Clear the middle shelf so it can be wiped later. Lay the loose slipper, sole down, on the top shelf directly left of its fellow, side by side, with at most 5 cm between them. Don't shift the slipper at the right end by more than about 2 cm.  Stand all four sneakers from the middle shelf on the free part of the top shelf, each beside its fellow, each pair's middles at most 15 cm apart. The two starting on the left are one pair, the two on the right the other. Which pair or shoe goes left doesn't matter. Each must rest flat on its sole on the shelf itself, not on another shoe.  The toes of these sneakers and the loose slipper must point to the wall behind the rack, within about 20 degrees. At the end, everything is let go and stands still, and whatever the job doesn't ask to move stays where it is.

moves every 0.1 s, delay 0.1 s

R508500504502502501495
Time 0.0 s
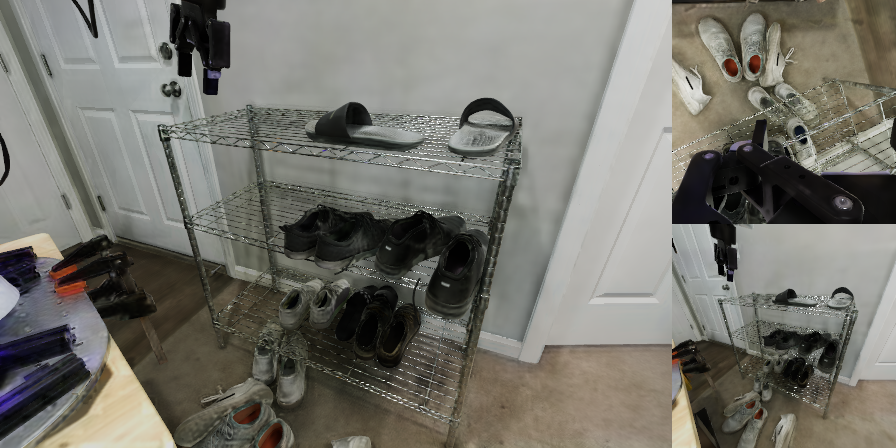C527 R441510398474596508434476571087e372402321

R516500508503505502495
R533500516506509505490
R548500523509513506494
R561502529511516508490
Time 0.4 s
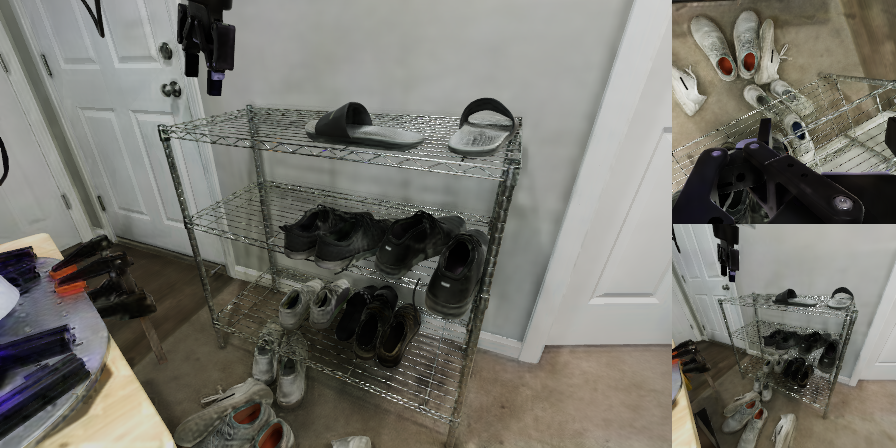C527 R446510400471595514441471575076e376402325

R568504532512517508495
R572506534512517508491
R573506535512517508495
R573505534512517508491
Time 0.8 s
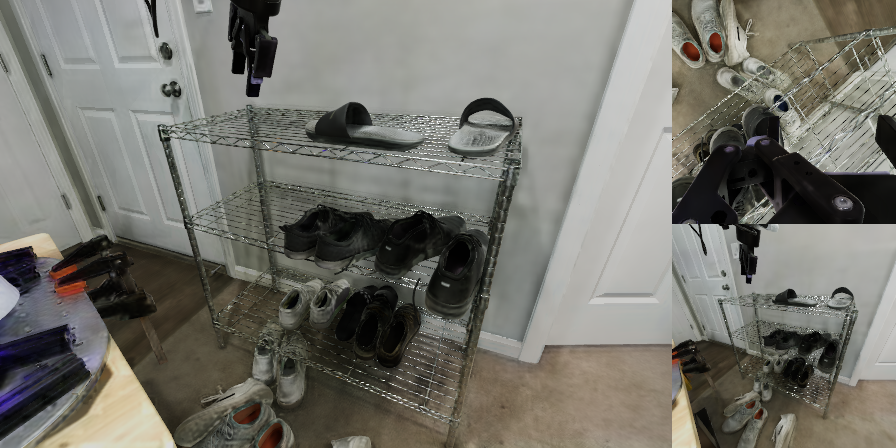C527 R464510409467589532459456580066e388404335

R573504533513516508495
R572503531513516508490
R571501530514515508495
R570500529514515509490
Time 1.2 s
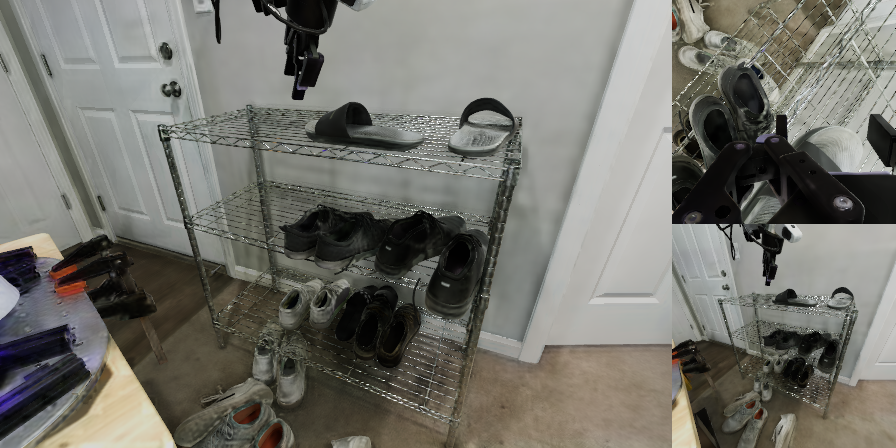C527 R484511418469581550479443579055e402408345

R570500529514514509495
R565501528514513508489
R561502527513512507494
R549502525511510506490
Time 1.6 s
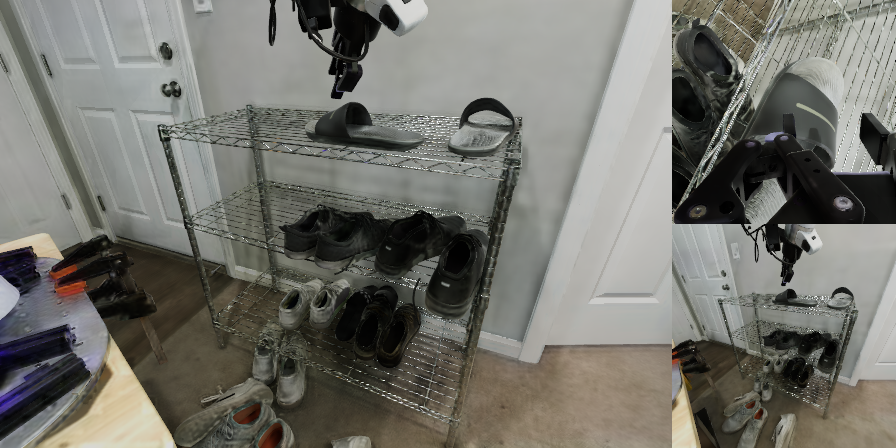C527 R503512426473571566497431573044e414416352

R539502523509507505495
R528501520507505505495
R521500518505504504500
R514499515504503504500
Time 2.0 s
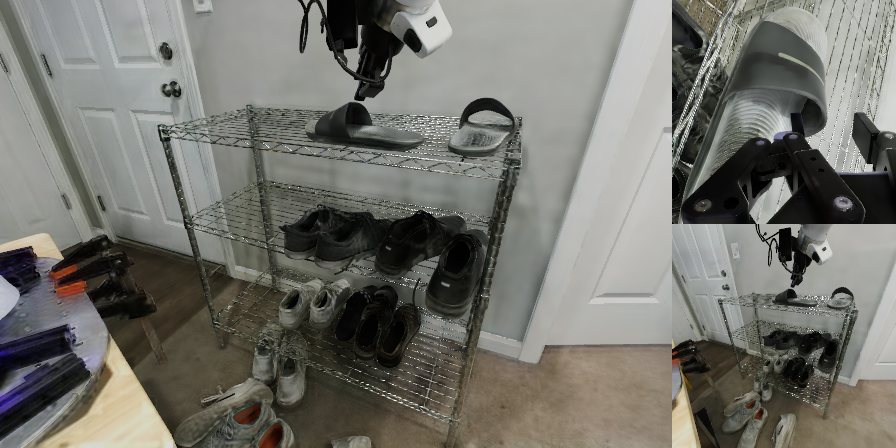C527 R511514431476566572503427568039e421421355

R510499513503502504500
R506498509502502503500
R505497506502501503500
R504495504502501503500
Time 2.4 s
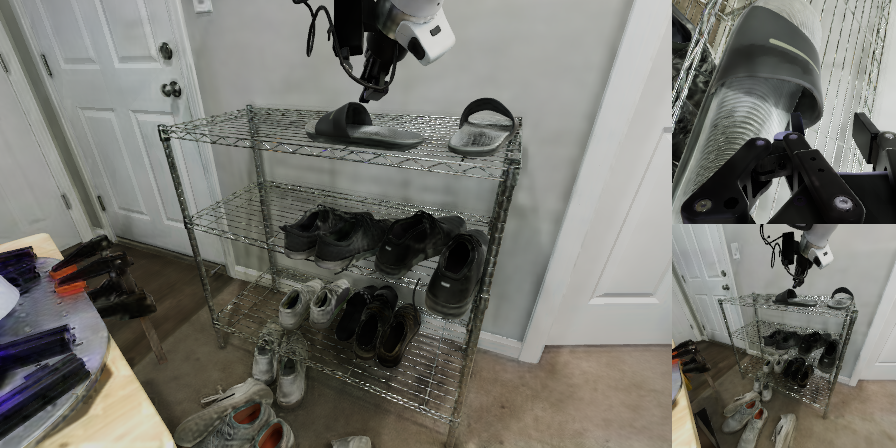C527 R513515433476564573505426567039e423423357

R504495503502501503500
R503495503502501503500
R502495503502501502500
R502496502
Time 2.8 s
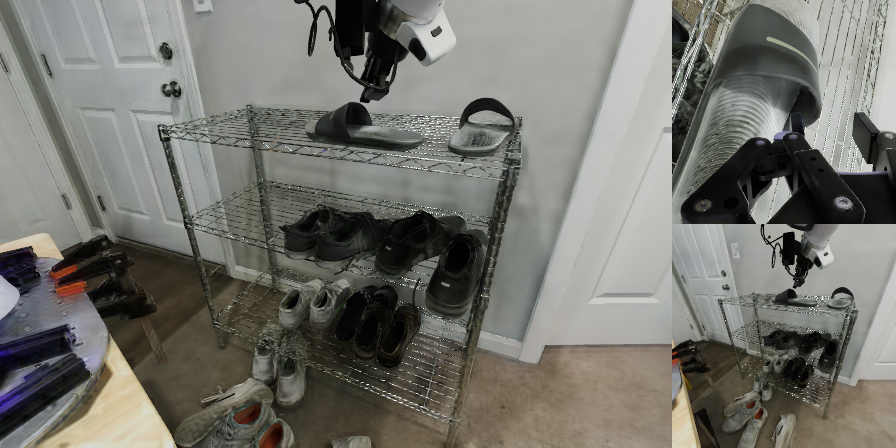C527 R514515434476563574505425566039e424424357

R501497502
hold
hold
hold
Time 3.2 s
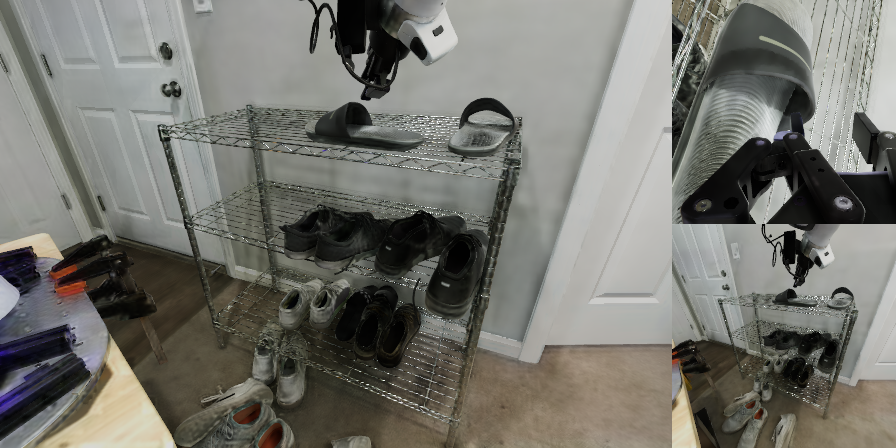C527 R514514434476562574507425565039e424424356

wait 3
R498508506500502500500
R497515512500504500500
R494523520499504500500
R493529525498504499500
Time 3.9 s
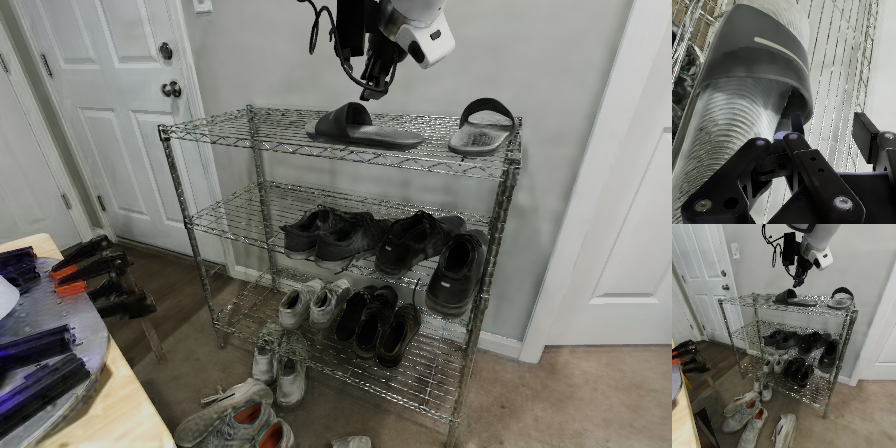C527 R514515437476561575508424564039e424425357

R492529525498503499500
R492527523498503498500
R494522518498503498500
R496518515498502498500
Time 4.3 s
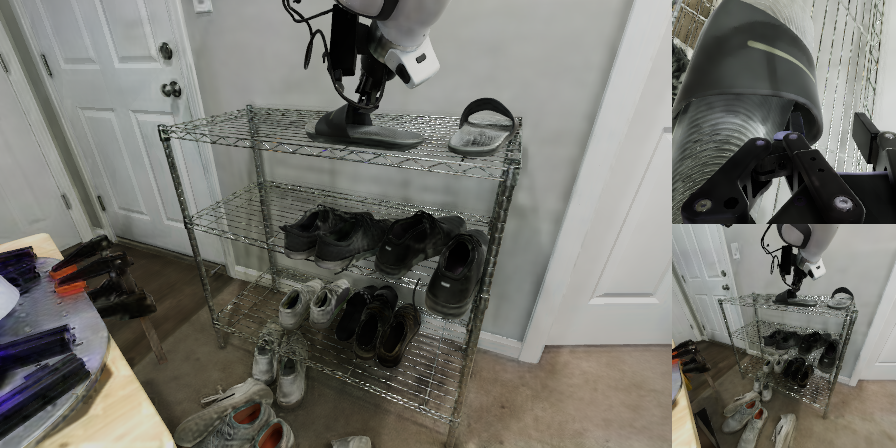C527 R511522445476561576510424564039e425427361

R497515511498502497500
R499513510498502497500
R500510506498502497500
R501507503498501497500
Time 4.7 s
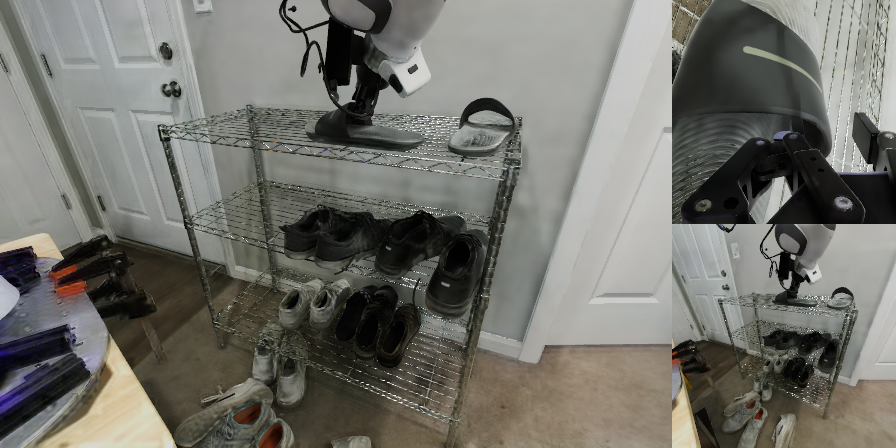C527 R510526448476561576511424564039e426429362

R502505501499501497500
R503504500499501497500
R503504500499501497460
R503504500499501497460
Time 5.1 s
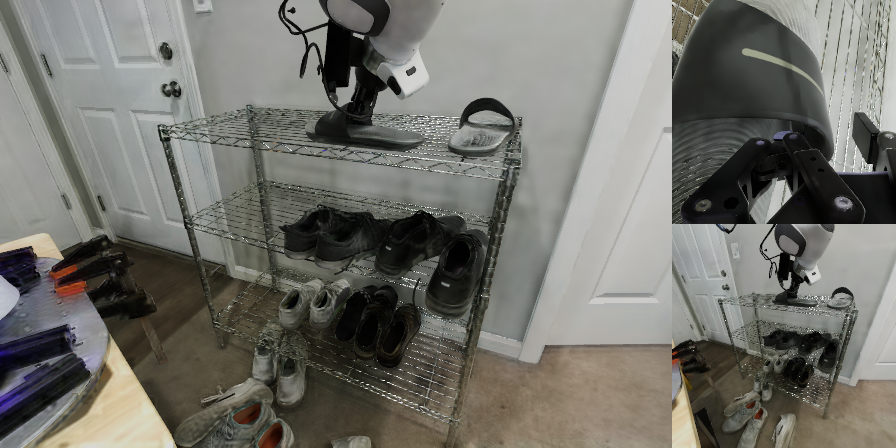C527 R510526449477561576511424564037e426429363

R502504500499501497463
R500503500499500498473
R499502500499500498483
R499501499500500499488
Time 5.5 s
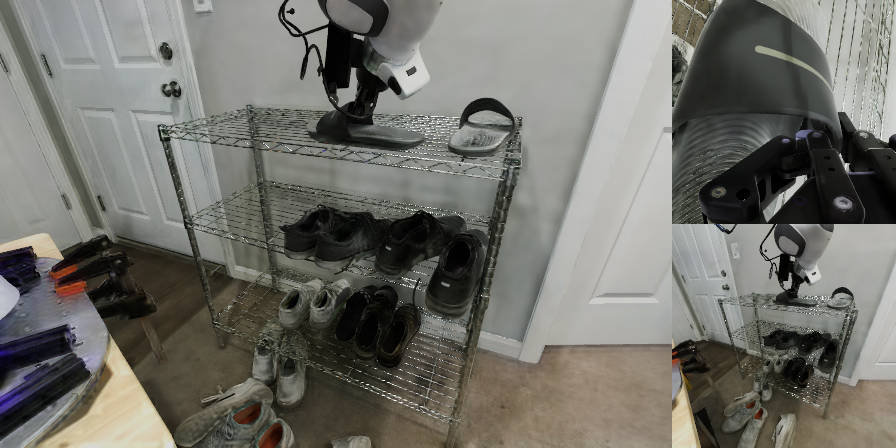C527 R511527449478562575511425565012e426429363

R499501499500500499488
R499501499500500499488
R499501498
R499501498
R499501498
R499501498
R499497498
R499492498
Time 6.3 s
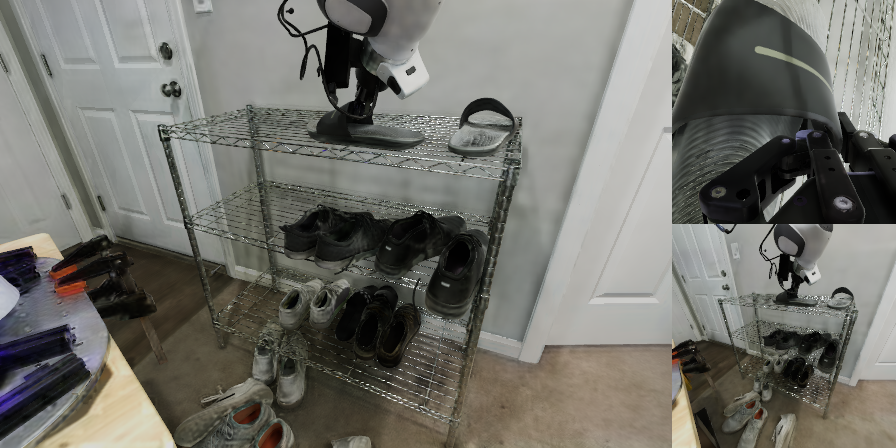C527 R510527450479562576510425565012e425429363

R499487498
R499481498
R499478498
R498476498
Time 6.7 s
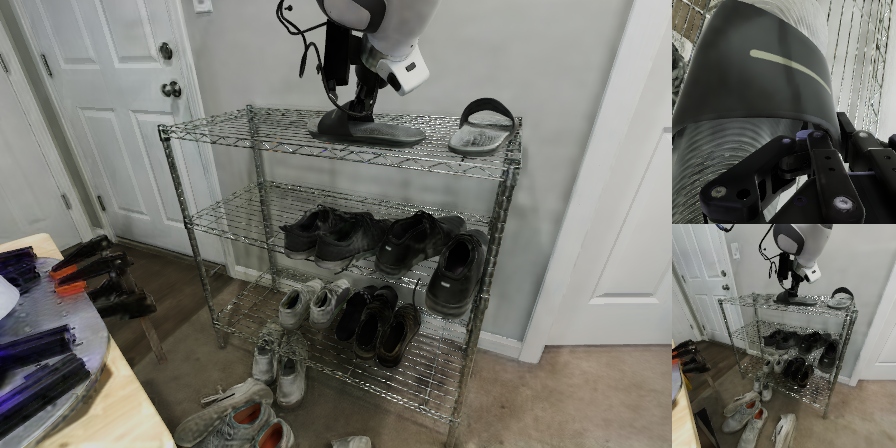C527 R511525450480562576509424565011e424428363

R497478498
R496480498
R495484497498499503490
R495487497498499503490
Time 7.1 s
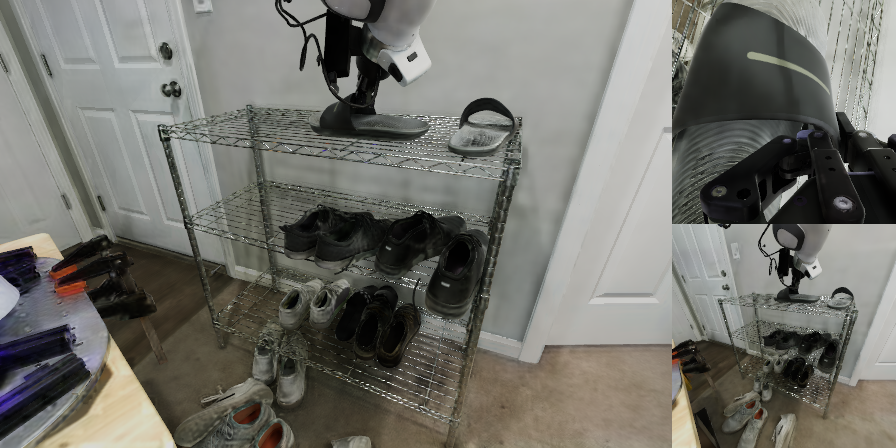C527 R511522450481562576508423564011e424427362

R495489497498499503490
R495490497498500504490
R495490497498500504490
R495490497498500504490
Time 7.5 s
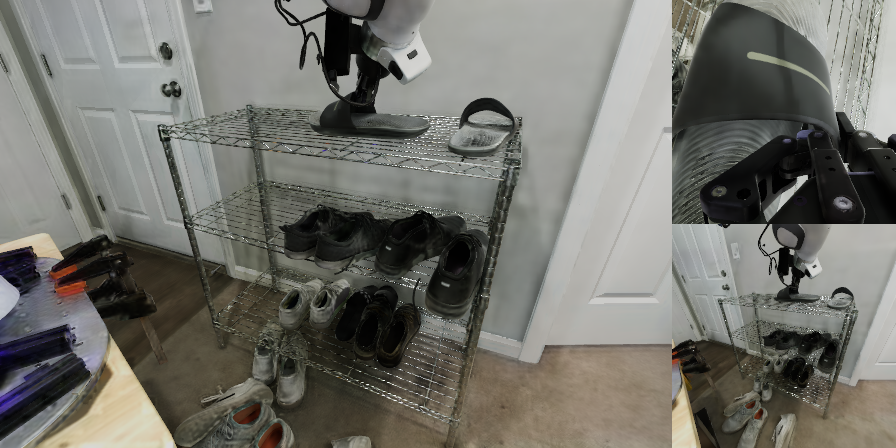C527 R511521450481562576507424564011e423427362

R495490498499500504490
R496492499499500503490
R496495499
R497498499
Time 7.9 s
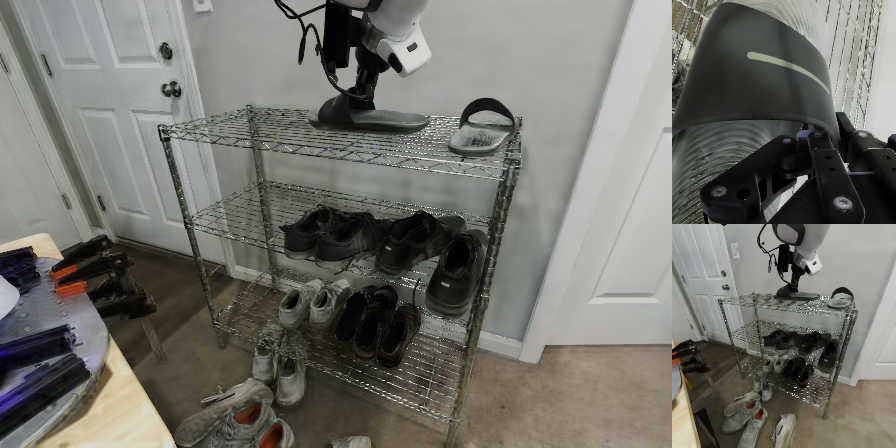C527 R511519449480563575509425565011e423426362

R498501499
hold
hold
hold
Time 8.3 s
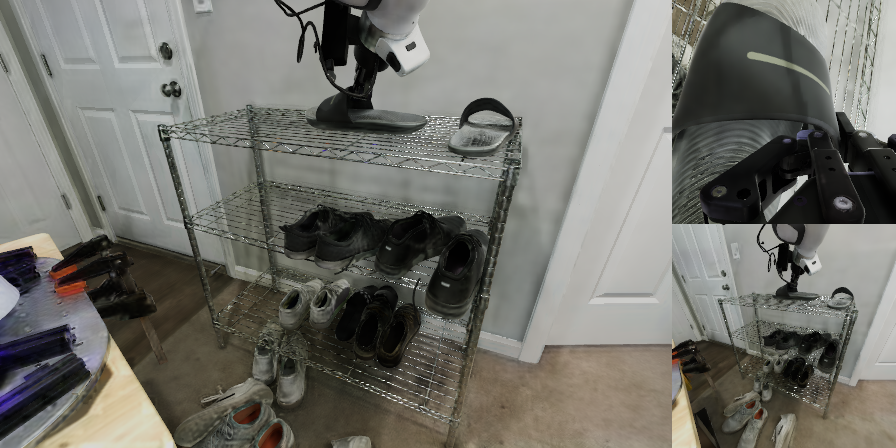C527 R510519449479563575510425566011e422425361

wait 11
R506499501500503500490
R511498501499507501490
R522496501497516502490
R531494501495524503490
R537491503494530503490
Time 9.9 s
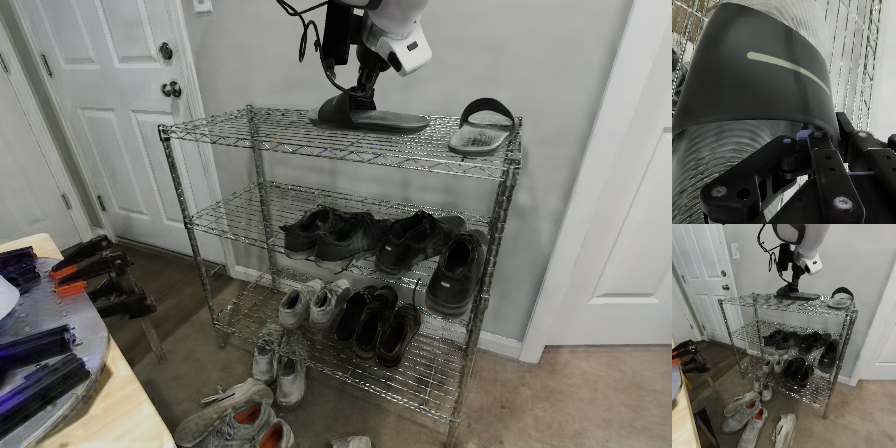C527 R514519448485565575518427566011e422425362

R538490504494533503490
R538490504494534504490
R539492502494535504490
R541494500495535504490
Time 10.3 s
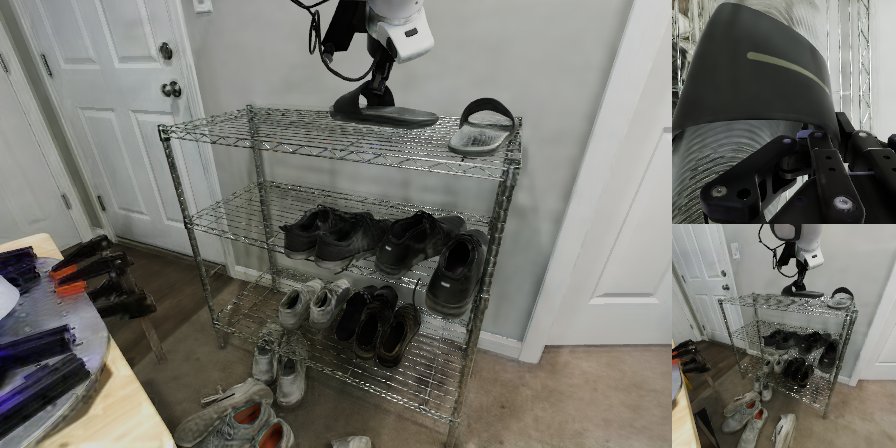C527 R526517448506570572540433562011e420425363

R544496498495534504490
R546498498495534504490
R550502499495534503490
R551505501496534500490
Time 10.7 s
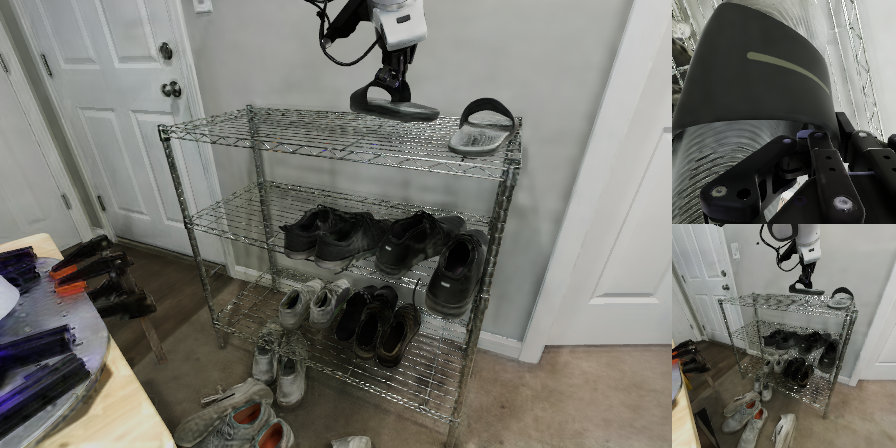C527 R536515446522573565560437550011e418426367

R550507504496535498490
R546508507497533495490
R542507509498532493490
R537507511499528491490
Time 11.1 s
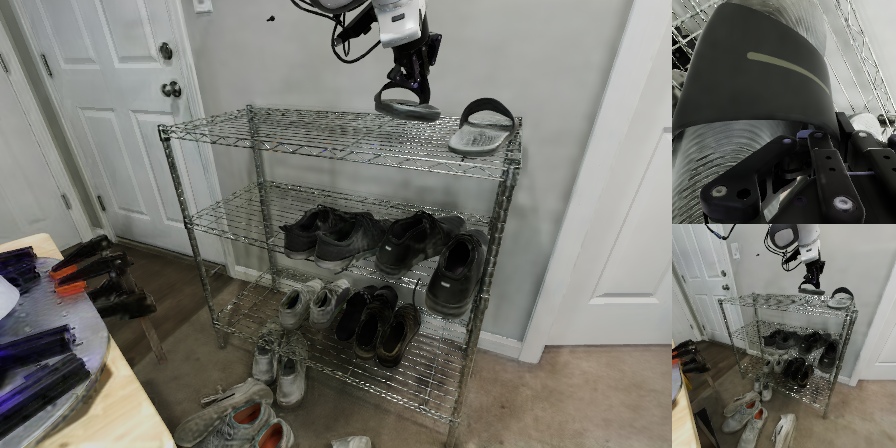C527 R548516445541575552573439530011e419431374

R533507510500525491490
R529507510500522491490
R526507508500519491490
R522508508500516491490
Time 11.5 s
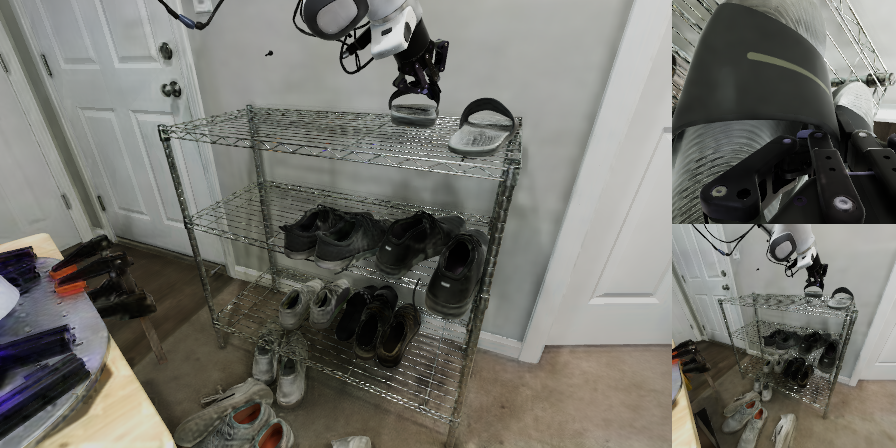C527 R555519446556573540575435513011e418439382

R519509508500513492490
R515510508500510492490
R513509507500508493490
R511508507500505494490
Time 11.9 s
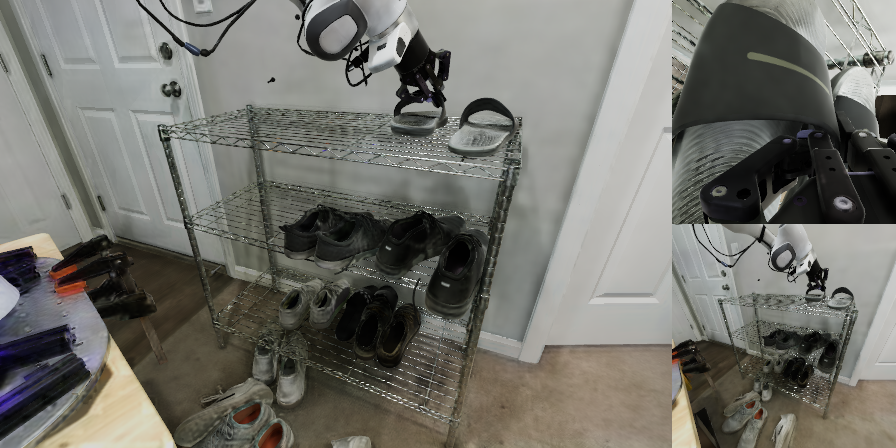C527 R559524447563571532574433504011e418446388

R509506506500504495490
R507503506500502495490
R505503505500502496490
R504503504500502497490
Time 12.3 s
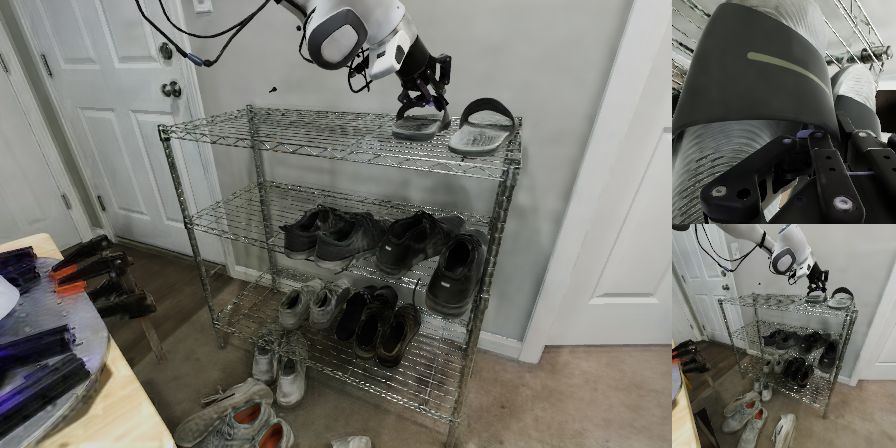C527 R560526447565569531572431502011e418450389

R503503504500502497490
R503503504500502497524
R503503504500501497524
R503502504500501497524
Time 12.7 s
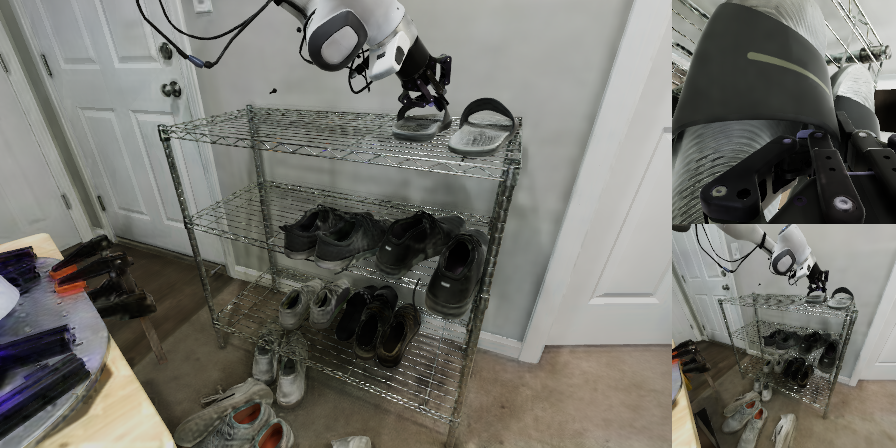C527 R561526447566569530572430502020e418451390

R502500504500501498515
R501498503500501499505
R500496502
R500496499
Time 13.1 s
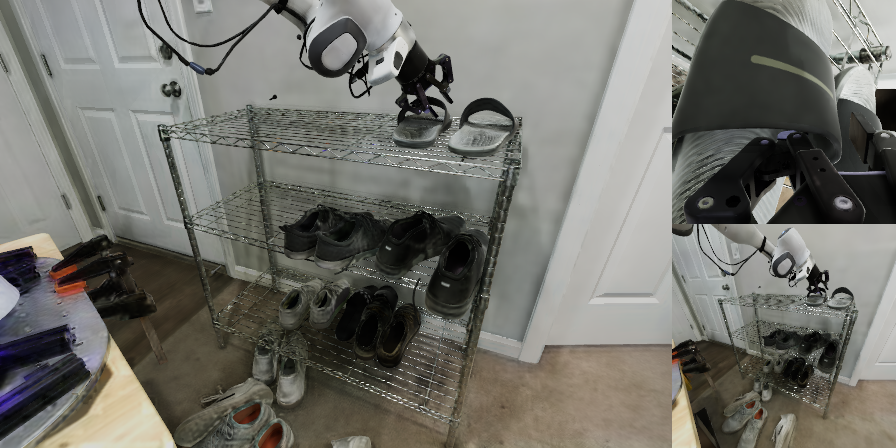C527 R561527449568567530570429501035e418452391

R500498498
R500500498
R499501498
R499501499
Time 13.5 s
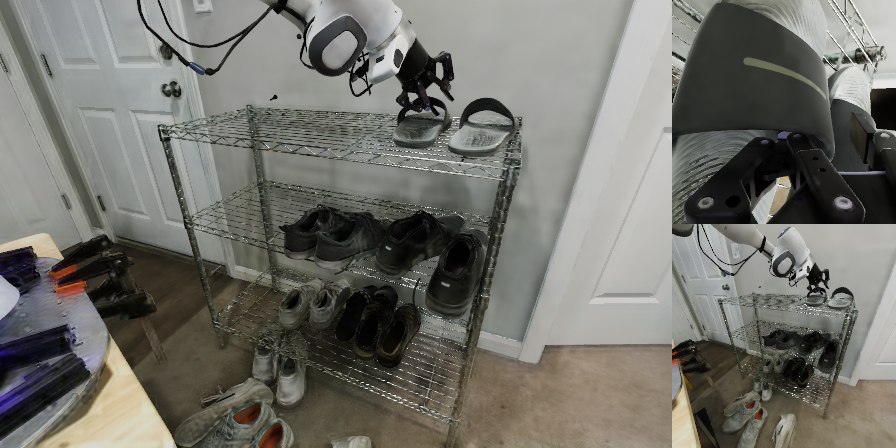C527 R561526448568567529570429501035e418452391

R498501499
R498501499
R498501499
R498501499
R498501499
R498501499
R498501499
R498501499
R498501499
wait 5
R493493498
R488487495
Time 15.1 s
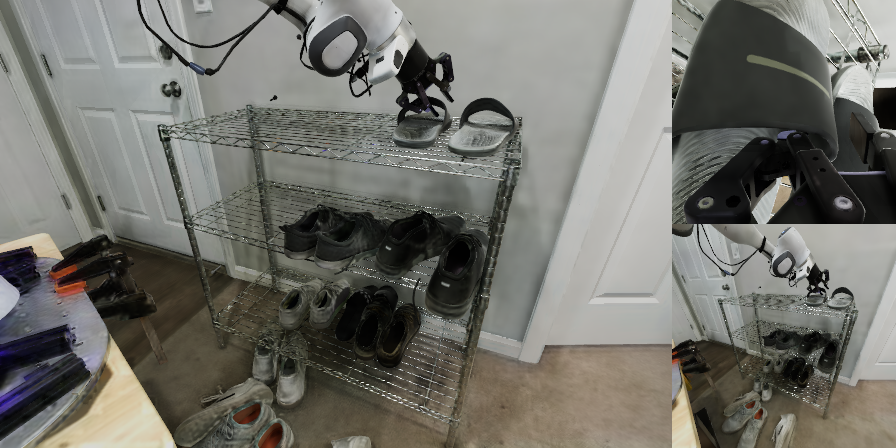C527 R561526448568568529570429501035e417451391

R480480492
R474474489
R472474485498498499500
R471476481496497498500
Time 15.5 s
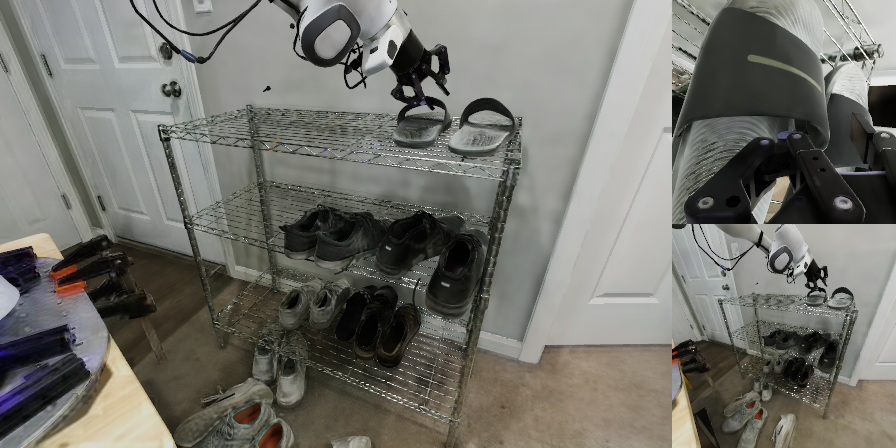C527 R557522447567568530571430500035e414446390

R475485471491493496500
R479493463486489495500
R484502455481485494500
R488508452478483494500
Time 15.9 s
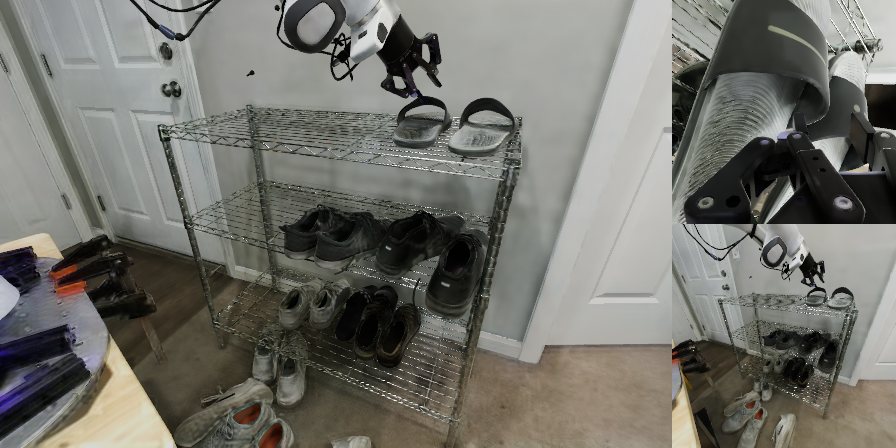C527 R550518438566570527570429513035e410436385

R491510452476481493500
R494511452476480493500
R496510452476479493500
R497509451477479494500
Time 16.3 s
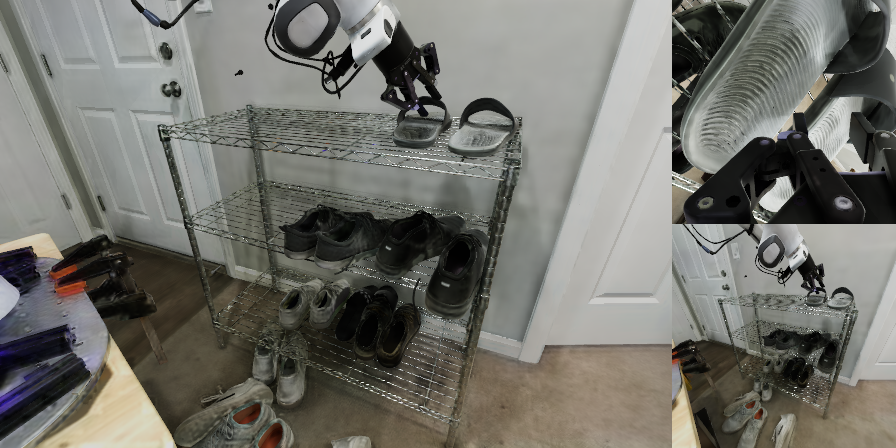C527 R548524424564574522562434542035e411431379

R498507450477478494500
R498506450477478495500
R499507450478478495500
R499508451478478496500
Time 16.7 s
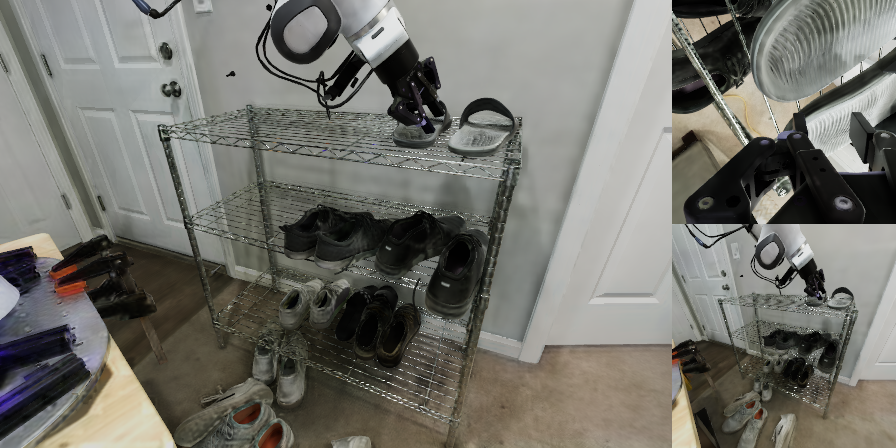C527 R547529411561577519551444565035e414428373

R500512453478477496500
R501514454478476496500
R503519458479476496500
R506522461479475496500
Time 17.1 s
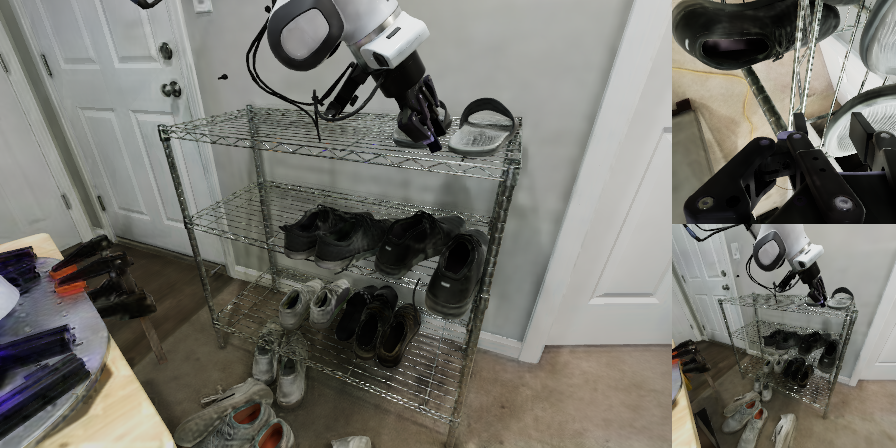C527 R545535398557581515534460585035e418425366

R509527465480475496500
R511531468480475496500
R514536472481475495500
R518542474481474495500
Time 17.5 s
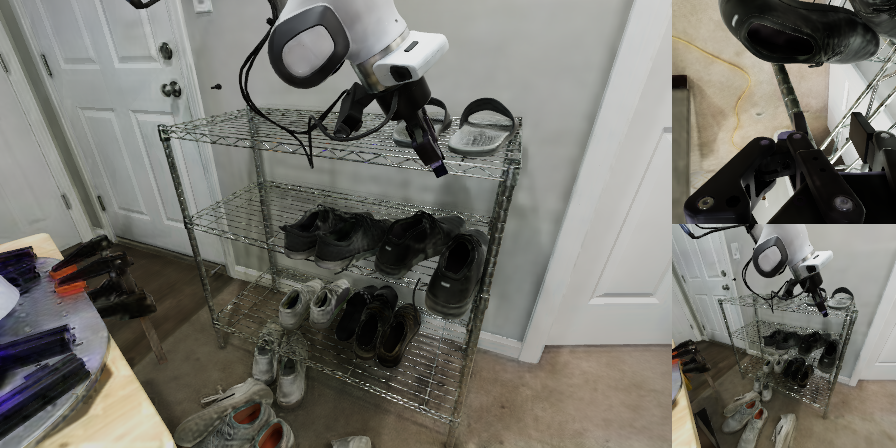C527 R544543388553584514510478597035e424426360

R521547478482474495500
R524550480483474495500
R528551484485474495500
R532552488486474495500
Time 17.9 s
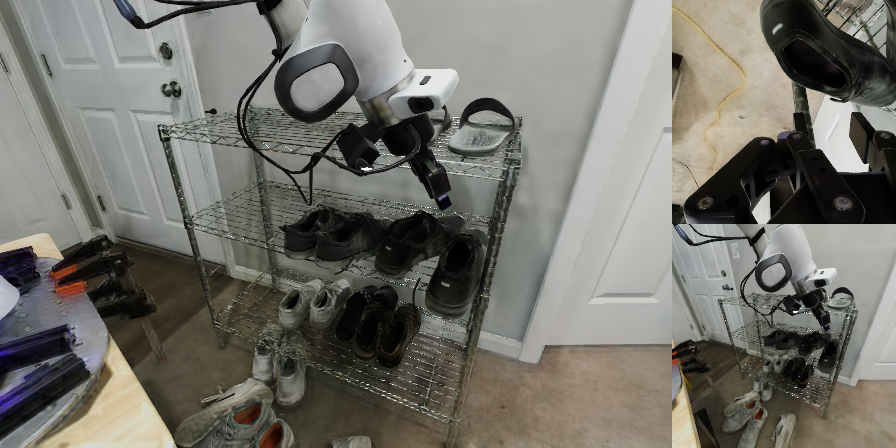C527 R544557383549586513483495598035e432431355

R534550491488476494500
R536547493490478494500
R535541496492482494500
R533534497494486494500
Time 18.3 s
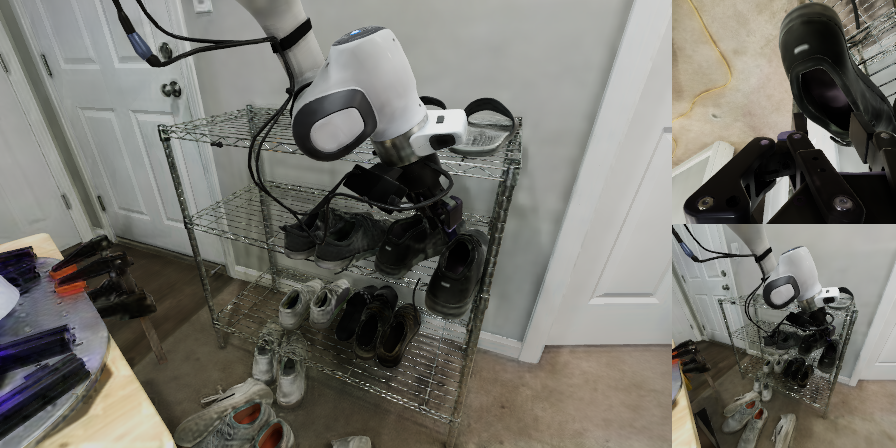C527 R547573381545588514457508590035e441441351

R531527499496490494500
R529522500497493495500
R527517500499495495500
R526514500499497495500
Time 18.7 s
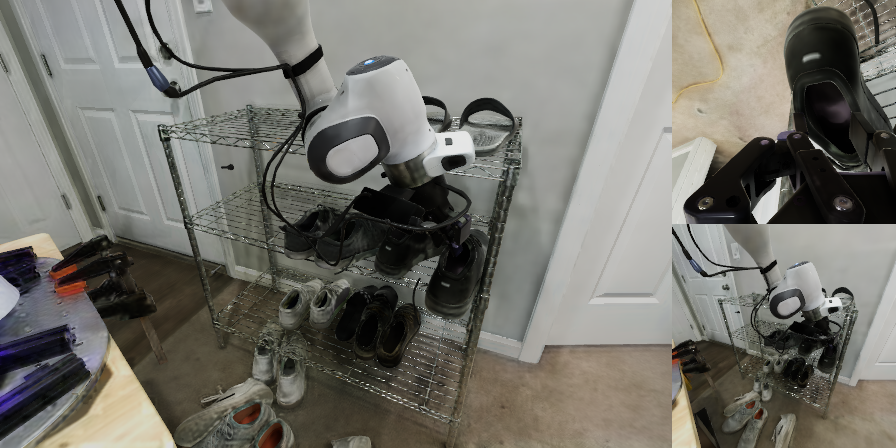C527 R551580382545588514450512586035e445448351

R523510498500498495500
R520507496500499496500
R518505496500499496500
R517504495500499496500
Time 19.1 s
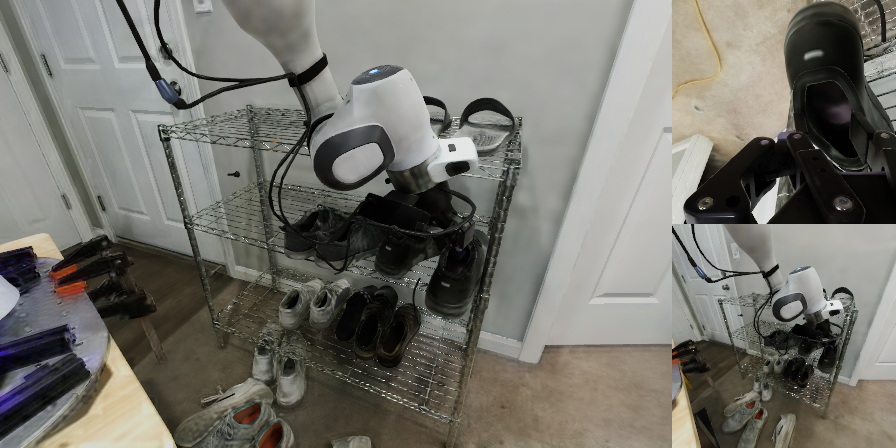C527 R552581382545588514449512585035e447450351

R517504495500499496500
R516504495500499496500
R514504495500499496500
R511503496
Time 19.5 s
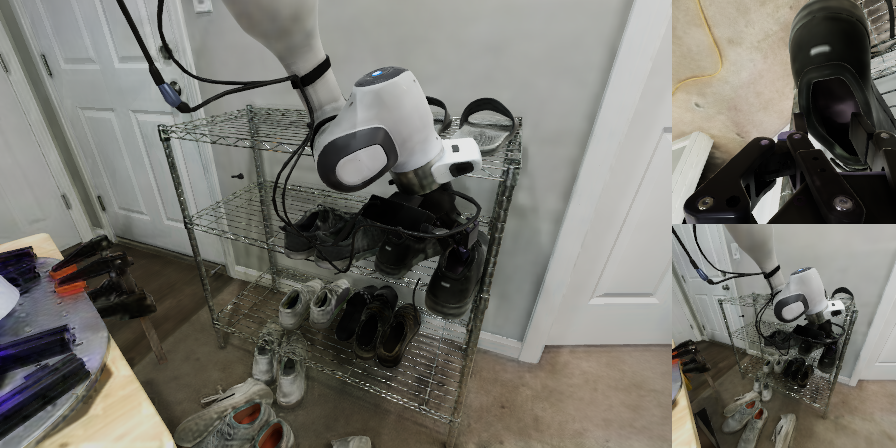C527 R554582382546587515448513585035e447452351

R506502499
R503500501
R500499502
R499498501
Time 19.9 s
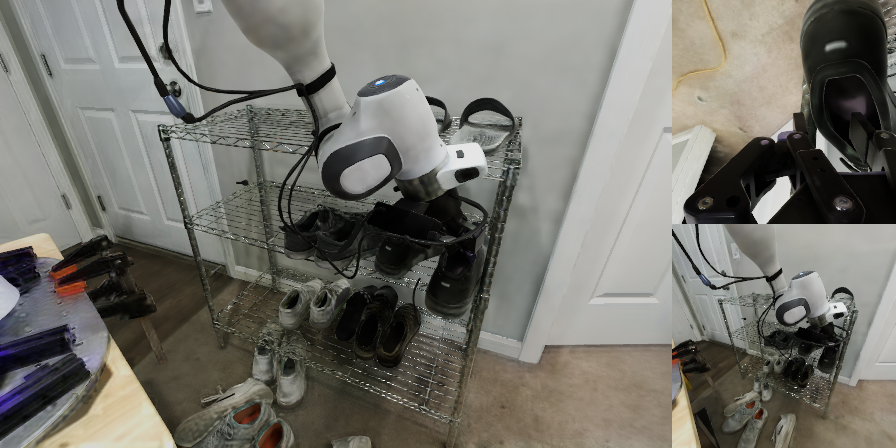C527 R557583381548586515448514584035e449454350

R498498500
R498499499
R498499499
R498499499
R498499499
R498499499
R498499499
R498499499
R498499500
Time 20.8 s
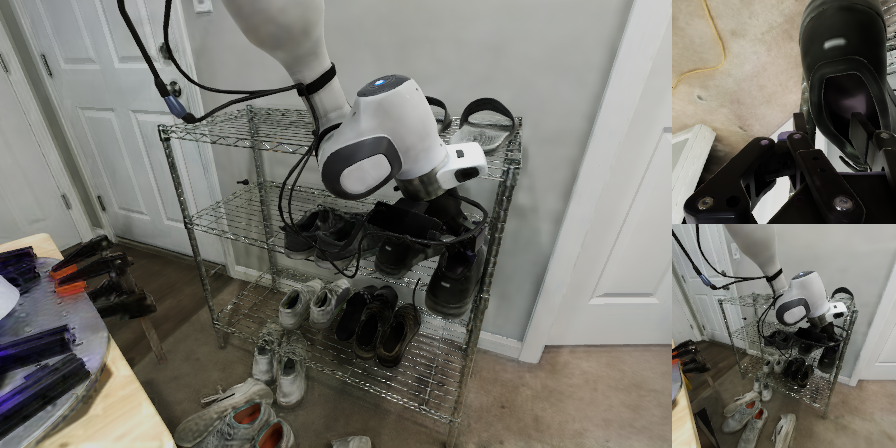C527 R557583381549586515449514585035e449455350

R498499500
R498499500
R498499500
R498499500
R504505501
R511512502500501501500
R513521502
R514530502
R513535502
R512536501
R511532502
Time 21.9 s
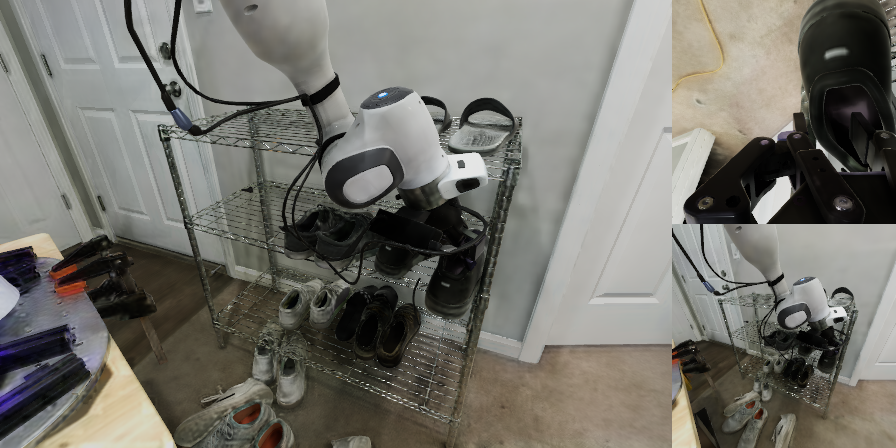C527 R557588381548587515449514585035e450458351

R510528502
R509524502
R507522502
R506518502
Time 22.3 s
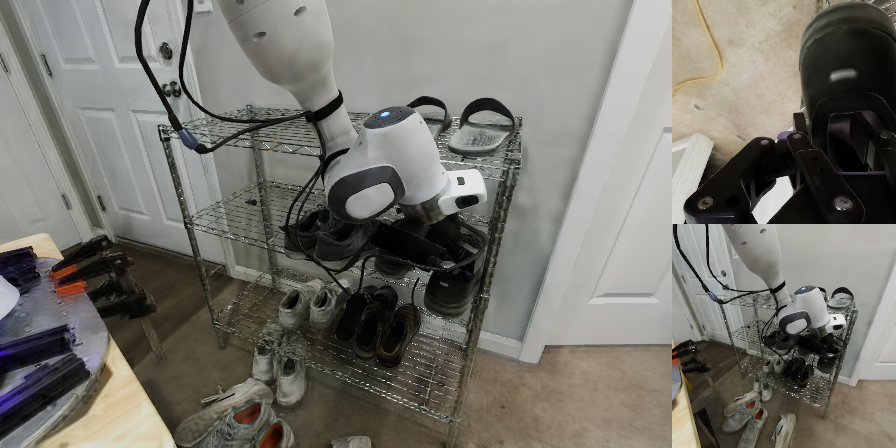C527 R558594381547587515449513585035e452464351

R506514503
R507512503
R507510503
R507509503500500499465
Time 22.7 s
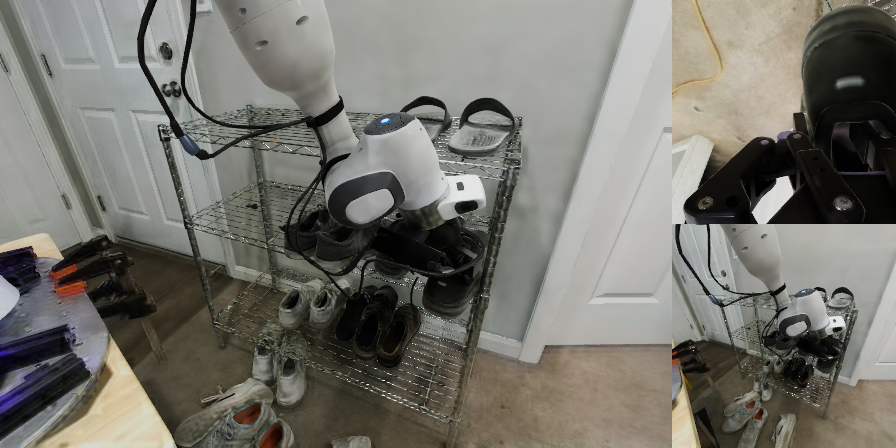C527 R558596381547587515449513585035e452465351

R506509503500500499465
R506508502500500499468
R505505501500500499478
R503504500500500499484
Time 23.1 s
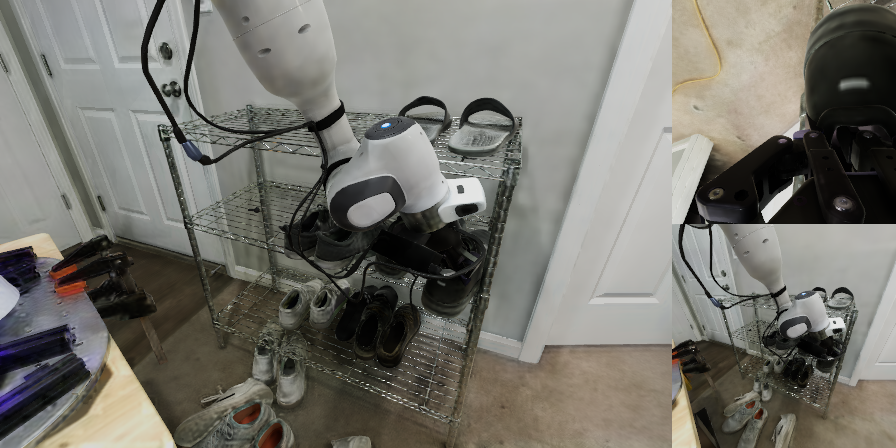C527 R559597382548587515449514585015e452467351

R503503500500500499485
R503503500500500499485
R503504500
R503504500
R503503500
R503503500
R502499499
R501495497
R499490496
R498486494
R497484493
R497482493
R497482493
R496482494
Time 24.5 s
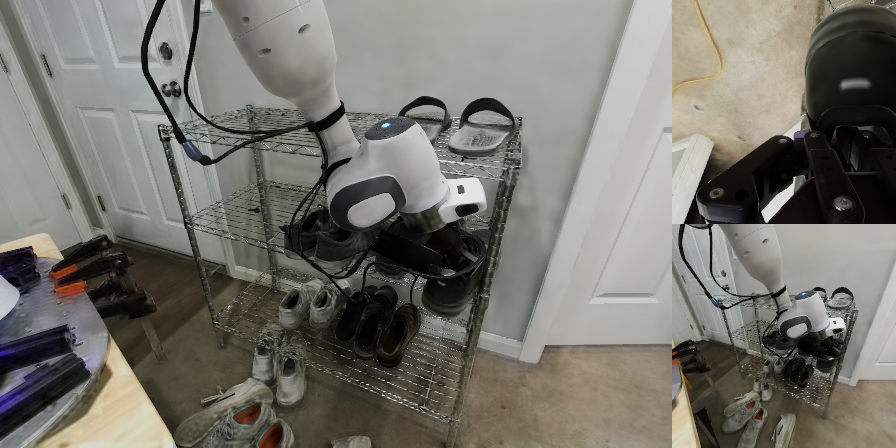C527 R559597381548587515449514585015e452467351

R496483494
R496483495
R496484495
R496484495
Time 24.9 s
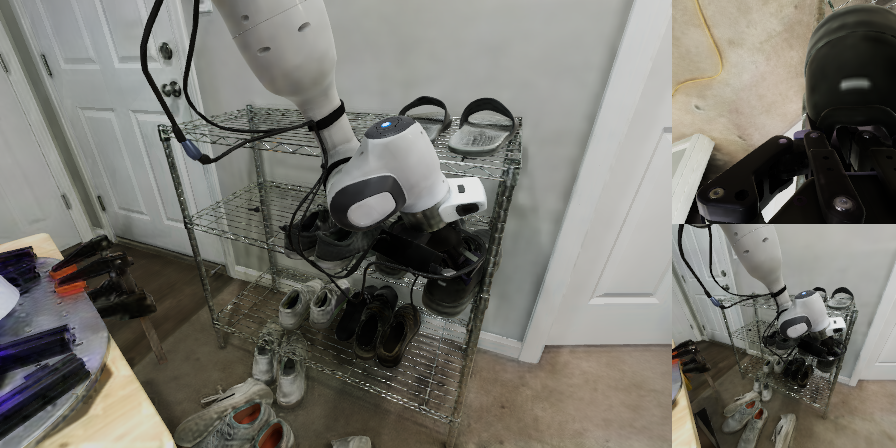C527 R559596381548586515449514585015e452466351

R496486495
R495491497
R496495498
R497499500
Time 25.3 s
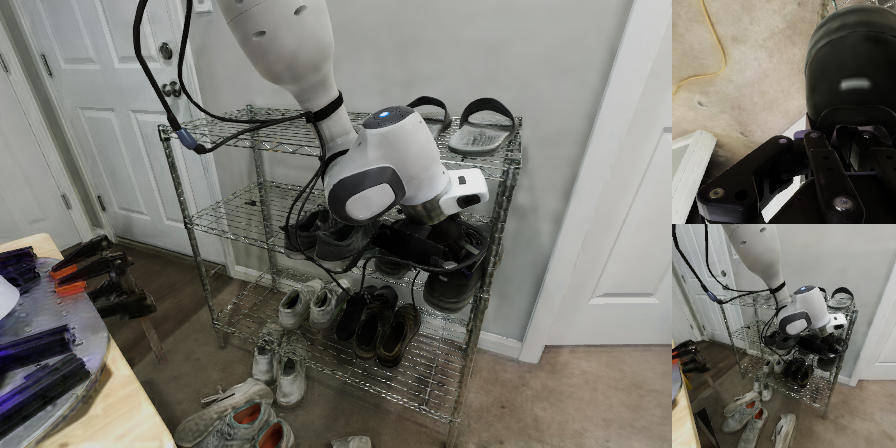C527 R559592380549586514449515585015e452463350

R499502501
R500503502
R501503503
R502502502
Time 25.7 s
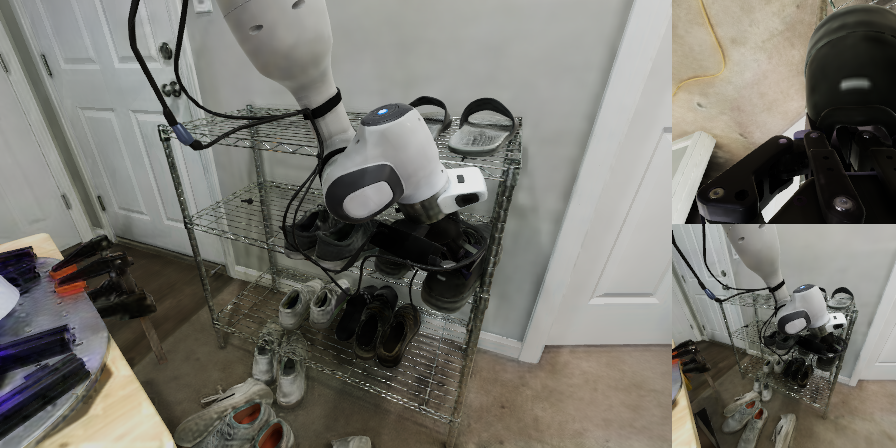C527 R557592379548586515449514585015e451462350

R503502501
R503502500
R503502500
R503502500
R503502500
R503502500
R503502501
R503502501
R503501501
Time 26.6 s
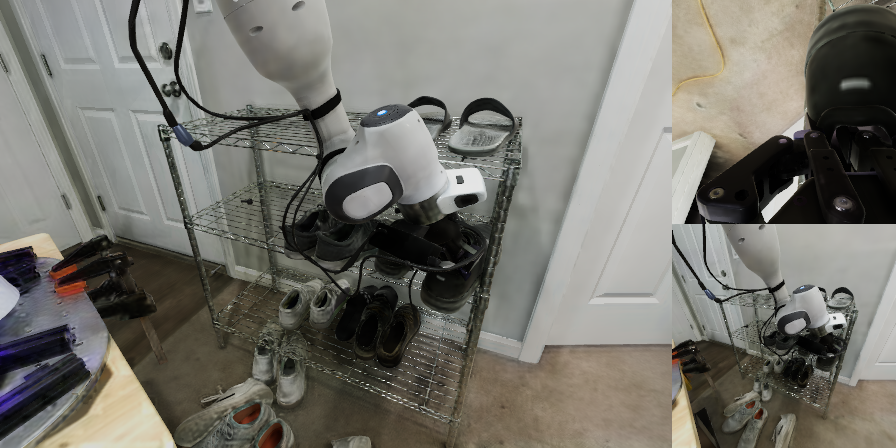C527 R557592380548586515449514585015e451462350

R502500501
hold
hold
hold
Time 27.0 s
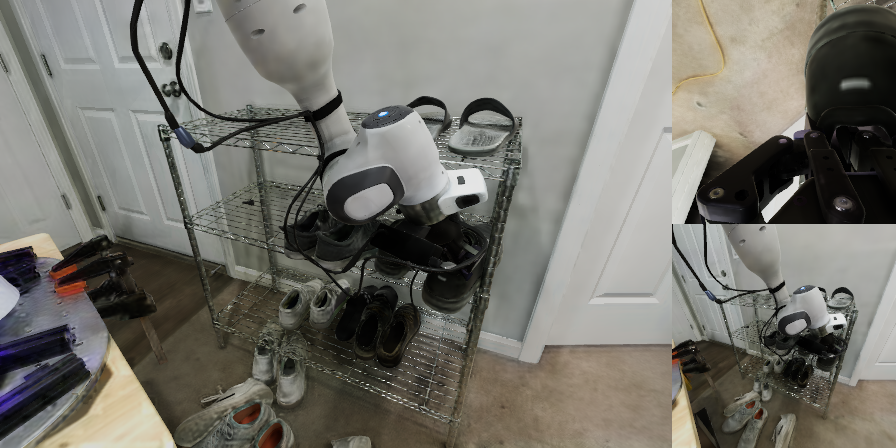C527 R558592380548586515449514585015e452462350

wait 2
R493493498500501500490
R487485496501502500490
R479475493
R469466490501503502490
R461458486501503504490
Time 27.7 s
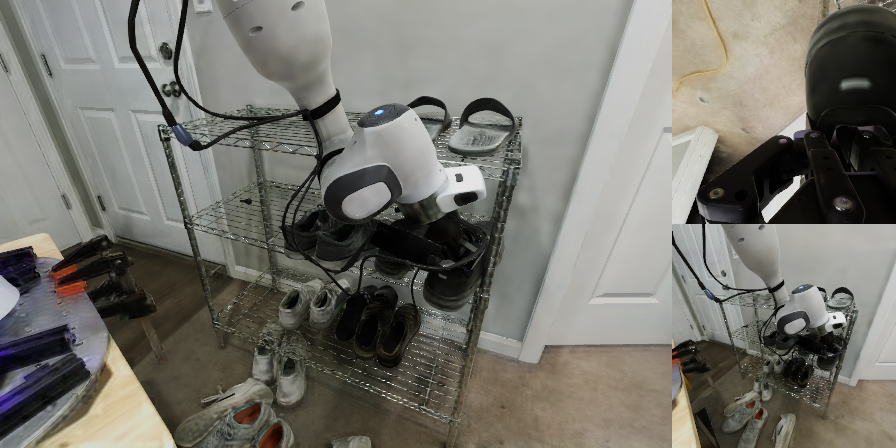C527 R558590379550585515450515585015e451460349

R455453483501503505490
R450451480500502506490
R446451478500502507490
R441452476498501508490
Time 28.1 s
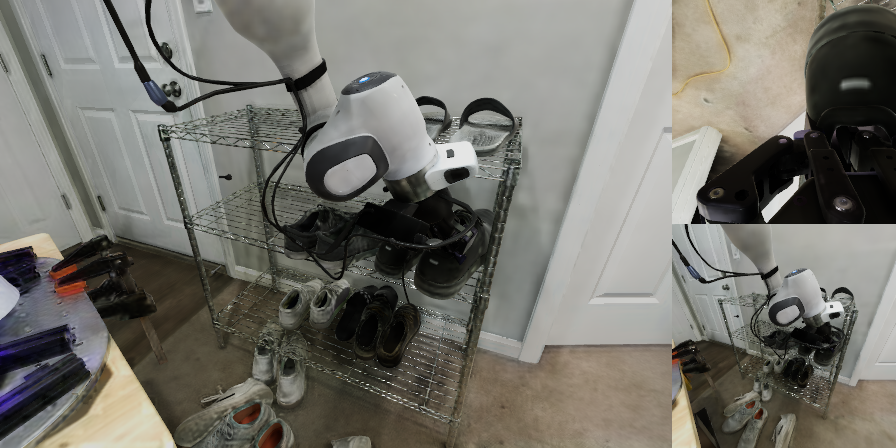C527 R551579376549586514451514586015e447448347

R438452474497501510490
R434452471496499513490
R432450467494499514490
R429447460493497515490
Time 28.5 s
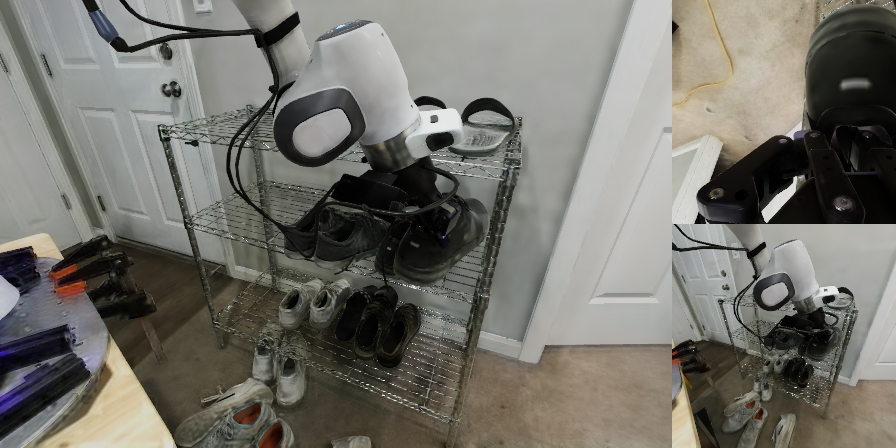C527 R538566370543590512450512586015e436431344

R426444456491496516490
R424441453491495516490
R424438451491494514490
R426433452493495511490
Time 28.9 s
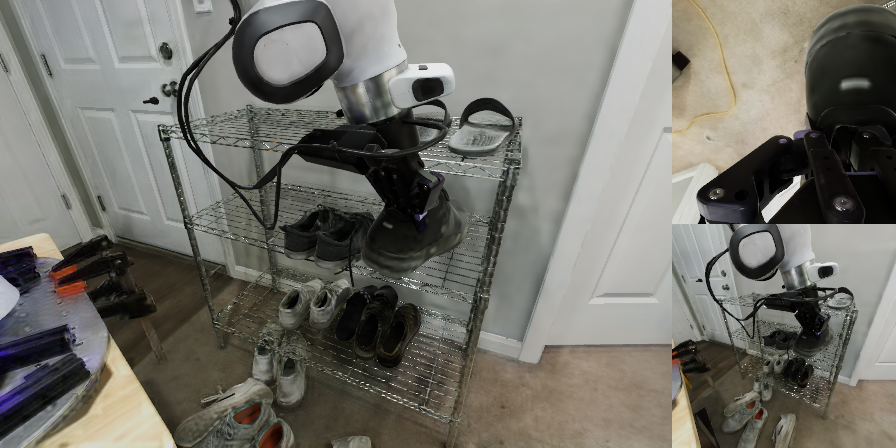C527 R526554358532595506446513583015e422418341

R427429453495495509490
R432427462498495506490
R436426470501495503490
R446432491503495500490
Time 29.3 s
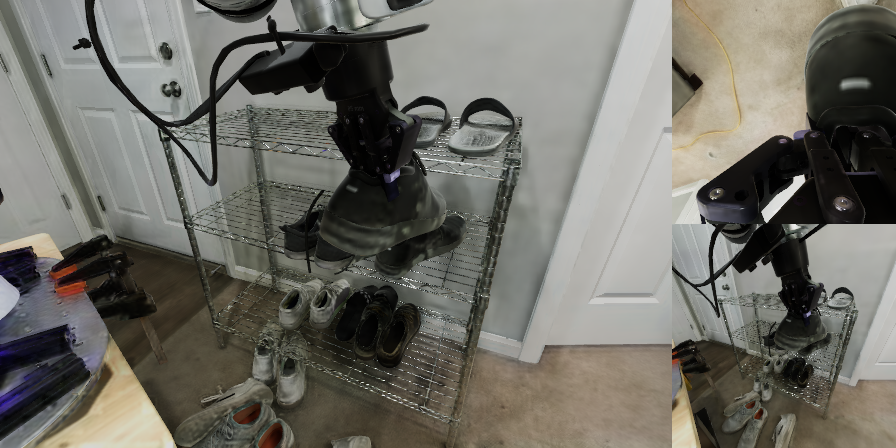C527 R511531344526597501442515580015e398406333

R454439507505494498490
R465449533506494496490
R473456554507493495490
R480468573507493496490
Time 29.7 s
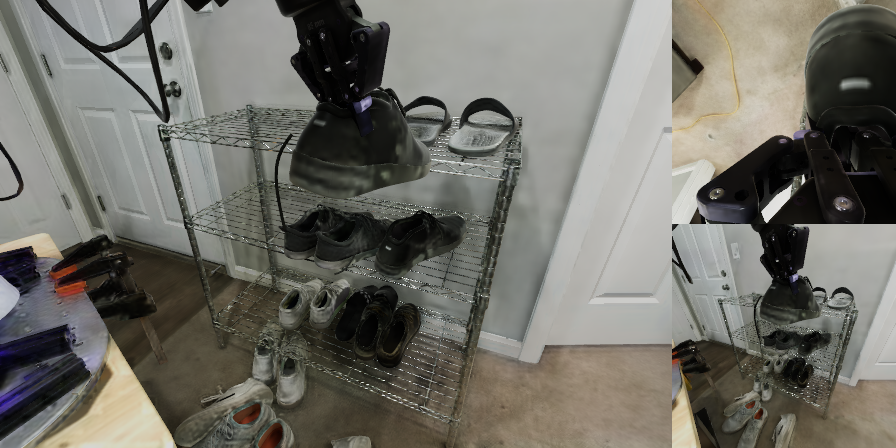C527 R505515347531595506439515578015e382402328

R486477584508494497490
R492488588508495498490
R501494589507495498490
R509501589506496498490
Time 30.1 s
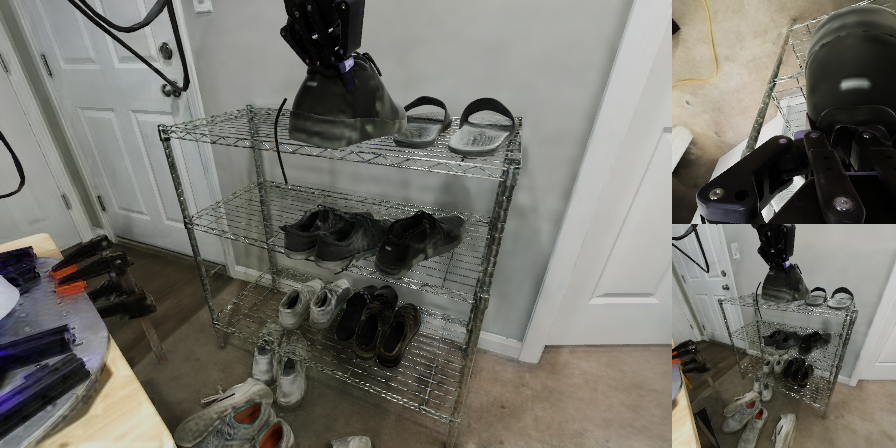C527 R501507375536592515432515572015e378402330

R514507589505497498490
R519511590504497498490
R522514590503498498490
R525513586502498498490
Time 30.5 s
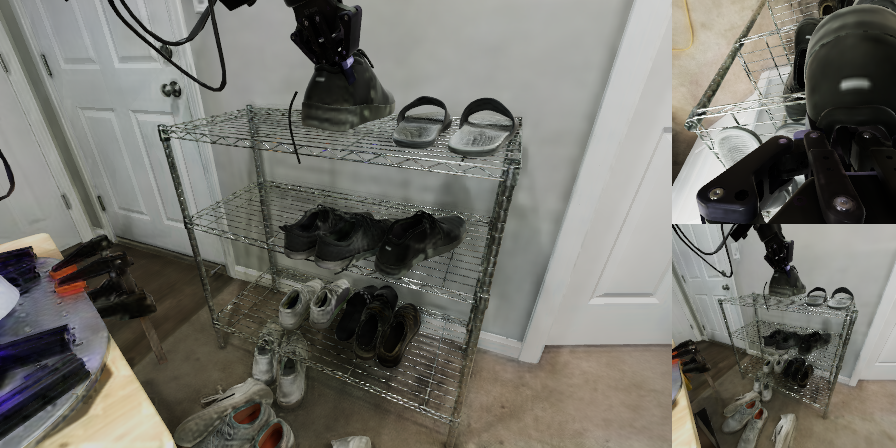C527 R504509402538590520429515569015e387404337

R527511583502499497490
R527510574503500497490
R526510566503501497490
R522513555503501497490
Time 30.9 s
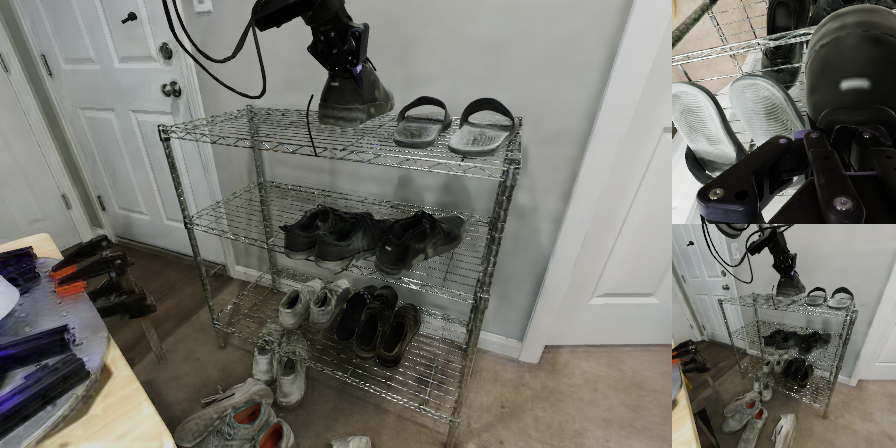C527 R509512423540589522428516567015e398407345

R520516546502501497490
R517519534502502498490
R515521526
R512520517
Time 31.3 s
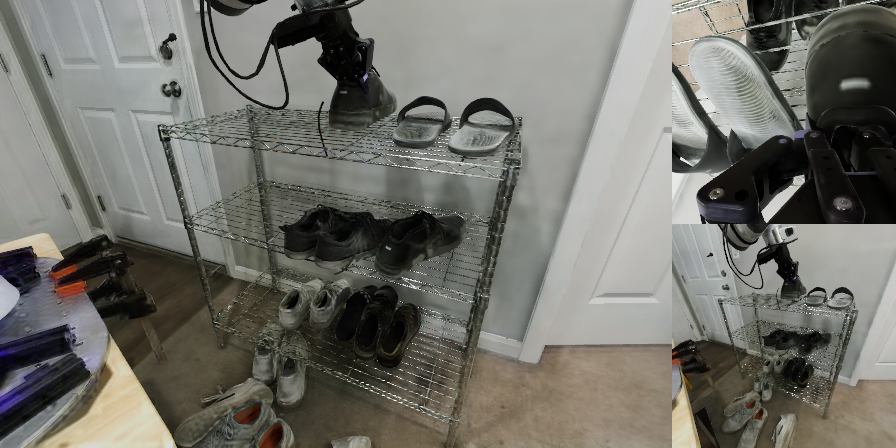C527 R513517437542587525428516567015e407412353

R509518511
R507515506
R505512503
R504506501
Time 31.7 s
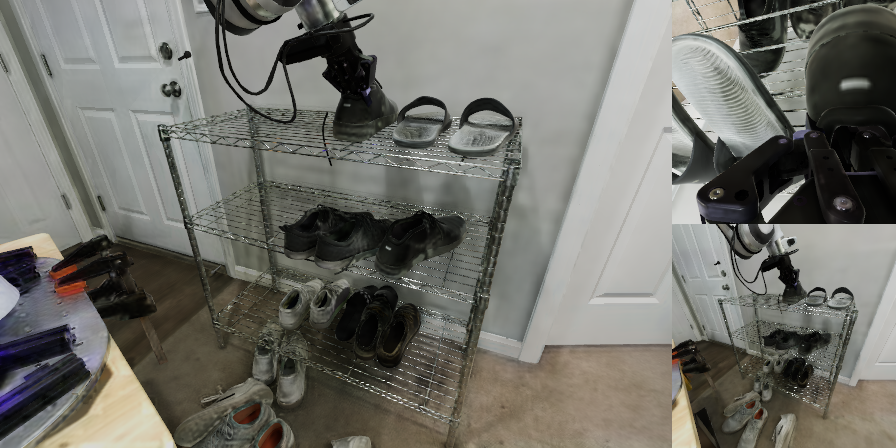C527 R514523441542587525428516568015e411415356

R504502500
R503499500
R503500499
R503500499500501499514
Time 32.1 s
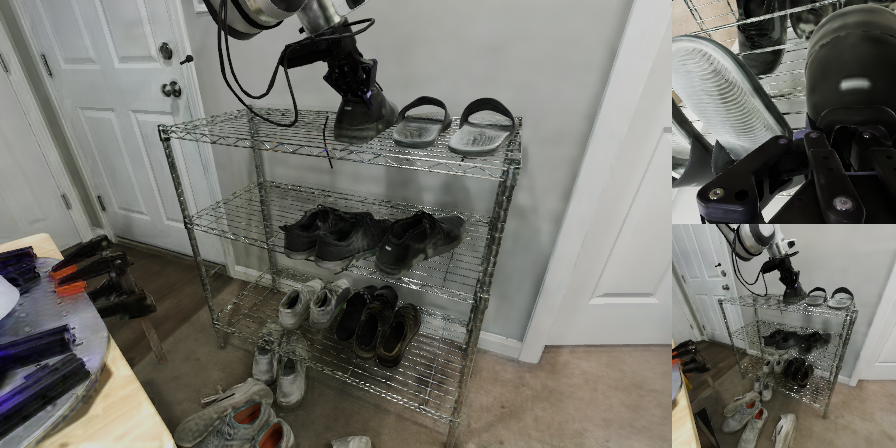C527 R515524441543587525428516568015e411416357

R503500499500501499513
R502500500500501499513
R500502498499501500505
R498504498
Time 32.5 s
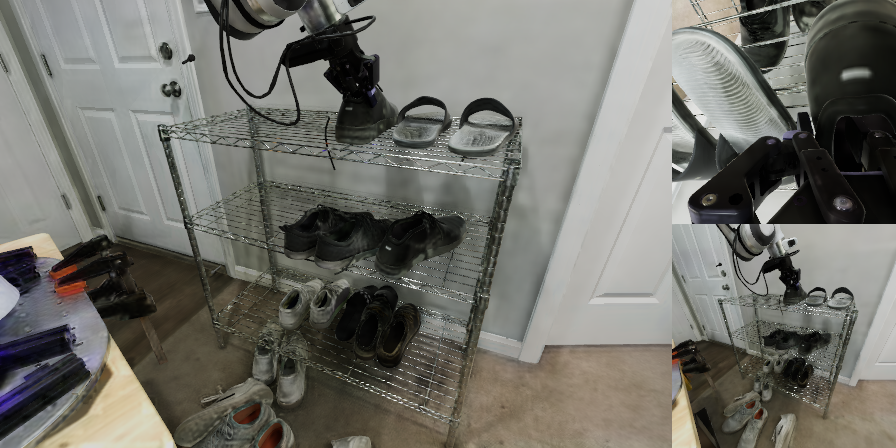C527 R516523441544586525429516569028e411416357

R497505498
R497504497
R498503497
R498502497
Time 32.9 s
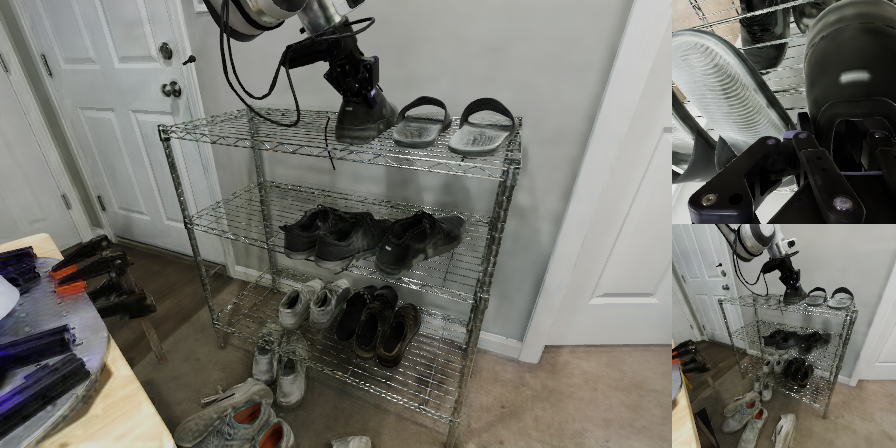C527 R516524441544586525429517569028e411416358

R498501498
R498501498
R498501498
R498501498
R498501498
R498501498
R498501498
R498501498
R498501498
R498501499
hold
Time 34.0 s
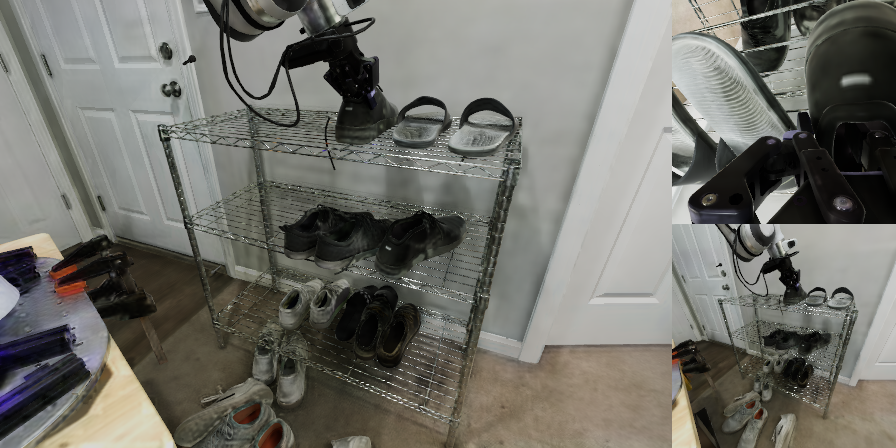C527 R516524441544586524429517569028e411416358

hold
R499492500
R499483500
R499471500
R500460501
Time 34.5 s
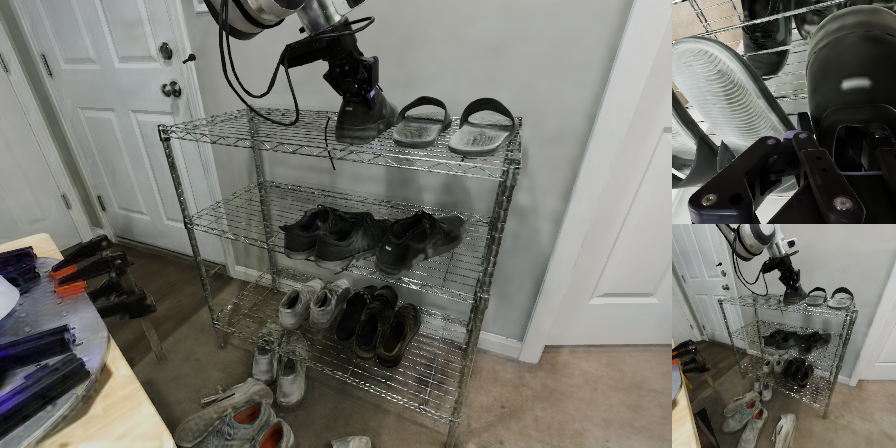C527 R515524440544587523430517569028e411416357

R502460496
R503465490502500501500
R506483473501501502500
R507500459500502503500
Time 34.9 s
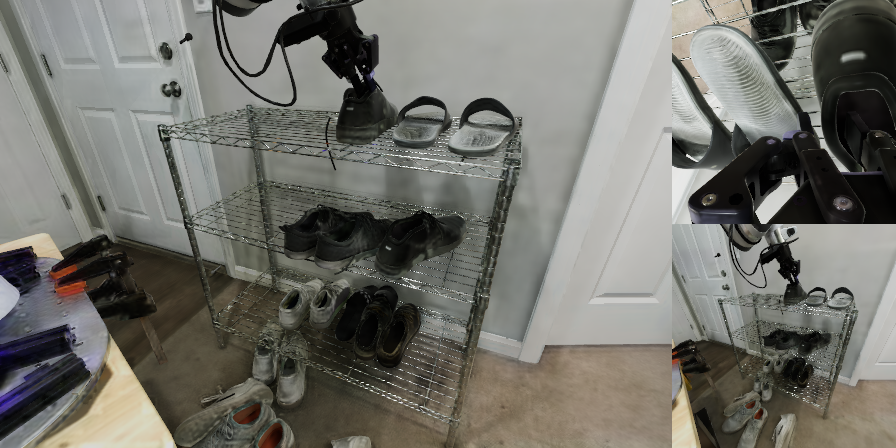C527 R515515438544587521431517570028e407413354

R507521445500504503500
R505536438501505503500
R503547438502505502500
R502552442503504502500
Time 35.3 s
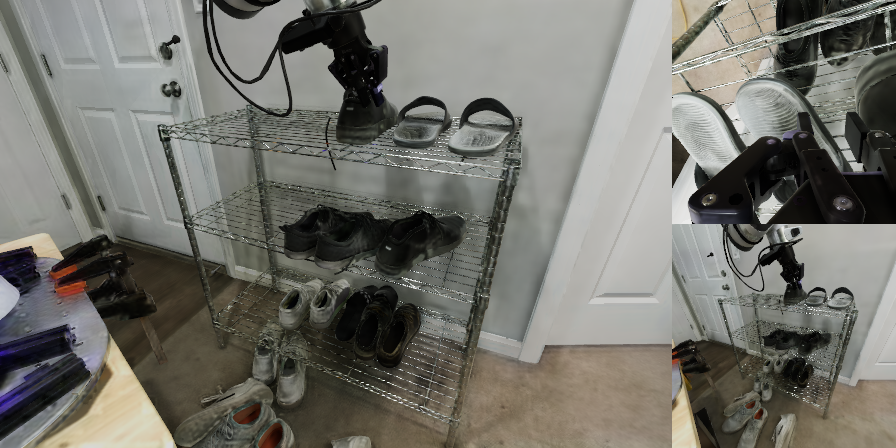C527 R517522421541590516435516574028e408412351

R503558448502503503500
R505561453501503504500
R510563463502503503500
R515563470503503501500
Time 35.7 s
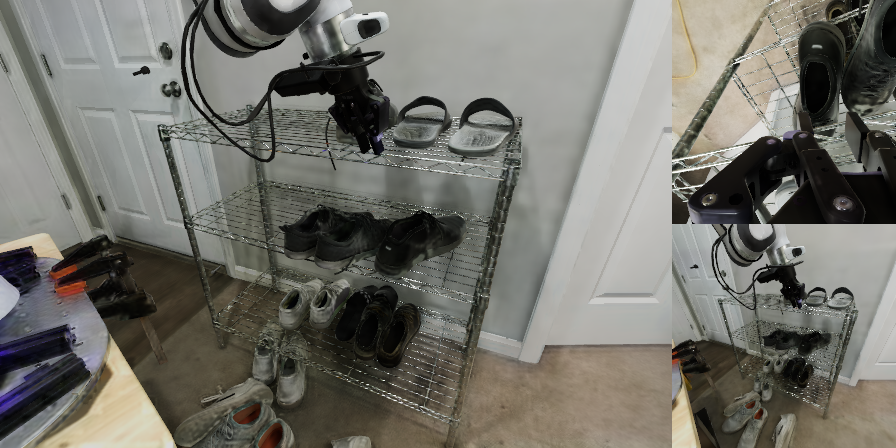C527 R516544401534593511439513579028e415415350

R520561485506503497500
R525558495508504493500
R530556510512505488504
R536554521515506484500
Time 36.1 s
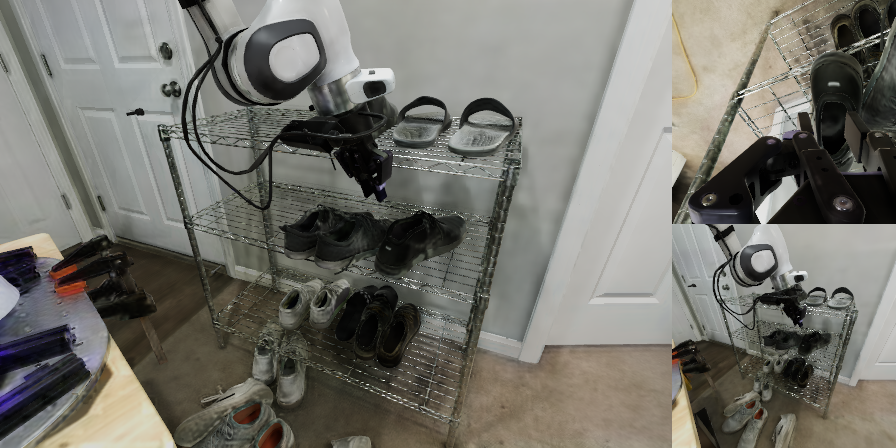C527 R517560396535593513443511581028e424423353

R538548529516507483500
R539543532516507482500
R538533529513506484500
R536525525511505486500
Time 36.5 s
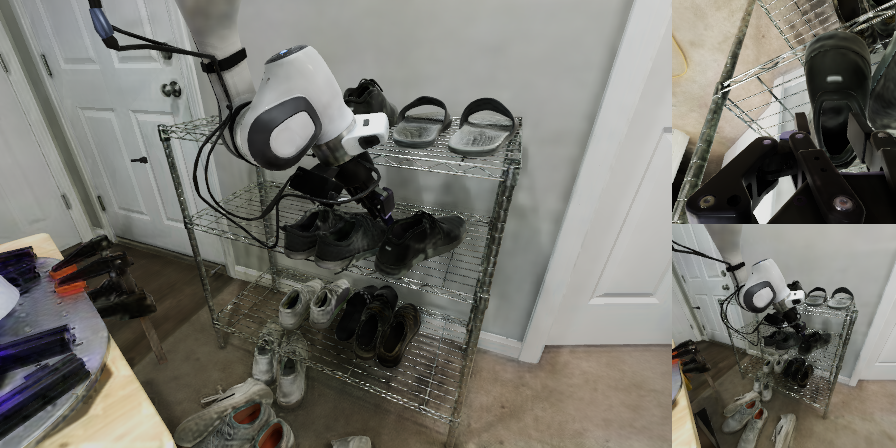C527 R522575402547585523448506585032e435437360

R534516519509505488500
R532510515507504490500
R528505511505504492500
R525503509504503493500
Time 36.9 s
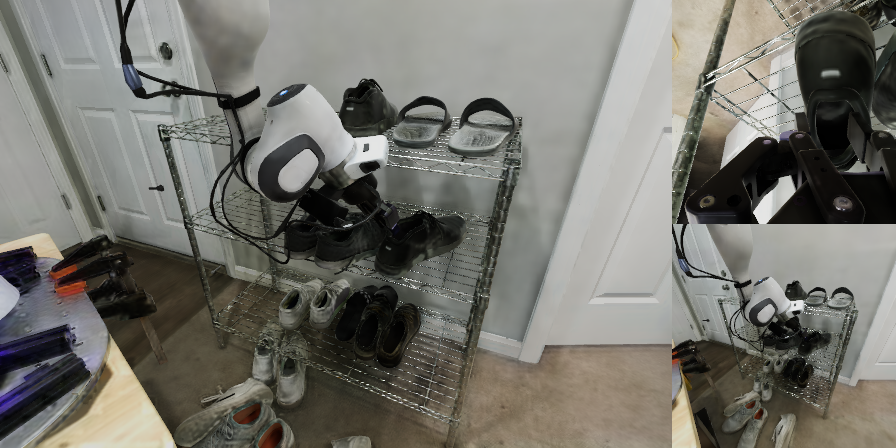C527 R527582408553580527450504587032e439448365

R521499506504503494500
R518497504503502494500
R516496501503502494500
R514496501503502495500
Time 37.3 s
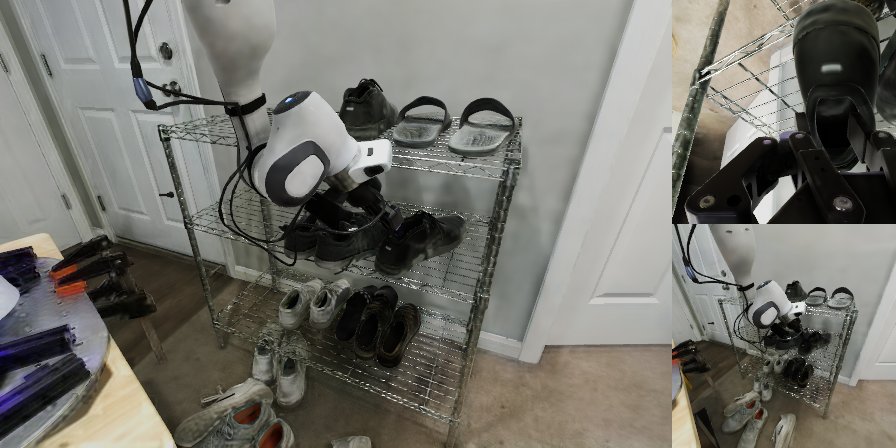C527 R530583410554579527451504587032e441451366

R513496500503502495500
R513495500503502495500
R511497499502502496500
R508499499501501497500
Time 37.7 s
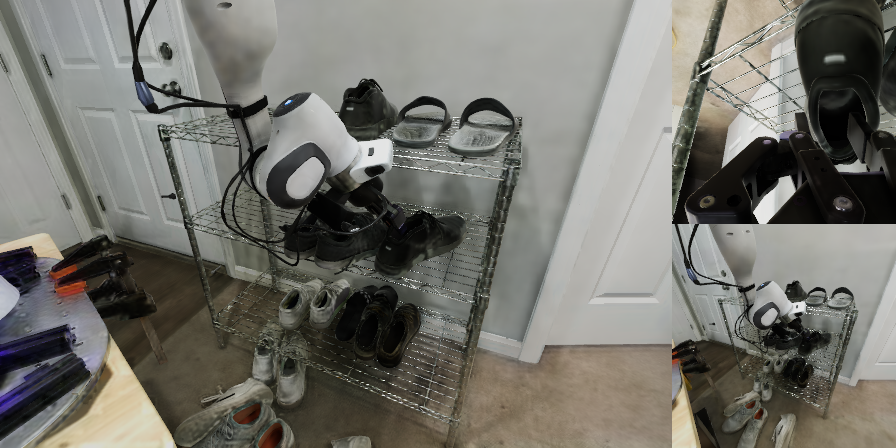C527 R532582410557577528452503588032e441452366

R505500499
R502500499
hold
hold
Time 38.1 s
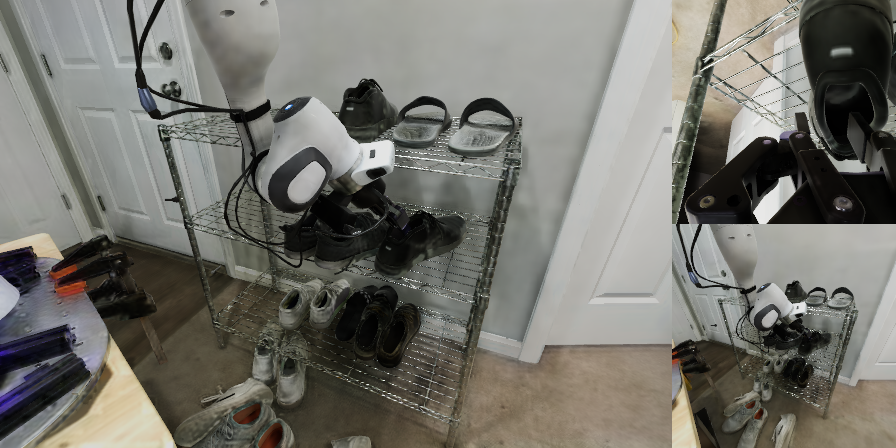C527 R533583410559576529453503588032e441454366

hold
hold
hold
hold
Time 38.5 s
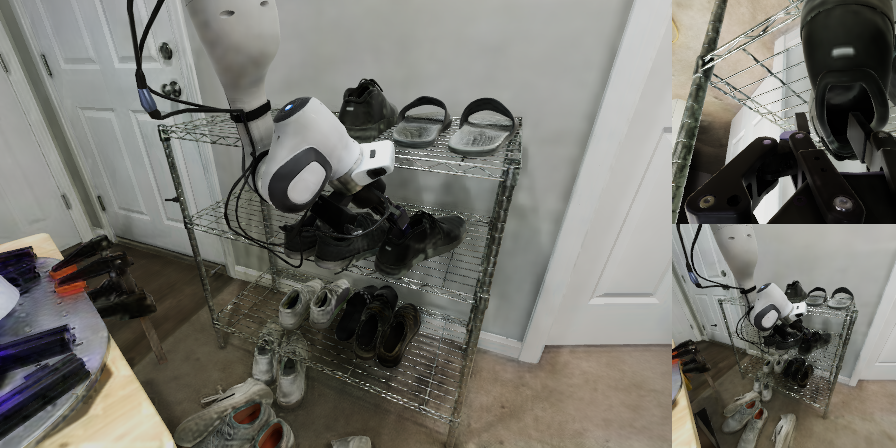C527 R533583410559576528453504588032e441454366

hold
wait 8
R506503504500503501500
R514507509499505501500
R518515513499505501500
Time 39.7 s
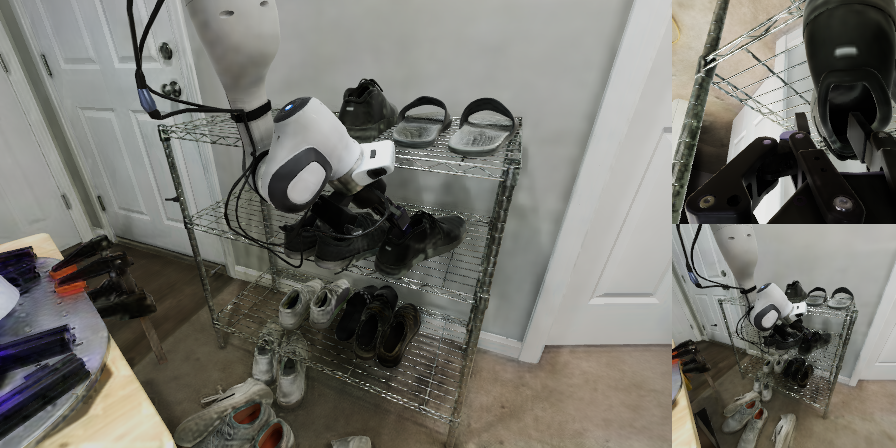C527 R534582409559576528454504589032e441454367

R519524516498504501500
R515532513498503500500
R512538509
R508537505
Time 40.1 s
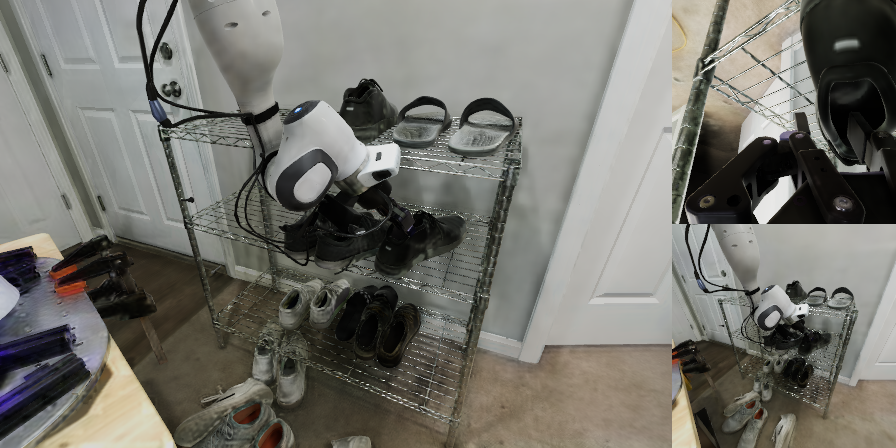C527 R537586412560576525458504591032e441458370

R507534504
R506527503
R505522504
R504516504
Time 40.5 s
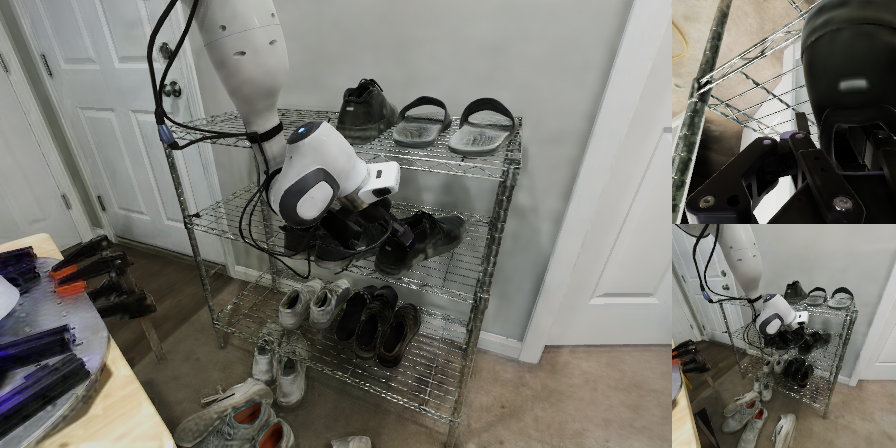C527 R538594412559577524458505591032e442465372

R502514503
R501512502
R500511502
R500511502500500500468
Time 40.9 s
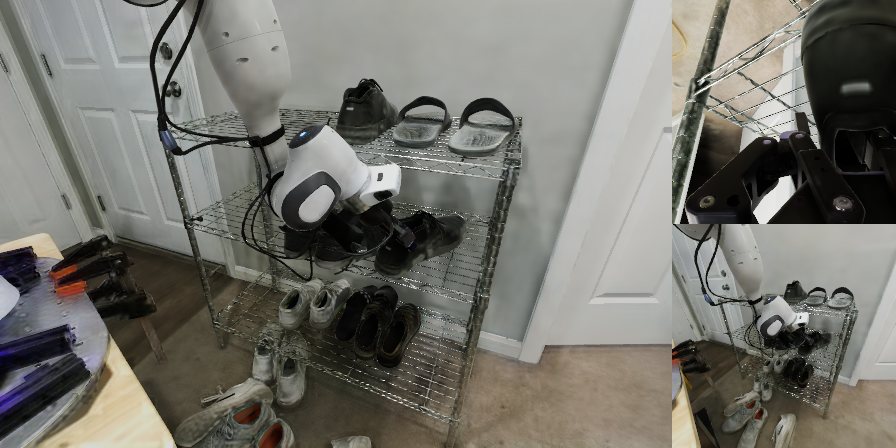C527 R538595412560576524458505591032e443467372

R499510502500500500468
R498509501500500500470
R499508498500501501481
R497507498500501501484
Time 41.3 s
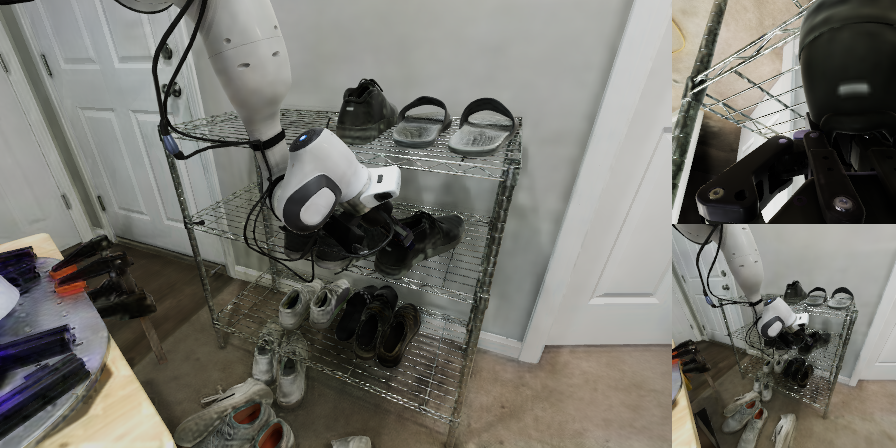C527 R539596413561576524457506590016e442468373

R497507498500501502484
R497507498500501502484
R497507498
R497507498
R497507498
R497507498
R496503497
R494498496
R492494494
R491490493
R490488492
R489486492
R490486492
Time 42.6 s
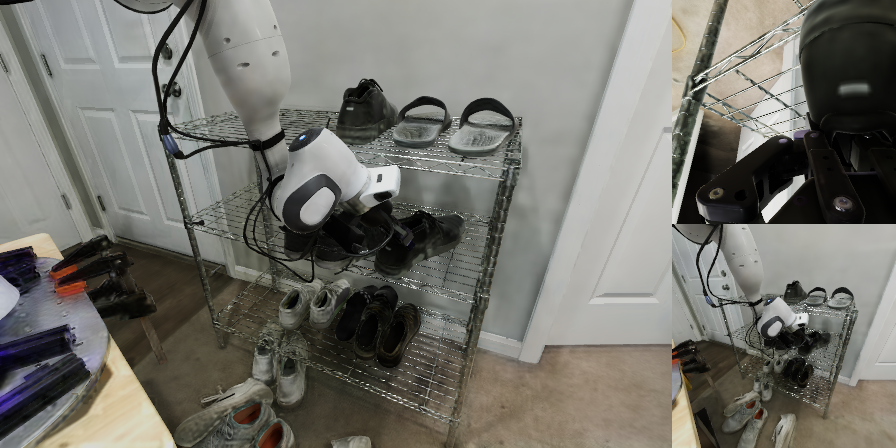C527 R539596413561576524457506590015e442468373

R490486493
R491487495501501502486
R491487495501501502487
R491487495501501502487
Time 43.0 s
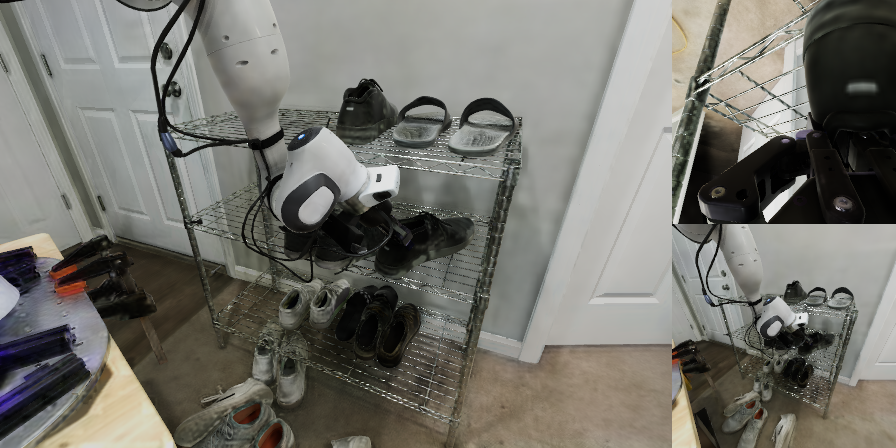C527 R538595412561576524458506590012e442467373

R491487495501501502487
R493488496
R496488499
R500489502
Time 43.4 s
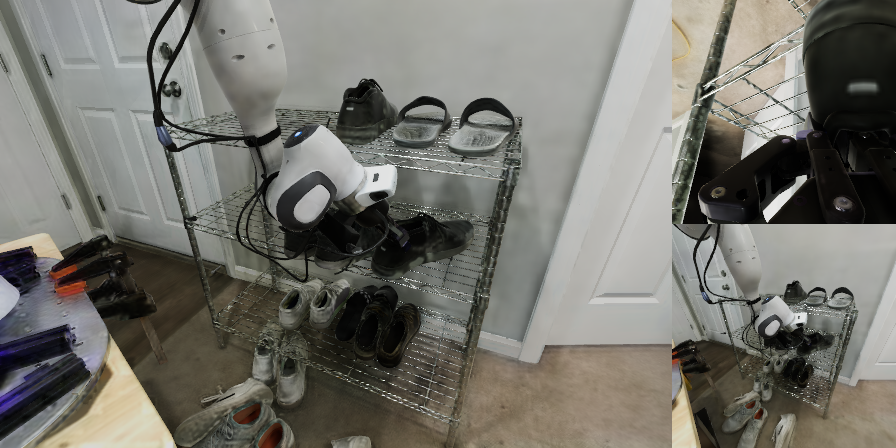C527 R536595411560577523459506591012e442465373

R502492503
R502497503
R502501502
R502503502
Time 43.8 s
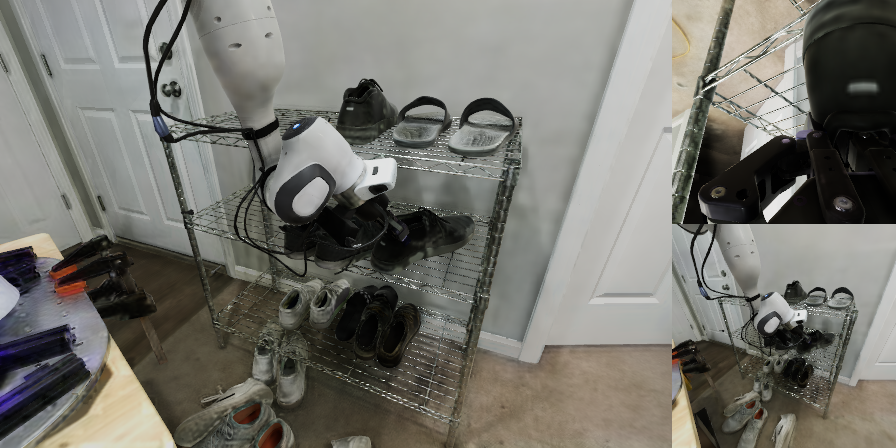C527 R536592411560577523458505591012e441462372

R502503502
R502503502
R502503502
R502503501
R502503501
R502503501
R503502501
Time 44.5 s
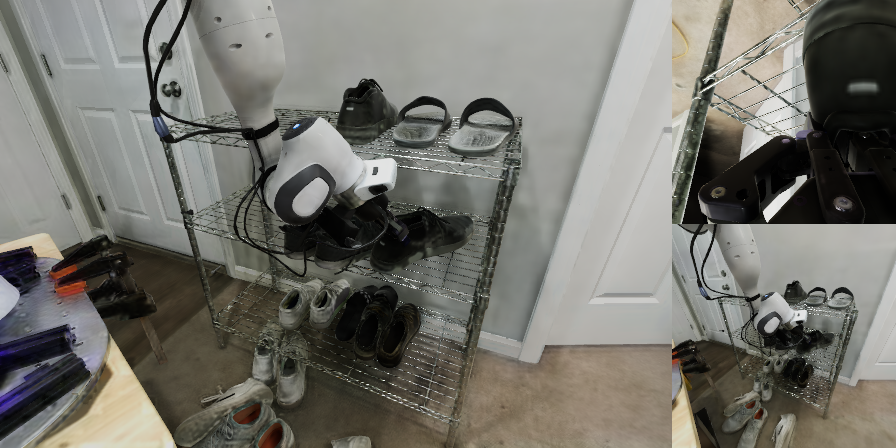C527 R536592411559577524458504591012e441462372

R503502501
R503501501
R503500501
hold
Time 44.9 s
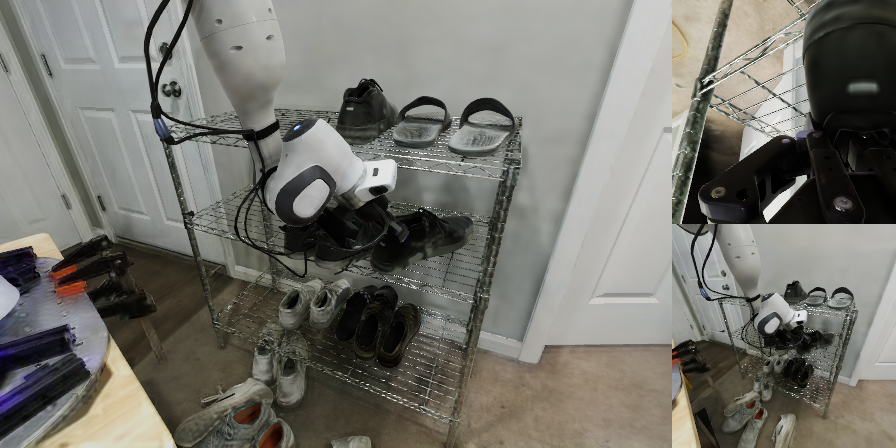C527 R536592411560577524458504591012e442463372

hold
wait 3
R496494493498500501490
R493488488497500503490
R489480481495500506490
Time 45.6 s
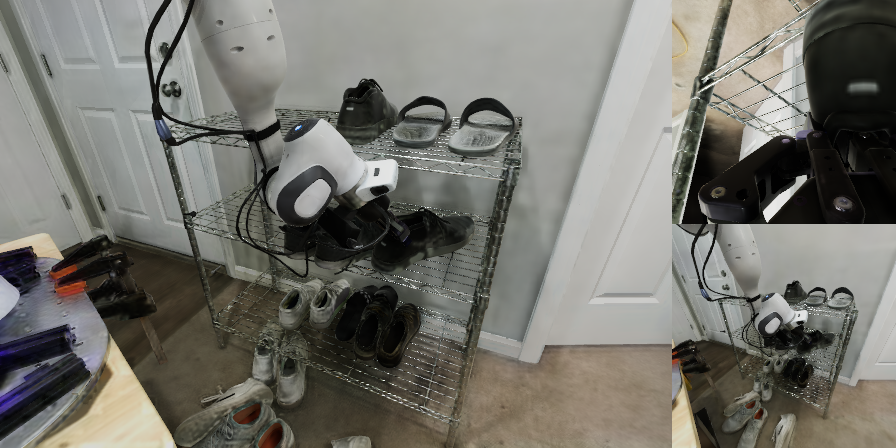C527 R537592411560577524458504591012e442462372

R484472477494500508490
R478464472493499509490
R473460470492498510490
R468459467491497511490
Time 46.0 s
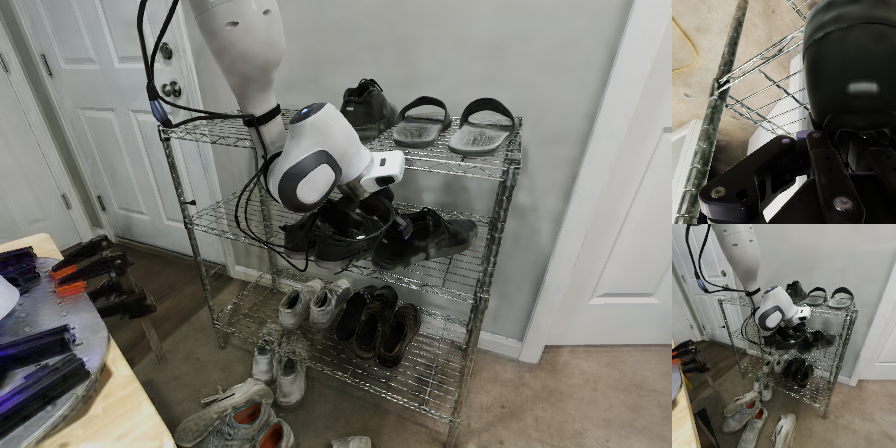C527 R536588406555581520459506591012e440456370

R465458465491497511490
R462457463491497512490
R459456462491497512490
R456452460491496512490
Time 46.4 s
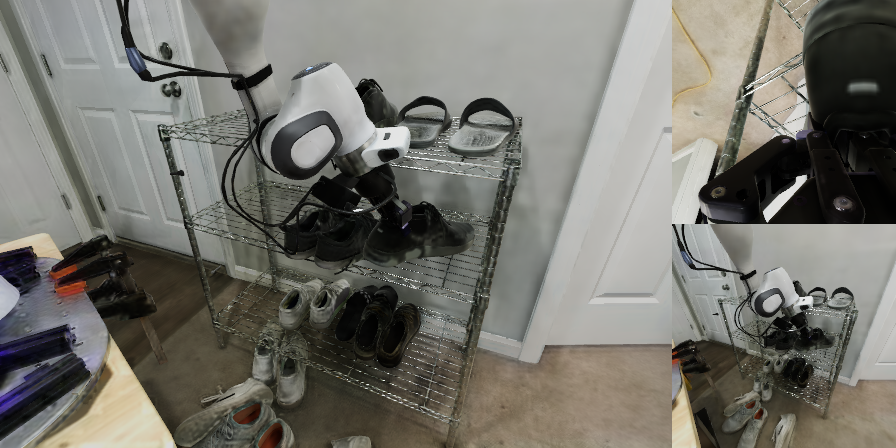C527 R531577397545588512458509590012e434440364

R453449458491495513490
R447443456491494513490
R443437453492494513490
R438432453493493512490
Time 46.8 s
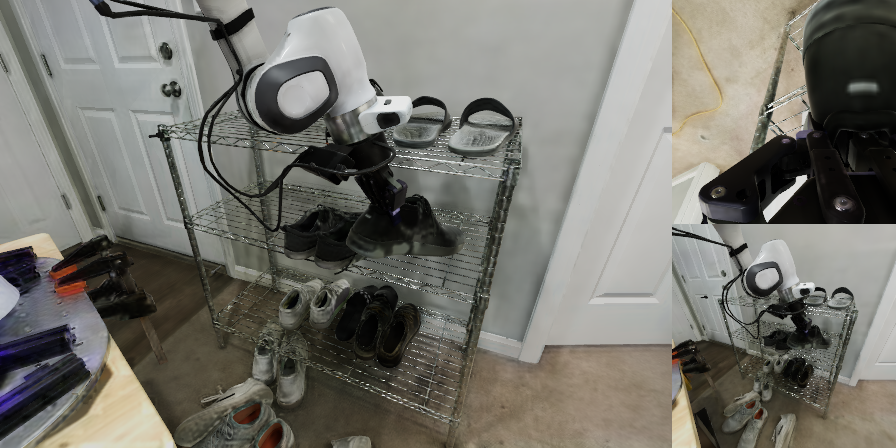C527 R522563385534594505454512588012e424425356

R434429454494492512490
R431427457496491510490
R430427459498491509490
R428426463500490507490
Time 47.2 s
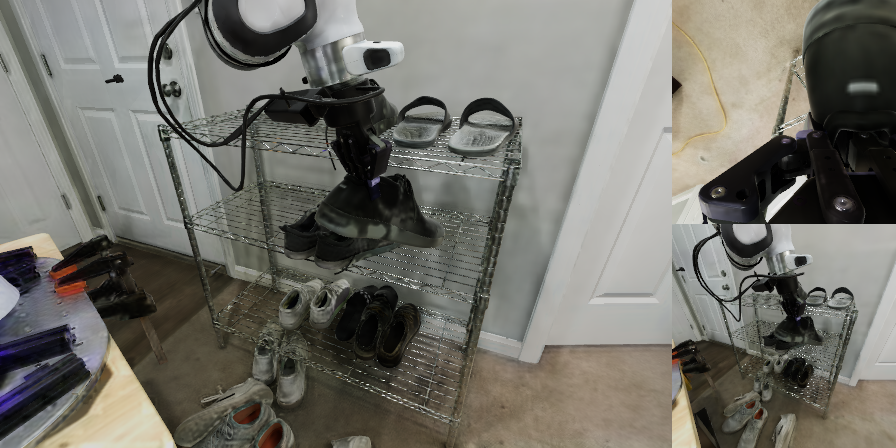C527 R509544373524597502449511585012e407411343

R428426467501489506490
R427426474502488504490
R427426480504487503490
R429428492506486501490
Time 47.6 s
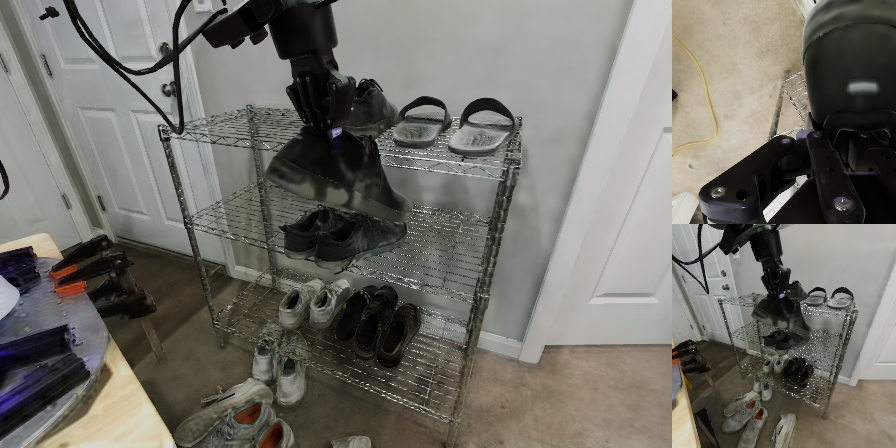C527 R493523364518598504441508581012e383403329

R431431502508485500490
R438440521509485498490
R443449538511484497490
R453465560511484498490
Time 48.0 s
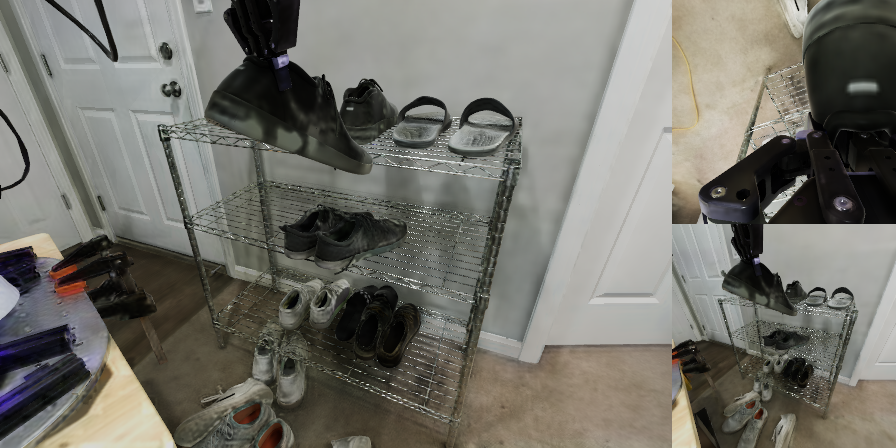C527 R478502366519598511432504573012e362404317

R461477574511485499490
R472492584509486500490
R481503589507487501490
R495510592507490499490
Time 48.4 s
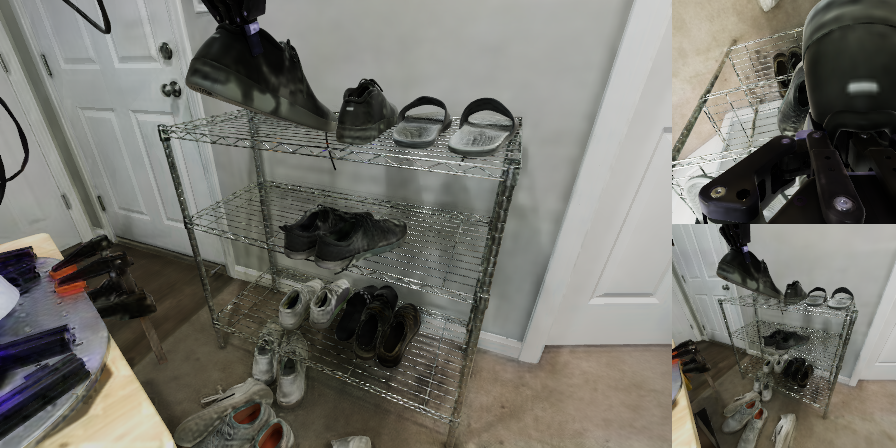C527 R469497385518596521424500565012e358406312

R506515595506492499490
R514519596507495498490
R519522596507496497490
R524523594508498494490
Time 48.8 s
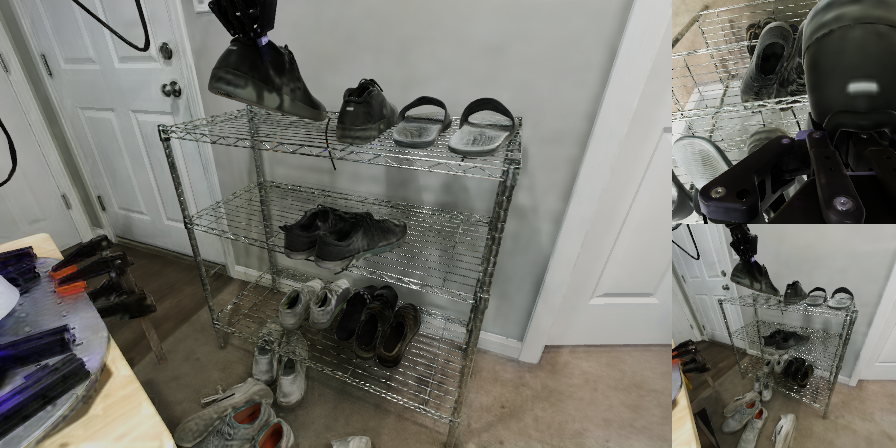C527 R468500410518594528418499557012e368403321

R527523591510500492490
R529522584511502491490
R529521577512503490490
R527520565512503490490
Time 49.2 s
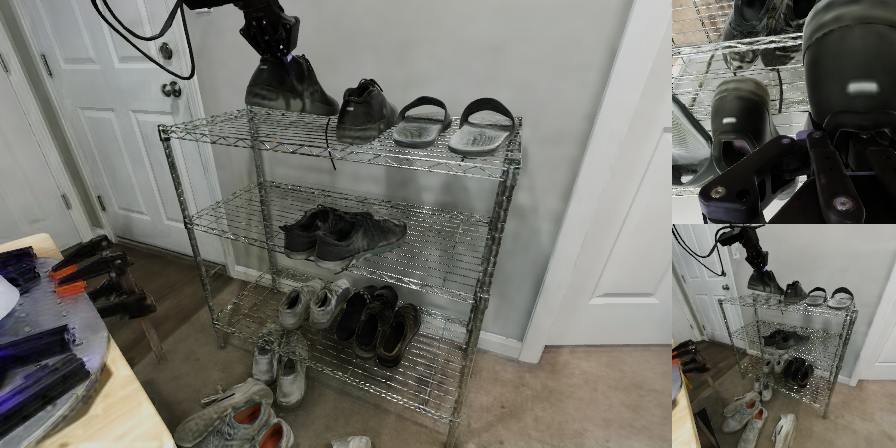C527 R475506434526590535417502556012e382403336

R525520557512504490490
R521520546510504491490
R518520539509503492490
R514520531507502493490
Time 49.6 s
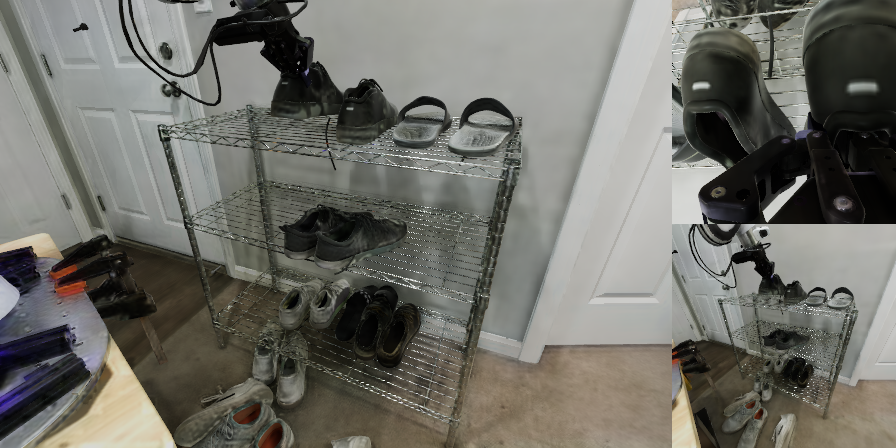C527 R482513449536583543419505558012e392406349

R511520525506502494490
R508518519505502495490
R506516515505501496490
R504513511504501497490
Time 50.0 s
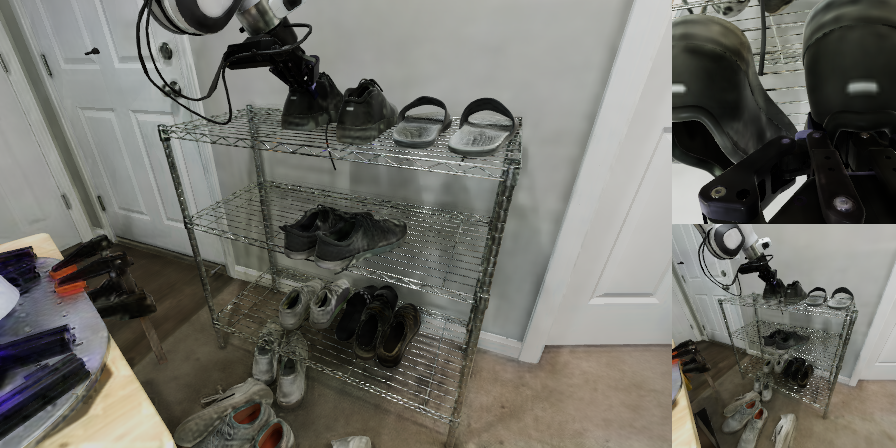C527 R485520455540579546420506560012e397410356

R503511508503501498490
R502505507503501498490
R501501506
R501500505
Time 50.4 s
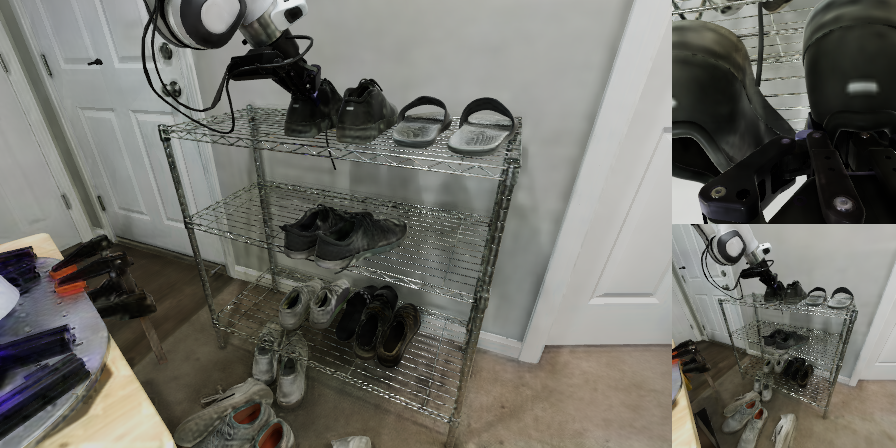C527 R486523456542578547420506560012e399412359

R500500504
R500500504502500499516
R500500504502500499516
R500500504502500500516
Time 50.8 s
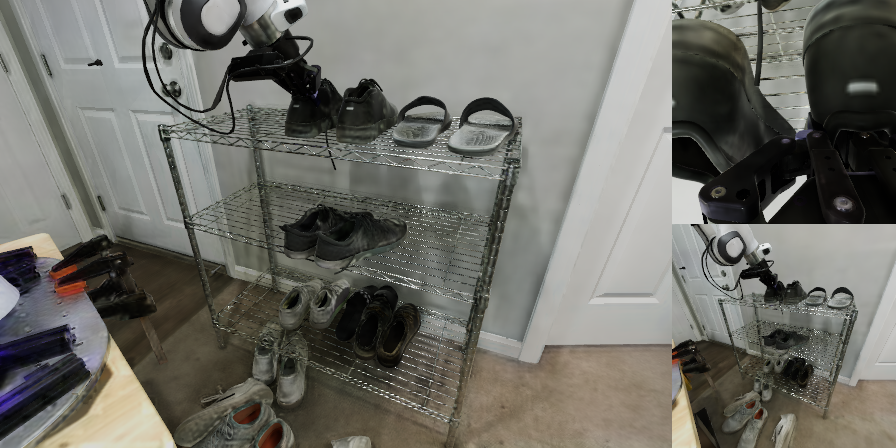C527 R486523457543577548421506560021e400412360

R499503501500500500507
R499505499
R499505498
R498504498
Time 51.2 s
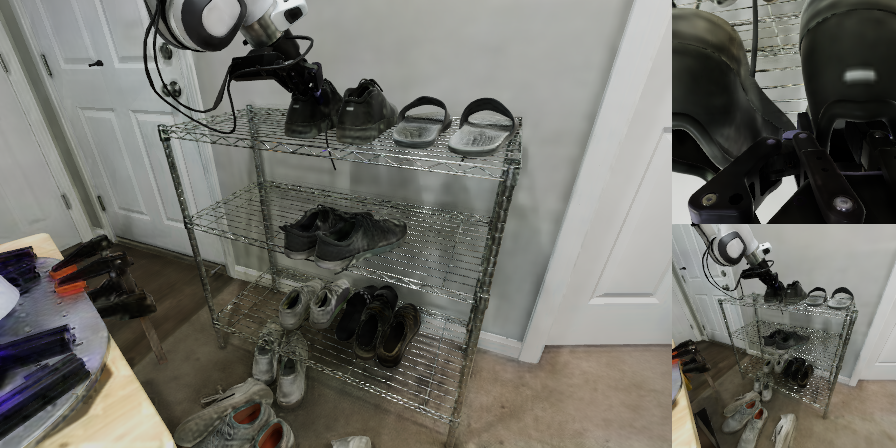C527 R486523457542577548421506561028e400412360

R498502499
hold
hold
hold
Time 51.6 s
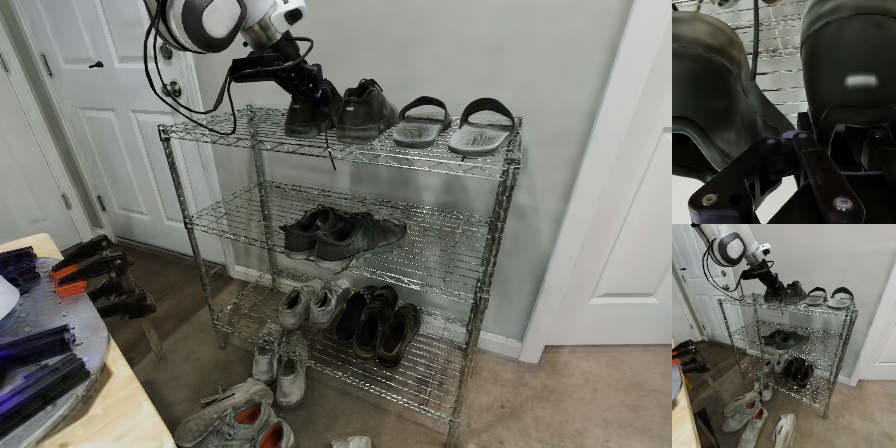C527 R486523457543577548421506561028e400413360

hold
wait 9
R499492499
R499483499
R499472499
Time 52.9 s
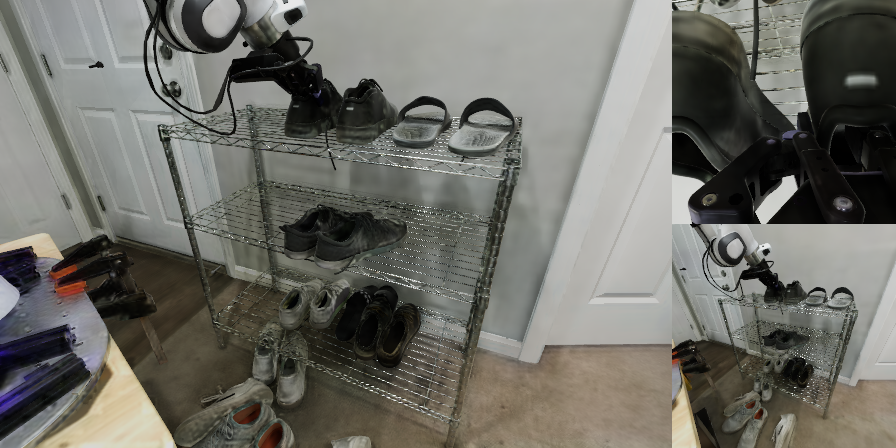C527 R486523458543577548421507560028e399412360

R500463497
R501460491498502504500
R502462486496503506500
R503471473492506511500
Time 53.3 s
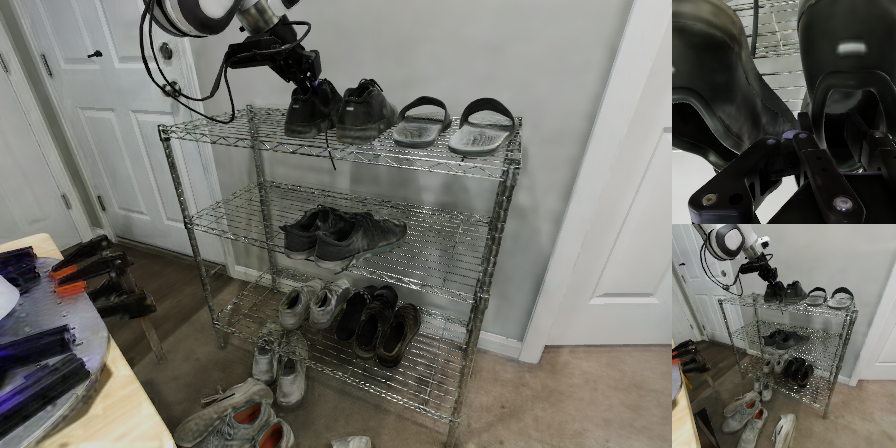C527 R485515456541578546421506561028e396409356

R504480464489509514500
R504494455487513515500
R503503451487515515500
R499516449489518510500
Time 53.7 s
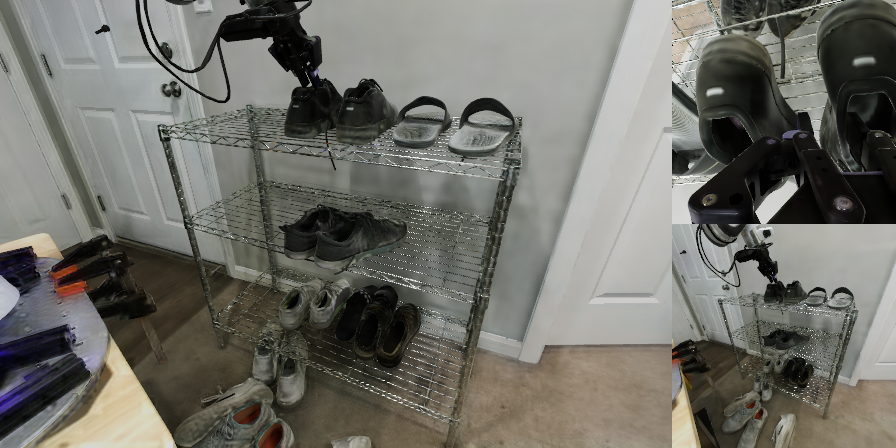C527 R486513446534588534426503567028e392407350

R496524450490520506500
R493533451492521501505
R490538451493521498505
R491542453494521496505
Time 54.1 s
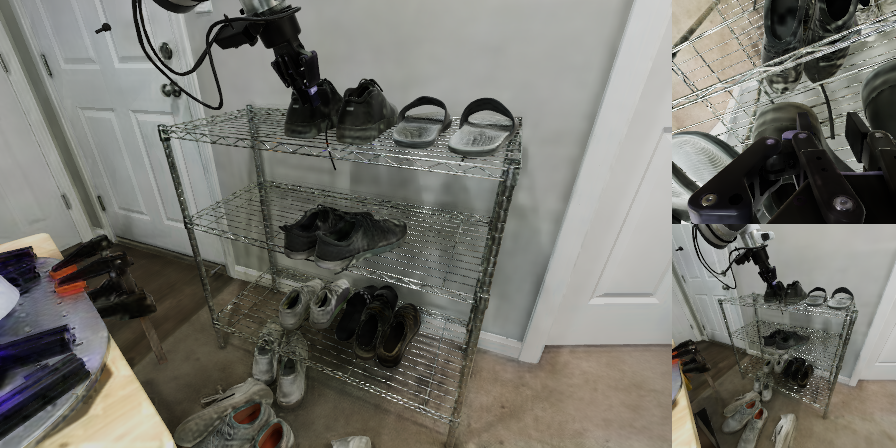C527 R485524428535593514443510582033e393406348

R494545456495521495500
R501550461496520496500
R506556466497519497500
R512563472499518499500
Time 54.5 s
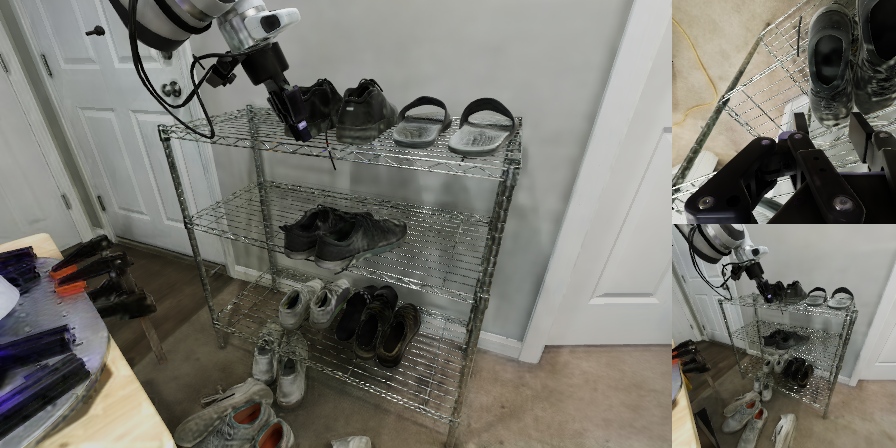C527 R483540414541591499462518591034e396408351

R517568478501517500500
R520573486505516501500
R525575493508515500500
R528570501510512500505
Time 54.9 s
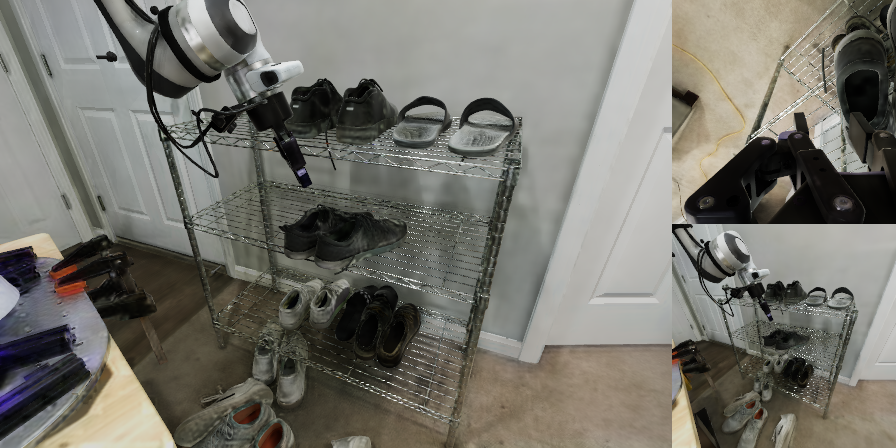C527 R484558406538592494477516596034e402414361

R530565506511510499505
R529553510509507499505
R528542511508505498500
R526530513506503498500
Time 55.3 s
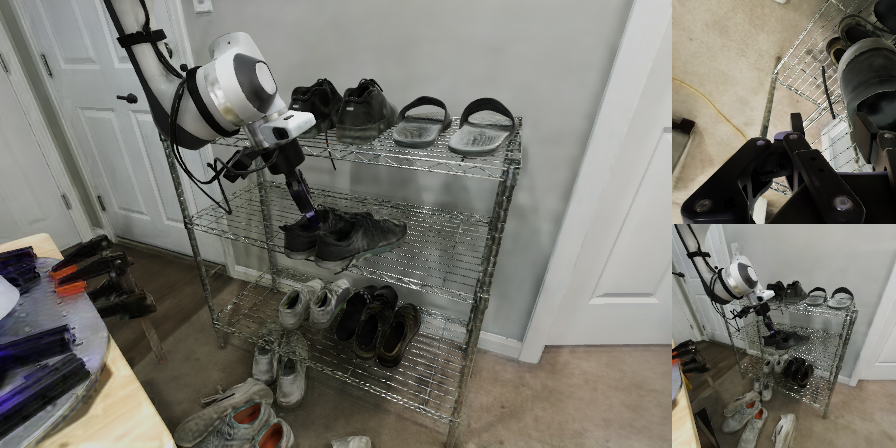C527 R487576405536593499487506599039e411426374

R524522512505503498500
R523515511504502498500
R521511510504502498500
R519507509503501498500
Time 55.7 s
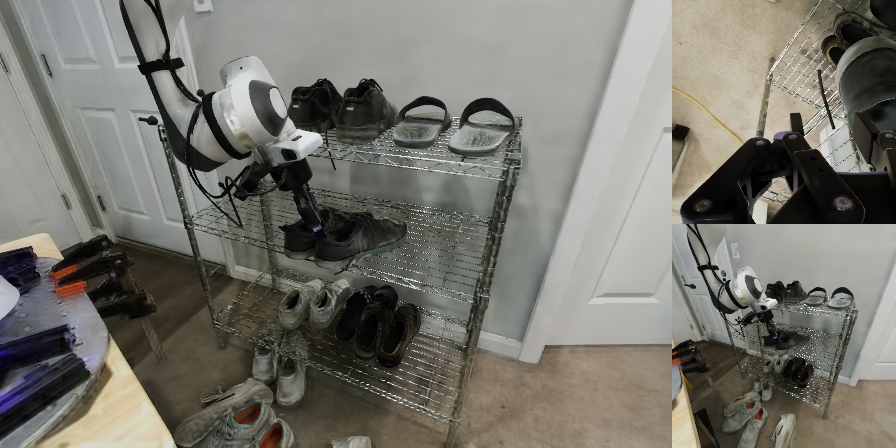C527 R491584406536593501489503599040e415434380

R517504507503501498500
R515501506502501498500
R514500505
R513499505
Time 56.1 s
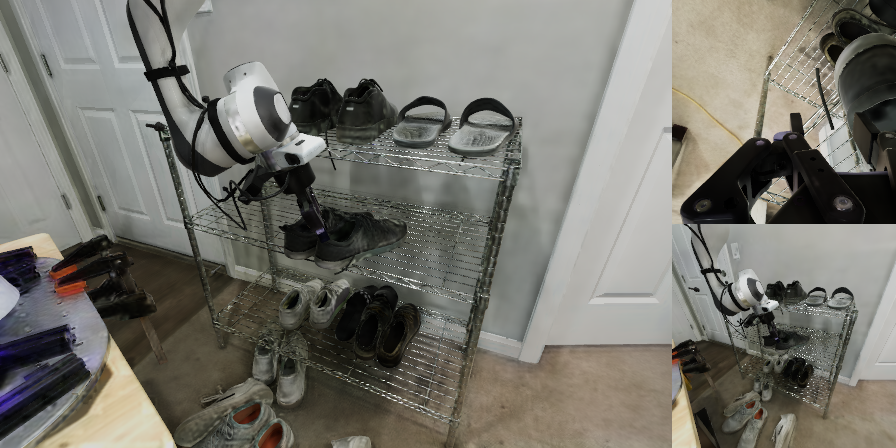C527 R492585407537593501489503599040e416436381

R512499505
R510500504
R507501503
R504501501
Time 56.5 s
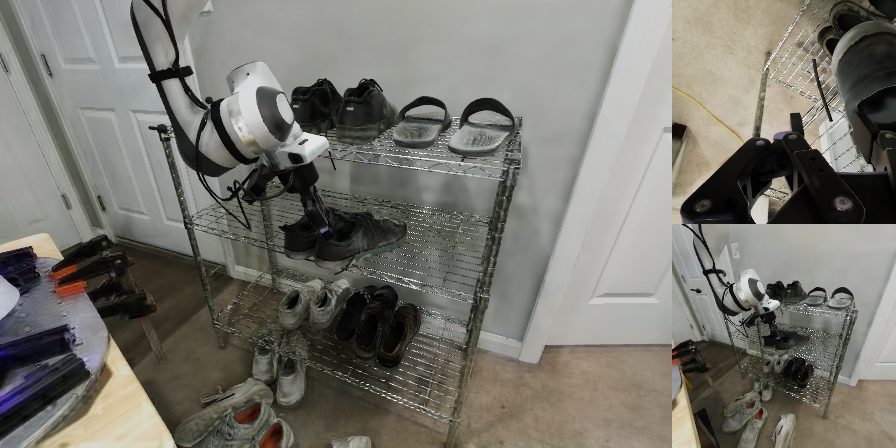C527 R494585408538592502491501600040e416436381

hold
hold
hold
hold
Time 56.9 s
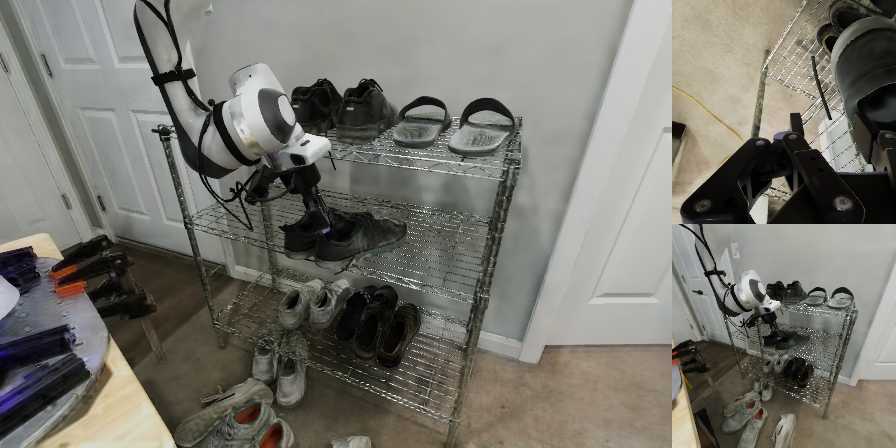C527 R495585408538592503490501600040e416437382

hold
hold
hold
R498499500
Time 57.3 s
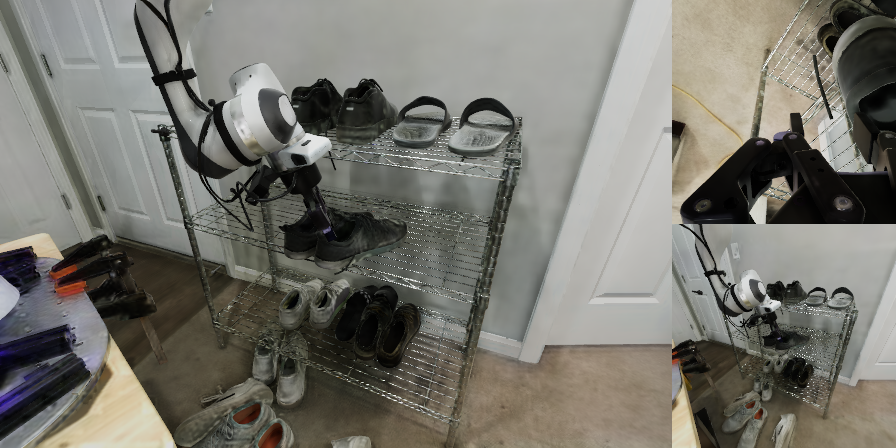C527 R495585408538592503490501599040e416437382

R498499500
R498499500
R498499500
R498499500
R498499500
R498499500
R498499500
R498499500
R498499501504501499500
R498498502507501498500
R499499500508501499500
R499502498508501501500
R498504502504501503500
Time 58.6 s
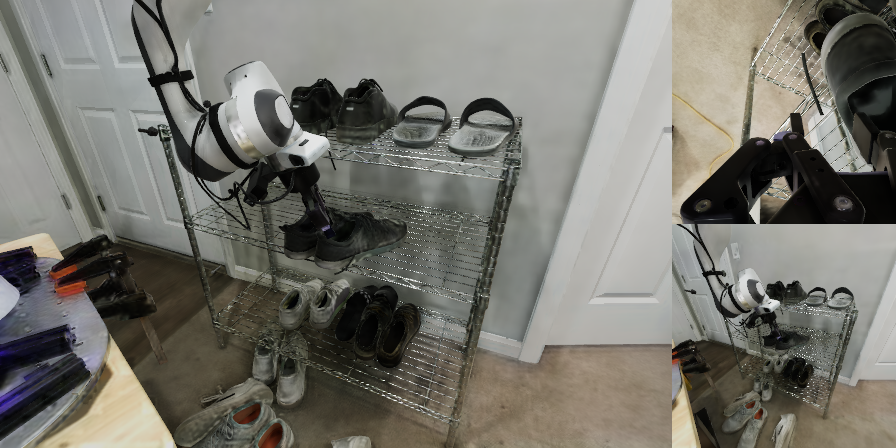C527 R494584409539592509489494599040e416437382

R499504505501502504500
R497502511497502502500
R499498515493502499500
R500497515492502497500
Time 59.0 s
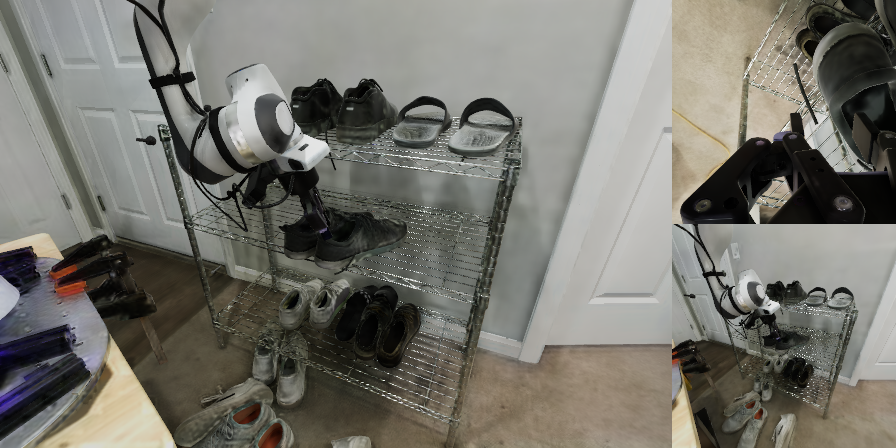C527 R493585411536593511491491599040e419437380

R499498515492503497500
R501500511493504497500
R504501506494505497500
R506501502496505497500
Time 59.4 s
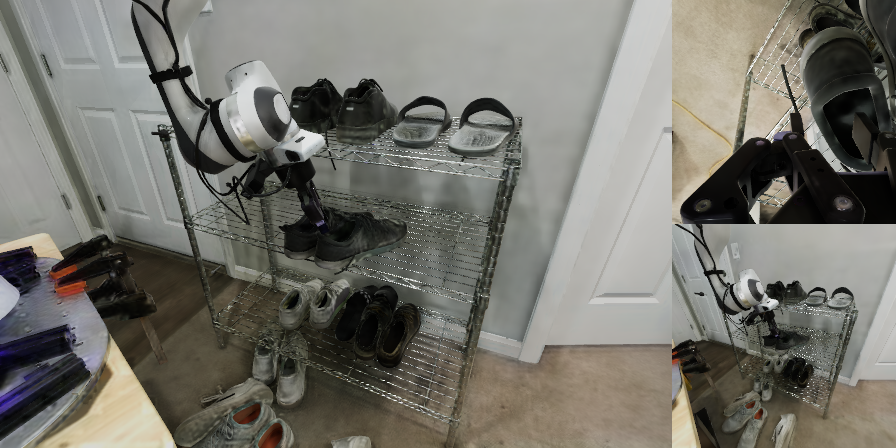C527 R491584416537593506491497600040e415436382

R507501499497504498500
R507501498497504498500
R507501497497504498500
R507501498497504498500
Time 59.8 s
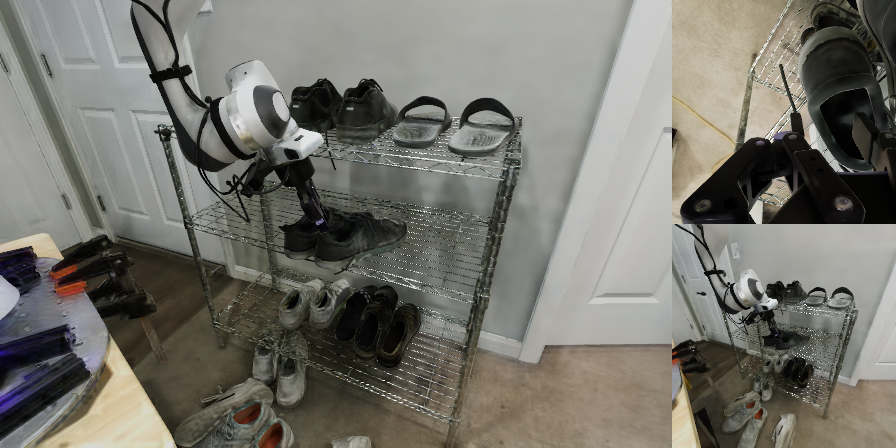C527 R491584416538592504492499600040e414436383

R505501500498502498500
R503502501
R501503500
R501504499
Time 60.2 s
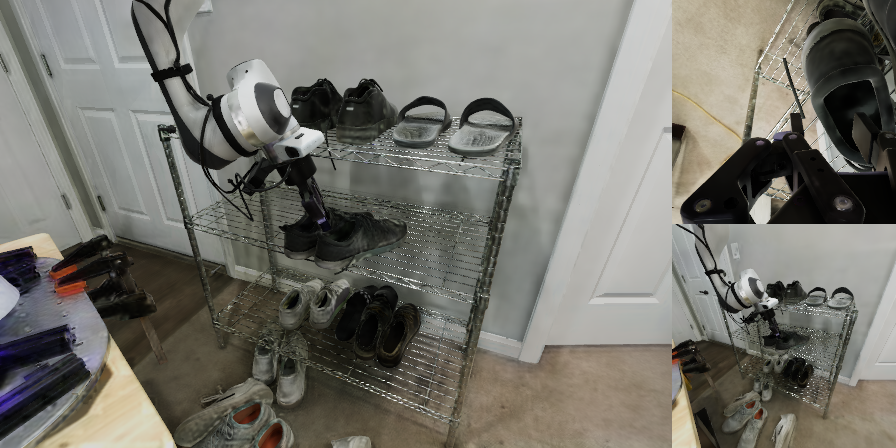C527 R493584416539592502495500600040e413437383

R501503499
hold
hold
hold
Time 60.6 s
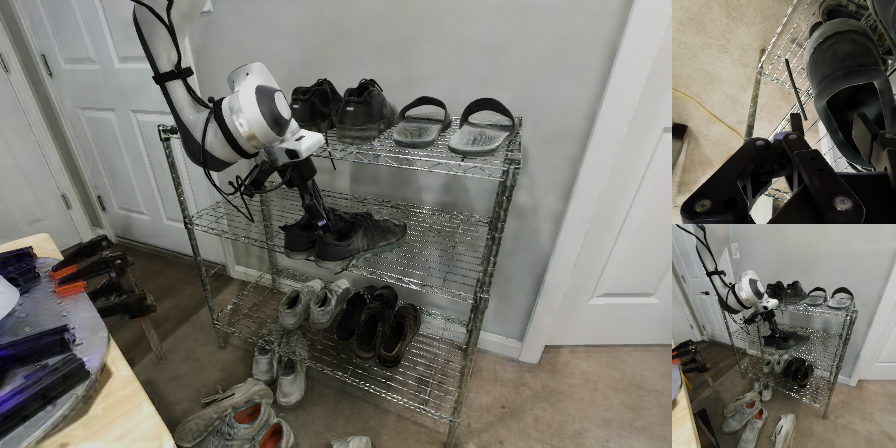C527 R493585416540592501494501600040e413437384

hold
hold
R507505503500501501500
R514510506
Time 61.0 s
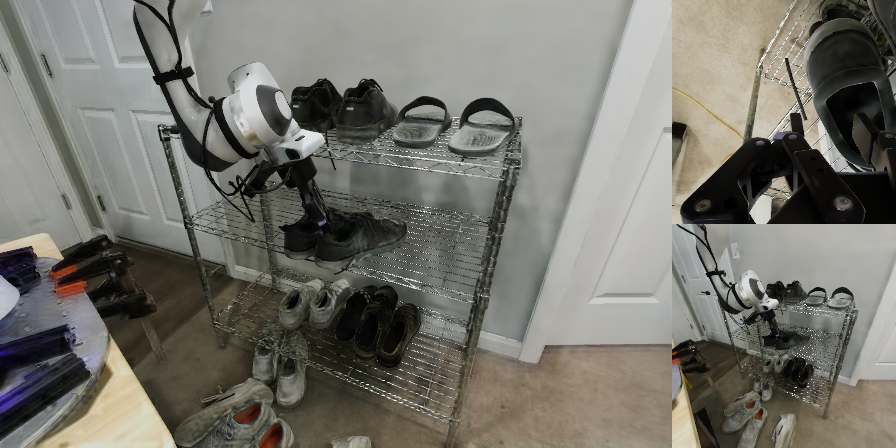C527 R493585416540592501494501600040e414438384

R516519506500501502500
R515527505e523522500
R510531503
R505532502
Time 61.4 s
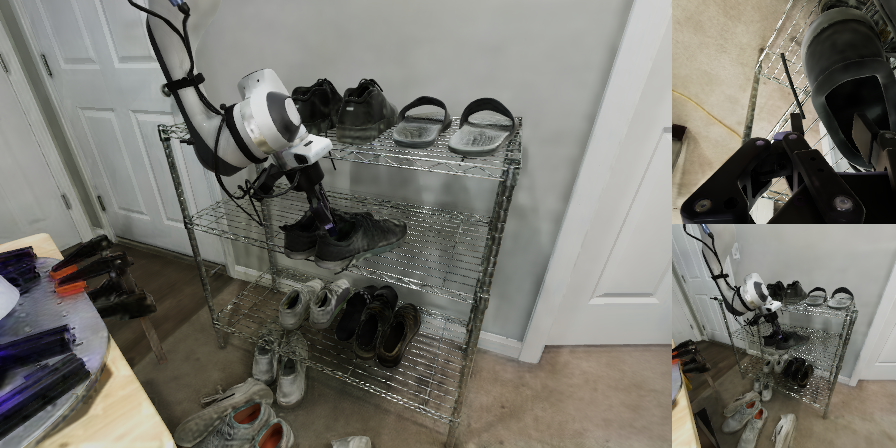C527 R497590417539592501496501600040e418442384

R500529504
R497525507
R495520508
R494516509
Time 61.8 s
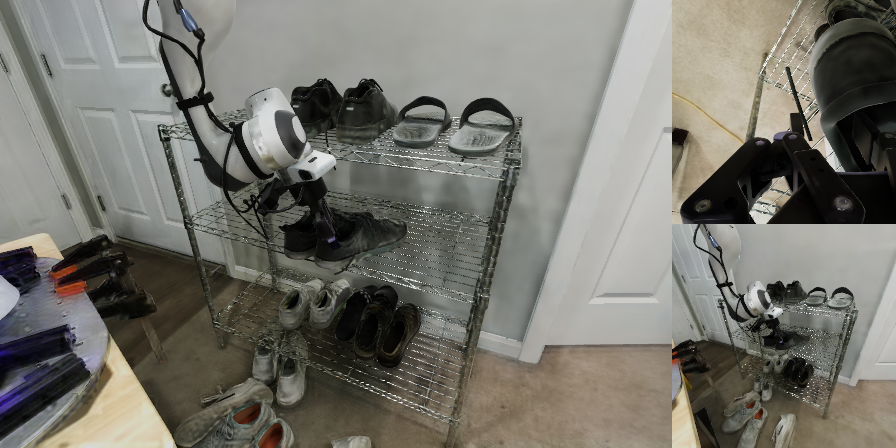C527 R497596416538592499495503600040e420447387

R495510508
R497506506
R499502504
R499502504
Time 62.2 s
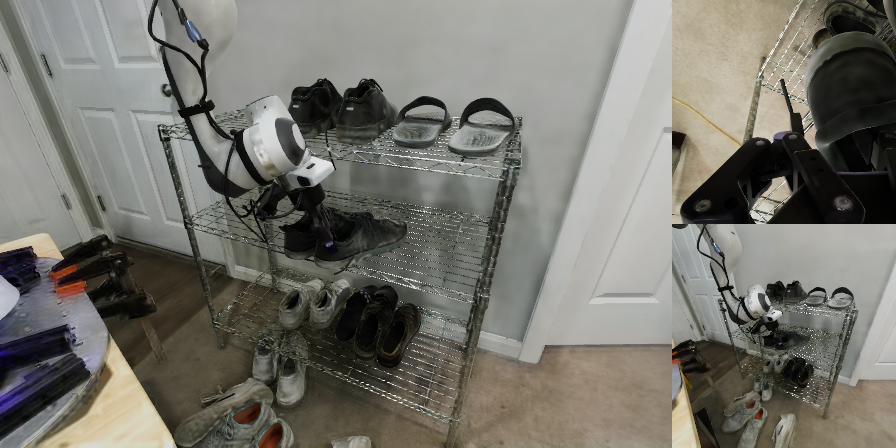C527 R496599417538592499495503600040e420450388

R499502503502500501460
R499502503502500501460
R499502503502500501463e499502502
R499501502502501500473e499502502
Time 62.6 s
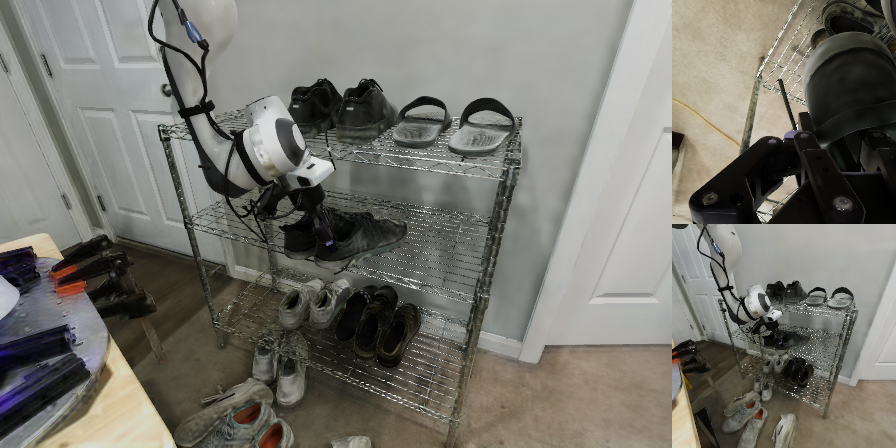C527 R496599418538592500495502600022e420450388

R498501501500499500483
R498501500500499500485
R498501500500499501485
R498501500500500501485
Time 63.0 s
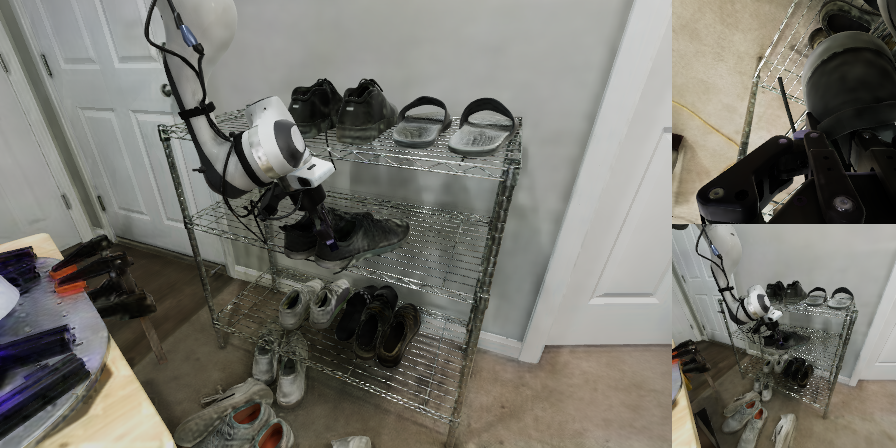C527 R497600418538592501496501600015e419451389

R498501500e500500500
R498501500
R498501500
R498500500
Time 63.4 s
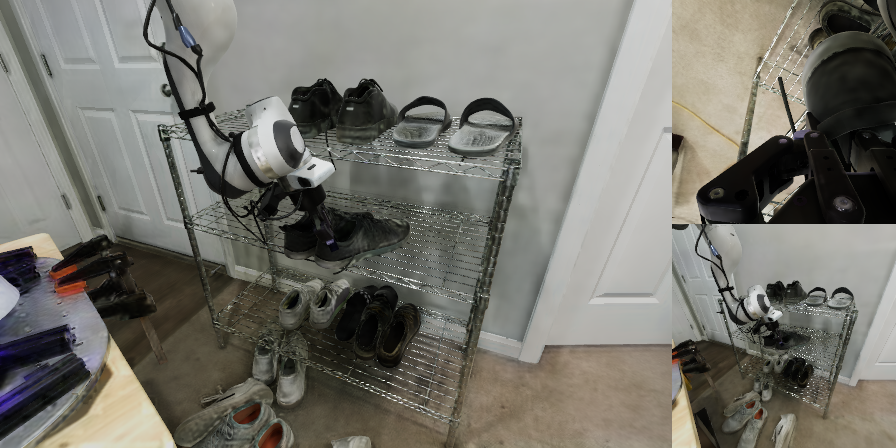C527 R497600418538592501496501600015e419450389

R496496499
R494491497
R493487496
R491483495
R491481494
R491479494
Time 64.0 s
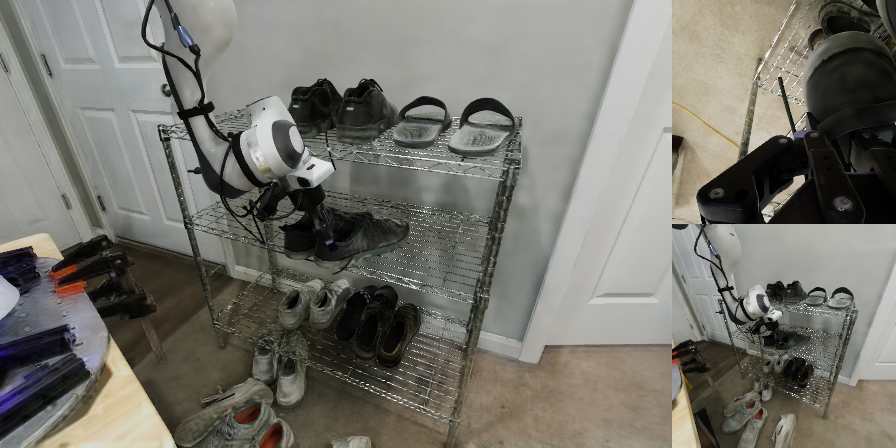C527 R496600418538593501496501600015e419450389

R494479496
R497480497
R499481497
R500483497
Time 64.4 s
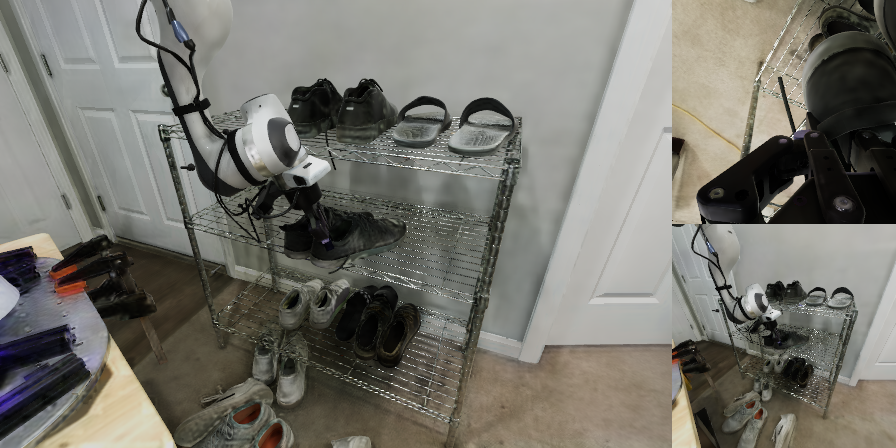C527 R494599417537593501496501600015e418448388

R500483497
R501485497
R500489497
R500494497
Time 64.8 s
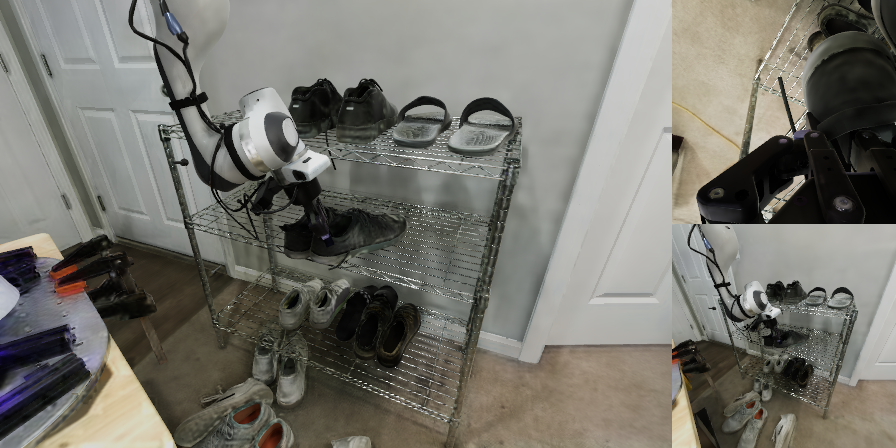C527 R494595417537593501495500600015e418446387

R500499498
R500502499
R501503499
R502503500
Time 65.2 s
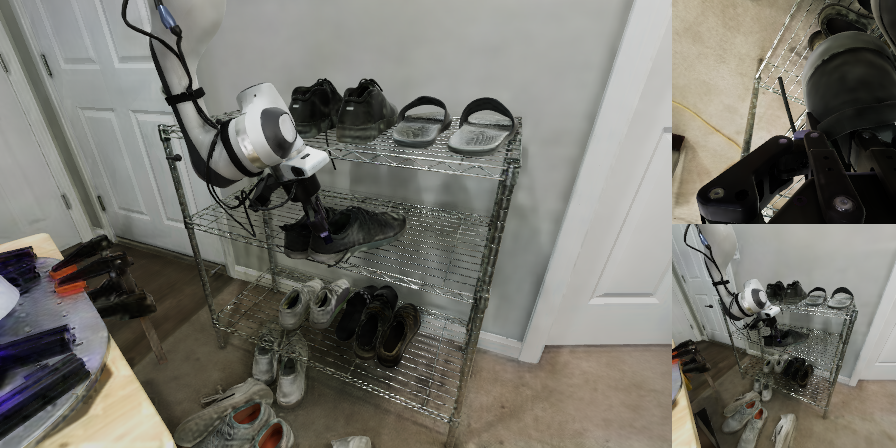C527 R493594417537593501495500600015e417444387

R502502500
R503502500
R503502501
R503502502
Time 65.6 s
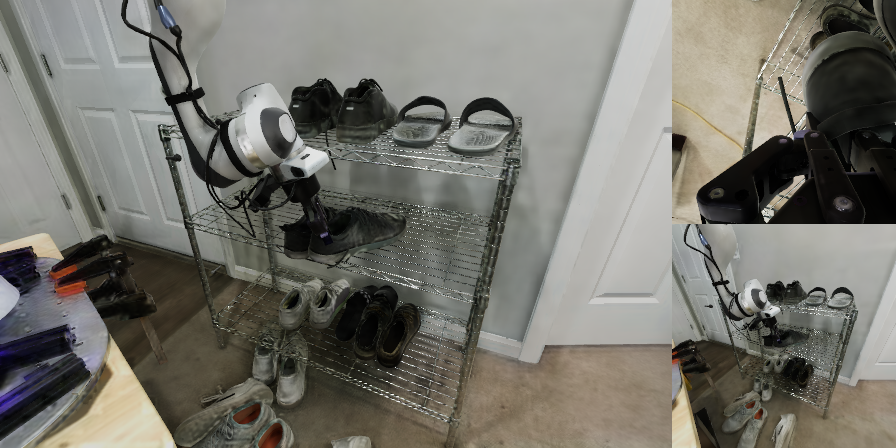C527 R493594416537593501496501600015e417444387

R503501502
R503501502
R502502502
R502502502
R501502501
R501502501
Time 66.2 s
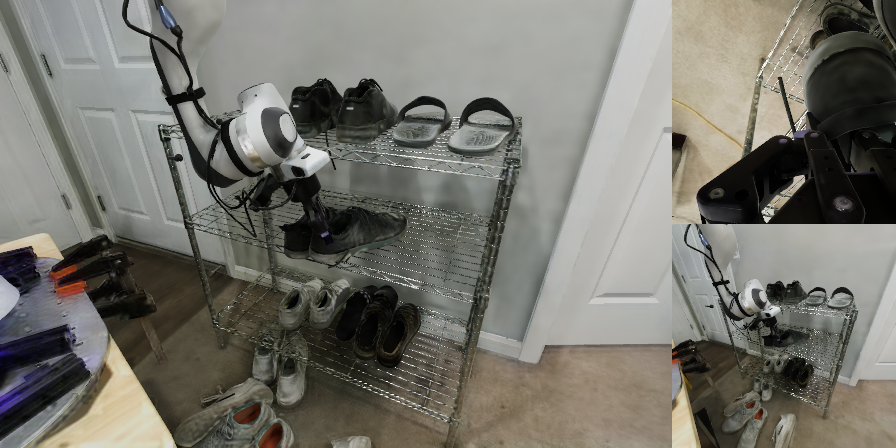C527 R494594417537593501496501600015e417444387

hold
hold
hold
hold
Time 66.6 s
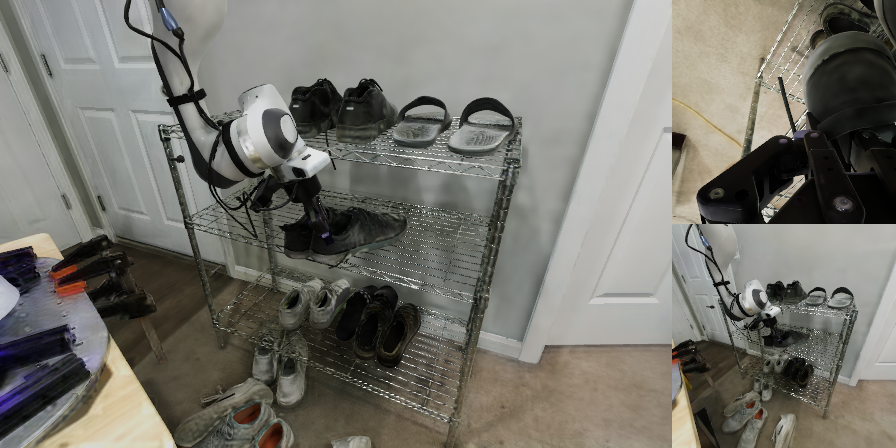C527 R494594417538593500495501600015e417445387

hold
R496492495499500501490
R492485490498501501490
R487475485496501503490
R480466481496501504490
R472458478495501505490
R467454476495501506490
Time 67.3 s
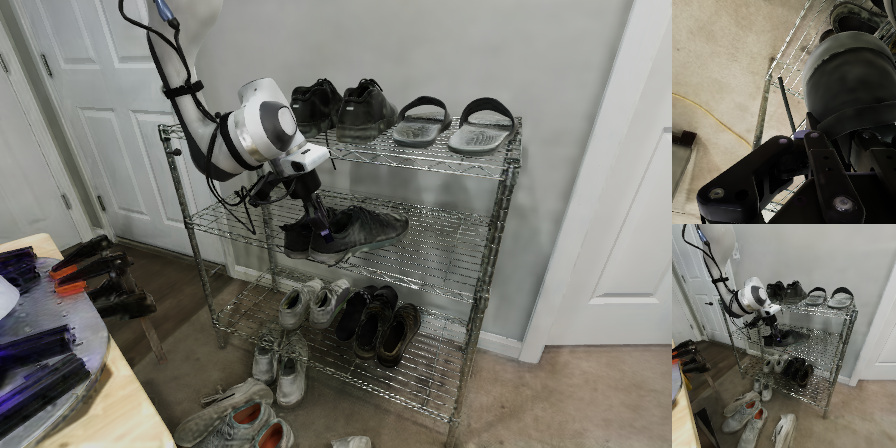C527 R494591414537593496498505600015e416441385

R461452474495501507490
R458452473495500507490
R454451473495500507490
R451450472495500507490
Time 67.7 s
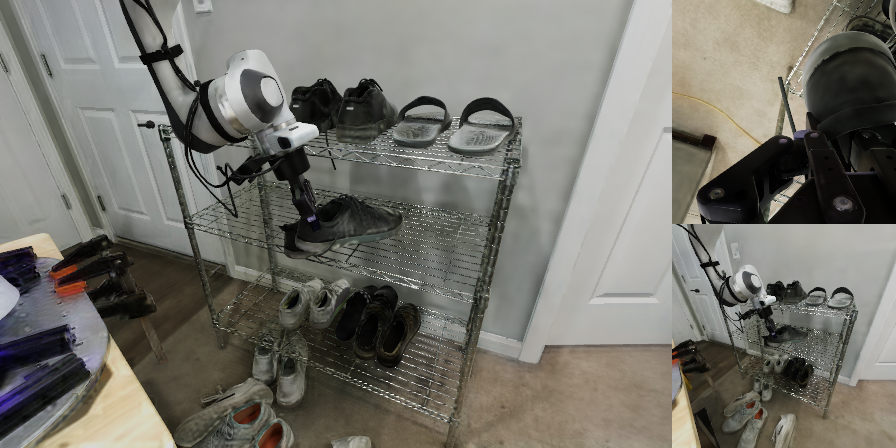C527 R485579408532594489500512599015e410427375

R446448472495500507490
R442445472495500507490
R436440470495500507490
R431436469495500506490
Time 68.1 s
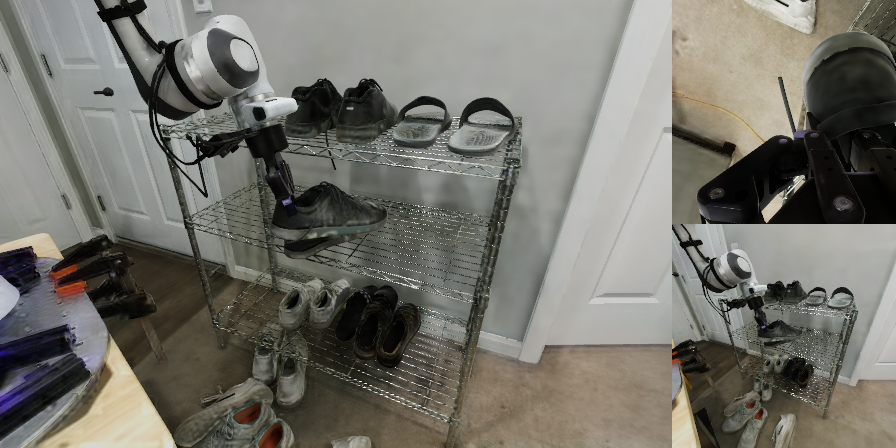C527 R474568402528595482501518598015e403416365

R426433469495499505490
R423431469496499504490
R422430471498498503490
R422429473499497502490
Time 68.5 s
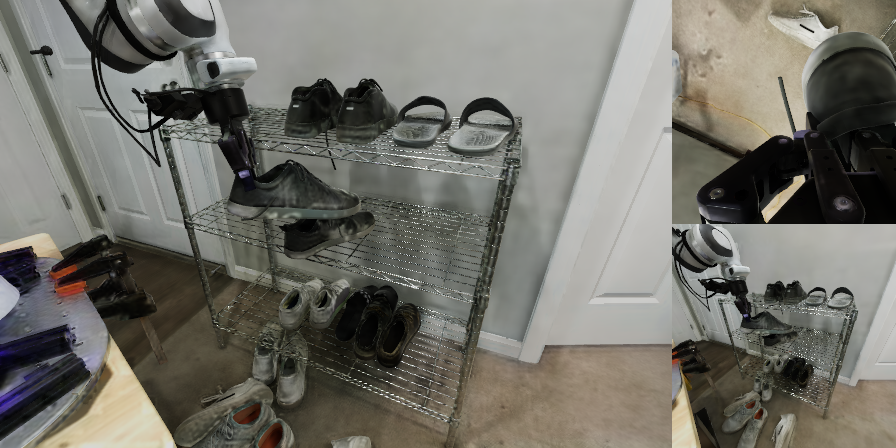C527 R456551395523594475501525597015e390406346

R424430479501494501490
R426430484502492500490
R432434496505488499490
R437437506507485499490
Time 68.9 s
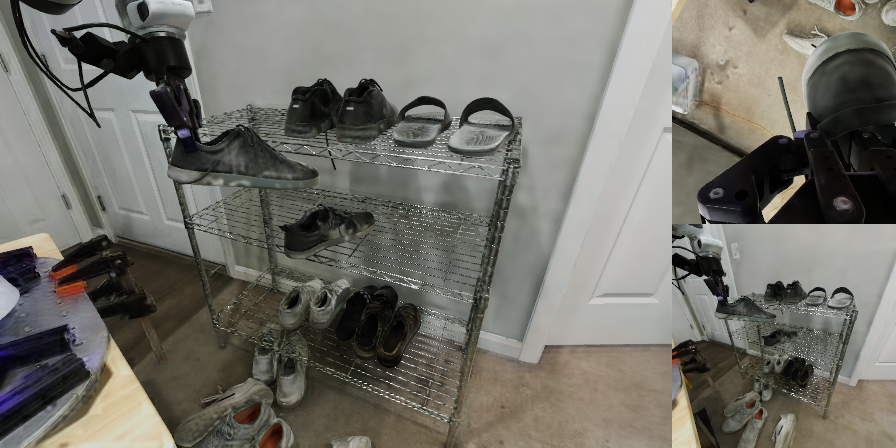C527 R433529392523594475495527596015e375403318

R449445521508482498490
R459452531509480498490
R477465544508480498490
R491475554507481498490
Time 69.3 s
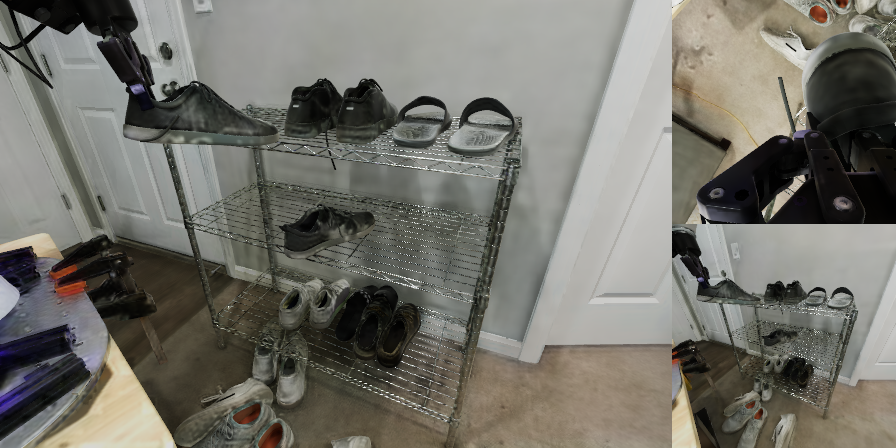C527 R419515399527595486480520596015e370406302

R509486567506483498490
R522496578506484498490
R534505584505486498490
R543511586504487498490
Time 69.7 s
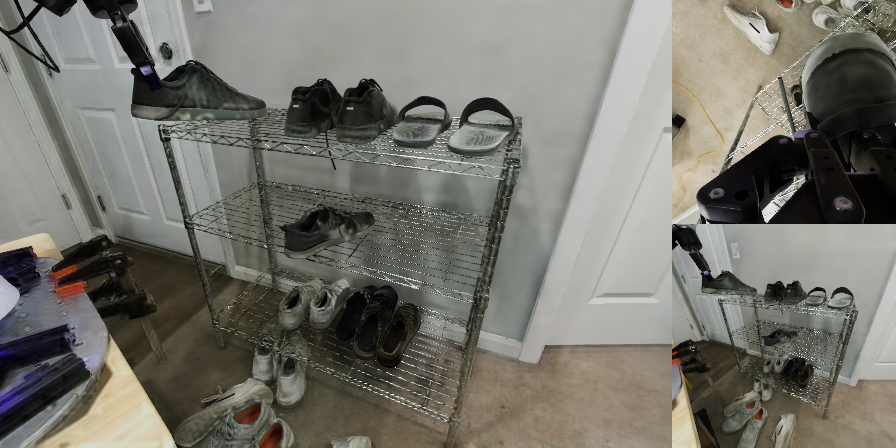C527 R419510416529596499465512593015e373405308

R550513587504488497490
R554513588504488496490
R553511584504489495490
R551509581504489495490
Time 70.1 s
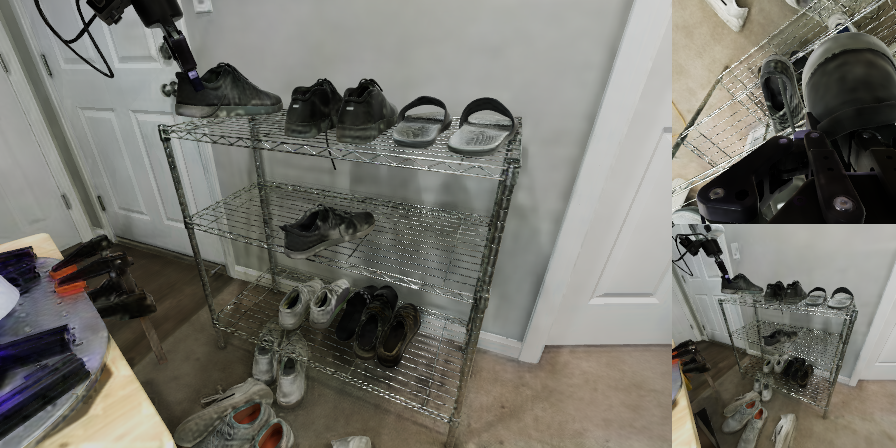C527 R430513438529595506455508589015e378402329

R546509573504490495490
R541509566505491496490
R534512556505493497490
R529514548505494498490
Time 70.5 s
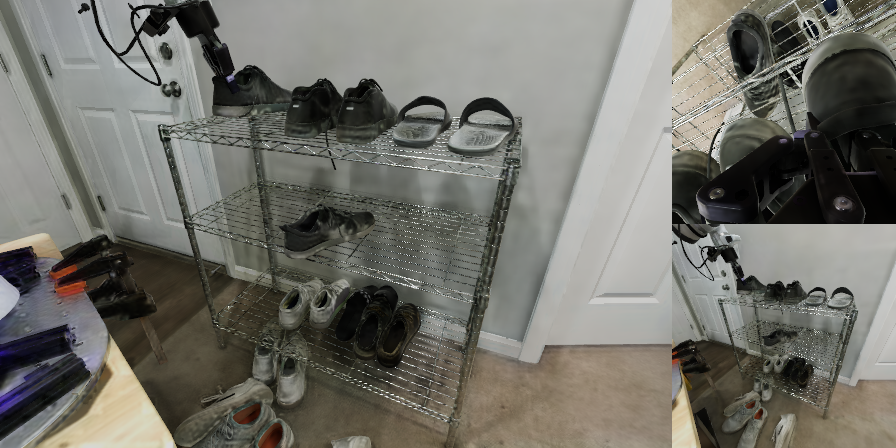C527 R441516457532594512448507585015e383405348

R524517539504495498490
R520518532504495498490
R515518524503496498490
R512517519503497499490
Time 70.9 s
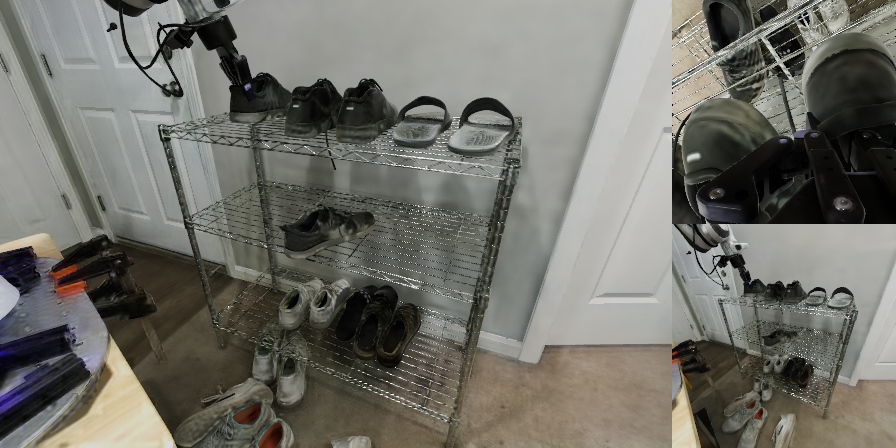C527 R447522466532593515445505583015e386408358

R509514514503497499490
R508511512503498499490
R507505510503498499490
R506501508503498499490
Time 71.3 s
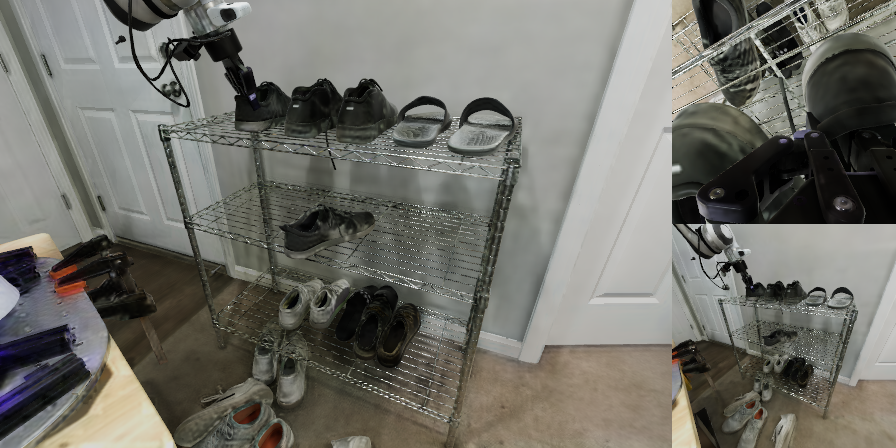C527 R448527469532593516444505583015e387410363

R506500507502498499490
R506500507
R506500507502498499514
R506500507502498499513
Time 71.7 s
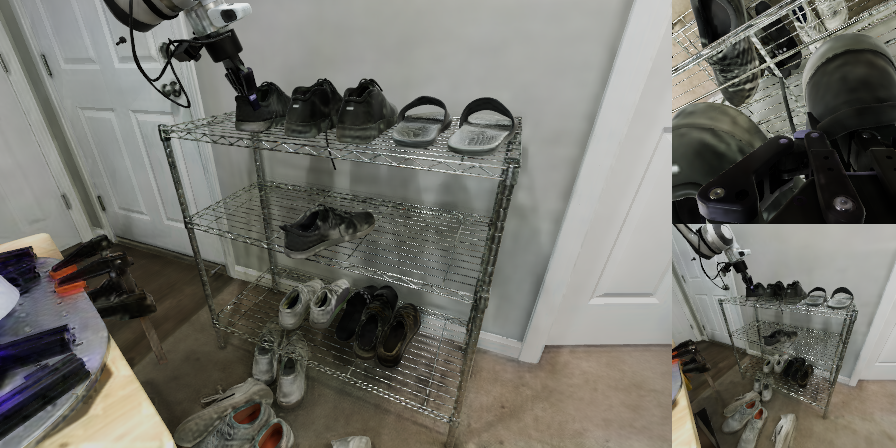C527 R448527469532593516444505583015e387411363

R505500506502499499513
R503502502501499499505
R500504499
R499505497
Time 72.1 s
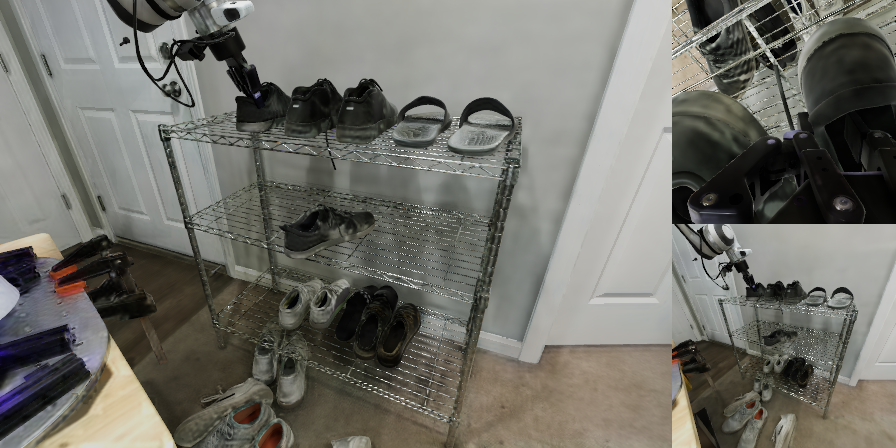C527 R450526471533593519443503582028e388411364

R499503497
R499502497
R499500497
R499500498
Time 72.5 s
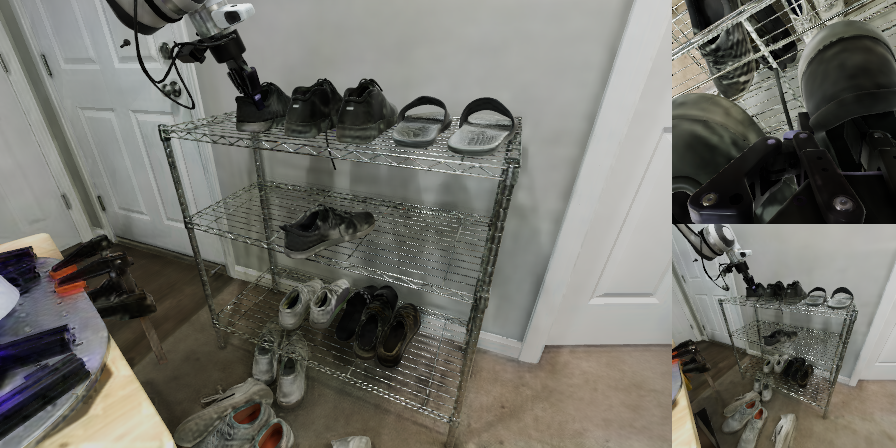C527 R450527471533593519443504582028e388411364

R499500498
R499500498
R498500498
R498500498
R499499498
R499499498
R499498499
R499498499
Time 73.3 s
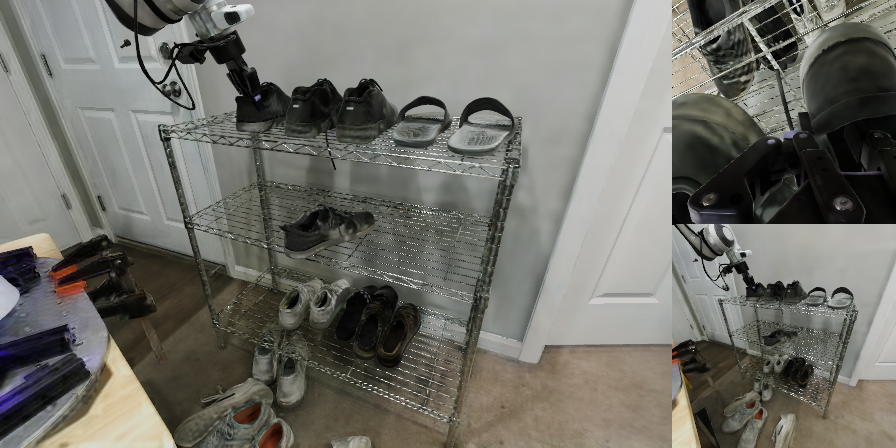C527 R450528471533593519443504582028e388411364

R499498499
R499498499
hold
hold
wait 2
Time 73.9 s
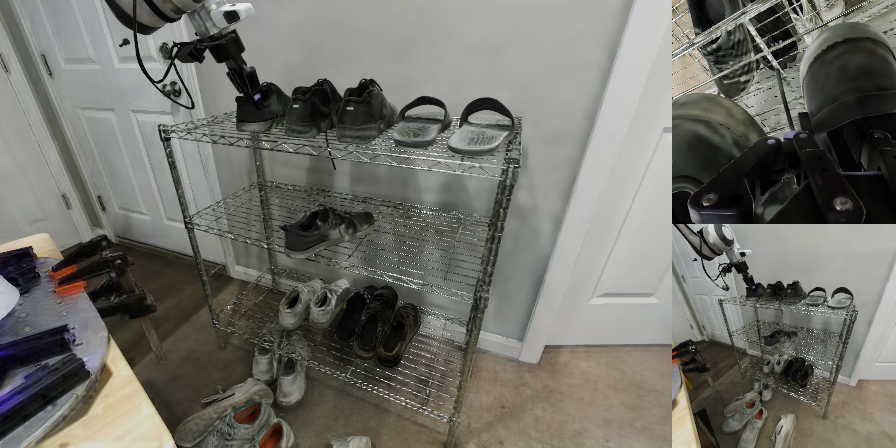C527 R450527471533593519443504582028e388411363

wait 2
R500492500
R500484500
R500473500
R499465498
R500468491497501501500
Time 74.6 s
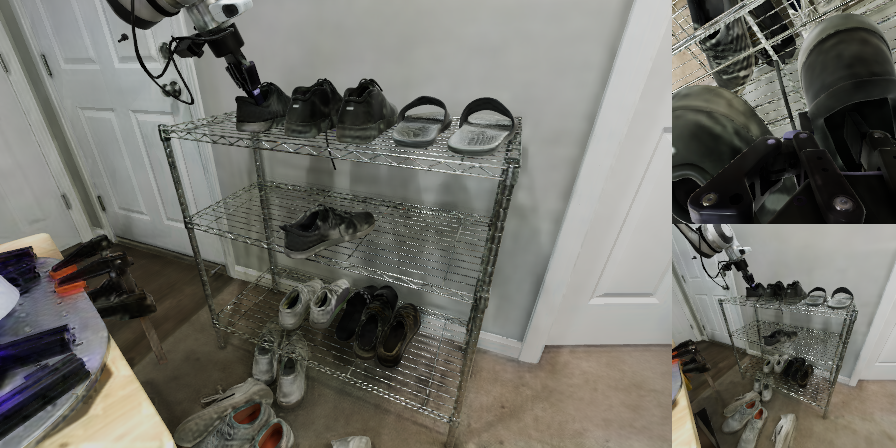C527 R450523471534592520443503582028e387410361

R500473485496502501500
R500491471495504502500
R501507458494506503500
R502526443493509503500
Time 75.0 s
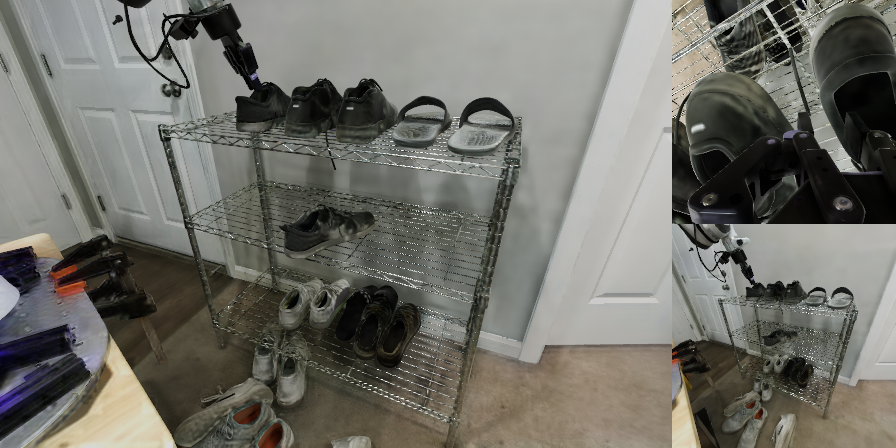C527 R450516466534592518446504584028e386407356

R503538433493511503500
R502547431494512503504
R501551433495512503500
R500556440497511503505
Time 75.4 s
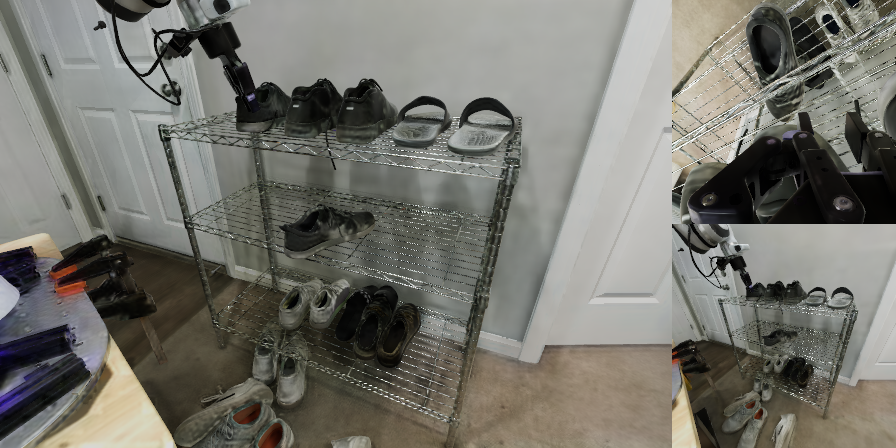C527 R452528447533594507456509589030e386406352

R501560446497511502500
R503565453497511502500
R506570459496511502500
R511575467496512501500
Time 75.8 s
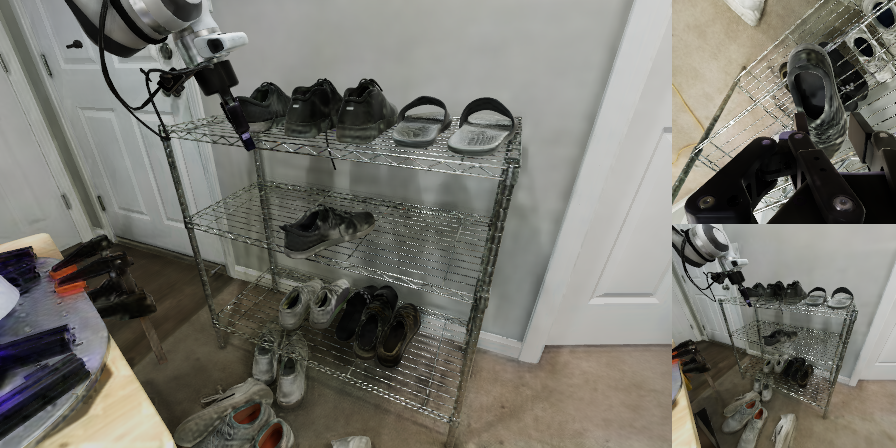C527 R451545429531595499466512593033e389407354

R516578473496512500500
R523573485499512498505
R528567494502512496505
R536555508505512493505
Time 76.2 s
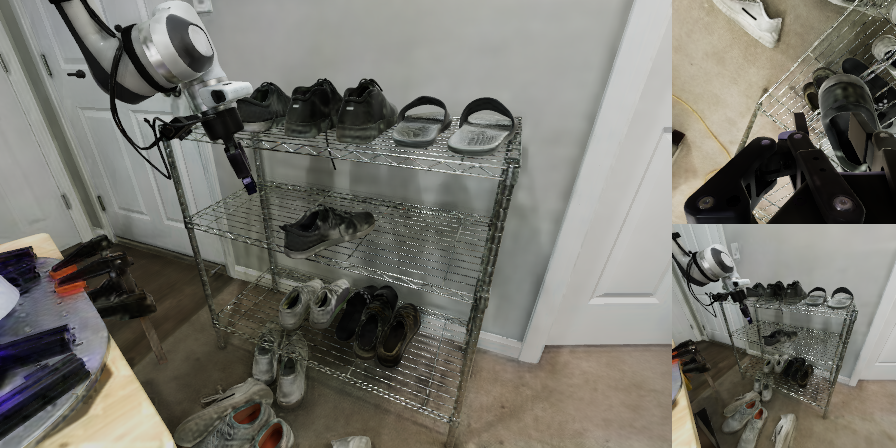C527 R454568418529595493479513597038e394415368

R541545518508512491500
R539534523508509491500
R536527524507507491500
R532521521505504493500
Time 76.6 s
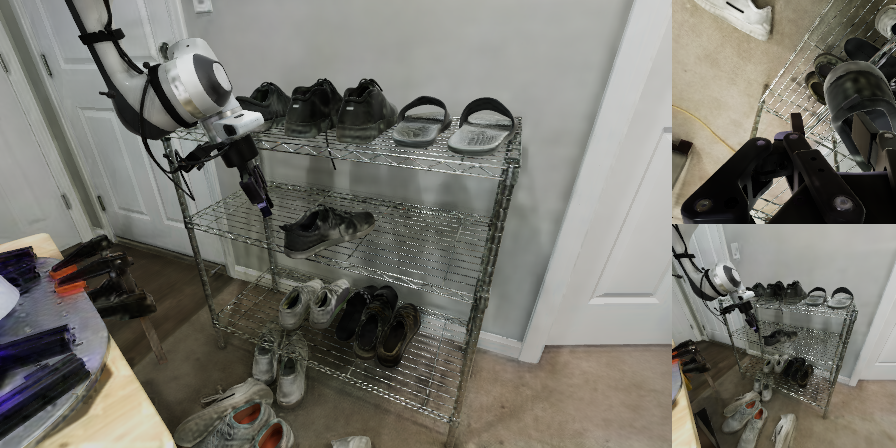C527 R462578421535594497492506599039e396424380

R529518519503503494500
R525515516502501495500
R523513513501500496500
R518510510500500497500
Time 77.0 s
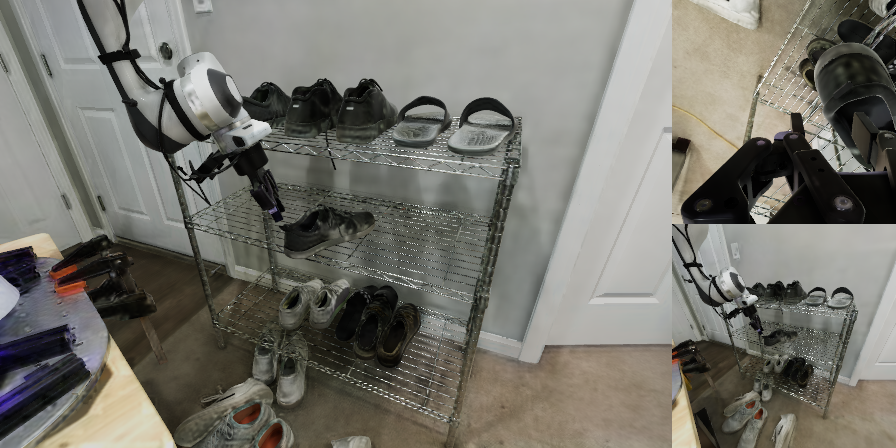C527 R466582424538593499495503600039e396430386

R514508509
R512506508
R511505507
R510504507
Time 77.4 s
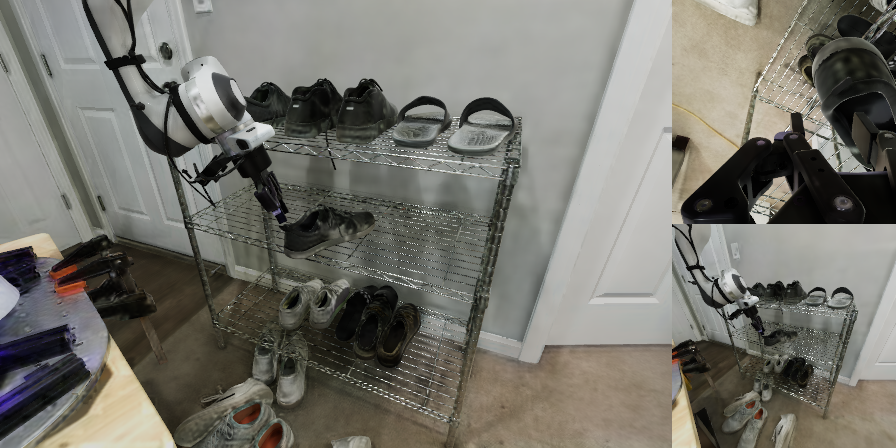C527 R467583425538592499495503600039e396432388

R510504506
R509504505
R507504503
R505503501
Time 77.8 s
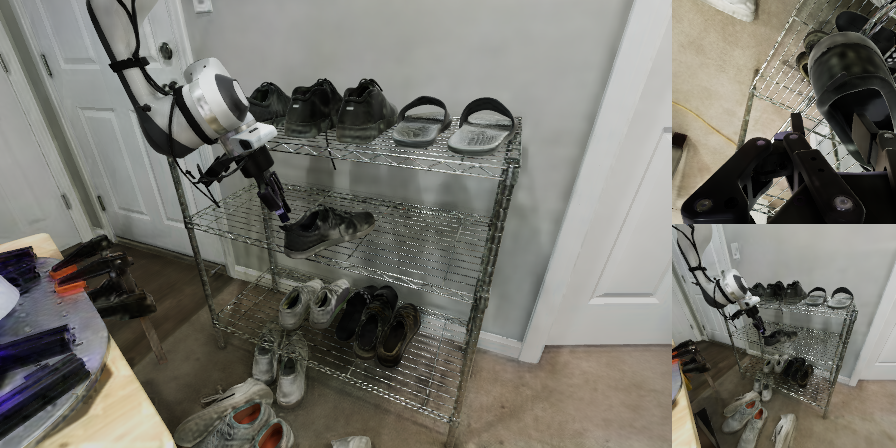C527 R469583426539592499494503600039e396433389

R503501500
hold
hold
R498499499
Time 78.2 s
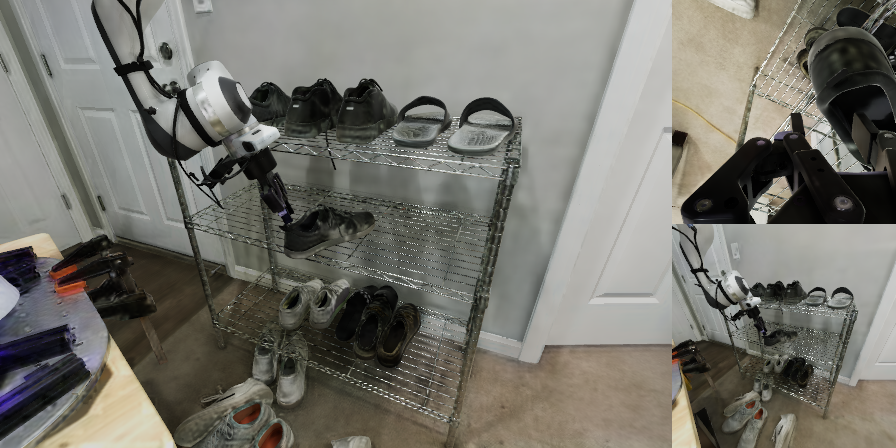C527 R470584426540592499495503600039e397434390

R498499499
R498499499
R498499499
R498499499
R498499499
R498499499
R498499499
R498499499
R498499499
R498499499
R498499499
R498499499
R499498499
R499498500
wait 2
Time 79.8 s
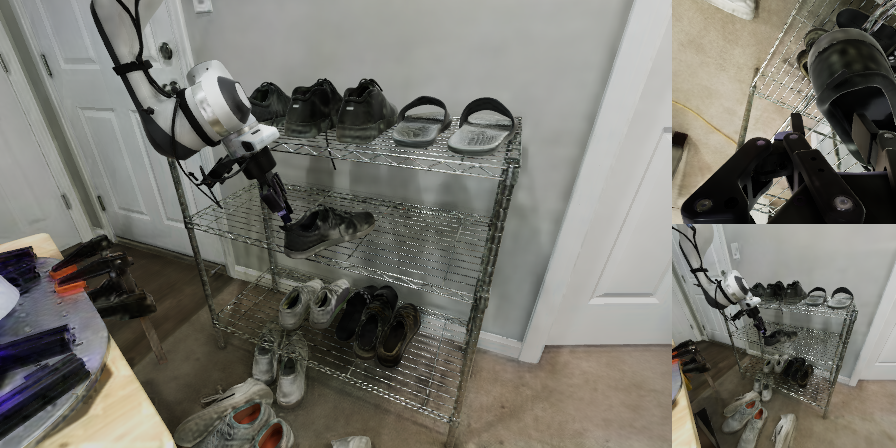C527 R470584426540592499495503600039e397434389

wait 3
R509505503500501498500
R517509507501501497500
R521518508501501496500
R524527509501501496500
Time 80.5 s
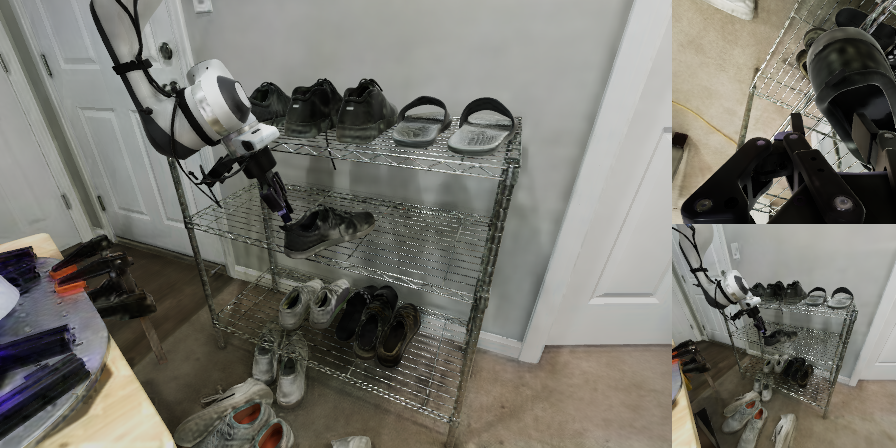C527 R470584426540592499495503600039e397434390

R521534509501500496500
R516538509501500497500
R511536510
R507533511502500498500
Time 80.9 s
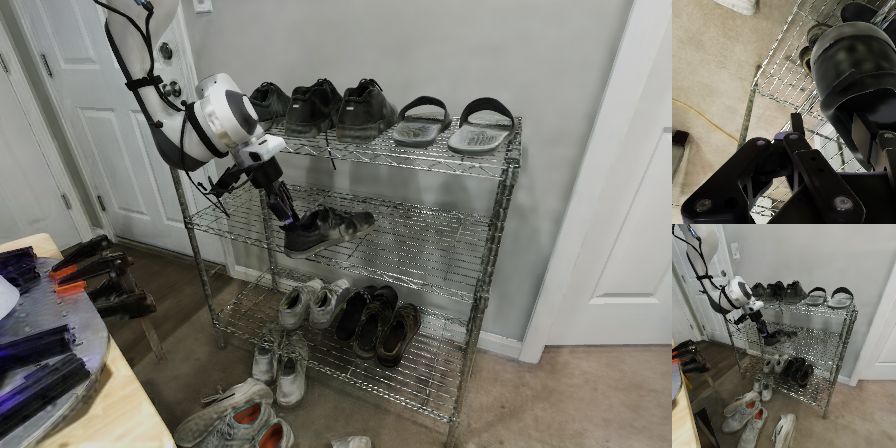C527 R474590426541591498496504600039e398440394

R503527513503500498500
R500523514503501498500
R500517513503501498500
R501513512502501498500
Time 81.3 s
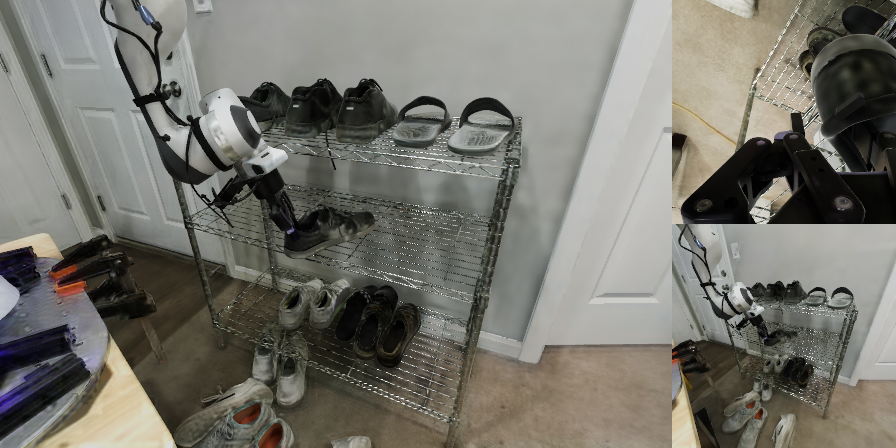C527 R474597427541591498496504600039e398446397

R502510510
R503509508
R503508508502501498461
R503508508502501498461
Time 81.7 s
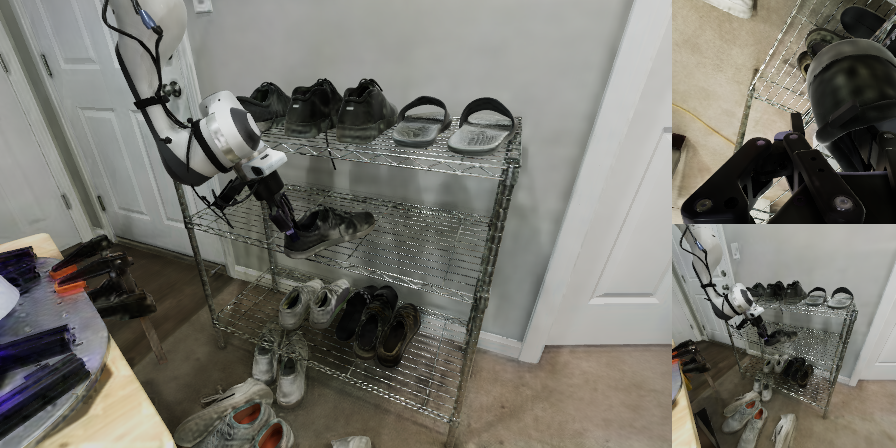C527 R473597428541591498496504600036e397448398

R503507507502500498463
R502506503501500499474
R501504502501499499483
R501504502501500500483
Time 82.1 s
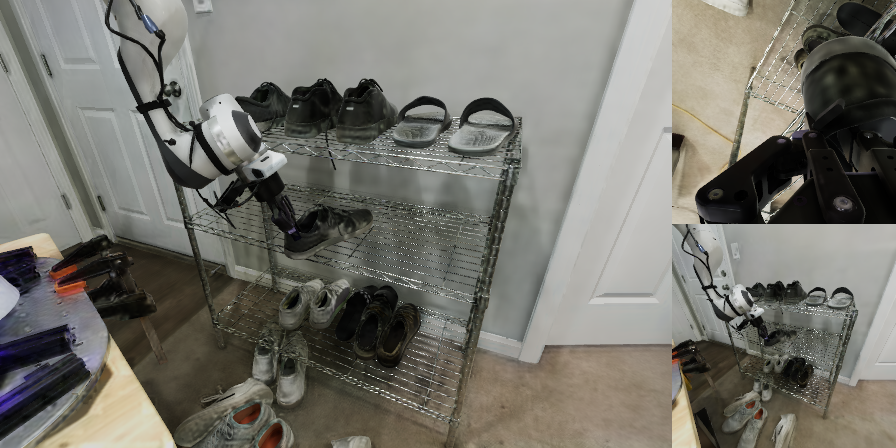C527 R474598429543590499496503600017e396449399

R501504501500500500483
R501504501
R501504501
R501504501
R501504501
R499500500
R497495499
R496491498
R494486497
R493485496
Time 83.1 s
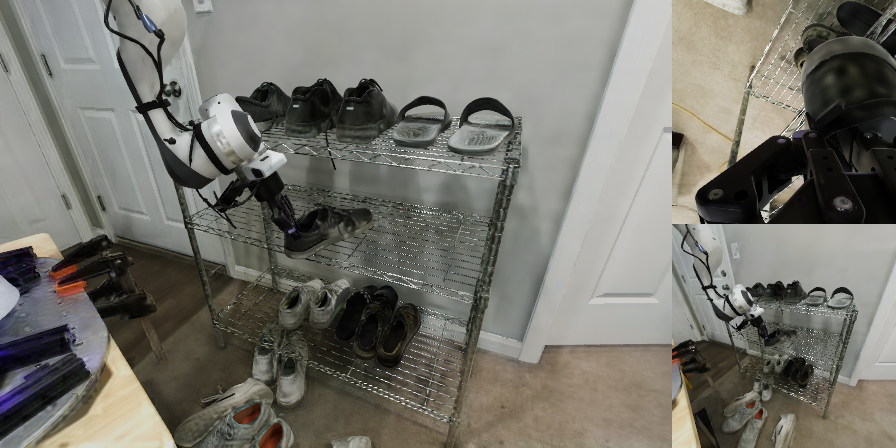C527 R474598429543590499496503600017e396449399

R493483495
R494483495
R495483495
R496483495
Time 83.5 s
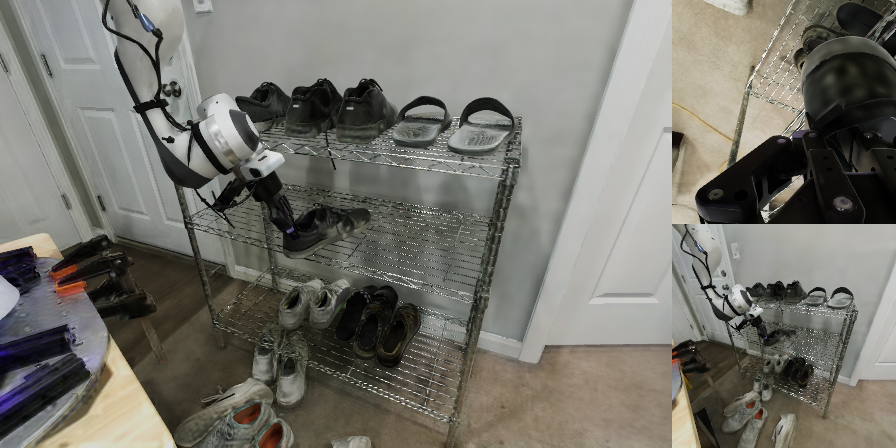C527 R473598429543590499496503600017e395449400

R497483495
R498484497
R498487499
R499491500
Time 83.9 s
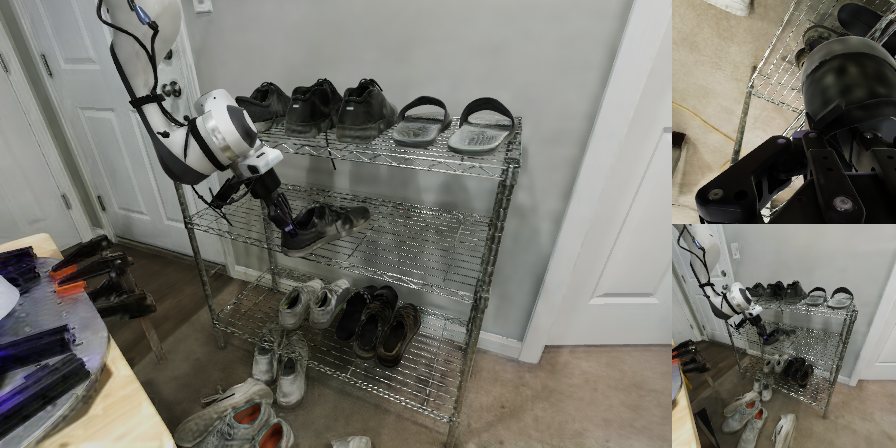C527 R472595428543590499496503600017e394446398

R500496500
hold
R502503500
R502503500
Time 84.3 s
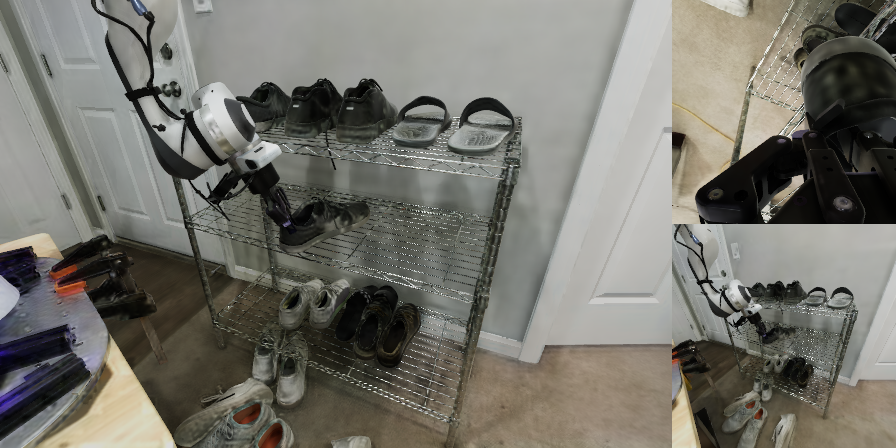C527 R472593428542591500496502600017e394444397

R501503501
R501503502
R501503502
R501503502
R501503502
R501503502
R501503502
R502502502
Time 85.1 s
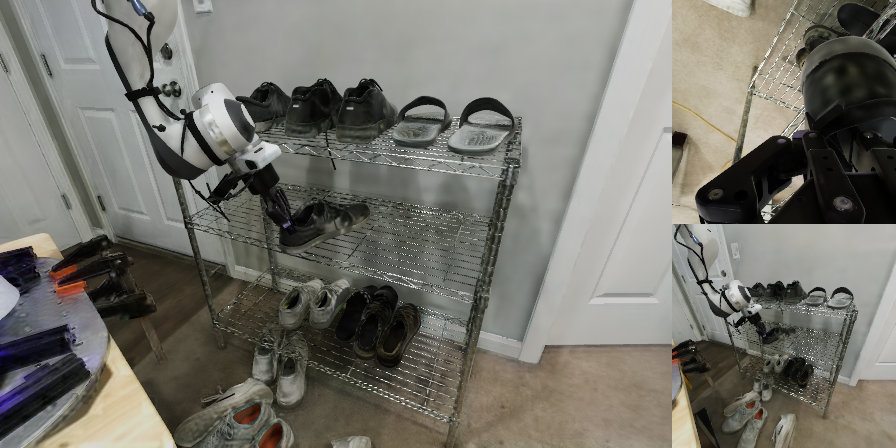C527 R472593428542591499497503600017e394444397

R502501502
R502501502
hold
hold
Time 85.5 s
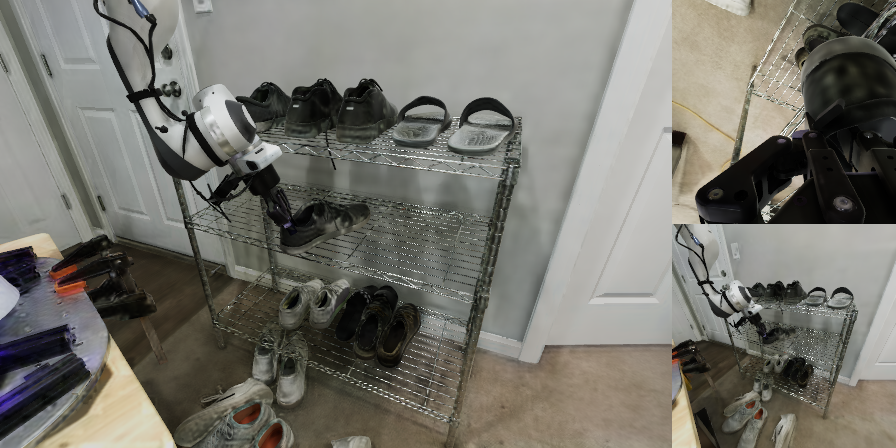C527 R472594428543590499496503600017e394445398

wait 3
R493493496499500501490
R486487493498501502490
R476479490496501503490
R468471486495501504490
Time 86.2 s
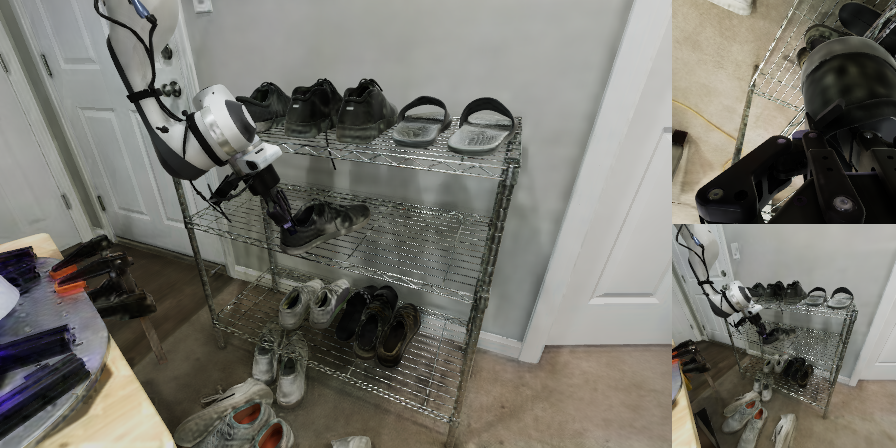C527 R471593428543590498497504600017e394444397

R461464483495500505490
R457460479494500506490
R453458476493499507490
R451456474492498507490
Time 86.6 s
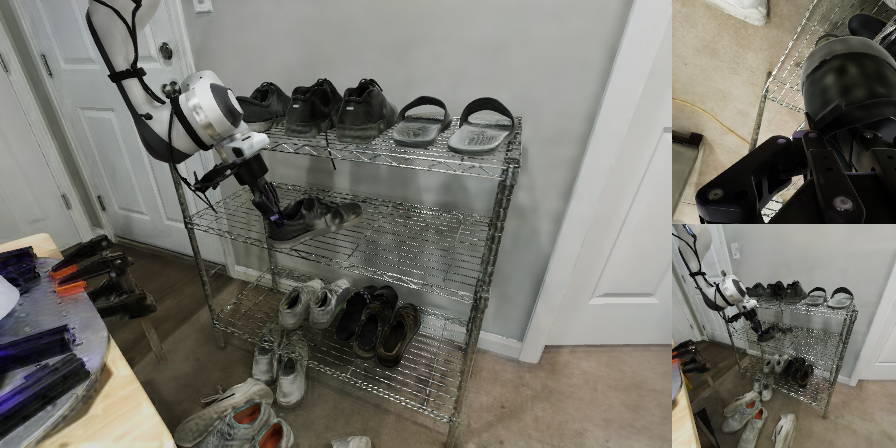C527 R462586425540591491499510599017e392433390

R449454473492498507490
R447453472493498508490
R442451469493498508490
R439448467493499508490
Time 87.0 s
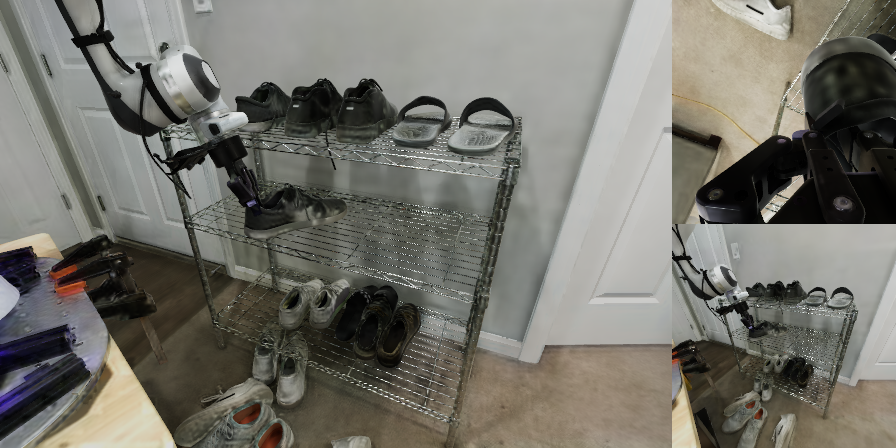C527 R452576420537592484499517599017e389422380

R433443463493499508490
R428439461493498508490
R424435459495497507490
R422433457496497507490
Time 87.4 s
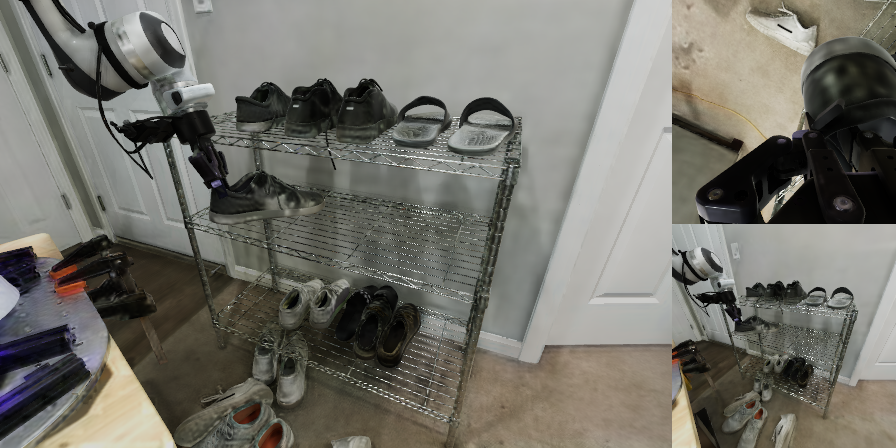C527 R435559412534591475499527596017e384409358

R423432458498496506490
R424432459500496505490
R426431464502494503490
R428431468504493502490
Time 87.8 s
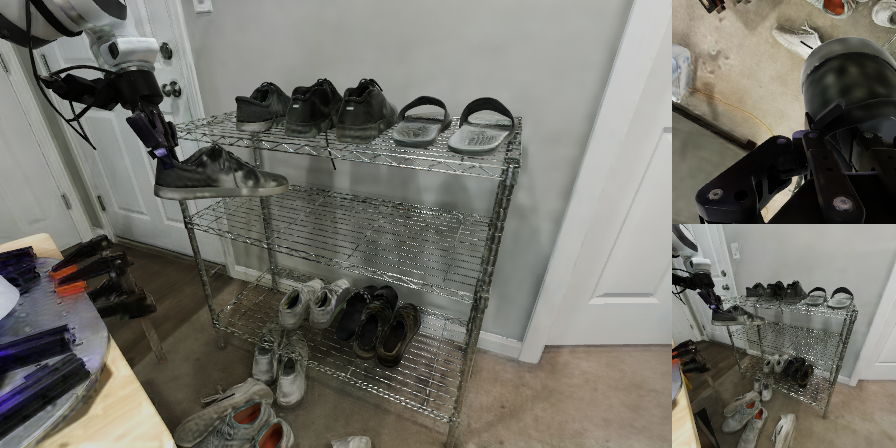C527 R417542404533590473496530595017e382403334

R435434482506491501490
R441437493508488501490
R454445513510486500490
R463452528510483500490
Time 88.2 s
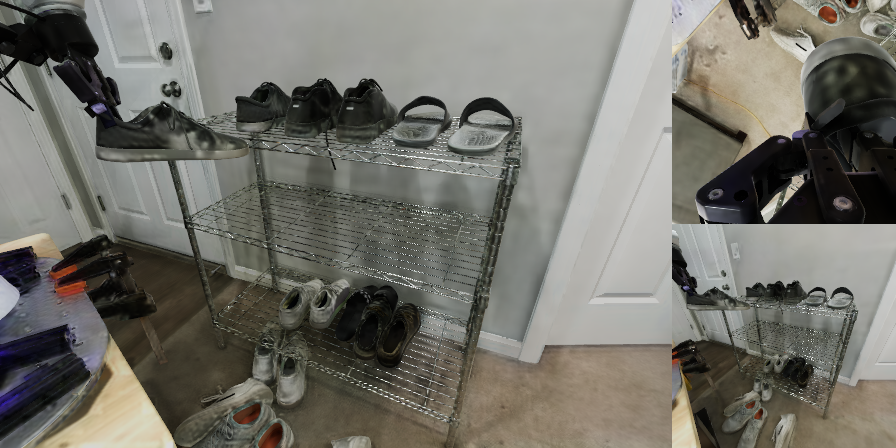C527 R400522401536591480487526596017e383405309

R477463547509482501490
R487471561507481501490
R500483575506481501490
R509494585505482500490
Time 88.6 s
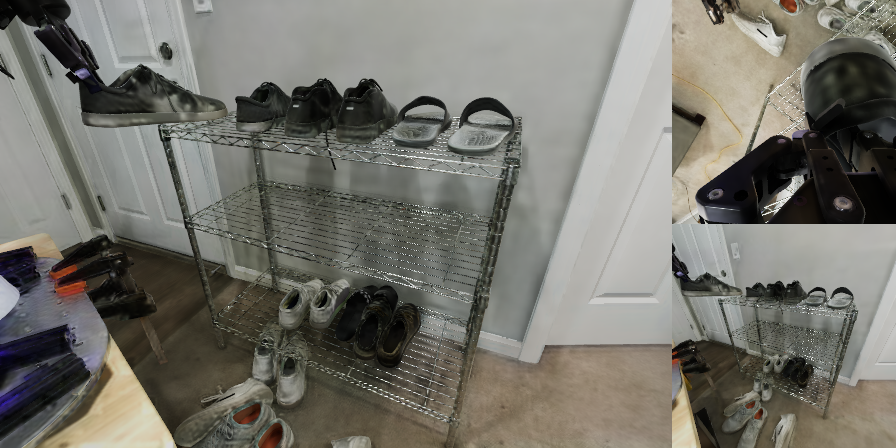C527 R393508416538592499471513595017e384406306

R519506591503484500490
R527513593501485500490
R535516594500487500490
R541517595501488499490
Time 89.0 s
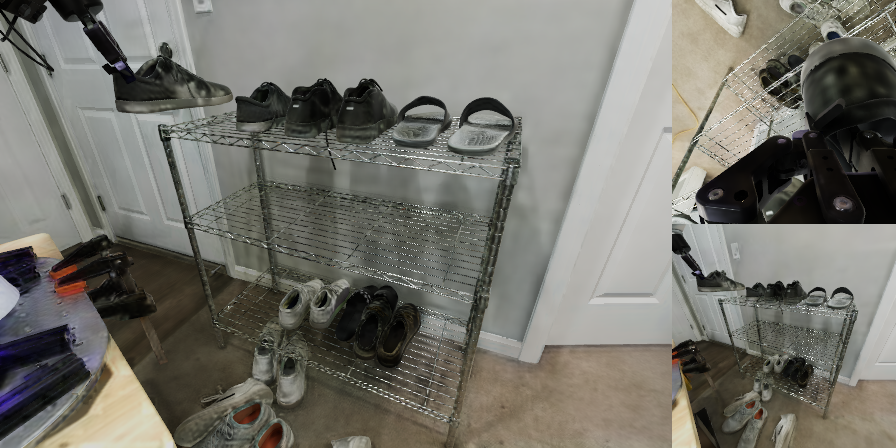C527 R397508436537593507460509591017e382403320

R544515591501490499490
R545514587501491498490
R541513578501492499490
R537514571502493499490
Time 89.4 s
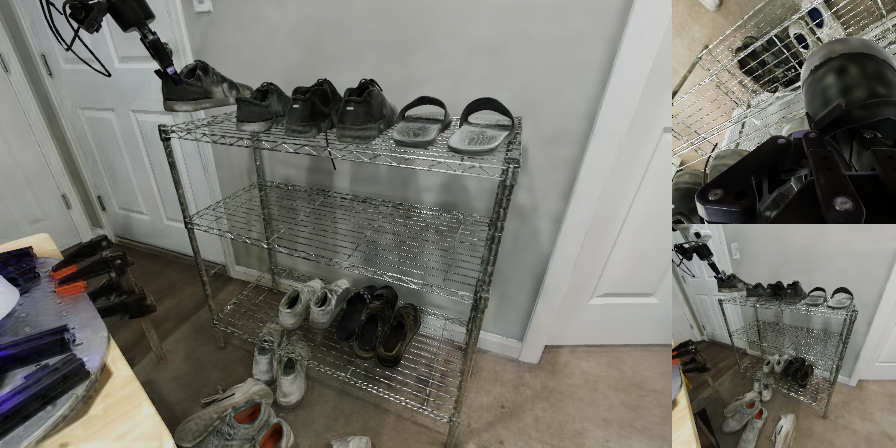C527 R411511459538592511454509589017e379403342

R530516560502494500490
R526519552502495500490
R519521541502495500490
R515523534502495501490
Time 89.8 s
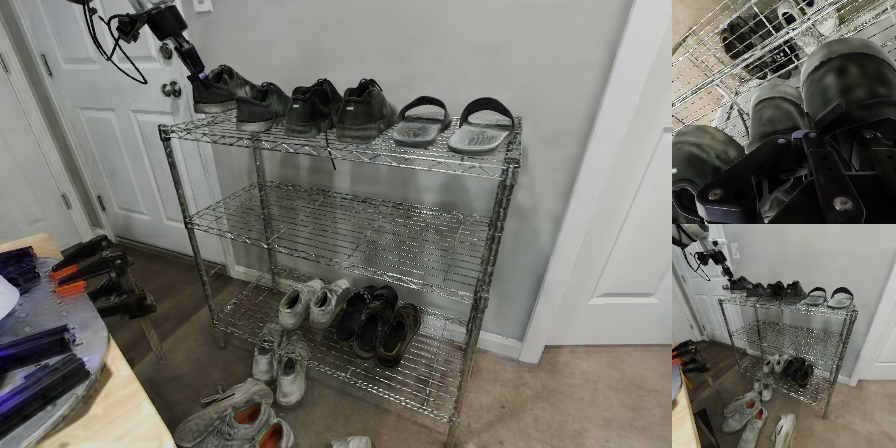C527 R421516475540591513453508588017e378408358

R509523526502496501490
R506522521502496501490
R503519516502496501490
R501516513502496501490
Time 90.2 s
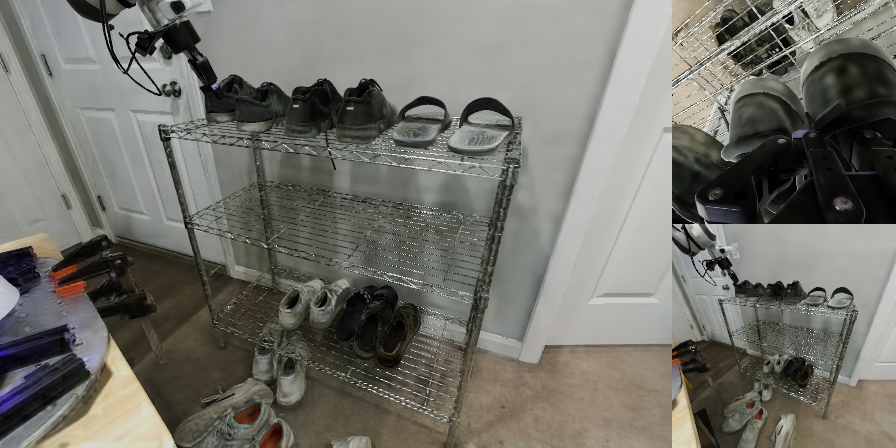C527 R424523479540591513452508587017e378411365

R500510511502496501490
R499505510502497501490
R499502510502497501490
R499501509502497501490
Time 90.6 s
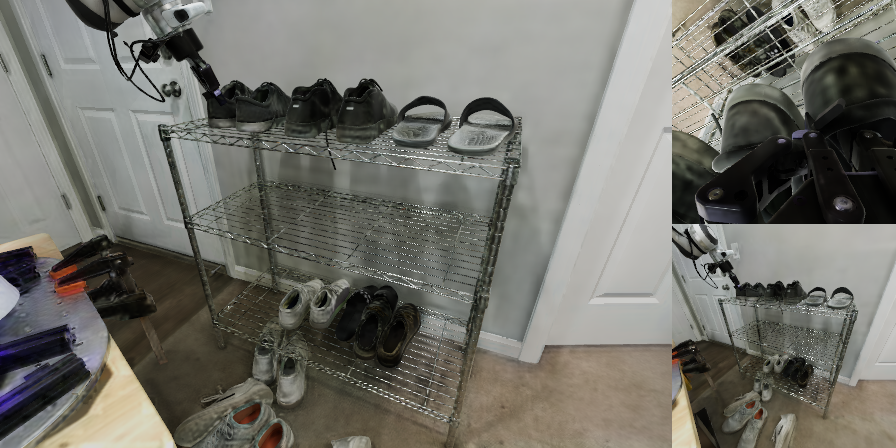C527 R424525480540591513451509587017e378412367

R499501509502497501514
R499502508502497501511
R499502507501497501511
R499504503
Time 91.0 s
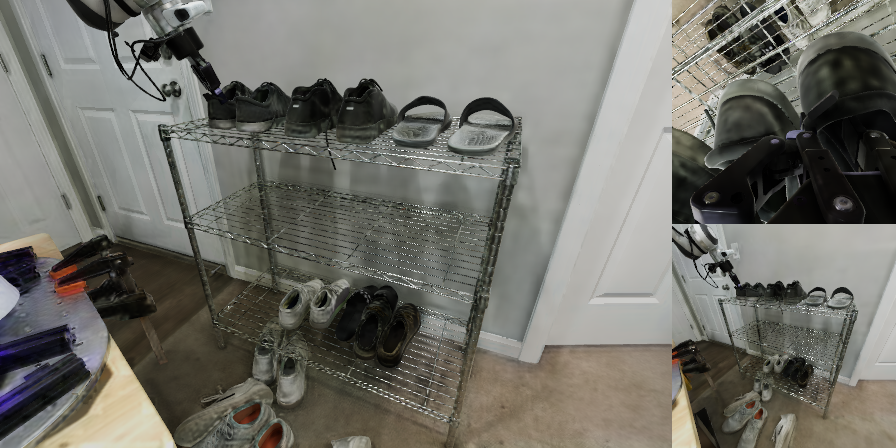C527 R424524482540590516451507587026e378412367

R499506499
R499506499
R498505499
R499503499
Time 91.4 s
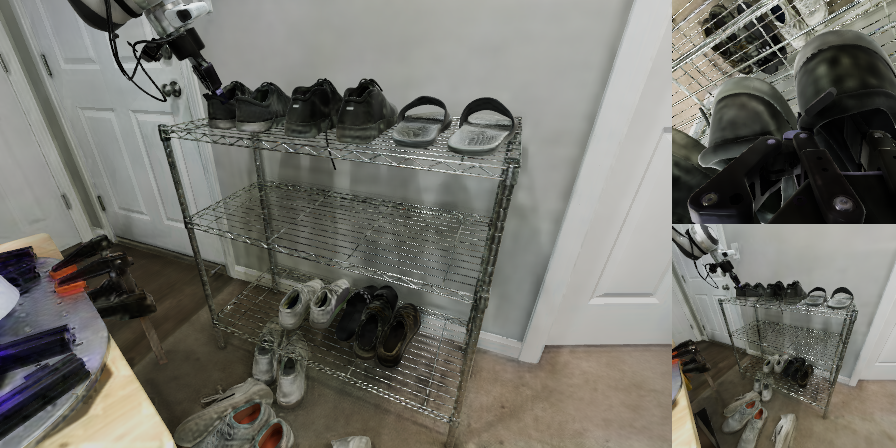C527 R424525482539591516449507586028e378412368

hold
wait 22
R499491499
R499482499
R499471498
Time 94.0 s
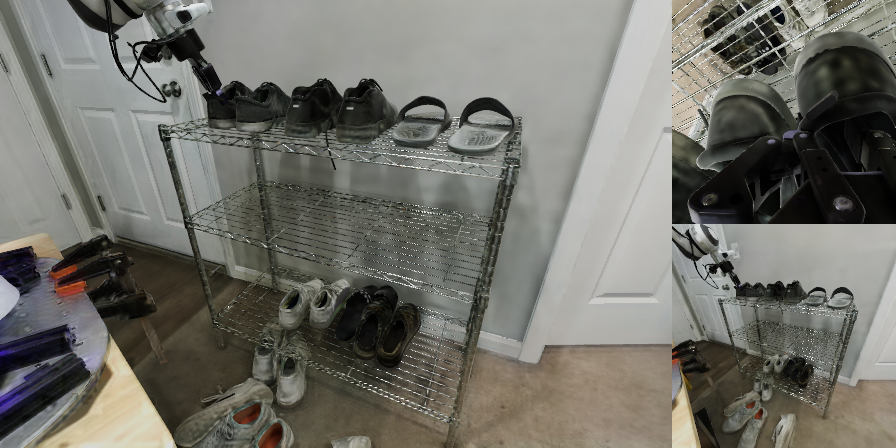C527 R424525482539591516449506586028e378412367

R500464497
R496456487
R492452478
R485450467498500500520
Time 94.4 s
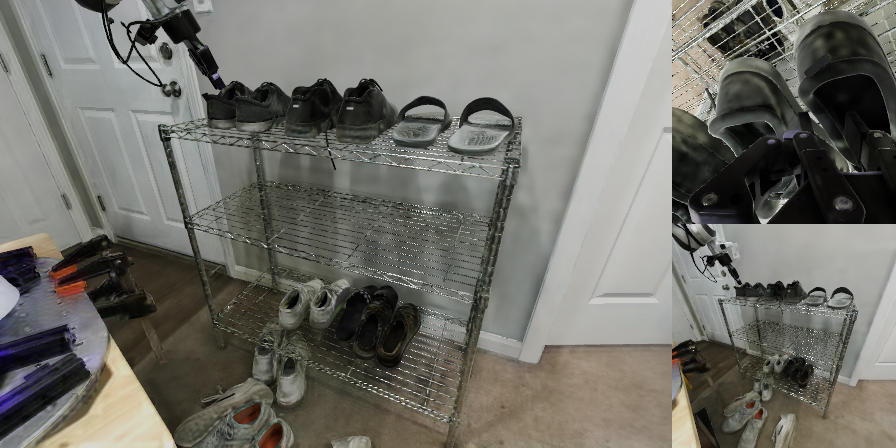C527 R423512482539591517449505586028e378409360

R481450457498500500520
R482460455498500500537
R485468456499499499527
R490479463499499499537
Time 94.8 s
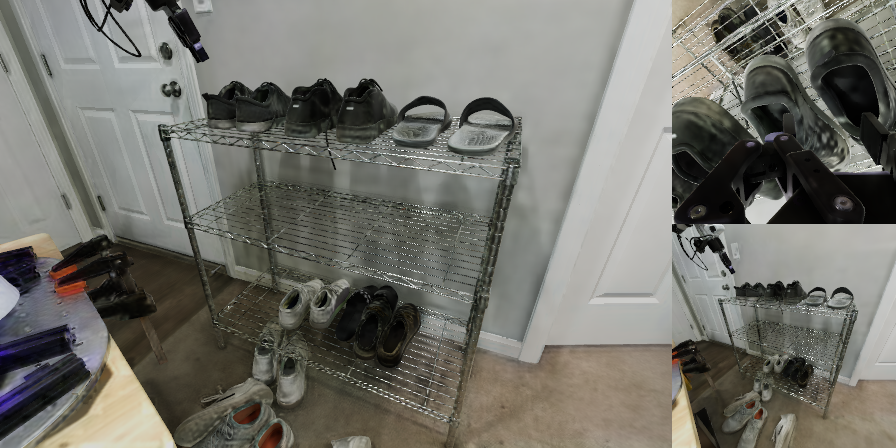C527 R418499474537591517449505586055e379405349

R493487469499500498528
R496492476499500498518
R498495480499500497508
R500498486499501497500
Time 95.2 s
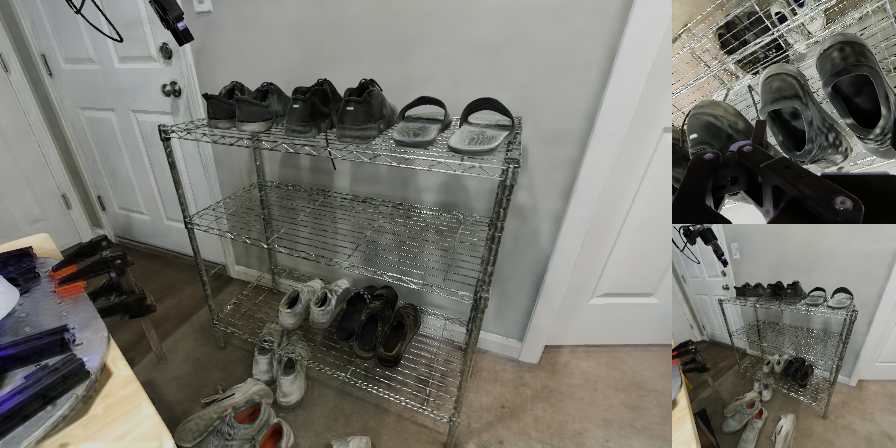C527 R415493467536592517448504586087e380403340

R502500489499501497500
R503501492499501497500
R504502493499501497500
R504502493499501497500
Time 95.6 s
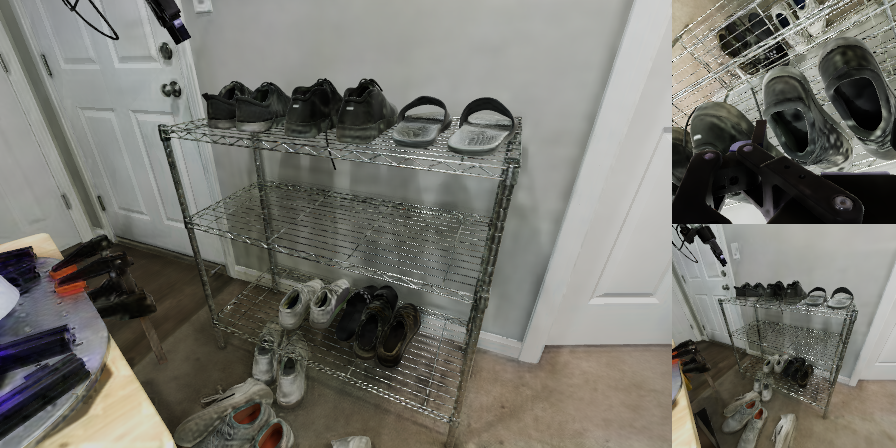C527 R414492466536592517448504585087e380403338

R504501494499501497500
R503501495499502498500
R502500496
R501500498
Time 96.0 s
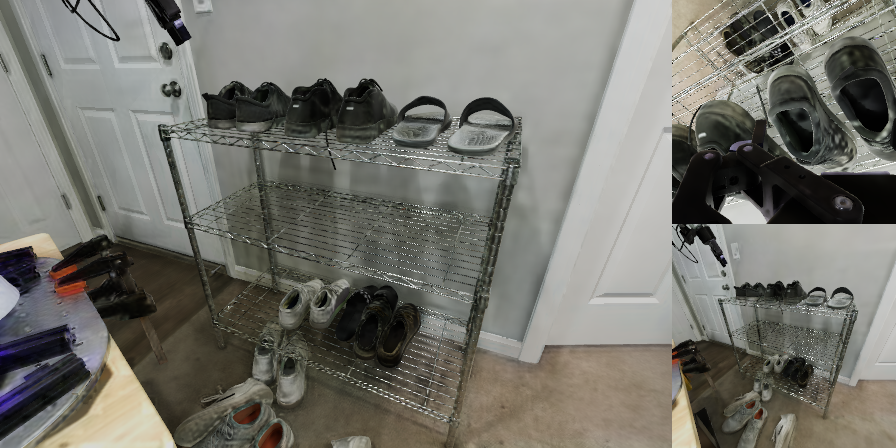C527 R415493464537591516448506585087e380403338

hold
hold
hold
hold
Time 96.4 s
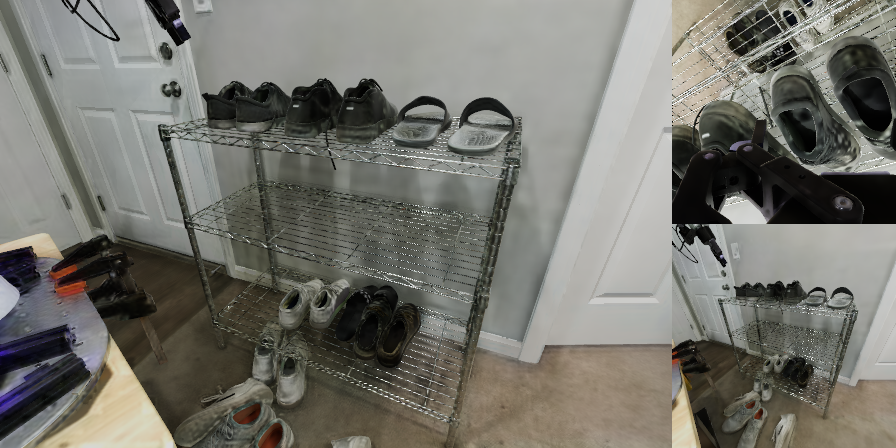C527 R415493464538591516449506586087e380403337

hold
hold
hold
hold
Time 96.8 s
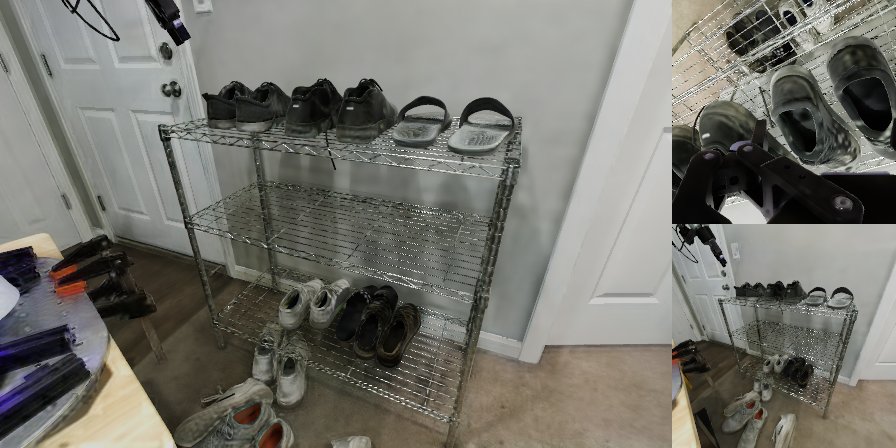C527 R415493464538591516449506586087e380403337

hold
hold
hold
hold
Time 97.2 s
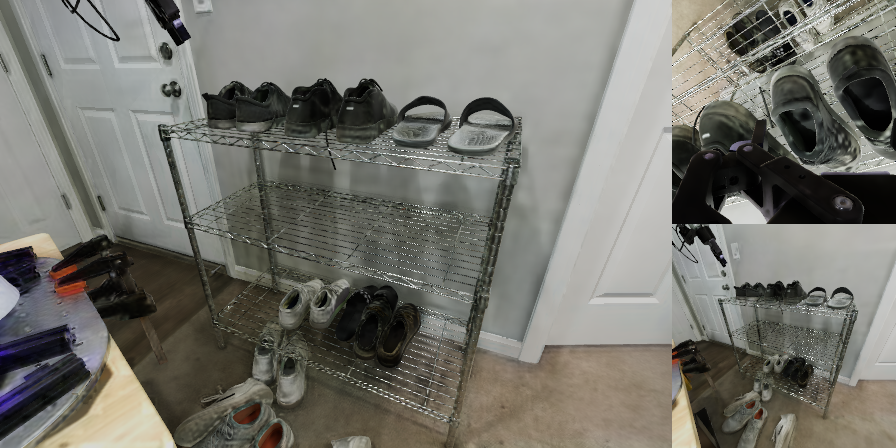C527 R415493464538591516449506586087e380403337

hold
hold
hold
hold
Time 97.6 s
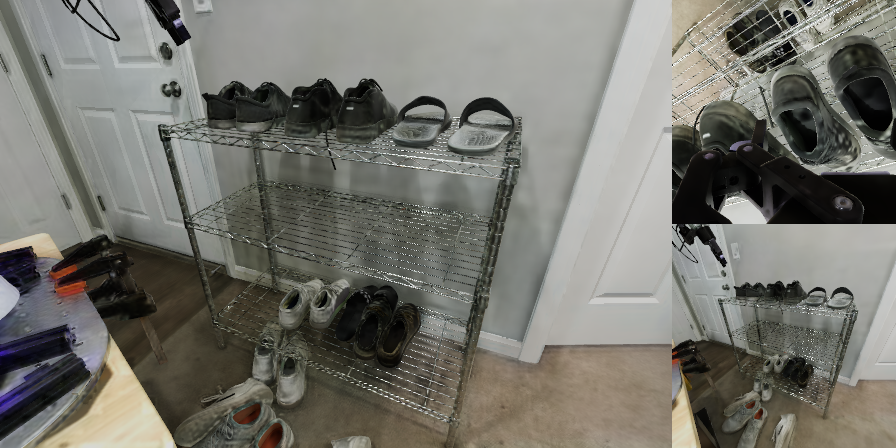C527 R415493464538591516449506586087e380403337

done
